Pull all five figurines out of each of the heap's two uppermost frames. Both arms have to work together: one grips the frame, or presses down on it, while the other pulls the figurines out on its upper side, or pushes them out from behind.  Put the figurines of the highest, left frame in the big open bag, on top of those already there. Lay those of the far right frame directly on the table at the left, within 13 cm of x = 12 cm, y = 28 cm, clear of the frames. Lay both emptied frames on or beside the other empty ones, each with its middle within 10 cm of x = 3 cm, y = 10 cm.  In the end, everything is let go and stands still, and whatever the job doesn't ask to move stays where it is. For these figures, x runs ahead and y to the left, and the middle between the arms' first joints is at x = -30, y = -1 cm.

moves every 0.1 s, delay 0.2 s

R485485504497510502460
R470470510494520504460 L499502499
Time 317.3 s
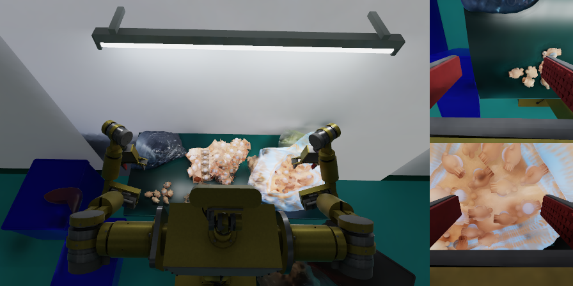C558 R620776383502600504600499498085e629747338 L405779381502600499600498499085e393750338

R457473513495520505462 L499502499
R451482510495520504481
R446490507494520504500
R442496506494520505500e469488507
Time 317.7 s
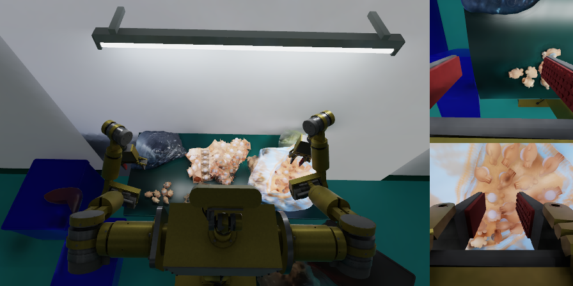C558 R607767386497600497595502470034e616740346 L405778381502600499600498499084e393750338

R441499505494520505500e475490504
R443499505494520504500
R441499505494520504500
R442499505494520505500
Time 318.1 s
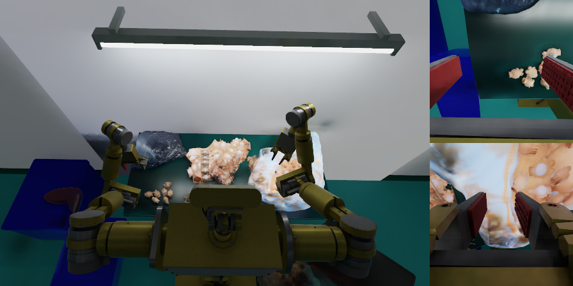C558 R582766388488599489580503440034e601735349 L405778381502600499600498499084e393750338

R441499505494520505500e481490500
R441499505494520504500e490491502
R445500505494519504500
R445500505494520504500
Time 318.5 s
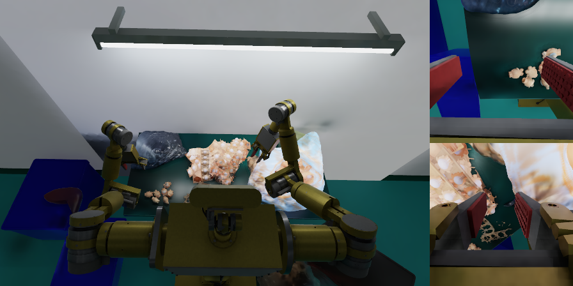C558 R555766391477596486556501417034e588731349 L405779381502600499600498499084e393750338

R445503505495518504500
R448507506496515503500
R450511506496513502500e504490507
R451513506496512502500e503487508
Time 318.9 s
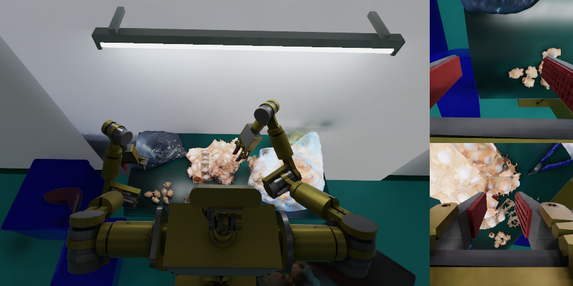C558 R533766393468594486532497405034e585728350 L405779381502600499600498499084e393750338

R453514507496512502500
R452514507496512502500
R460519505497509502500
R470524503498506501500
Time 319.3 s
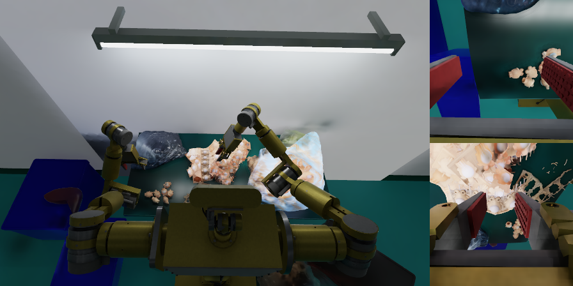C558 R510772396462592488513492401034e585723352 L405779381502600499600498499084e393750338

R485513502499504500500
R499503501
hold
R501500502
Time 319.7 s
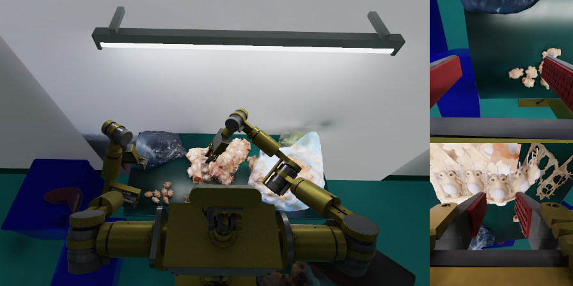C558 R496779397459590488503489401034e583718354 L405779381502600499600498499084e393750338

R501499502
R501499502
hold
R496514500501501500500
R491528500502501500500
R492525498
R494517497e504496503
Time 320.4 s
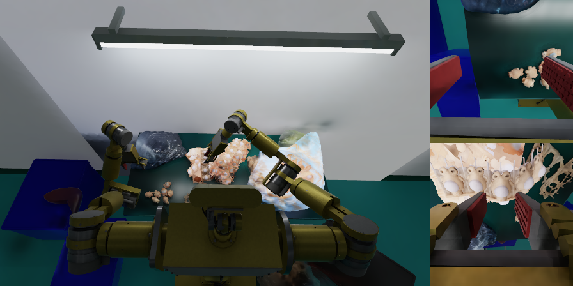C558 R494782397458590490502491400034e583719354 L405779381502600499600498499084e393750338

R497510499e506493506
R501504501
R501501501500500500466
R500500501500500500466
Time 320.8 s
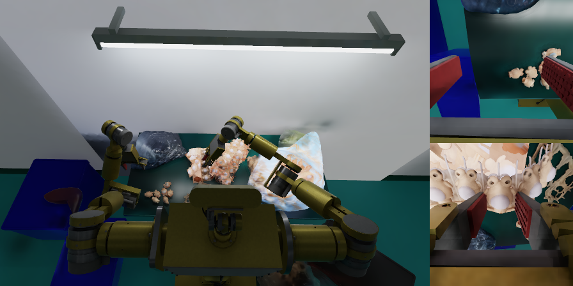C558 R491789396458590490503491400034e584720354 L405779381502600499600498499084e393750338

R500500500500500500477
R500500500500500500478
R500500500500500500478
hold
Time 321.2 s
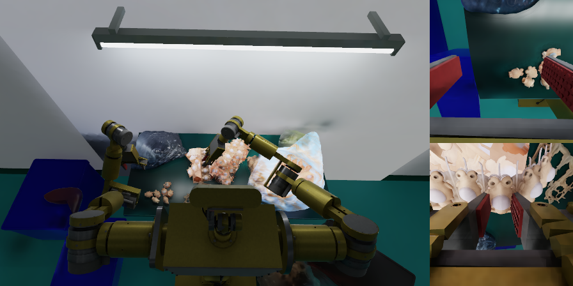C558 R491789396458590490502490400023e584719354 L405779381502600499600498499084e393750338

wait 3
R500496500 L518492503499500489460
R500491500 L535484506498501479460
R500480500 L540481508497500476460
R500471501 L540481508497500476467
R504465499501497499490e507477510 L540480508498500476486e502494505
R508462496502494499490e509474511 L539480508498500476500e497496502
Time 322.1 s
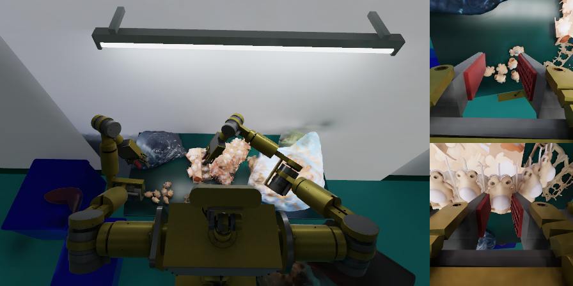C558 R492784396459591490502490400023e584716355 L419773383531595494595469499032e399747342

R513458494504490499490 L538481508497501476500
R518457492504487498490 L539481508497501476500
R518456491504486497490 L539480507497500476500
R517456491505486497490 L539480507497500476500e505505495
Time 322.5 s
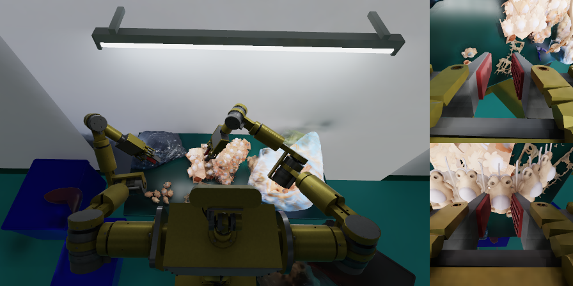C558 R496767393462592488514493401023e587707359 L436764386563577490577437500023e401746343

R517456491504486498490 L539481507497501476500e504506494
R517456491504486498490e507463504 L539482506497501476500
R511469495503493499490e509471503 L538480507497500476500
R507481499 L538481506497501476500
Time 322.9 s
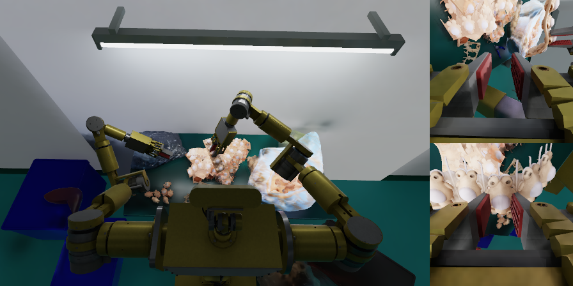C558 R503750389468594486534497406023e588696361 L451756389584552486553415503023e404747342

R503492499 L538481506497501476500
L538481507496500476500
L538484504497500481500e514507492
Re504492501 L538488501498501486500e513507491
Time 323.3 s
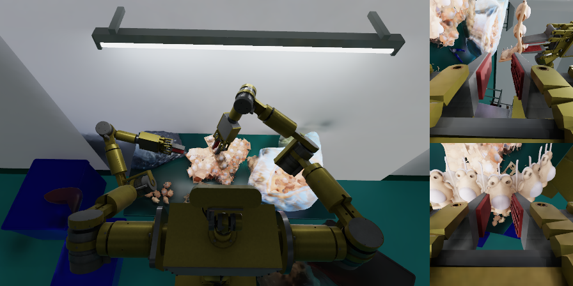C558 R507741387470594487539499408023e591688362 L468748392597518484519402506023e413749340

Re504492501 L539494496499501493500
R502500501 L539497494
L522498496
L506499498e497504497
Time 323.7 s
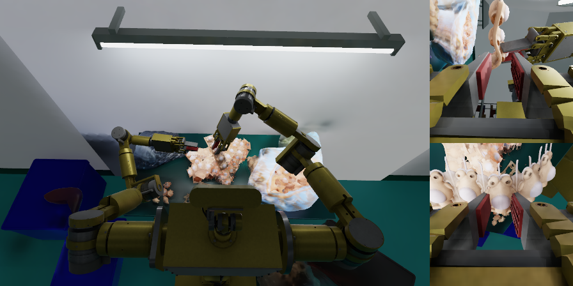C558 R507740387470594487540500408023e592687362 L487742393598494484496401510023e421752336

Le493503498
hold
hold
hold
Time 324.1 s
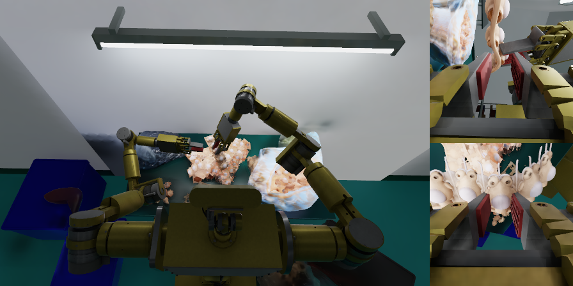C558 R507740387470594487540500408023e592687362 L491741392598494483496401510023e423753334

hold
L513503495500498501500
L526506491499496503500
L525503492499497502500e507514481
L520499495e494511488
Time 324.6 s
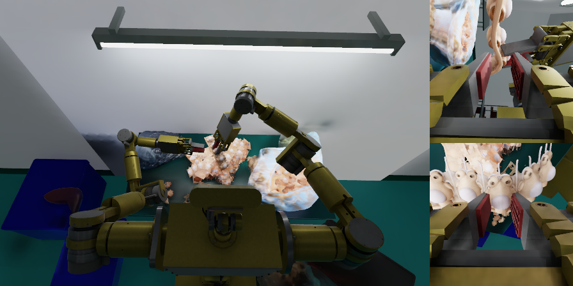C558 R507740387470594486540499408023e592686362 L493742391599495485497401510023e425754333

L511503496
L504501498
L501500500500500500476e489503500
L500500500500500500476e489503500
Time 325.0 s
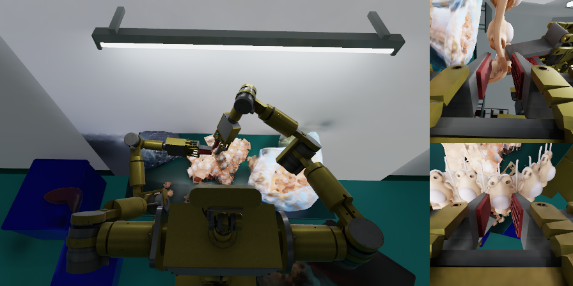C558 R507740387470594486540499408023e592686362 L502743389599497487498401510023e426758327

L499502499500500500487
L500500500500500500495
L500500500500500500495
L500500500501500500495
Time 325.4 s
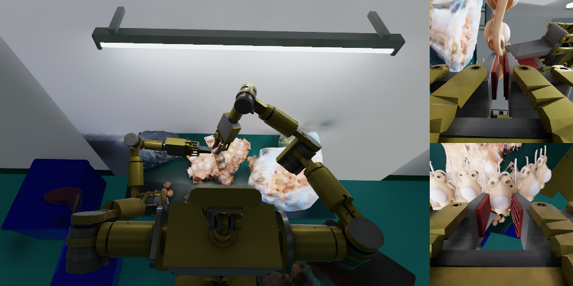C558 R507741387470594487539500408023e592686362 L501743389599497488499401511005e424759327

R500497501
R500495501
R500494500 Le482504500
R500493500 Le477505499
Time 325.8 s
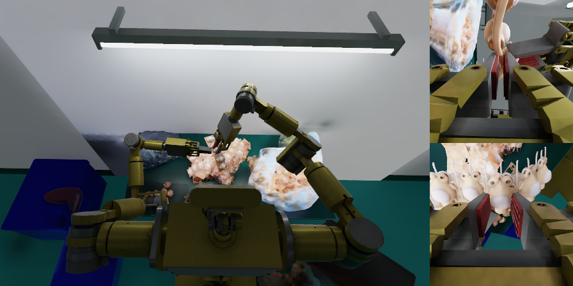C558 R507740388470594487539500408023e592686362 L502743389599497488499401511005e424759327

R500485501 L499503498
R499478501
R499486501 Le484502501
R500497500e501492499 Le484502501
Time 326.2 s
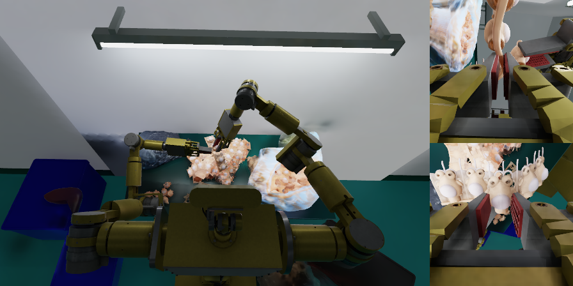C558 R507735388470594487539499408023e591682362 L502743389599497487499400510005e419760326

Re502495500 L500502499
hold
hold
hold
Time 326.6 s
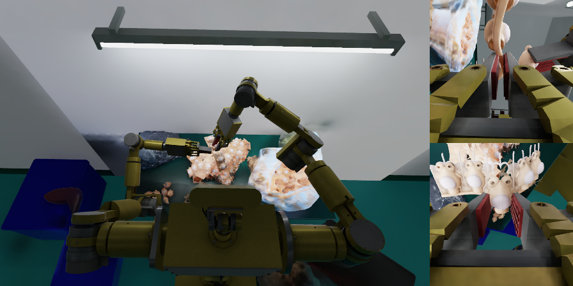C558 R507733387470594486540499408023e591679361 L502743389599497488499400510005e417760326

hold
hold
hold
hold
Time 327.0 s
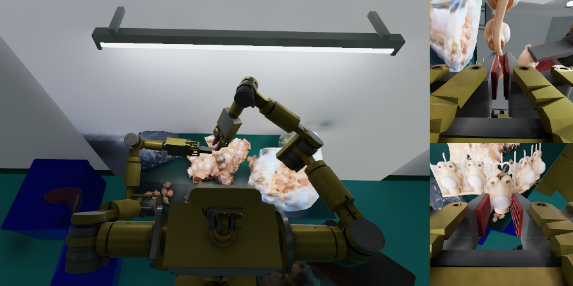C558 R507733387470594486540499408023e591679361 L502743389599497488498400510005e416760326

R516499500500500497490
R533497500501501495490
R548509499502502493490 L500503502496500501495
R559522498502502490490 L500506504492499501495e484501500
R563526499502502490490 L500509506489498502495e481502498
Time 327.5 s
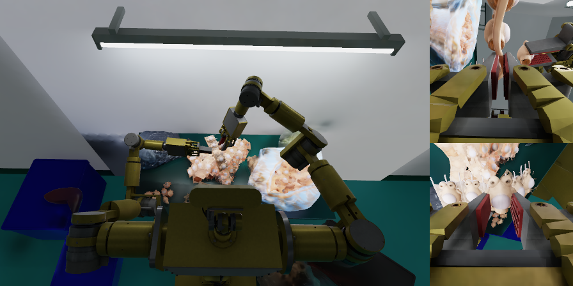C558 R514732387474596487539498408023e595679362 L502743389599497488498400510005e416760326

R562526499502502490490e533532503 L499514505487498504495
R563526498502503490490e529537500 L500513507486498503495
R560526496502502491490 L500513508485498503495
R561526497502502490490 L500514509484497503495
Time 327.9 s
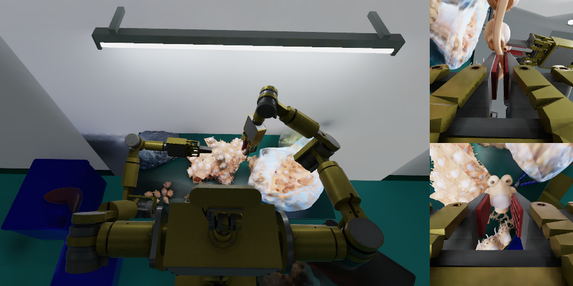C558 R544743386491599492535495406023e613690364 L502746392600498491501404529005e411761326

R563526498502502490490e531530493 L500515509484497504495e489500500
R563526498502502490490e528535490 L500515508484498504495e487499501
R561527496502503491490 L499515507484498504495
R561526496502503490490 L500512507486497503495
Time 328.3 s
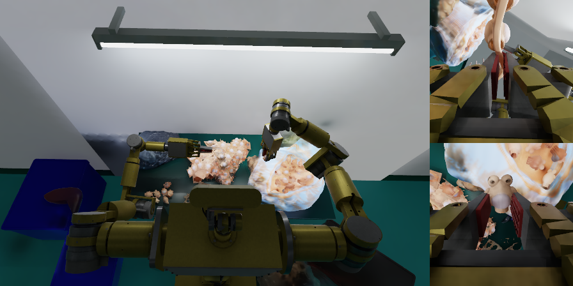C558 R571754385506600495531494405023e626702361 L502753396600503495505415552005e409761326

R561526496502502490490e528528484 L500511507488498502495
R557527497502502491490e525533482 L500510506489498502495
R551530497501502493490 L500508505491498502495
R547531497501502493490 L500504502496500501495e493499502
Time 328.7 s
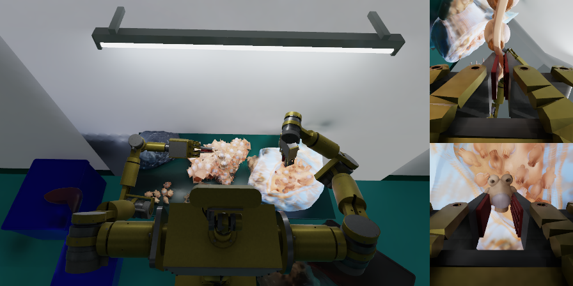C558 R598765384520598498527493404023e639713355 L502758399600506497506429570005e407761327

R545531497501502493490e522524479 Le492499502
R532526498500501495490e512525482
R520521498
R510511498500500499516
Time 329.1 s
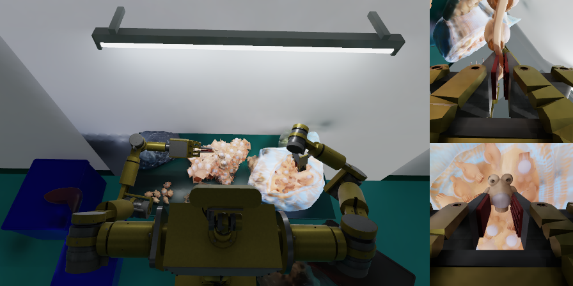C558 R617778383530595499524492403023e649722347 L502760400600508497507433574005e406760327

R503503499500500499516
R499500500500500500515
R500500500500500500506
hold
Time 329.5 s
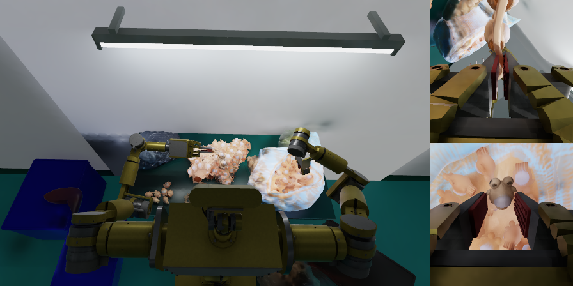C558 R621782382532595499523491403034e652725344 L502760400600508497507433574005e406760328

hold
hold
R482481500501499505500
R464462500502498510500
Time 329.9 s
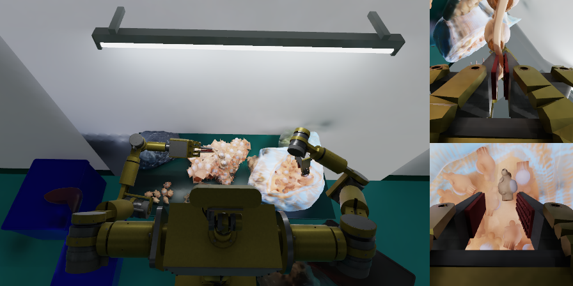C558 R621782382532595499523491403036e652725344 L502760400600508497507433574005e406760328

R453462503502497513500e478496513
R449468502502496515500e476499512
R441477501503496517500
R438485501503496517500
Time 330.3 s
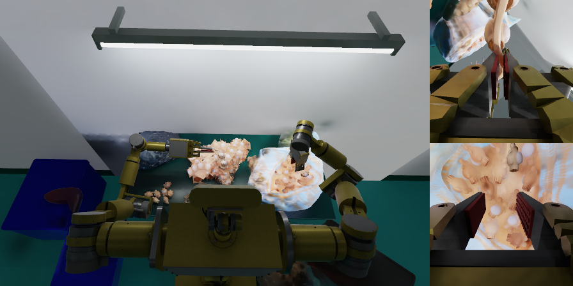C558 R606769382517599502527497404036e645723349 L502760400600508497507433574005e406760328

R437487500502495517500
R436487500502496518500
R436488500503496518500 Le494500499
R436488499503495518500 Le494500499
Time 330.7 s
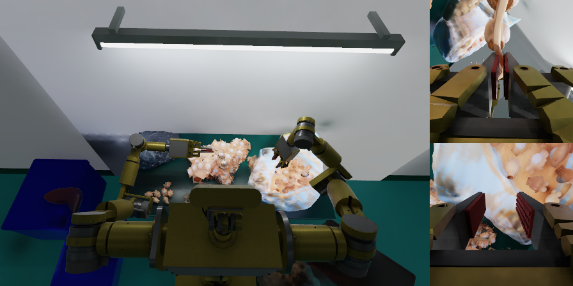C558 R582762383494600506532508406036e637724352 L502760400600508497507433574005e406760328

R436488499502496518500e473518497
R437488499502496517500e471520495
R436487498502495518500
R436488498502495518500
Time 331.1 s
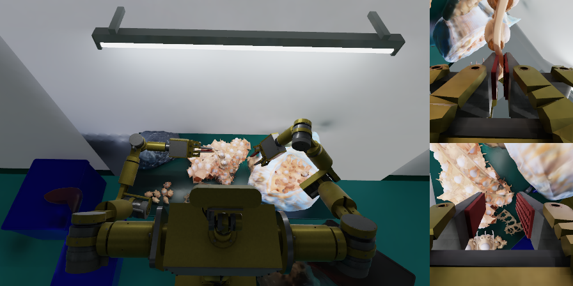C558 R550756384463592509534523409036e626731351 L502760400600508497507433574005e404760328

R450500500501497512500
R464512500500499506500
R482509500
R496503499
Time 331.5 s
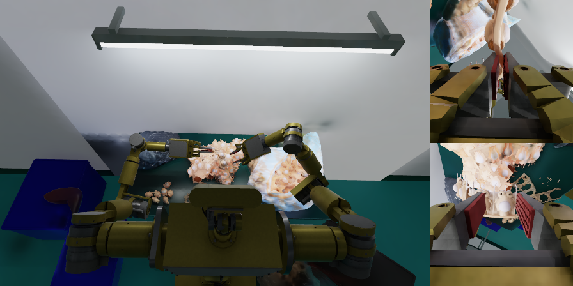C558 R526754384443582510533533412036e618738348 L502760400600508497507433574005e404760328

hold
hold
R494507496500503504500
R488514492499506507500
R489516494499503504500
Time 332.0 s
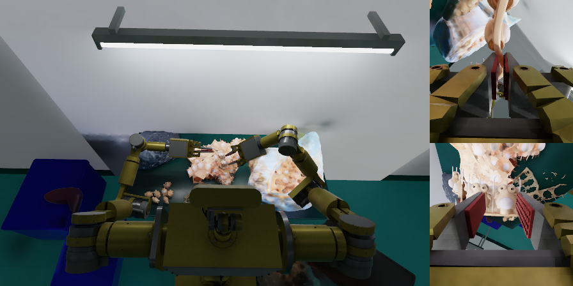C558 R522756384441580510531534411036e616741346 L502760400600508497507433574005e404760328

R490514499
R494508500
R498503499
R499501500500500499463
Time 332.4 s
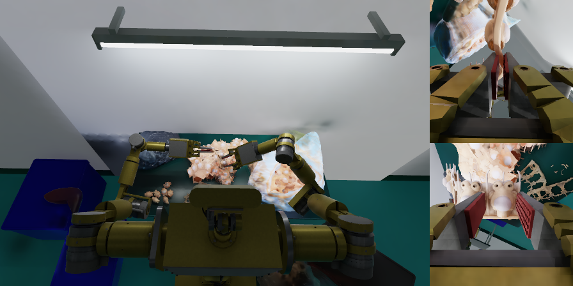C558 R518761383437577512526535410036e615748341 L502761400600508498507433573005e404760328

R500500500500500500463
R500500500500500500475
R500501500500500500481
R500500500500500500481
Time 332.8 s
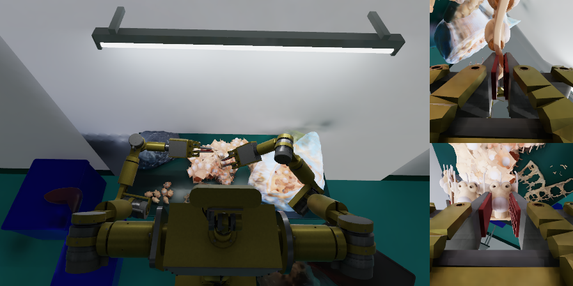C558 R518762382438577512526535410020e615748341 L502761400600508498507433574005e404760328

R500500500500500500481
R501498500
R503496499
R504495499
R505495499
R509489499
R513483498
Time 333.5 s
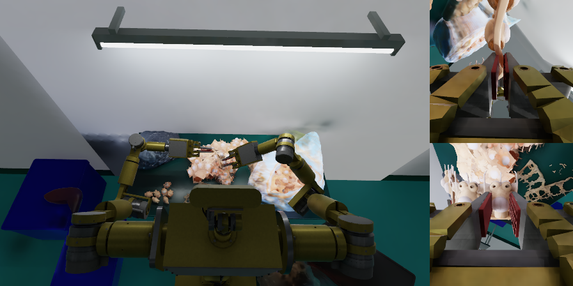C558 R518761382438577512526535410020e615748341 L502760400600507498507433574005e404760328

R508489499
R502497501
hold
hold
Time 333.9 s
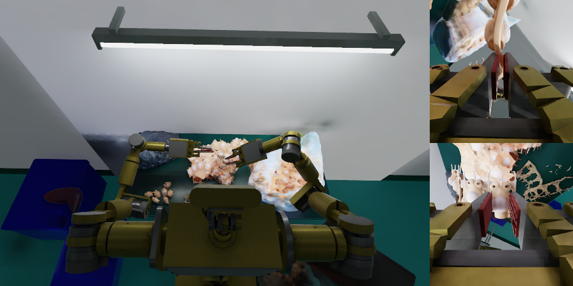C558 R522755381437577512526535410020e617745343 L502760400600507498507433574005e404760328

R522498501499501494490
R543495503498502488490
R555501509498503483490 L504501493503501502495
R562510511497504479490 L508502486506502505495
R564512511497504478490 L509503484506503505495
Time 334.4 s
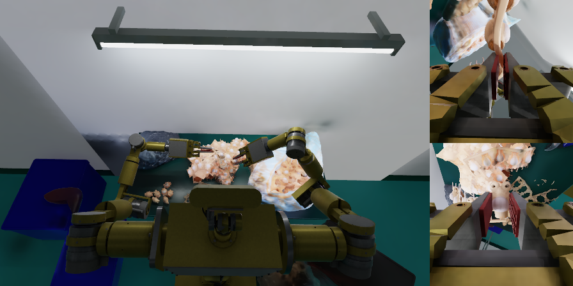C558 R535755382448585511529529409019e620739347 L502760399600508497508432573005e404760327

R563511511497504479490e508481510 L509503484506503505495
R564512511497504479490e507484507 L506502491503502503495
R562512510497503479490 L502501497
R563513510497504478490
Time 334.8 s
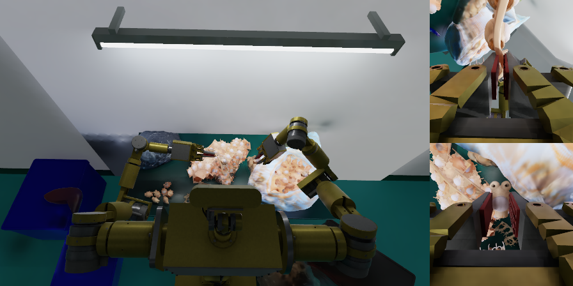C558 R563761386480598508531514406019e626729352 L506761393599516494515427567005e404762325

R563514510497504478490
R557518507497503482490
R551522505498503485490
R546526504498502488490
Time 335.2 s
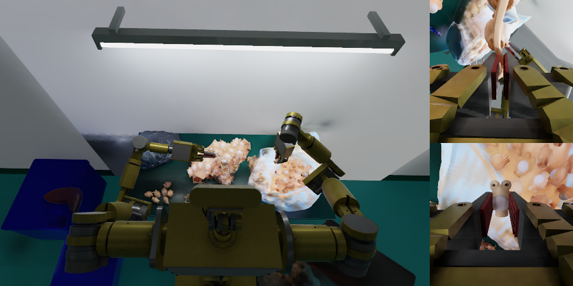C558 R590767390512599503528500404019e631724354 L506762393599516494516427567005e404762325

R543529502498502490490
R532525500499502493490
R520520500499501496490e505515490
R510510500499500499521e500511494
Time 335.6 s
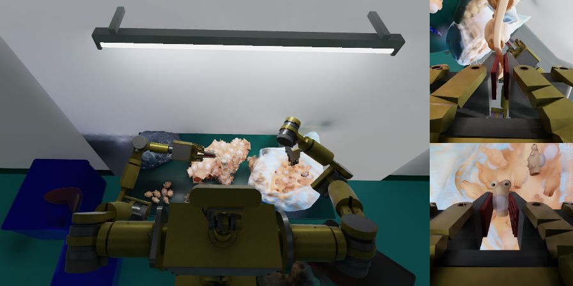C558 R609778391529596500524493403018e638725351 L506762393599516494516427567005e404762325

R501503499500500500521
R500500500500500500519
R500500500500500500506
hold
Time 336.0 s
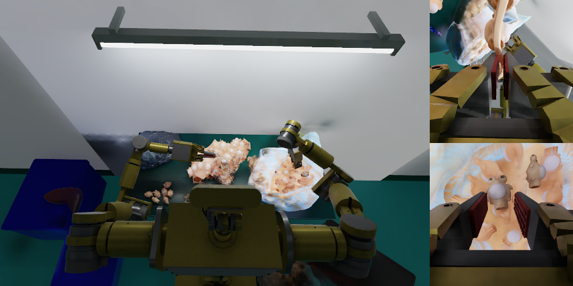C558 R614782391532595499523491403032e640728349 L506762393599516494516427567005e404762325

hold
hold
R483482499500499505500
R466464498501498510500
R457464498502498512500
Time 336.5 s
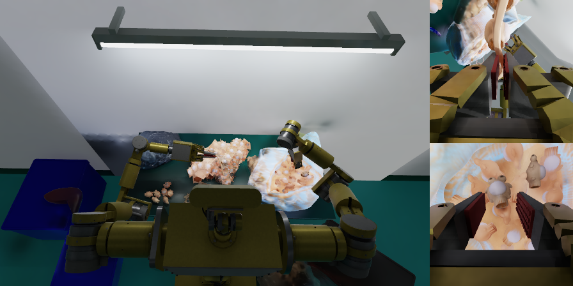C558 R614782391532595499523491403037e640728349 L506762393599516494516427567005e404762325

R453469497501497513500
R447476496501497516500
R443483495502497518500
R441486494502496519500
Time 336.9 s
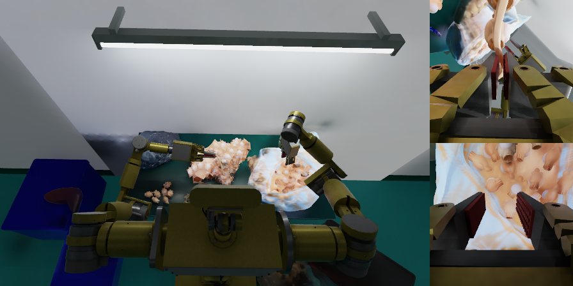C558 R597768390515599501527496404037e632725353 L506762393599516494516427567005e404762325

R440487493501496519500
R440487493501496519500
R441487493501497518500
R441487492501497518500
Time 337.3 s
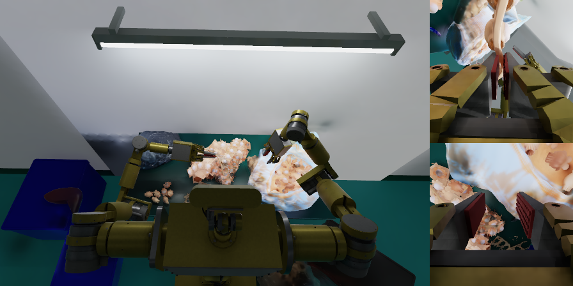C558 R568760388483598504532509406037e624728353 L506762393599516494516427567005e404762325

R440487492501496519500
R441488492501496519500e476520489
R442488492501496518500e477521487
R454499494500498512500
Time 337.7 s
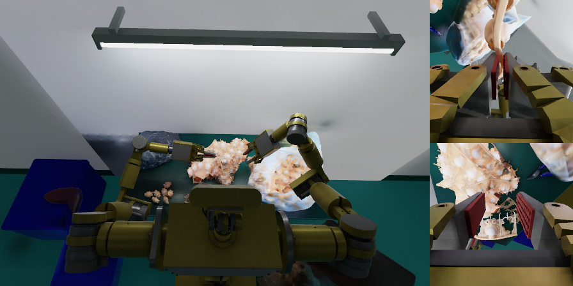C558 R542755385455589504533521408037e616734351 L506762393599516494516427567005e404762325

R468512497500499506500
R484509498
R496502499e504501500
Re505499501
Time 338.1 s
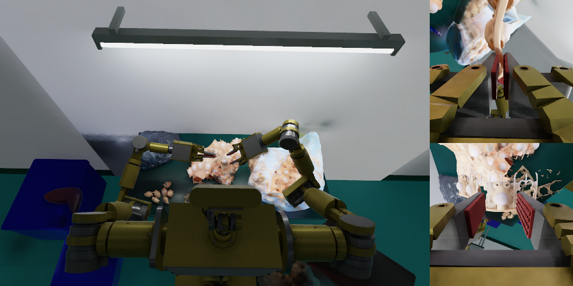C558 R524755383441581504532527409037e609741346 L506762393599516494516427567005e404762325

hold
hold
hold
hold
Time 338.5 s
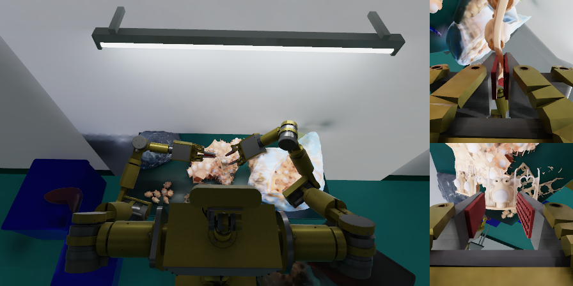C558 R522755383441580504532528409037e609742346 L506762393599516494516427567005e404762325

hold
R495511500500500502500
R490521501500501503500
R490519500
R490514500
R494508500e507500501
R498504500e511497503
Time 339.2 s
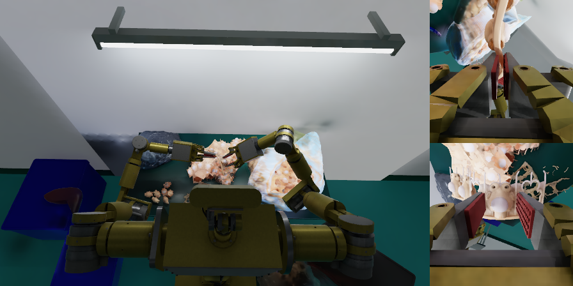C558 R519761384439579504530528409037e610746343 L506762393599516494516427567005e404762325

R501502501501500500463
R500500500500500500463
R500501499500500500475
R500500500500499500476
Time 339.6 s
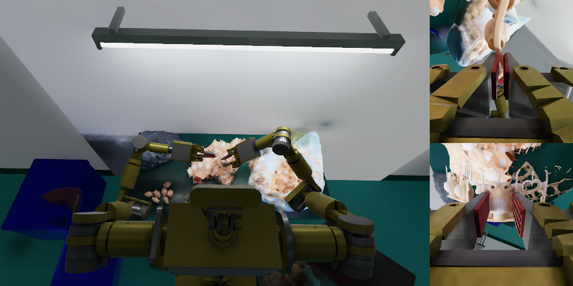C558 R518763384439579504531528409026e612746343 L506762393598517495516427566005e404762325

R500500500500499500476
R500499500501500500476
hold
hold
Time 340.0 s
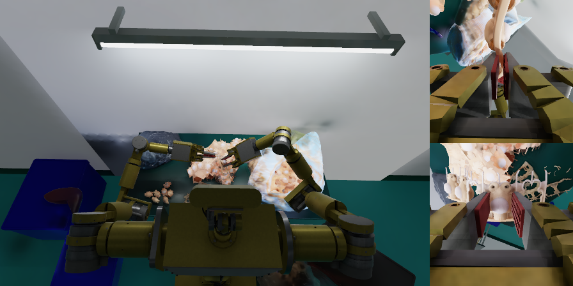C558 R518763384439579504531528409025e612746343 L506762393598517494516427566005e404762325

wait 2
R501498500
R503496500
R504495500
R504494500
R509489500
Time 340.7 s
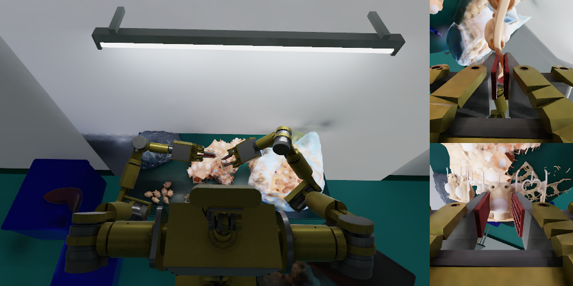C558 R518762384439579504531528409025e612745343 L506762393599516494516427567005e404762325

R513483499e511490507
R508489500e508493505
R503498501
hold
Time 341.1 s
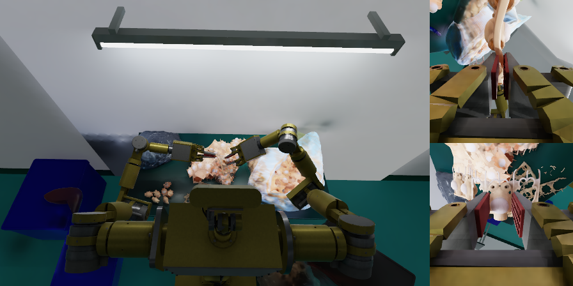C558 R522757383439579504531529409025e615743345 L506762393599516494516427567005e404762325

hold
R521497497499501494490
R543494495498502489490
R556500496499504484490 L502499497503501502495
R562509494499504480490 L504498494506503504495
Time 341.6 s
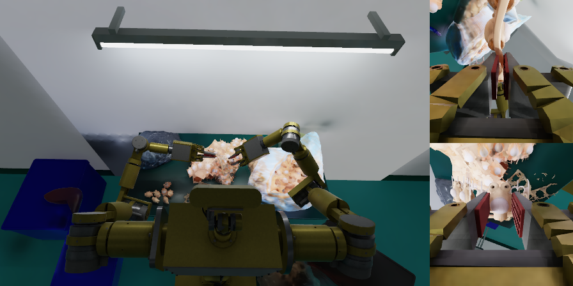C558 R529757382444583503532525409025e617740347 L506762393599516494516427567005e404762326

R564511493498503479490 L506498491509504505495
R564511493498504479490e509488506 L507497490511504506495
R563511493498504479490e508492503 L508497488512505506495
R562511492498504479490 L509497487513506507495
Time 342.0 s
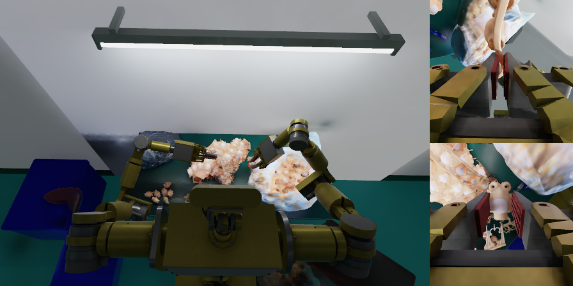C558 R553760379467594503533514407025e623733351 L508761390597521492521423560005e404761326

R563512493498504479490 L509497487514506508495
R562513493498504479490 L509496487514506507495
R556518494498504482490 L508497488512506506495
R550522495499502486490e535494492 L507497489511505506495
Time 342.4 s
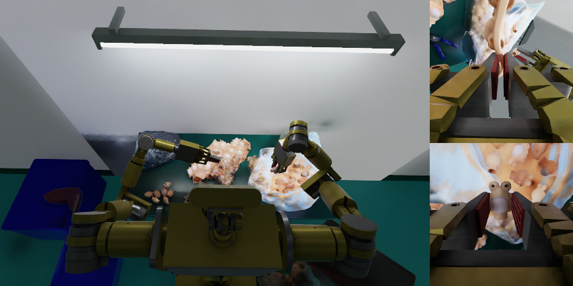C558 R584766375504600500529499404025e630729351 L512759384593534490536415538005e404759329

R546526496499502489490e538496489 L506497491510504506495
R546528497499502490490 L505498492508503505495
R532525497499502493490 L503499496504502502495
R520520497499501496490
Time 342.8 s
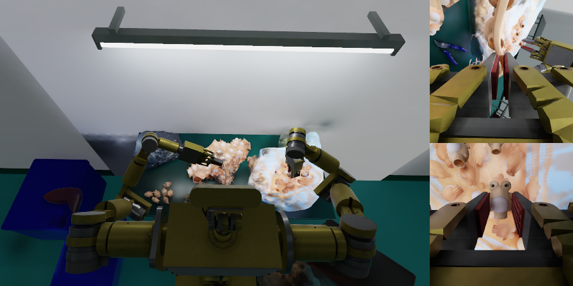C558 R604774373523597498525492403025e641728348 L515758380589543490545413523005e405758332

R509510499500500499514
R503502499500501500514
R501500500500501500513
R500500500500500500505
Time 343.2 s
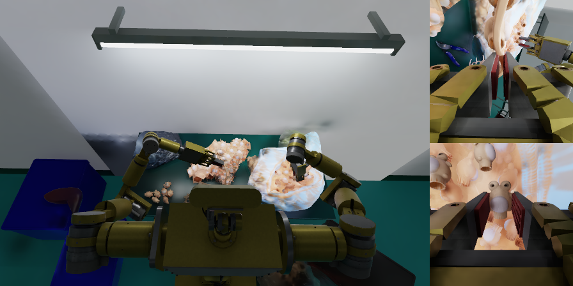C558 R613782372529596496523489403029e647731344 L515758379588546490547414519005e405757333

hold
hold
hold
R483482502498499504500
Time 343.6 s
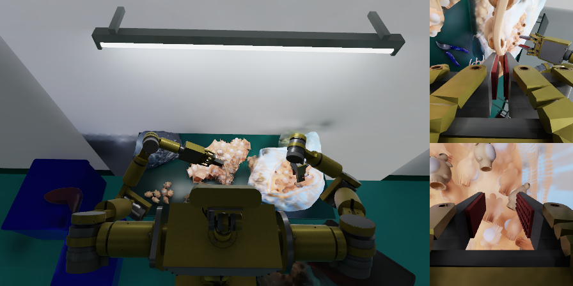C558 R613782372528596497523490403036e647731344 L515758379588546490547414519005e405757333

R465463504497498508500
R455462509497497511500
R450468510496497513500
R445476511496497515500
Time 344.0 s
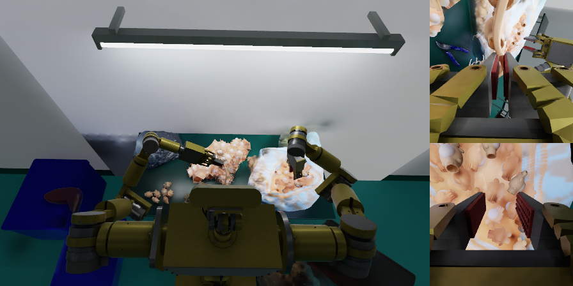C558 R606775373523597494525488404036e642728348 L515758379588546490547414519005e405757333

R441483512495496516500e477485513
R440486513494496516500e475487511
R440487513494496516500
R439487512495496516500
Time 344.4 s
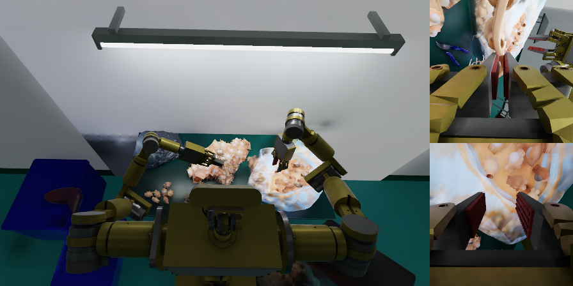C558 R583764378502599488532488406036e631721355 L515758379588546490547414519005e405757333

R439487513495496516500
R440487512494496516500
R440486512494496515500
R439487512494496515500
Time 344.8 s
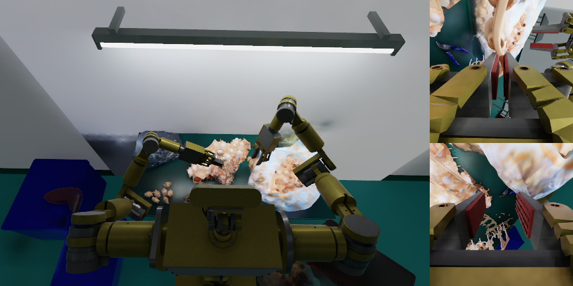C558 R557759384479595479541489410036e619717359 L515758379588546490547414519005e405757333

R439487511494496516500
R454499504496498511500
R468510497497499506500
R484508497498499503500
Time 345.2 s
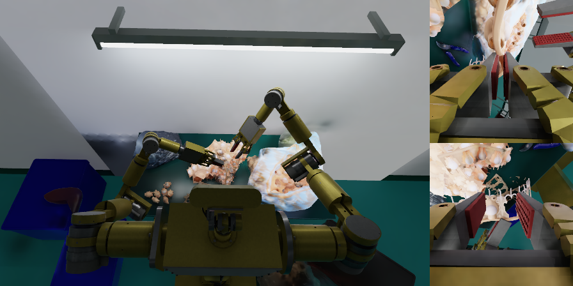C558 R528753390456584469550493413036e605710361 L515758379588546490547414519005e405757333

R496502499
hold
hold
hold
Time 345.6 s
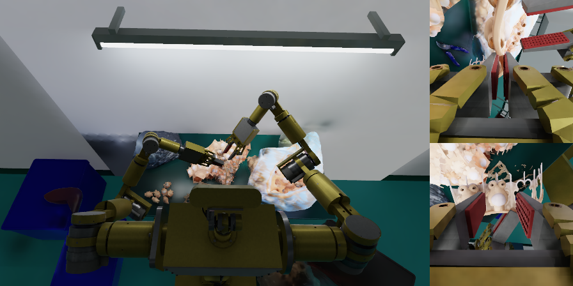C558 R521756389453582466551493414036e601711360 L515758379588546490547414519005e405757333

R494508498502498501500
R488515497503495502500
R490515496501497501500
R493512495e505502500
R496508496e508498502
R500504499
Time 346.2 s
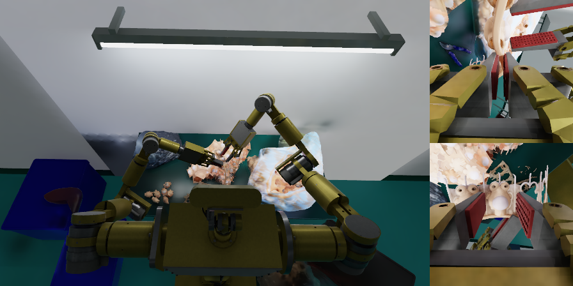C558 R517761388453582467554497416036e600713360 L515759379588547490548414519005e404757333

R500501500500500500464
R500500500500500500464
R500500500500500500476
R500500500500500500481
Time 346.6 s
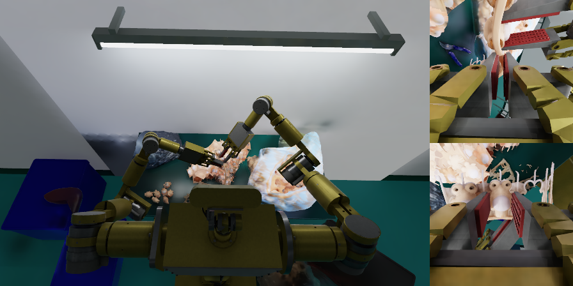C558 R516762388453582467554497416023e601713360 L515759379588547490548414519005e404757333

R500500500500500500481
R500500500500500500481
R501498501
R502496502
R503495502
R504495502e508489504
R507488505e510483505
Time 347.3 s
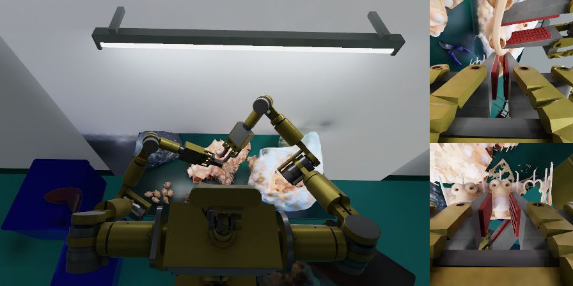C558 R517761388453582466554497416020e602712360 L515759379588546490548414519005e405757333

R512483509
R506489506
R501497501
hold
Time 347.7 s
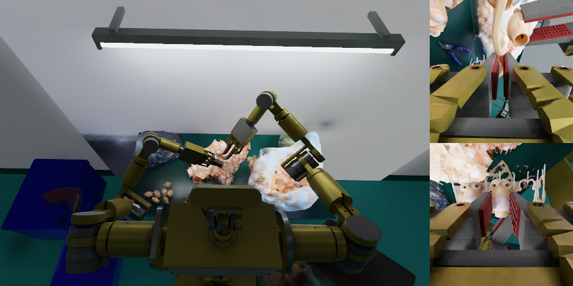C558 R520756390453582466554497416020e604707362 L515759379588546490548414519005e405757333

hold
R519497502502502495490
R538494505504503490490
R551503503506504485490 L503499496496498498495
R559512499507506481490 L505498492493496496495
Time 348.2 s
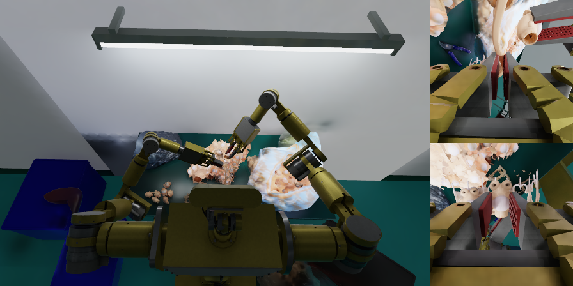C558 R526755390457584468552495415020e608706362 L515759379588546490548414519005e405758332

R561514498508506480490 L507498489491496495495
R561514498508505480490 L509498488490495494495
R561514498508505480490 L508498489491495494495
R561514498508506480490 L506498490492496495495
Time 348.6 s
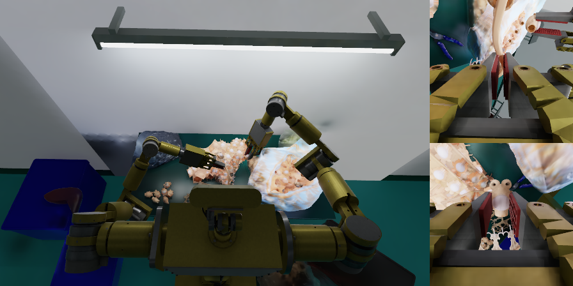C558 R547758390477595479544491411020e618706362 L517758376590541490543414528005e406760328

R558515497508506480490e509517495 L503499495496498498495
R557516498508505480490e503525494 Le493499502
R549520497505504485490 Le492498503
R544524498503503490490
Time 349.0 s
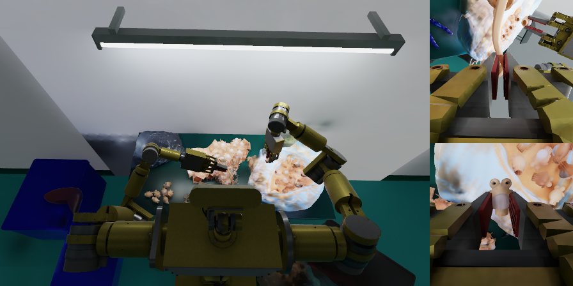C558 R578766389512599494530490405019e627710360 L520757372594534491534415540005e407765322

R542526498503502492490e517529486
R540528498503502492490e512534484
R526525497501502495490
R516519498500501497490
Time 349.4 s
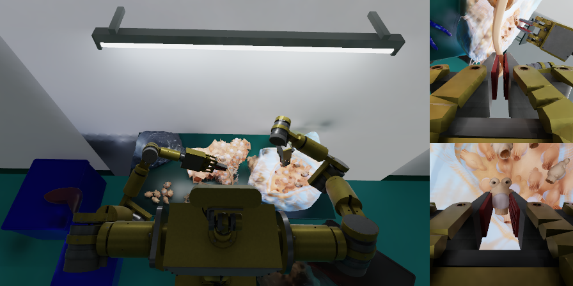C558 R597776388528596499525492403019e633720355 L520757373594534491534415540005e406764322

R508509499500500499520
R502502499500500500520e497509496
R500500500500500500518e495508497
R499501500500500500506
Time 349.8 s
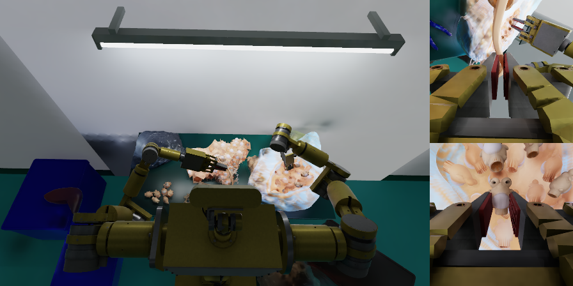C558 R604782388532595499523491403026e635725352 L520757373594534491534415540005e406764322

hold
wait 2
R482481500499499505500
R464462500498498511500
R453461503498497514500
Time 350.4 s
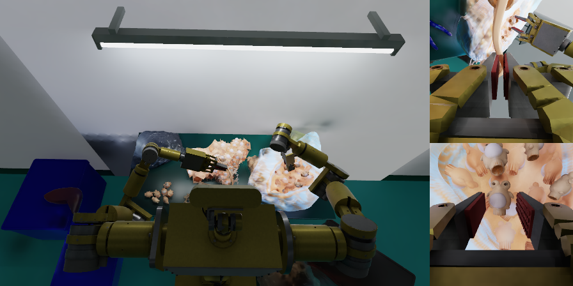C558 R604782388532595499523491403036e635727352 L520757373594534491534415540005e406764322

R449467504498497515500e474489510
R443476503497496519500e475495506 Le495498502
R437483503496495521500 Le494498502
R437484503495495521500
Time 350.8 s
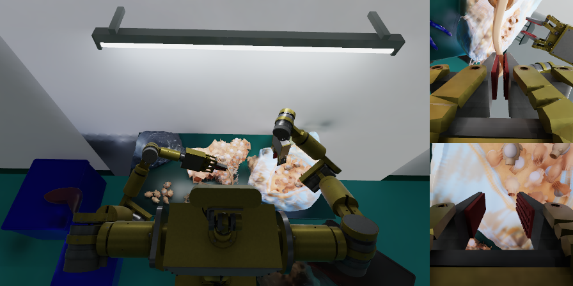C558 R582766389509600496529494405036e625721356 L520757373594534491534415540005e406764322

R437484503495495522500
R437485503496495522500
R438485502496495521500
R437485502495496521500
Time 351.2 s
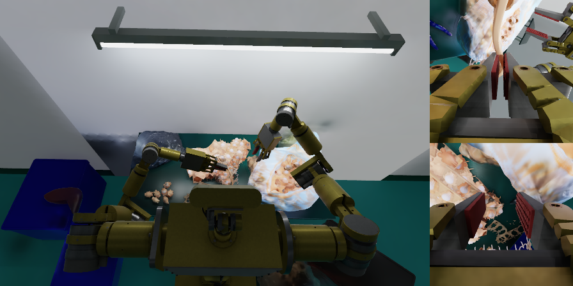C558 R554759390476596489538499408036e616721358 L520757373594534491534415540005e405764323

R438485502495496521500
R452498500497497515500
R465511496498498508500
R482509496499499503500
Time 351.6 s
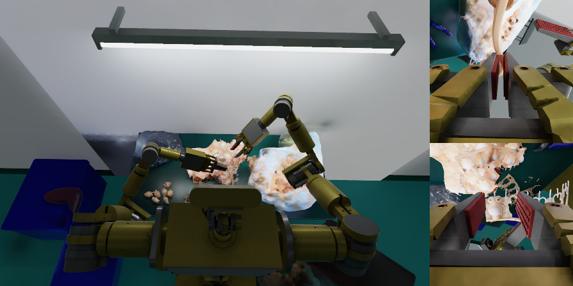C558 R528753392448584481544507410036e608722357 L520757373594534491534415540005e404764323

R496502498e502499501
Re504497502
hold
hold
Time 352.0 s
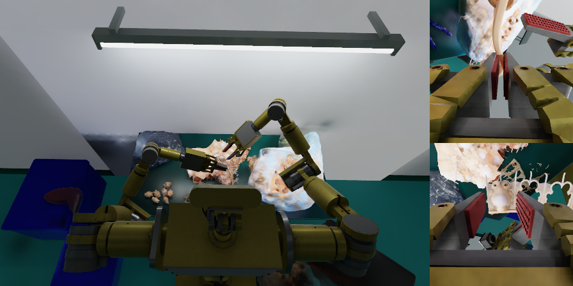C558 R520756390444580479545508411036e606724356 L520757373594534491534415540005e404764323

hold
R494508498501498501500
R487515495501497501500
R488515495
R491512496e506502500
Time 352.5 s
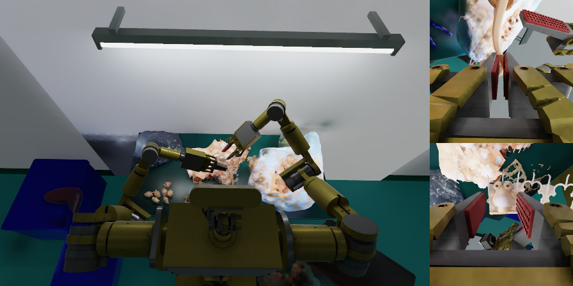C558 R519757390444580479546509412036e606724356 L520757373594534491534415540005e404764323

R495508497e510499502
R500504499
R501501500500500500463
R500501500500500500463
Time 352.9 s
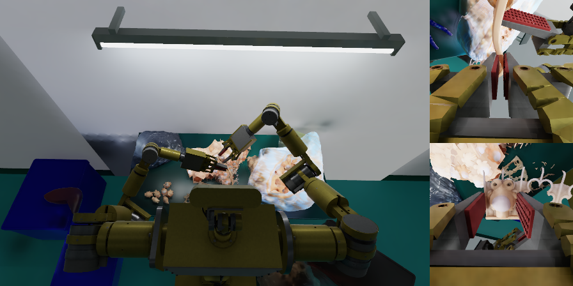C558 R515762389444580479547509412036e606726356 L520757373594534491534415541005e404764323

R500500500500500500475
R500500500500500500478
R500501500500500500478
R500500500500500500478
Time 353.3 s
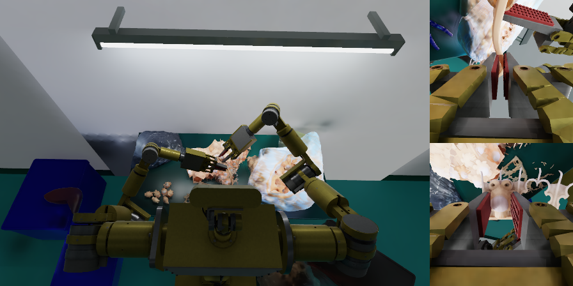C558 R515762388444580478547509412023e607726356 L519757373594534491535415541005e404764323

R502498501
R503496501
R503495502
R504495502e510492504
R508489503e514488506
R514483505
R508489504
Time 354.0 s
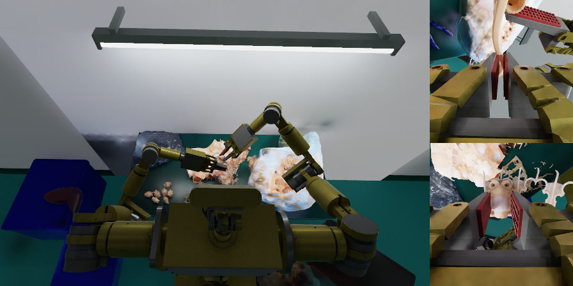C558 R517759389444580478547509412023e609723357 L519757373594534491535415540005e404764323

R502498502
hold
hold
R520497498501501495490
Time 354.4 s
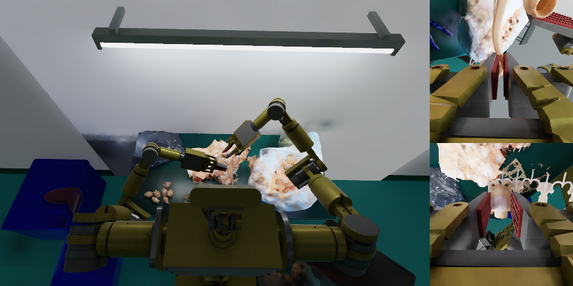C558 R519755391444580479547510412023e612720358 L519757373594534491535415540005e404764323

R539494497502503489490
R551502495504504483490 L484512495499501500495
R558512491505505479490 L468524489497501501495
R561514489505505479490 L463529489496500502495
R560514489505505479490 L464528488497500501495
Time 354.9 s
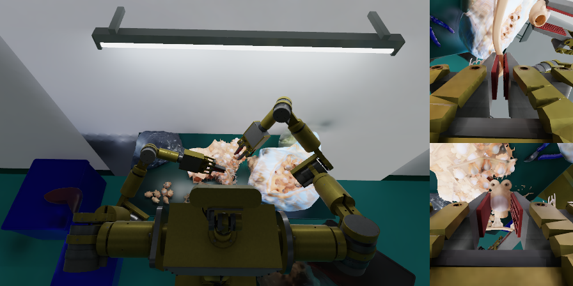C558 R537757388461590484544503410023e618718359 L516759370594533489535415541005e401765321

R560514489505505478490e511503498 L464528488496500501495
R560513488505505478490e509506497 L464529488496501501495
R557514488505505479490 L464528488497501501495
R557516489505505479490 L463528488496500501495
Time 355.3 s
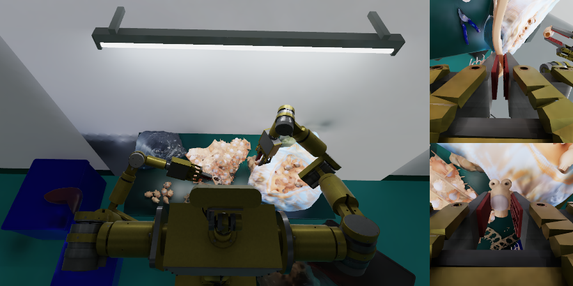C558 R561761383488599492537497407023e624717358 L502770366593534488536418544005e392767312

R551520492503504484490 L463528488496500501495
R547523494502503488490e515522488 L463528488496500501495e487500481
R544526495502503490490e515526485 L465527488496500501495e490500484
R538529495501502492490 L468526489496500501495
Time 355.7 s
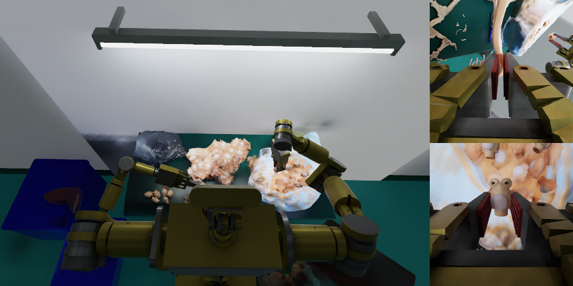C558 R588770379520598499527493404023e631721355 L484784361592535484538421548005e382767304

R528525496500501494490 L481524494
R518519498500501496490 L493521498
R509509499500501498516e499514492 L497519499
R503502499500500500516e494514494 L499518500
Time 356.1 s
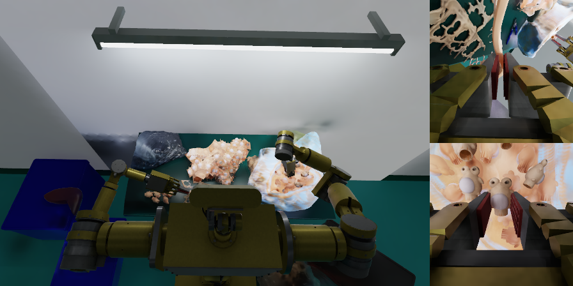C558 R602780377530595500523492403023e637728350 L473794357592536483540424551005e378766299

R499501499500500501515 L500511500
R500501499500500500507 L501504500
R488480512501504502500 L500502500501500500514
R476458524502508504500 L500501500501500500511
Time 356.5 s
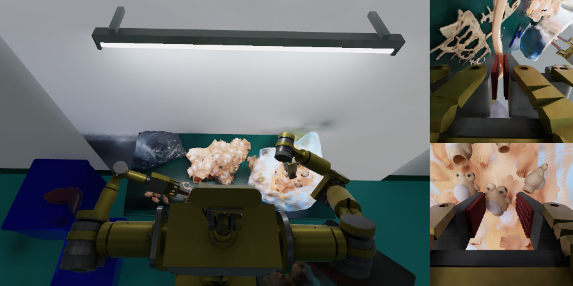C558 R604782377531595499523492403036e637732348 L472800357592535483539424552005e379767298

R467459527503509506500 L492500501500500500509
R463467527504511507500 L484500502
R456480526504515509500 L482500504
R448492526505517511500 L482500504
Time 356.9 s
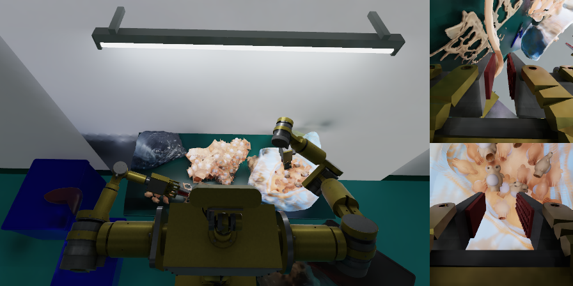C558 R594768386525597499511496401036e627724355 L470801357592535483539423551013e379766298

R446497525505518511500 L485489503
R444499524505518511500 L488477503
R446502524505518510500 L495471507506501502500
R447504524505519510500 L501469511511501503500
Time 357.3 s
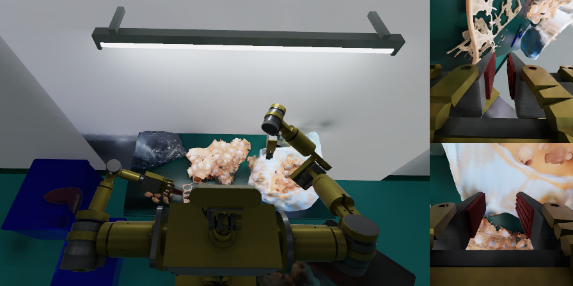C558 R575765396511599501487503401036e615719358 L464799358592535483539424551014e375765299

R450512522503514509500 L508471515517501504500e505501504
R453519521502510506500 L513474519522502506500e510503506
R457525520502509505500 L515474521523502506500
R458529519502508505500e482496499 L515474521523501505500
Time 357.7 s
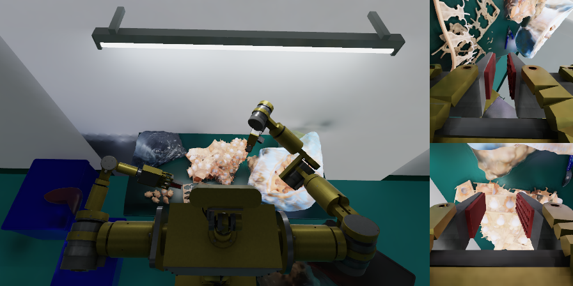C558 R549768409496600508459506409036e602718359 L464785364589544489545417534014e374764301

R468533515501507503500e488497499 L514474520523502505500
R479535512501504501500 L514474519523503505500
R489520506 L509485511513502503500
R498505500 L503495502503499501500
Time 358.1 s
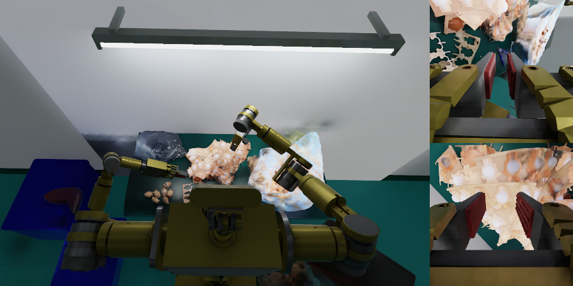C558 R533781418491599512448506415036e594717358 L470774373586552504551414503014e377764305

hold
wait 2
R498513502 L500500500500500500500
R495525504501499501500
R497522502
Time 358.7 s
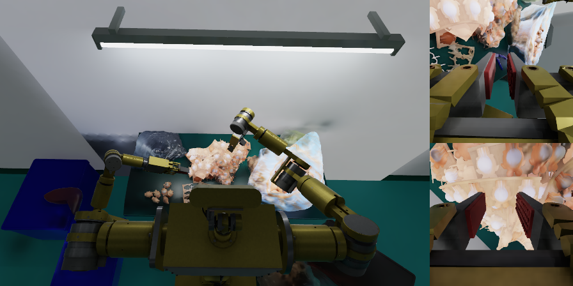C558 R531785419491599512447506415036e592718357 L472771375586551505551414496014e380764308

R499516501
R499510500
R501505500e504497502
R500502500500500500464e504495503
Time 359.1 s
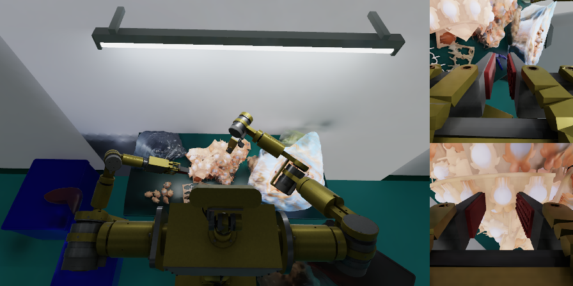C558 R529793420490599513448506415036e592720356 L472771375586551505551414496014e380764308

R501500500500500500464
R501500500500500500475
R500500500500500500483
R500500500500500500483
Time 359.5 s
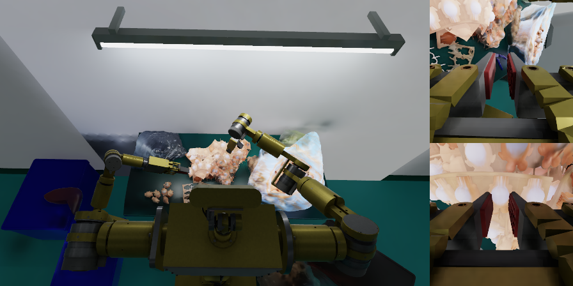C558 R528794420489599513449506414018e592720356 L472771375586551505551414496014e380764308

R500500500500500500483
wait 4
R500496500 L510498507508505501540
R500492500 L521496514516509501540
R500482501 L524495516518509501540
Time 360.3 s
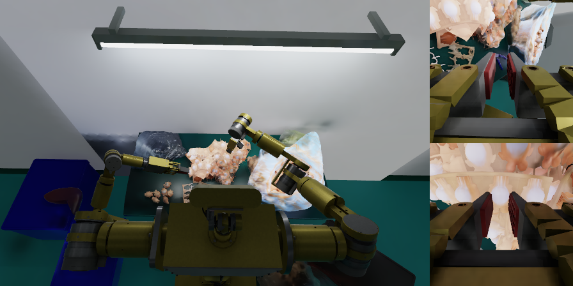C558 R528794420489599513449506414018e592720356 L472771375586551505551414496014e380764308

R500473500 L524495516518508502532
R501470502500503500490 L524495516519507501520
R503470504501506501490 L524495516520507501511
R505470505502510502490 L524495516521506500500
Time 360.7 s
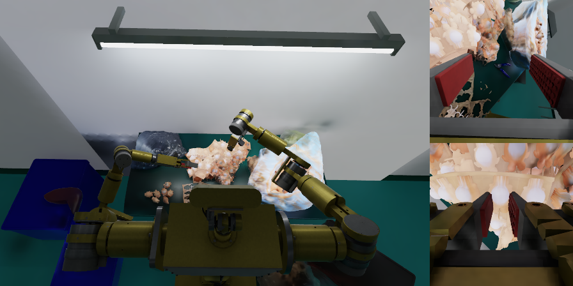C558 R530786420490599513447506415018e593716358 L483770382585552509551422463068e385764314

R508471505501514502490 L524495515522505499500e517507496
R509472506501515502490e508486505 L524496514522504499500
R508472507502515502490e509485506 L524495515523504498500
R506478505502507501490 L524496515526502497500
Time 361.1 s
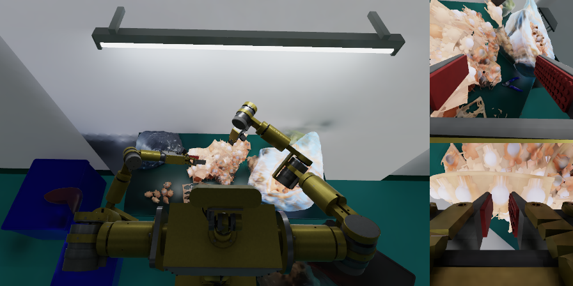C558 R531775421490598515436505424018e593712359 L492768389586548517547437438073e390765315

R503485502 L524496515528500496500
R502493501 L523497514528495497500
R500498501 L523497515530491497500
Re503493502 L525497512528489502500
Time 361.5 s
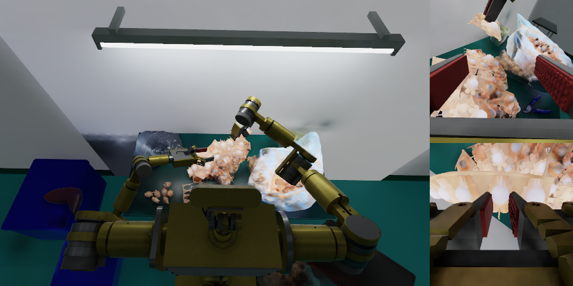C558 R534765423490598519426505433018e596707361 L503765398588531535544471415073e398770304

Re504492502 L524498513525485506500
R502499501 L524497514518487511500
L523500514509489516500
L523498517504494508500e531495507
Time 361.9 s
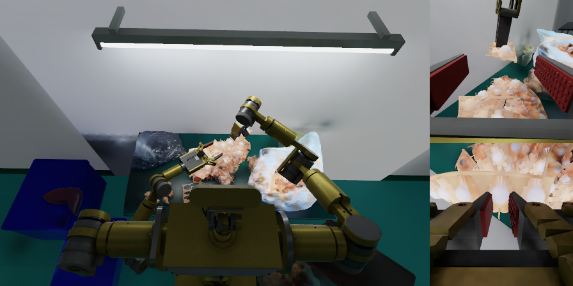C558 R534764423490598519427505432018e597706361 L513764405578516561560511421073e415775287

L522501518e499499524
L510503511
L502500502
hold
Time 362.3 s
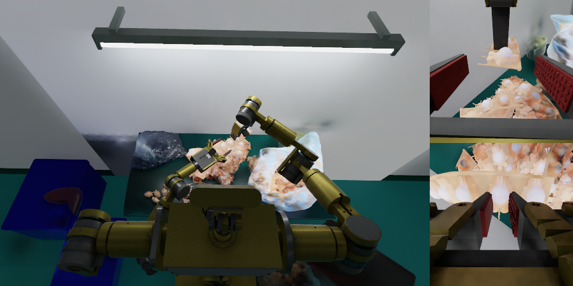C558 R534764423490598519426505432018e597706361 L522764411571520567564522426073e429773287

hold
L507505506504504505500
L514509513507508509500
L514506514505505506500e479498536
L512503512e489497524
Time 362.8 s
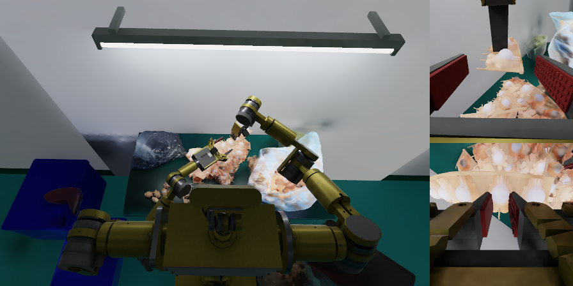C558 R534764423490598519427505432018e597705361 L524765413572520566561525425073e428773290

L512504510
L512504510
L508501507
L503500503e491499511
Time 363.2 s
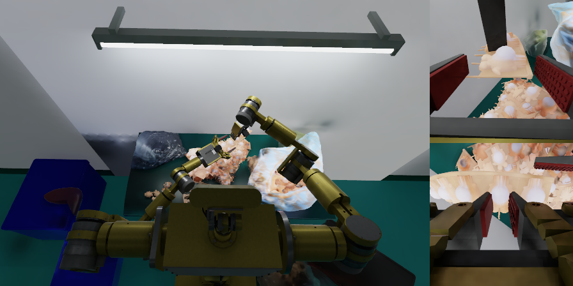C558 R534764423490598519427505432018e597705361 L530768419574522564556532424073e423772302

L501500501500500500460e489499508
L500501500501501501460
L500500500500500500460
L500499500500500500460
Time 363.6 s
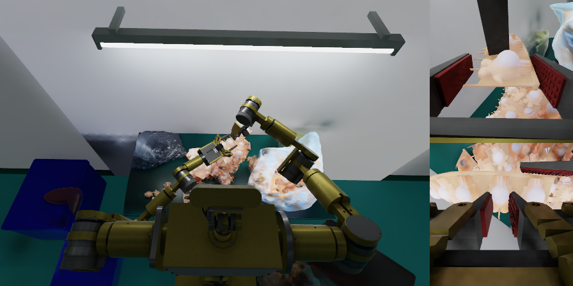C558 R534764423490598519426505432018e597705361 L531768420574521564557531424060e422771306

L500499500500500500460
L500500500500500500460
hold
hold
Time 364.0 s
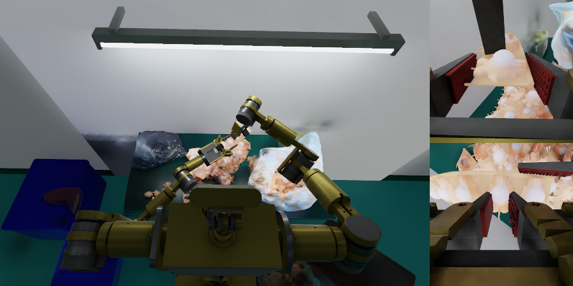C558 R534764423490598519426505433018e597705362 L532768420574522564556532424055e422771306

hold
hold
R500500500500500500519
R500501500500500500519
R500500500500500500517
R500500500500501500506
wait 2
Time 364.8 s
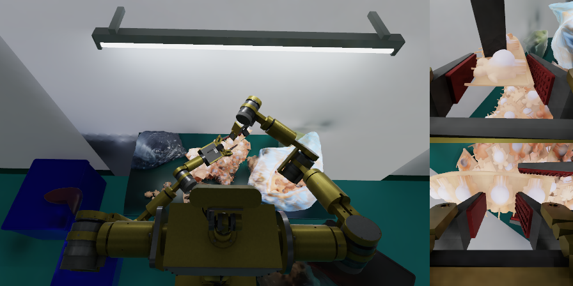C558 R534764423490598519426505433034e597705362 L532768420574522564556532424055e422771306

hold
R501489498
R503477496
R504480497492508508491 L498498500497500499490
R505487498484515516491 L496495499495500499490
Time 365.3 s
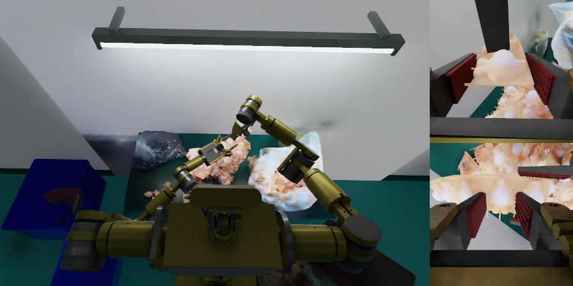C558 R535763423491598519426506433034e597705362 L532768420574522564556532424055e422771306

R507490500483518518493 L495492499494500499490e485497515
R509493501483518518500 L494491499493500498490e482495519
R508493502483518518500e524496502 L492489499493501499490
R508492503483518518500e525498501 L491488499491500498490
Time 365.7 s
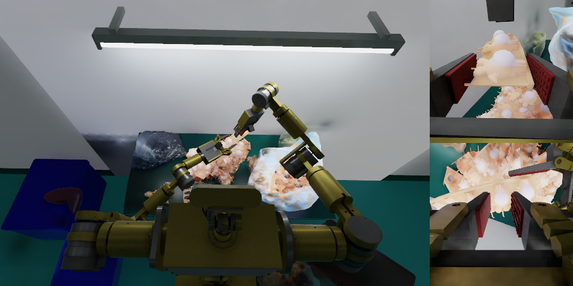C558 R537756421470595502416475452024e603701362 L530766420574525562557524421055e419770310

R508492502482518518500 L491487499490500498490
R506491502482518518500 L491487499490500498490e486490523
R506491502483518518500 L490485499490500498490e484489524
R506493502483518518500 L489486499490501498490
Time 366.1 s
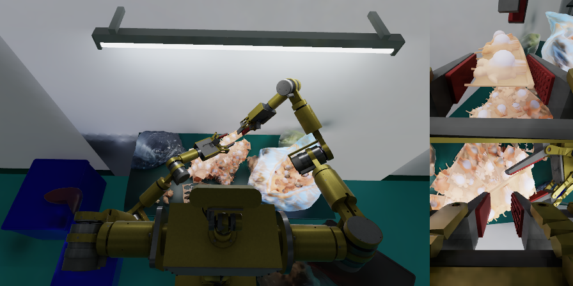C558 R539752422443582490419442487024e612702362 L526761419576532557557510419055e415767317

R506496502482518518500 L490486499489500497490
R507497502482517518500 L490486500490500498490
R507499501483517518500 L491486500491501498490e490487520
R507501500483518518500 L491487499490500498490e489486519
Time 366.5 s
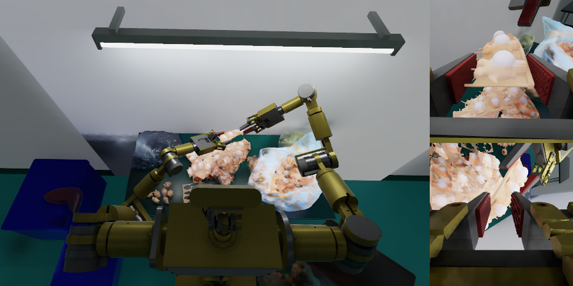C558 R541749423422562489437425521024e620711360 L523757417577538551556496418056e411763325

R508504499483518518500 L491489499491500499490
R509505498482518518500 L492489500493500498490
R511508497482517518500 L494491500494500498490
R512508497483517518500 L495493500495500499490
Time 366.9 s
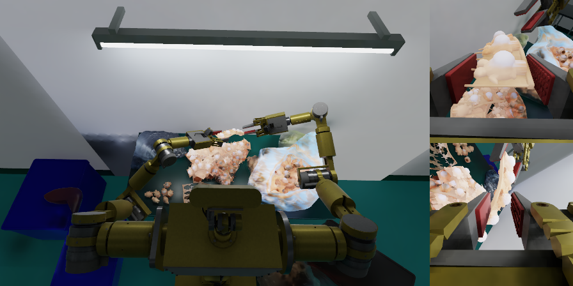C558 R544748423407536500470422554024e626732350 L519752416578544544555482419056e407758333

R500507498490510510500 L497496501
R487506500498502502500
R490501501
R498501500
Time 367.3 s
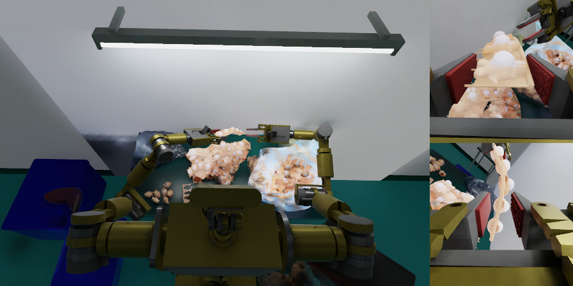C558 R548751423403516516502433574024e625750335 L517749416579545541555476420055e407755336

hold
hold
R488500499499501499500
R477500499499503498500
R477500500
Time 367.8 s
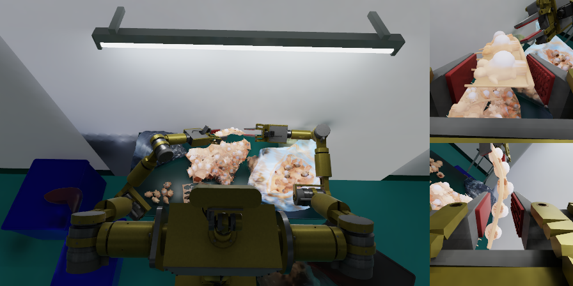C558 R544751423403515517502433574024e623751335 L517749416579545541555475420055e407755336

R482503501
R490502501
R496500500
R498500500500500500476
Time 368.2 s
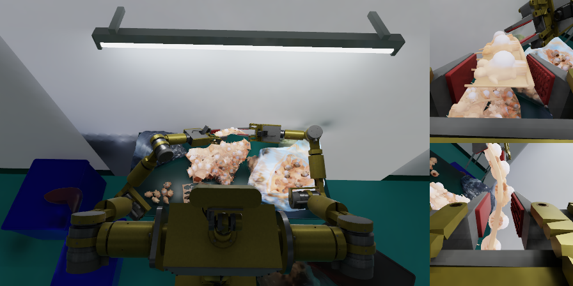C558 R536751424403517519503433574024e619753334 L517749416579545541555475420055e407755336

R499500500500500500476
R500500500500500500486
R500501500500500500495
R500501500500500500495
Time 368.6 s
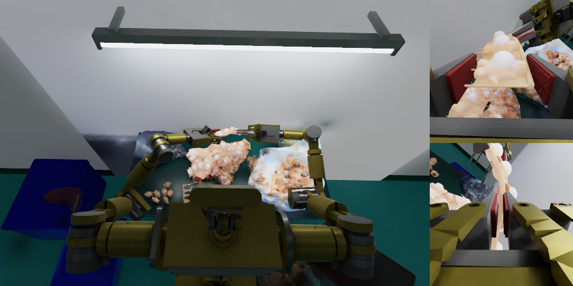C558 R535751424403517518503433574005e618753334 L517748417579545541555475421055e406755336

R500500500500500500495
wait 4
L500500500500500500519
L500500500500500500519
L500500500500500500518
L500500500500500500508
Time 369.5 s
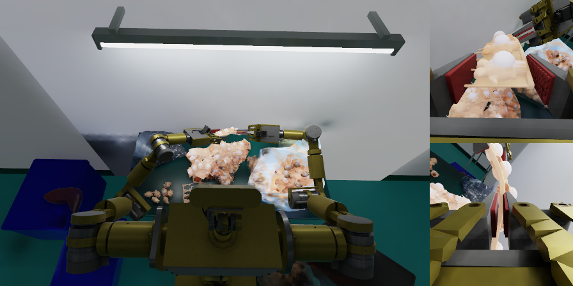C558 R535751424403517518503433574005e618753334 L517748417579545541555475420060e406755336

hold
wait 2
L489493494
L478486488
R496501497501498499495 L479489488490491500500
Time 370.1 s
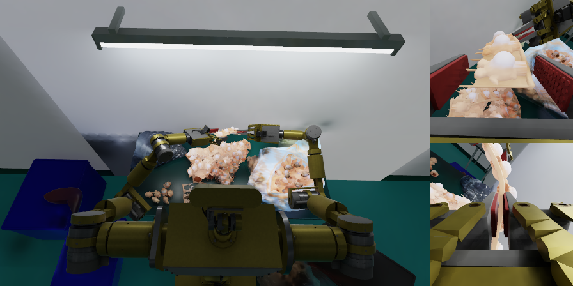C558 R535751424403517518503433574005e618753334 L516748416579545541555475420072e407755336

R491502494502496498495 L484493489481482500500
R488503491502495498495 L488494488479481500500
R486504489502494497495 L489495487479482500500
R483504487502493496495 L487496484479482500500
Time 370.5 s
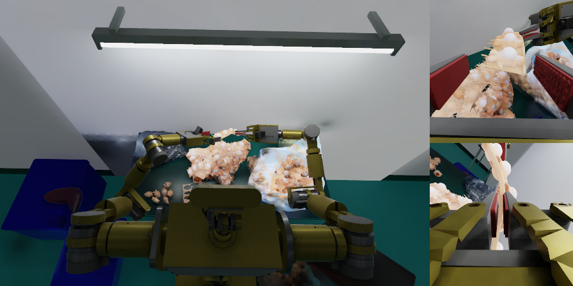C558 R533752422403518515499432573005e618752335 L507746411571555544569461439072e408754337

R481504486503492496495 L486497482478481500500e515480519
R480505485503491496495 L485499481479481500500e509479519
R479505485503491496495 L482501480480481501500
R478505485504491496495 L483502478480481501463
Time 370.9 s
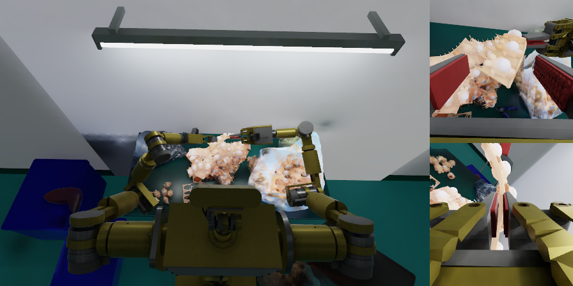C558 R525755416403523505486430570005e616749338 L500745404557570542582446479072e418748343

R478505484504491495495 L484503477481481500463e509486510
R478505484503491495495 L484504477481480499473e502488509
R478505484503491496495 L482506479481480499492
R479505485503491496495e496485512 L486506480480480499506
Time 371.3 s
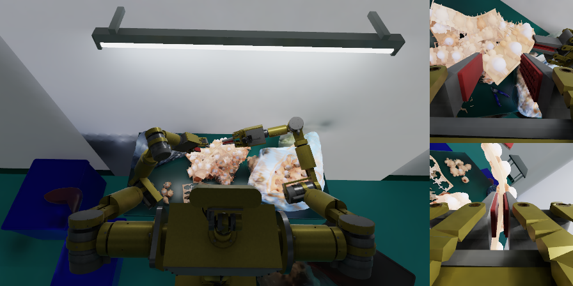C558 R515757409405530493472428563005e612744343 L492747394545583533582447522036e425742347

R481504486503491496495e497484512 L486507480479481500500e507492504
R484505487503492496495 L489504482479481499500e501490506
R484503488503494497495 L487504486480480500500
R486503490502495497495 L491502487479481499500
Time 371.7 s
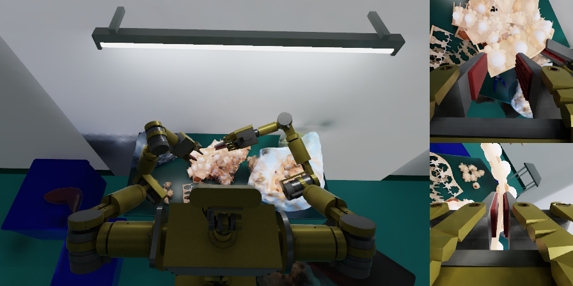C558 R507760403409537482459427555005e609738348 L485750385538591517568460561033e430738348

R489503492501495497495e498488508 L494501489478481499500e502490505
R494501496501497499495e504491506 L500507495488489499500e488498505
L504514500
L502509499
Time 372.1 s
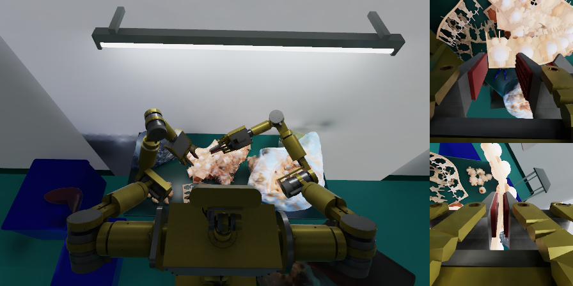C558 R501760398412541475452427550005e606734350 L482752379536593499547483586033e432735349

L500502500e494500502
Le494499502
hold
hold
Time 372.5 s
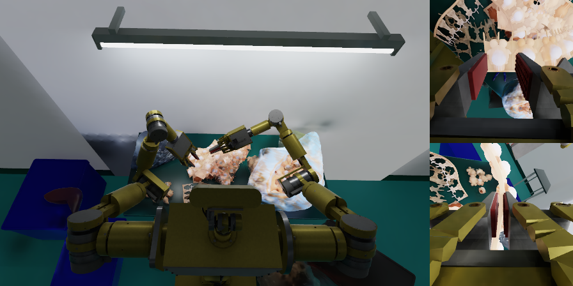C558 R500760398412541475452427549005e606734351 L483755380536593498546484587033e429737349

hold
L502509498
L505519495501499500500
L505519496e480510498
L504515498e475504503
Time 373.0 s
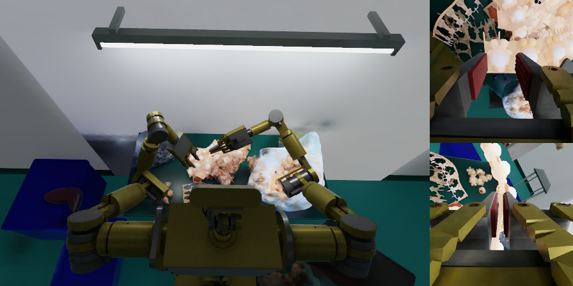C558 R500760398412541475452427549005e606734351 L483757379536593499546483587033e427738349

L500509501
L500504500
L500502500500500500466e490497504
L500500500500501500466e490497504
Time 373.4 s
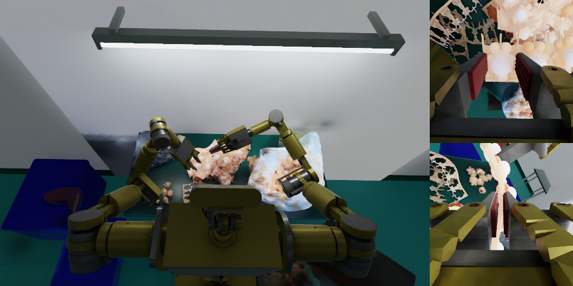C558 R501761398412541475452427549005e606734351 L485762379536593500545483587033e421741349

L498500500501501501477
L500500500501500500482
L500501500500500500482
L500500500500500500482
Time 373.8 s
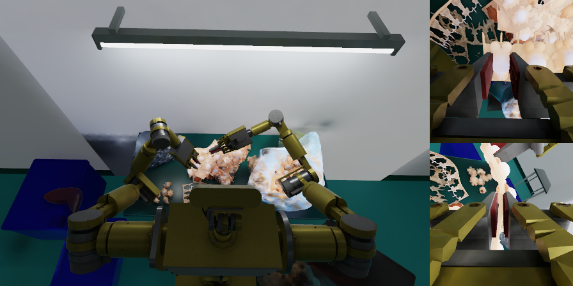C558 R501761398412541475452427549005e607734351 L485763379536593500545483587018e419740349

L499497500
L498495500
L498494500e488491508
L498494500e485489509
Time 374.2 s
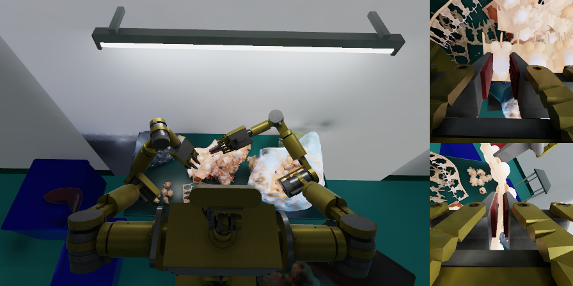C558 R501761398412541475452427549005e607734351 L484762379536593500545483588018e418740350

L494487501
L492480501
L495487501
L499496501e494495504
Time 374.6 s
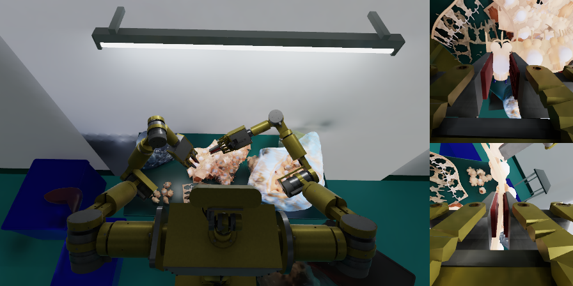C558 R500761398412541475452427549005e606734351 L483759378536593500546483587018e416737352

Le494496503
hold
hold
L483500500499500501490
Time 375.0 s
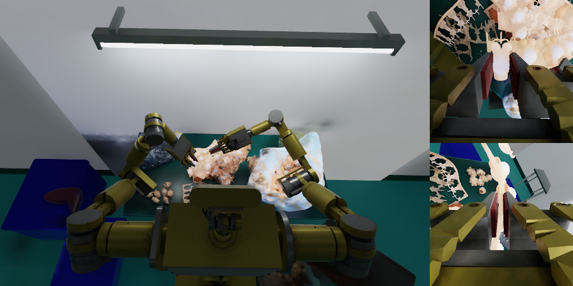C558 R500761398412541475452427549005e606734351 L482755378536593500546482587018e414734354

L466500500498501502490
R497500493503501501495 L454512501497500503490
R493501485505501502495 L447524502497500504490
R491503481505500502495e512520487 L446529501497500504490
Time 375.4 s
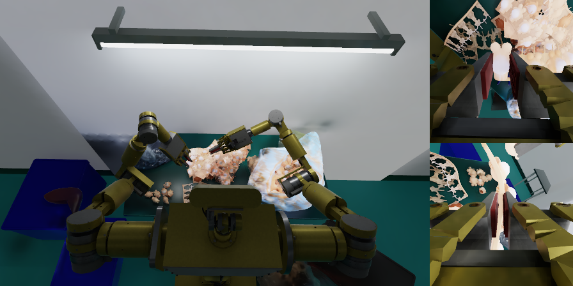C558 R500760398412541476453426548005e607735350 L472756378534594498547485587018e409735353

R491504481505500502495e513517488 L446531501496500504490
R497504489503500501495 L452537500496500503490
R500502496 L457542500497500503490
L464548499497500503490
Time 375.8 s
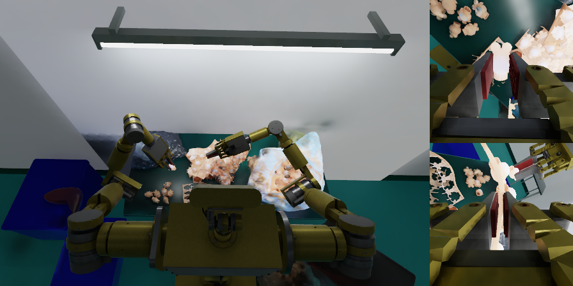C558 R497761391411540480455422543005e611743345 L450769379528596493550492586018e393740347

L468553499498500503490
Re504495504 L468554499498500502490
Re505495504 L468554498497500502490e486516474
L474548497497500503490e493514479
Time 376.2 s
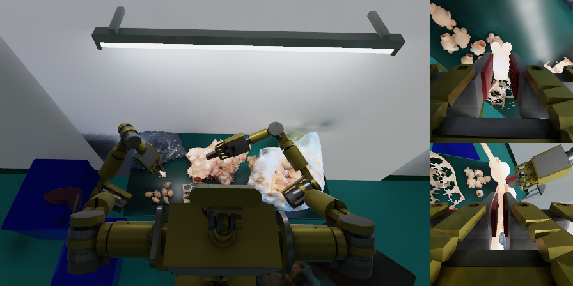C558 R497761391410540480456422543005e611744344 L435790380525596490551496586017e382748337

L482540498
L491529499
L497521498
L499511499
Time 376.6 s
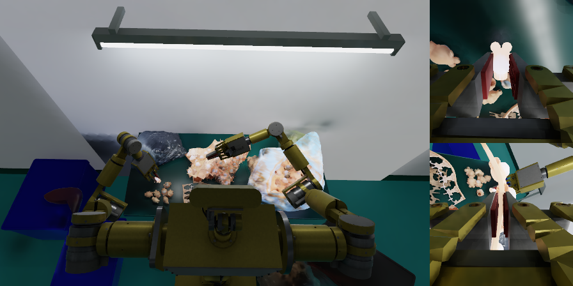C558 R497762391410540480455422543005e612743344 L426808380523596487552499586017e378753328

Re504495504 L499504500
Re504495504 L500501501500500500521
L500500500500500500521
L500500500500500500519
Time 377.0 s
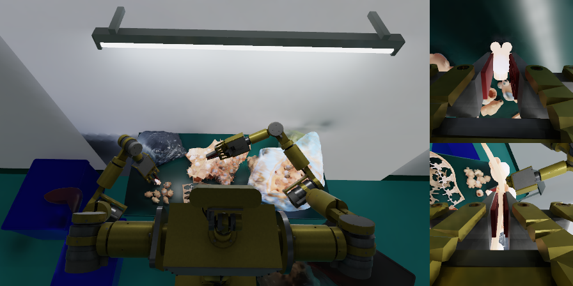C558 R497761391410540480456421543005e614743345 L425813380523596487551500586018e377754326

L500500500500500500506
hold
hold
hold
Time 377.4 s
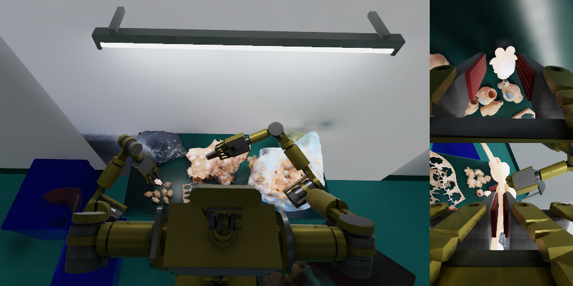C558 R497761391410540480455422543005e614742345 L425813380523596487551500586036e377754326

L501484500
L501467500
L514457502501499499500
L527451503502499497500
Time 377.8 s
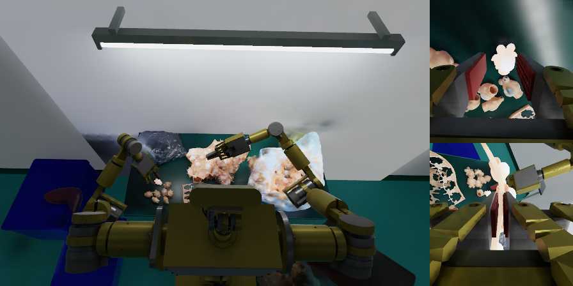C558 R497761391410540480455422543005e614742345 L425809380522597487551500586036e378753328

L533448503502500496500
L534448503502500496500e531490526
L534448503502500496500e535488526
L536447502502499496500
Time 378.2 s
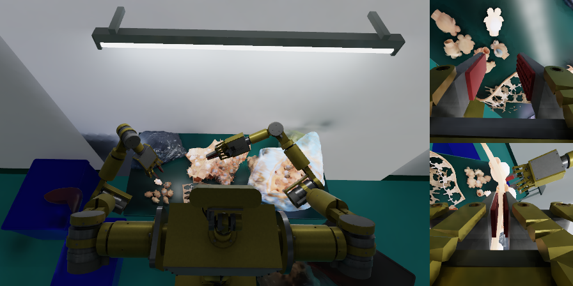C558 R497762391410540480455422543005e614742345 L435788380526596488549497587036e384748337

L536448503502500496500
Re503496503 L536451503502500496500
Re503495504 L541460503502499496500
L545468503502500496500
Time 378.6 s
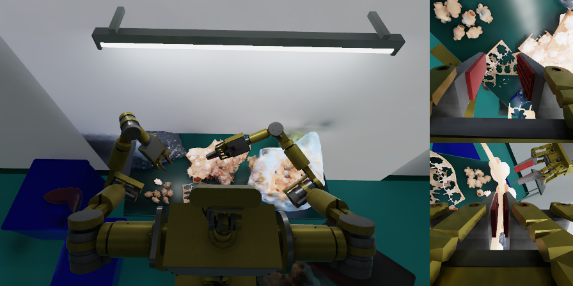C558 R497761391410540480456422543005e614742345 L450766380531595491548493587036e398741348

L548478502502500497500e520483512
L551485502502500497500e518486509
L541499500501500498500
L534509499501500498500
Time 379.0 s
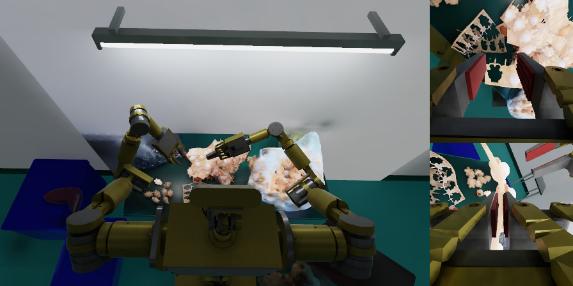C558 R497761391410540480455422543005e615742346 L467754381536593494546488588036e408734354

L517507499
L503502499e497499501
Le495498502
hold
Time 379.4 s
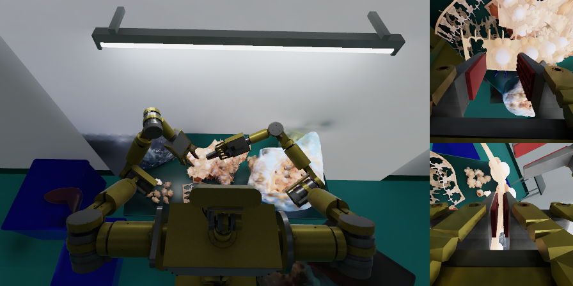C558 R497761391410540480455422543005e615742346 L482755380539592494546486588036e415734354

hold
hold
L504510499500502499500
L508521499501503498500
L507521498
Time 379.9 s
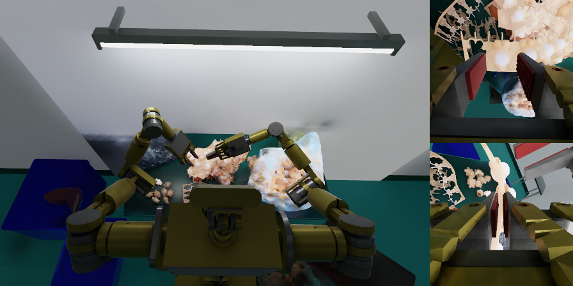C558 R497761391410540480455422543005e615742346 L482756380539592494547485587036e414734354

L505516498
L503509499e490501500
L501504499e489497502
L499501500500500500463
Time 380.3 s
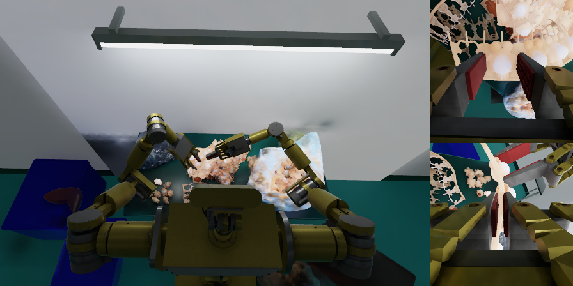C558 R497762391411540480455422543005e615742346 L485763380541591494548484586036e412738351

L500500500500500500463
L500500500500500500475
L500500500500500500477
L500500500500500500477
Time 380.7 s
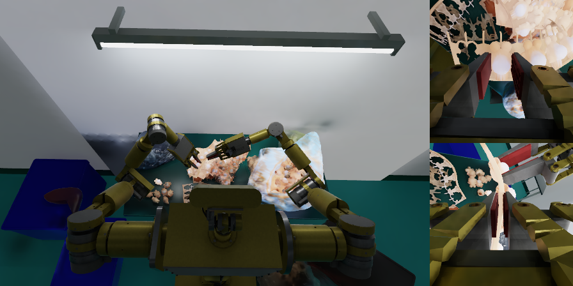C558 R497762391411540480455422543005e615742346 L485763380541591494548484586023e410737352

L500500500500500500477
L498498500
L498495500
L498494501
L497494501
L494487501
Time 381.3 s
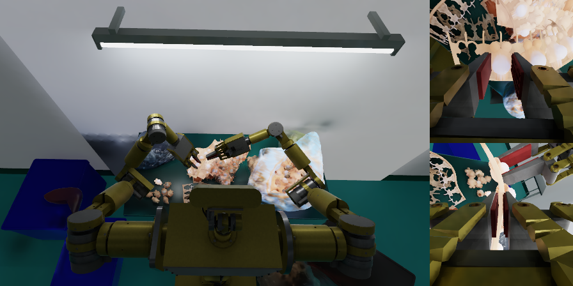C558 R497762390411540480455422543005e615742346 L485762380541591494548484586023e410737352

L492480501e493485509
L495487501e493489506
L498497501
hold
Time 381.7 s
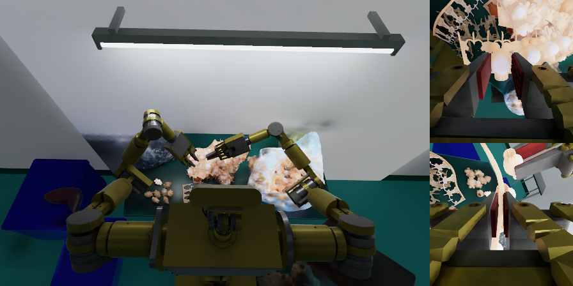C558 R497762390410540480455422543005e615742346 L483757380540591494548485586023e409733354

hold
L484500503500500501490
L469500506499500503490
R497499496504499499495 L458513509498500504490
R495499491507499499495 L452525511498500505490
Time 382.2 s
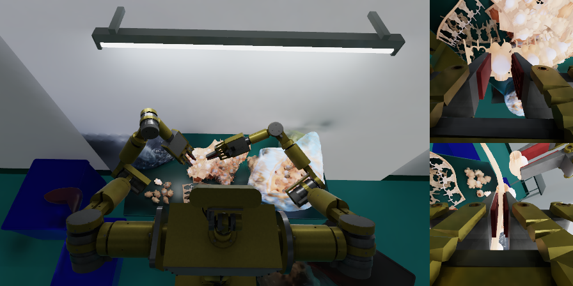C558 R497762390410540480455422543005e615742346 L478757381539592494548485586023e405733354

R493499487510499499495 L452531510498500506490
R492500485512498498495 L454532509498500505490
R493499485510498498495 L458537508498500504490
R494499488508499499495 L463543507498500504490
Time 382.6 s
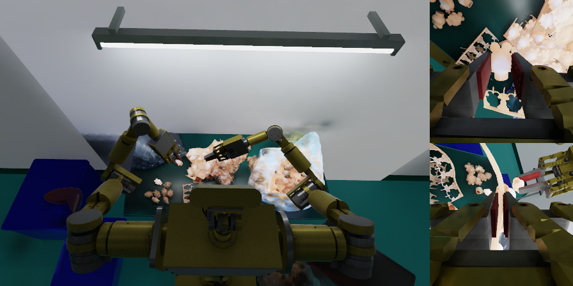C558 R494760387412544484453418532005e617744344 L458767385532594491551491586023e394735352

R497500493504499500495 L469548505498499504490e487518482
R500500498 L472551504498499504490e491519481
L474552503498500503490
L473553503498500503490
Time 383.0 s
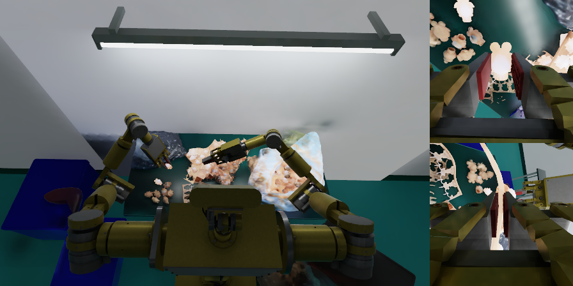C558 R492760383412546487452416524005e617746343 L444783389527596489551495586023e386740346

L479545501
L485536501499500502490
L493526500
L498519499
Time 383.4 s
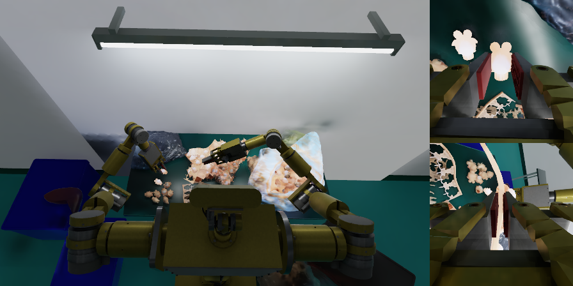C558 R492760383412546487452416524005e617746343 L434804391524596487551498586023e382745339

L499511499
L500505499
L501502500500500500516
L500500500500500500516
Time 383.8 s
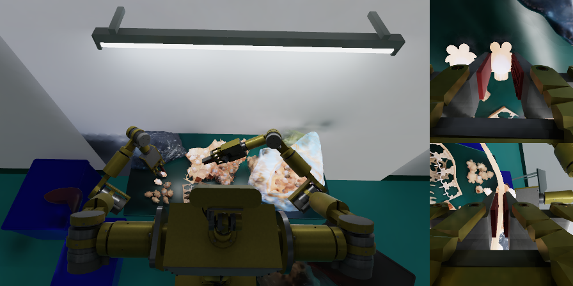C558 R492760383412546487452416524005e617746343 L432813392523596487551500586023e381747337

L500500500500500500515
L500500500500500500506
hold
hold
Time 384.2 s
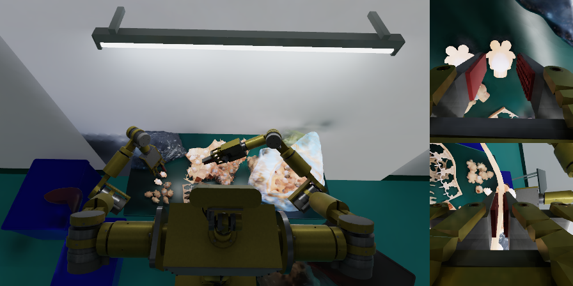C558 R492760383412546487452416524005e617746343 L432813392523596487551500586036e381747337

hold
L501482500
L502464500
L516452500500500498500e513491514
L529445497499500496500e521490518
L534442497499500495500
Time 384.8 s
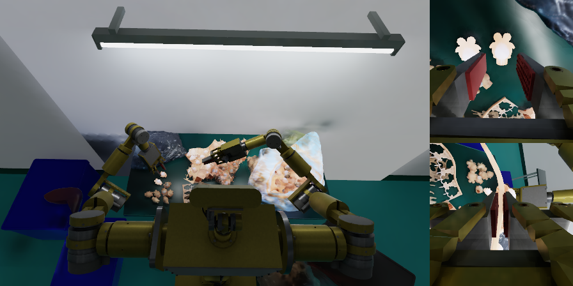C558 R492760383412546487452416524005e617746343 L433803391522597486551501586036e382744340

L534442498499500495500
L534442498499500495500
L534442497499500496500
L538449497499500496500
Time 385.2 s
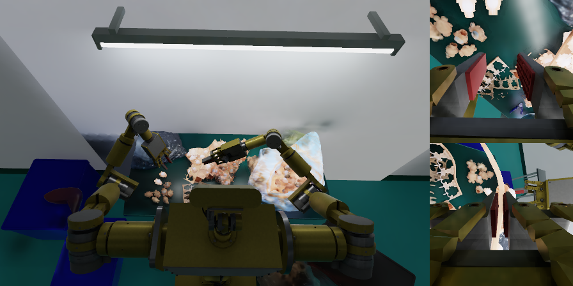C558 R492760383412546487452416524005e617746343 L447779389529594484550500587036e392738349

L542454497499500495500e535481516
L547467495499500495500e536486511
L553478494499500496500
L545494493499500497500
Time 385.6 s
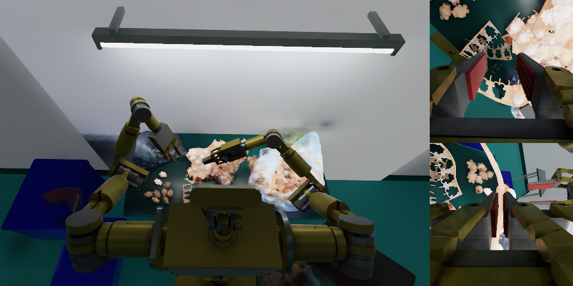C558 R492760383412546487452416524005e617746343 L464758387535592482549498587036e405729356

L538506493
L520506495
L505501498e496499501
Le493498501
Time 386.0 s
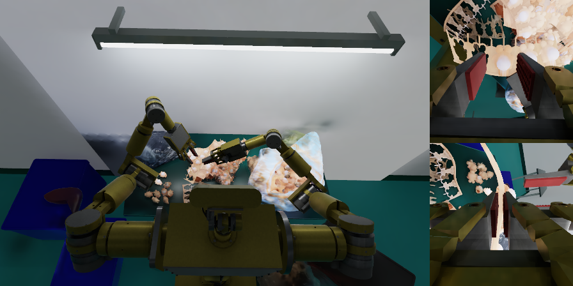C558 R492760383412546487452416524005e617746343 L482756384539590481549497587036e415728357

hold
hold
hold
L503508500499500498500
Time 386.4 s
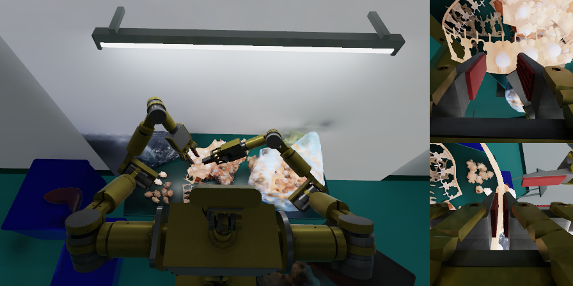C558 R492760383412546487452416524005e617746343 L482756383539590481549497587036e414728357

L507517499499500496500
L506517497
L505513497e492504498
L504507498e490499501
L500504499
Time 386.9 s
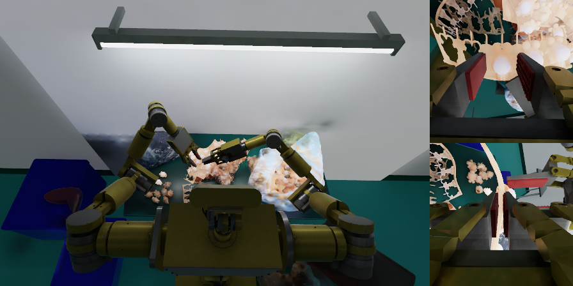C558 R492760383412546487452416524005e618746343 L485761383542588480549497587036e414732355

L500502500500500500464
L500500500500500500464
L500500500500500500475
L500500500500500500482
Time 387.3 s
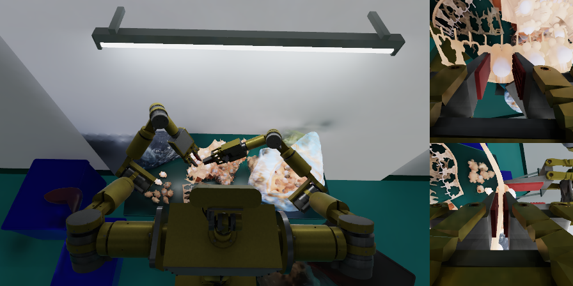C558 R493761383413547487451416524005e618746342 L486763383542589480549496587021e411732355

L500500500500500500482
L499500500500500500482
L498498501
L498495501
L498494501
L497494502e493492505
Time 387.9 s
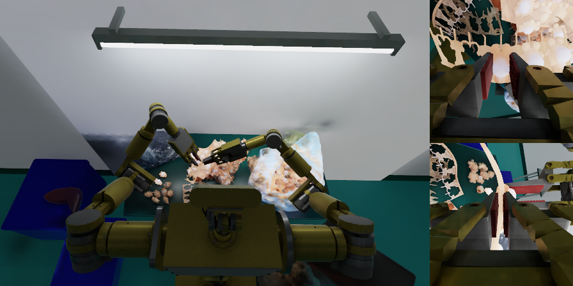C558 R493761383413547487452416524005e618746342 L485762383542589480549496587018e411731355

L494487503e491487507
L490481505
L494488504
L499497501
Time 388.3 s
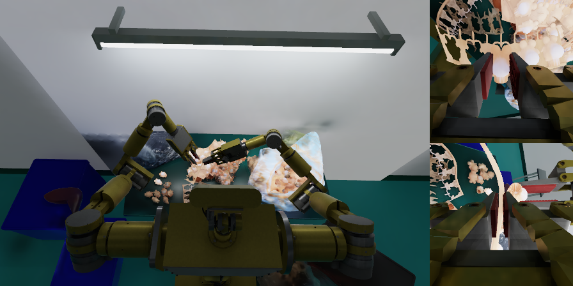C558 R493761383412546486452416524005e618746342 L483758384542589480549496587018e409728357

hold
hold
L484502505500500502490
L469505510501501504490
R495500492507501500495 L460520513502500506490
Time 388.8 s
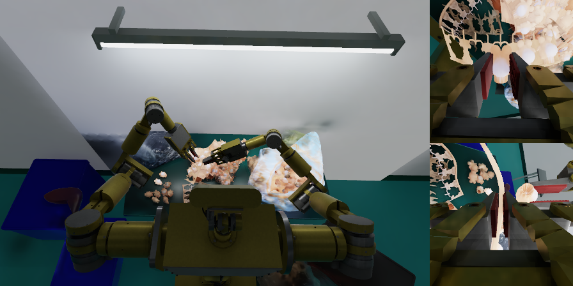C558 R493761383412546486452416524005e618746342 L482756384542589480549496587018e409726358

R491500484513501501495 L454534514503500507490
R490500479513500501495 L457542511502501507490
R490500480513500501495 L462546509502500506490
R495501488507500500495 L470550507502500505490
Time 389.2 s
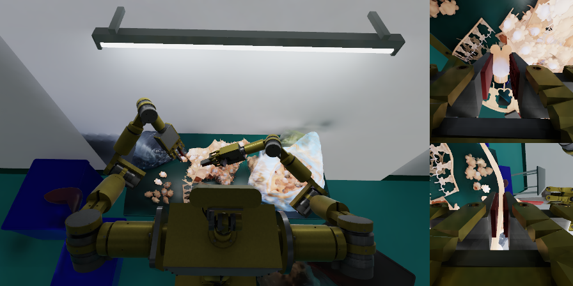C558 R490760380412547494453413513005e619749339 L464766390533593483551498586018e399728356

R499501497 L475555505501500504490
L477557504500500504490e493524482
L477557504500500504490e496522483
L484549503501500503490
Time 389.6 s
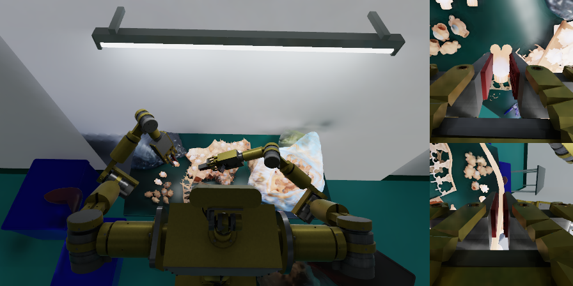C558 R488760375412547498453412506005e619753335 L451789394526595486551499586018e391736350

L487542501
L493531500
L498521499
L499511499
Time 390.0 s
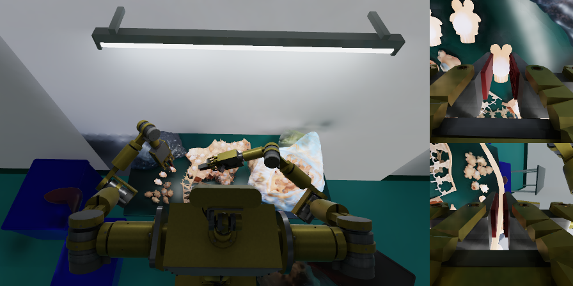C558 R488760375412547498453412506005e619753336 L445809396523596487551500586018e389743344

L499504499
L500502500500500500521
L500501500500500500521
L500500500500500500518
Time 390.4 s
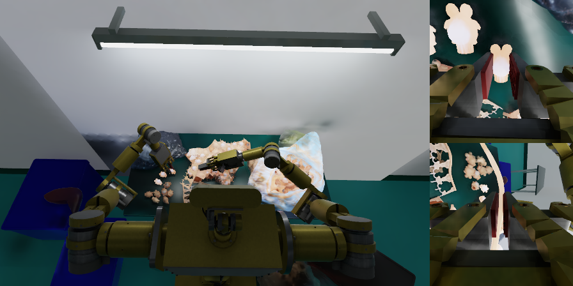C558 R488760375412547498453412506005e619753336 L444813396523596487551500586018e389745343

L500500500500500500506
hold
hold
hold
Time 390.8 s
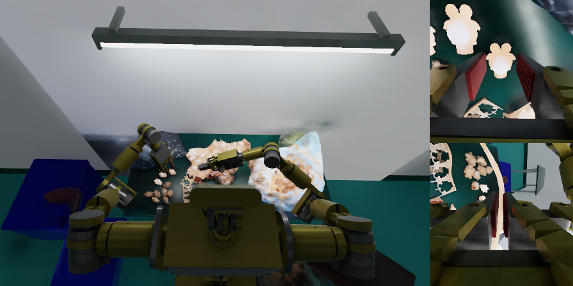C558 R488760375412547498453412506005e619753336 L444813396523596487550500586036e389744343

L501483500
L501467500
L510456500499500498500
L519449497497500497500
L525444497496500496500e521481519
L526444497496500495500e523480519
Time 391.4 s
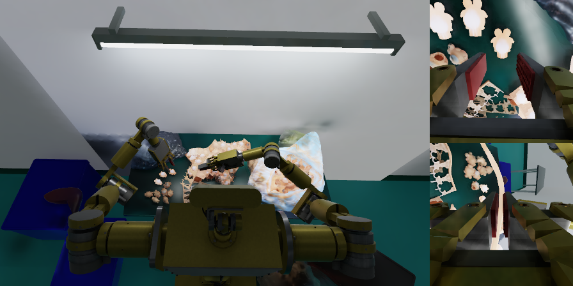C558 R488760375412547498453412506005e619753336 L446799395524596484551502586036e391740347

L527444497496500494500
L525444497495500495500
L527446497496500495500
L529448496496500495500
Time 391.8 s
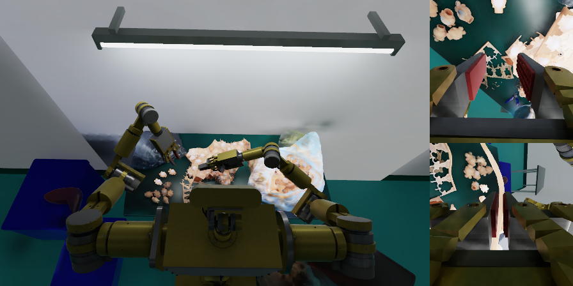C558 R488760375412547498453412506005e619753336 L456778393529593479551504586036e398732354

L537461495495500495500
L543473494495500494500
L538490491496500496500
L532504491497500497500
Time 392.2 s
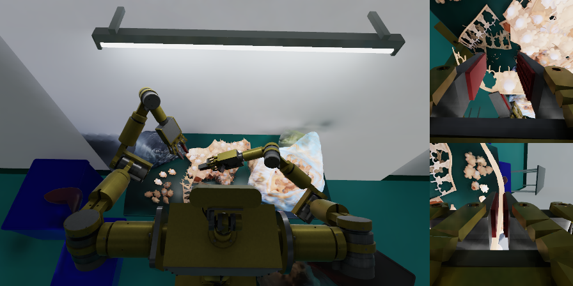C558 R488760375412547498453412506005e619753336 L471756390537588470551508586036e409720360

L517505494
L504501498
hold
hold
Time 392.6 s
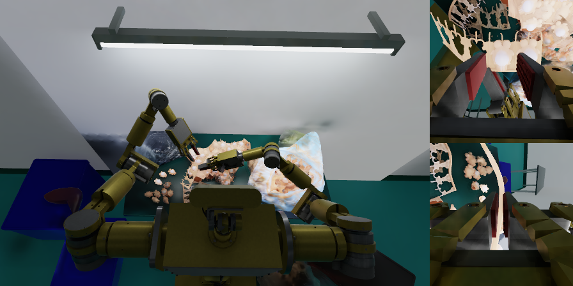C558 R488760375412547498453412506005e619753336 L483755386541585467552508585036e415720360

L504510497
L508520494500501500500
L508519493
L507514494
L504508497e491501500
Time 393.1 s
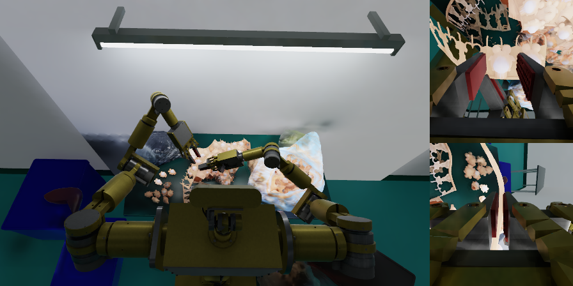C558 R488760375412547498453412506005e619753336 L484760385541585467551509585036e415723359

L501503498e488496503
L499501499500500500464
L500500500500500500464
L500501500500500500474
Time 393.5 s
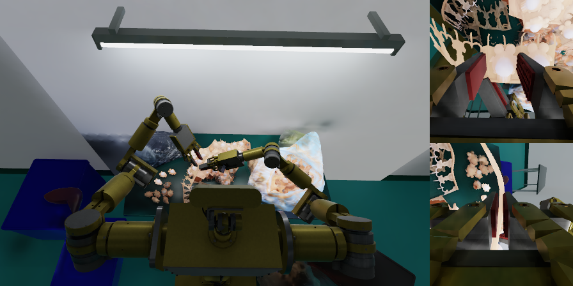C558 R488761376412548498452413507005e620753335 L486763384541585467552509585031e413724359

L500500500500500500481
L500500500500500500481
L500500500500500500481
L499498501
L498496502
L497494502
L497494502
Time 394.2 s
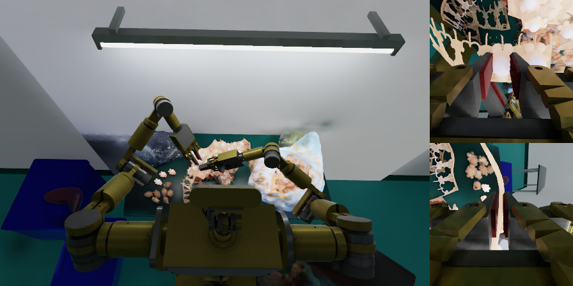C558 R488761375412548498452412507005e620753336 L486763384541585467552508585019e413724359

L494488505e492486506
L491482507e491481508
L494489505
L499497502
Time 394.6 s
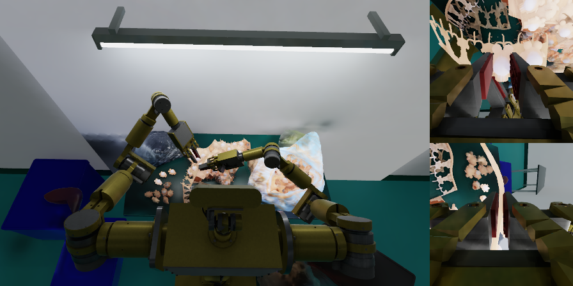C558 R488761376412547498452412507005e620753336 L484758386541585466552509585019e411720361

hold
hold
L488503508502500502490
L475506517505500504490
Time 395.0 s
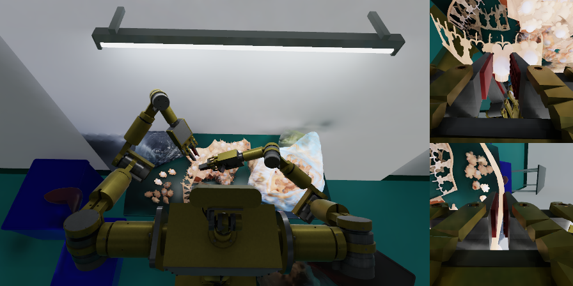C558 R488761376412547498452412507005e620753336 L483757387541585467552508585019e411718361

R496499492502501502496 L468522520507500506490
R493498484503501504496 L465537521508500507490
R492500481503501505496 L468544518506500507490
R491499482503502505496e492521473 L472547515505500506490
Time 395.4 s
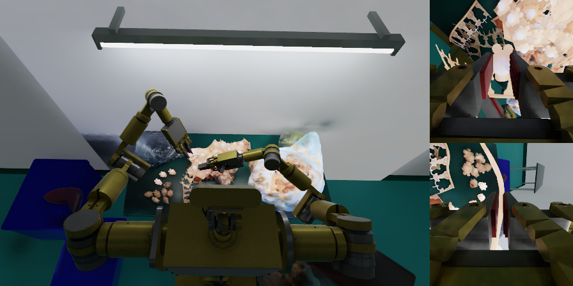C558 R488760376411546500454412505005e620754334 L474761393536589472552505585019e406718361

R495500488e490514482 L478551511505500505490
R498500496 L481554509504499504490
L483555508503500504490
L484556507502500504490e500524487
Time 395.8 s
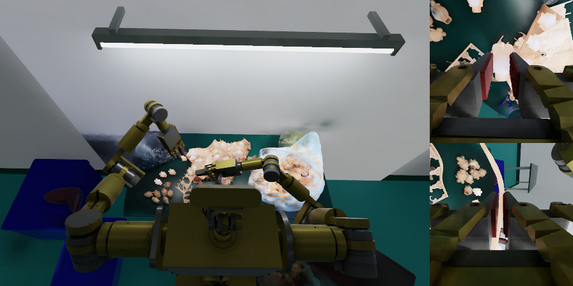C558 R484760368409541503459409503005e618761325 L462784401528594482551501586018e399727357

L488547504502500503490e502521488
L492538502
Re494503497 L495528501
Re493503496 L498520499
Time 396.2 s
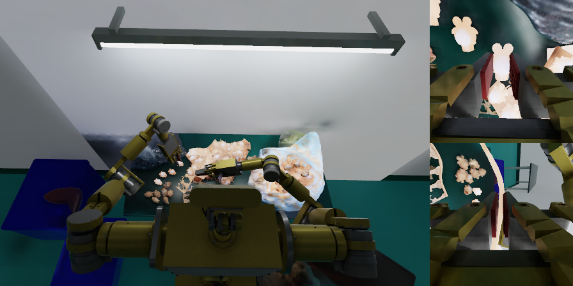C558 R484760368409541503459409503005e617761325 L456806405523596487551500586018e398735352

L500511499
L500504499
L500501500501500500520
L500501500501500500520
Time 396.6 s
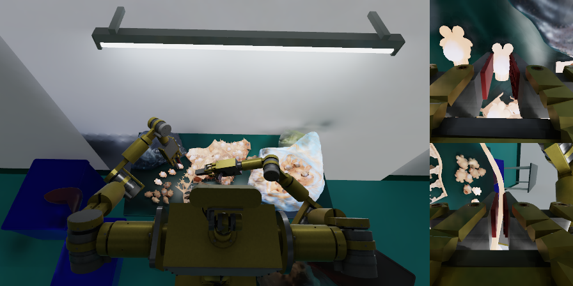C558 R484760368409541503459409503005e616762324 L455813405523596486551500586018e398737351

L500501500500500500518
L500500500500500500507
hold
hold
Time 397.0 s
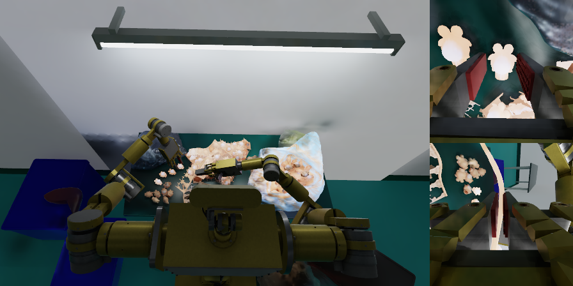C558 R484760368409541503459409503005e616762324 L455813405523596487551500586035e398738351

hold
L500484500
L500468500
L507456497498500498500
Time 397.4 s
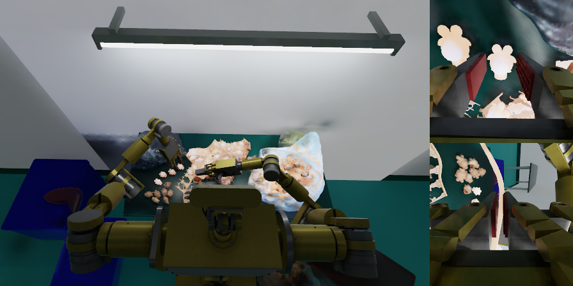C558 R484760368409541503459409503005e616762324 L455812405523596487551499586035e398737351

L515449493496499496500
L517446493495499495500
L519445492495500494500e516482511
Re494502497 L520443492495500495500e517481511
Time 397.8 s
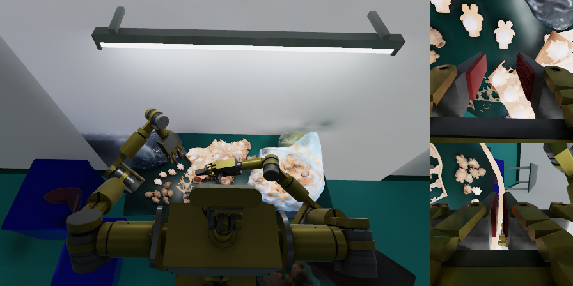C558 R484760368409541503459409503005e616762324 L457796403525595484551501586035e399732354

Re494502497 L522444491495499494500
L521445491495499494500
L521446490495499495500
L528458487494499494500
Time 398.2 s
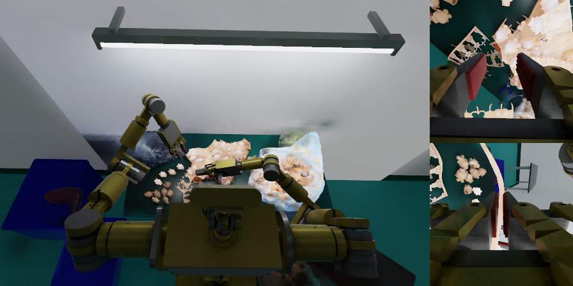C558 R484760368409541503459409503005e615762323 L466772398533591476550505586035e405723359

L535469483494500493500
L533488482495500494500
L529503484496500496500
L516505491
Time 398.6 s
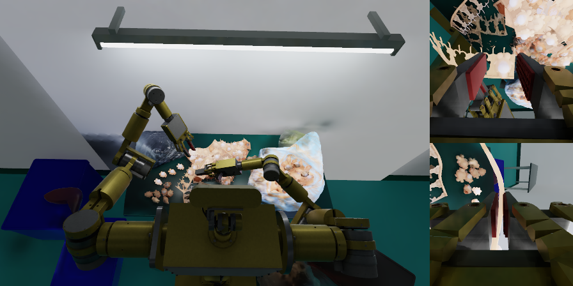C558 R484760368409541503459409503005e615762323 L479753391542585467550509586035e412716362

L504501498
hold
hold
hold
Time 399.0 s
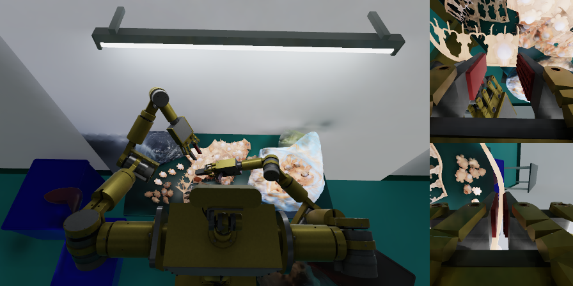C558 R484760368409541503459409503005e615763323 L485754387544582464550510586035e416719361

L506509497500501499500
L512518495500501497500
L511517494
L507513494
L504508496e492500501
L502504498e489496503
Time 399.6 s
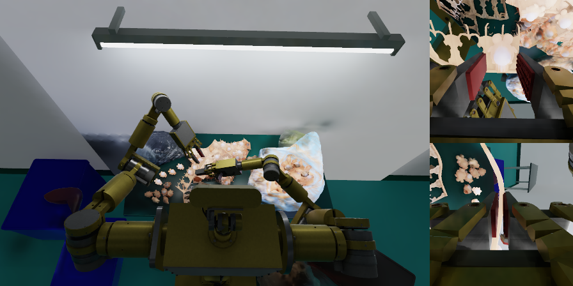C558 R484760368409541503459409503005e615763323 L489759386546581464551509586035e416723359

L498502500500500501495
L499501499500500501495
L500500500500500500495
L500500500500500500493
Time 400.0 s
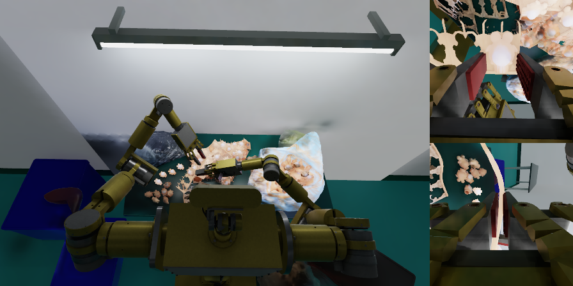C558 R484760368409541503459409503005e615763323 L490761384546581464551509585034e414723359

L500500500500500500493
L500500500500500500493
L499500500500500500493
L500500500500500500495
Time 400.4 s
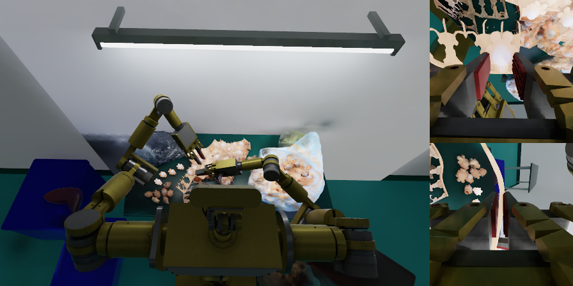C558 R484760368409541503459409503005e615763323 L490761385546581464551509585026e414723359

L500500500500500500493
L500500500500500500495
L500500500500500500495
L499498501500500500506
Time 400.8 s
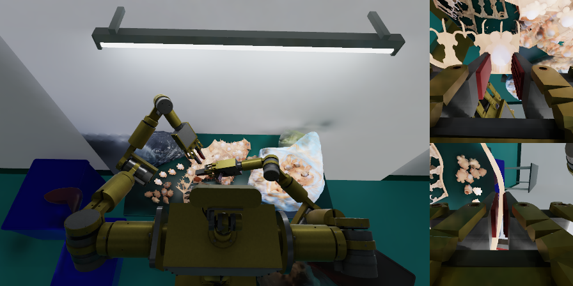C558 R484760368409541503459409503005e615763323 L490761385546581464551509586023e414723360

L497496502
L497495502
L497494503
L493488505e493486506
L490482508e491481507
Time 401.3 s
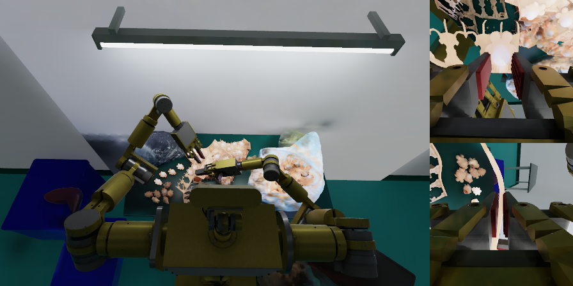C558 R484760368409541503459409502005e615763323 L489760385546581464551509585023e413721360

L493489506
L499497502
hold
hold
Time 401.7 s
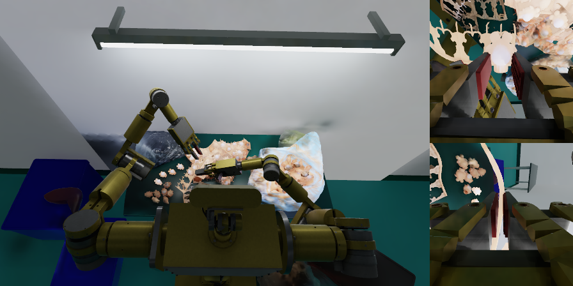C558 R484760368409541503459409503005e615763323 L487754388546581464551509586023e411716362

L487504502502501502500
L474508504505501505500
R505515497492504495496 L467525501508500508500
R510531494485507490496 L464540498510500510500
R510535492485507489496 L468547496508501509500
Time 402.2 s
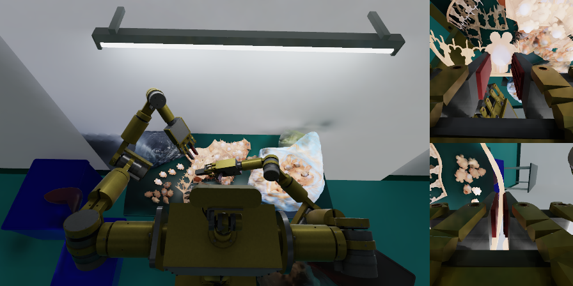C558 R485761368410543503458410506005e614763323 L480758388542585468552506585023e407719361

R510534493484508489496e487504493 L474549496506501507500
R510533493484508489496e485504494 L479553497505500506500
R509533493484508489496 L482555497504500505500
R506530495490505493496 L484556497504500504500e493531478
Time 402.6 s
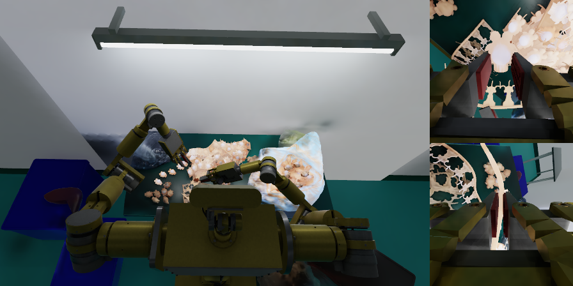C558 R489774365417556502447420529005e611764321 L468775388531592478551503586023e399729356

R503525497495502497496 L484556497504500504500e494530477
R502524498497501498496 L488547496502500504500
R501522500 L492536496
R501514500 L497526498
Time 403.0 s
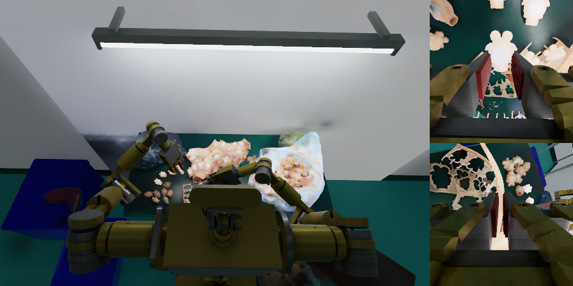C558 R492788363424565498442433547005e609765319 L460801388525596485551500586023e394743346

R501506499 L499520499
R500502500500500500514 L500511499
R500500500501500500512 L499504499
R504505500500500500510 L500501500501500500515
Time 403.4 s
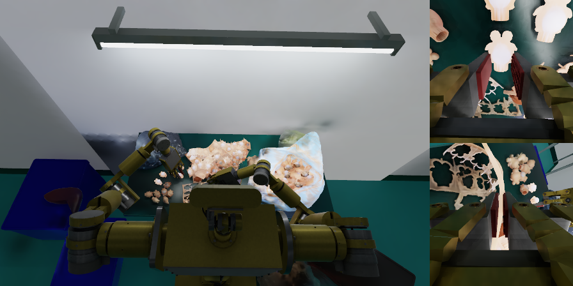C558 R491792363424564498442433547005e609766317 L459811387524596486551500586023e393746343

R508510500 L500500500501500500515
R510511500 L500500500500500500512
R510511500
R514507500 L499482500
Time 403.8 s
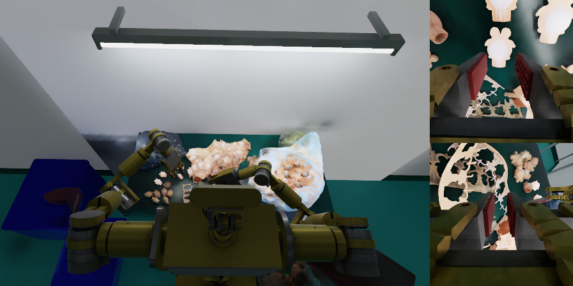C558 R494795363424565498442433547015e611767316 L459812387523596486551500586035e393747342

R518502501 L499464499
R519498501 L493451499
R520497501 L486443498
R515482501 L484440498e501484512
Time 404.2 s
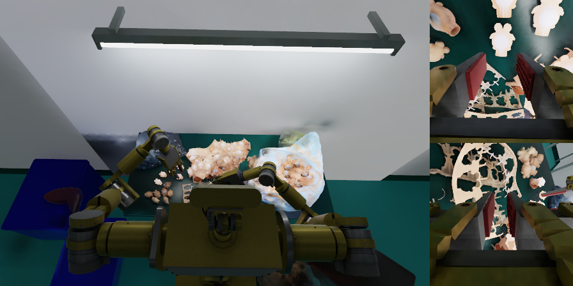C558 R500798364424565498442433547015e616767314 L458802386523596486551500586036e392744345

R510468501 L484440497e504483513
R506460502e493495511 L493467498
R503456502e488494514 L499492502
R500451501
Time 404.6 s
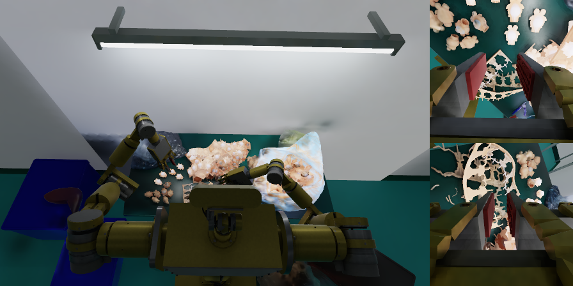C558 R507789363425566498441434548015e619766317 L450779385523596486551500586036e391737349

R500449501
R499471502
R499493501
R500500500
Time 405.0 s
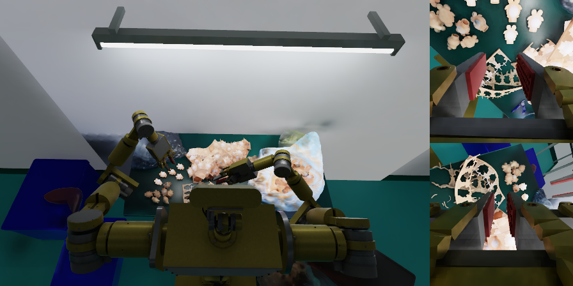C558 R508771363425566498442435548015e615762325 L450777385523596487551500586036e391737350

hold
hold
hold
hold
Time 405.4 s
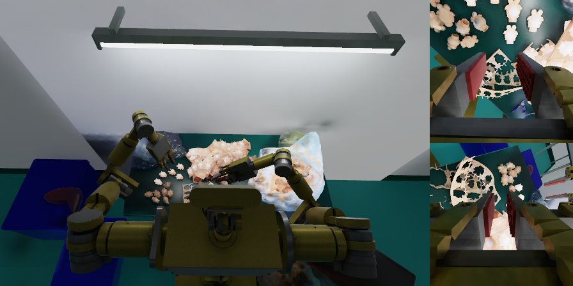C558 R507768364424565498442433547015e614761326 L450777385523596487551500586036e391737350

hold
hold
hold
hold
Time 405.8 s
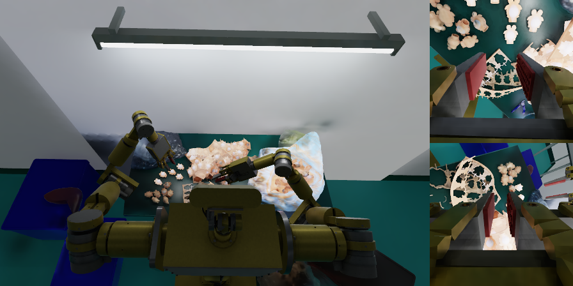C558 R507768364424565498442433547015e614761326 L450777385523596487551500586036e391737350

hold
hold
hold
hold
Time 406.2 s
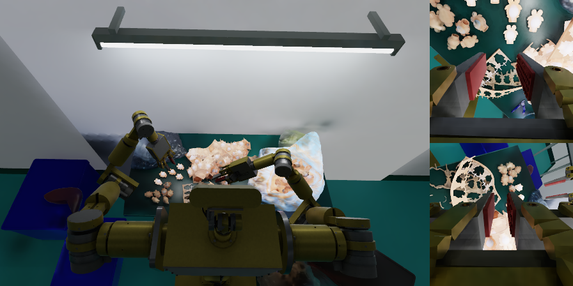C558 R507768364424565498442433547015e614761326 L450777385523596487551500586036e391737350

done
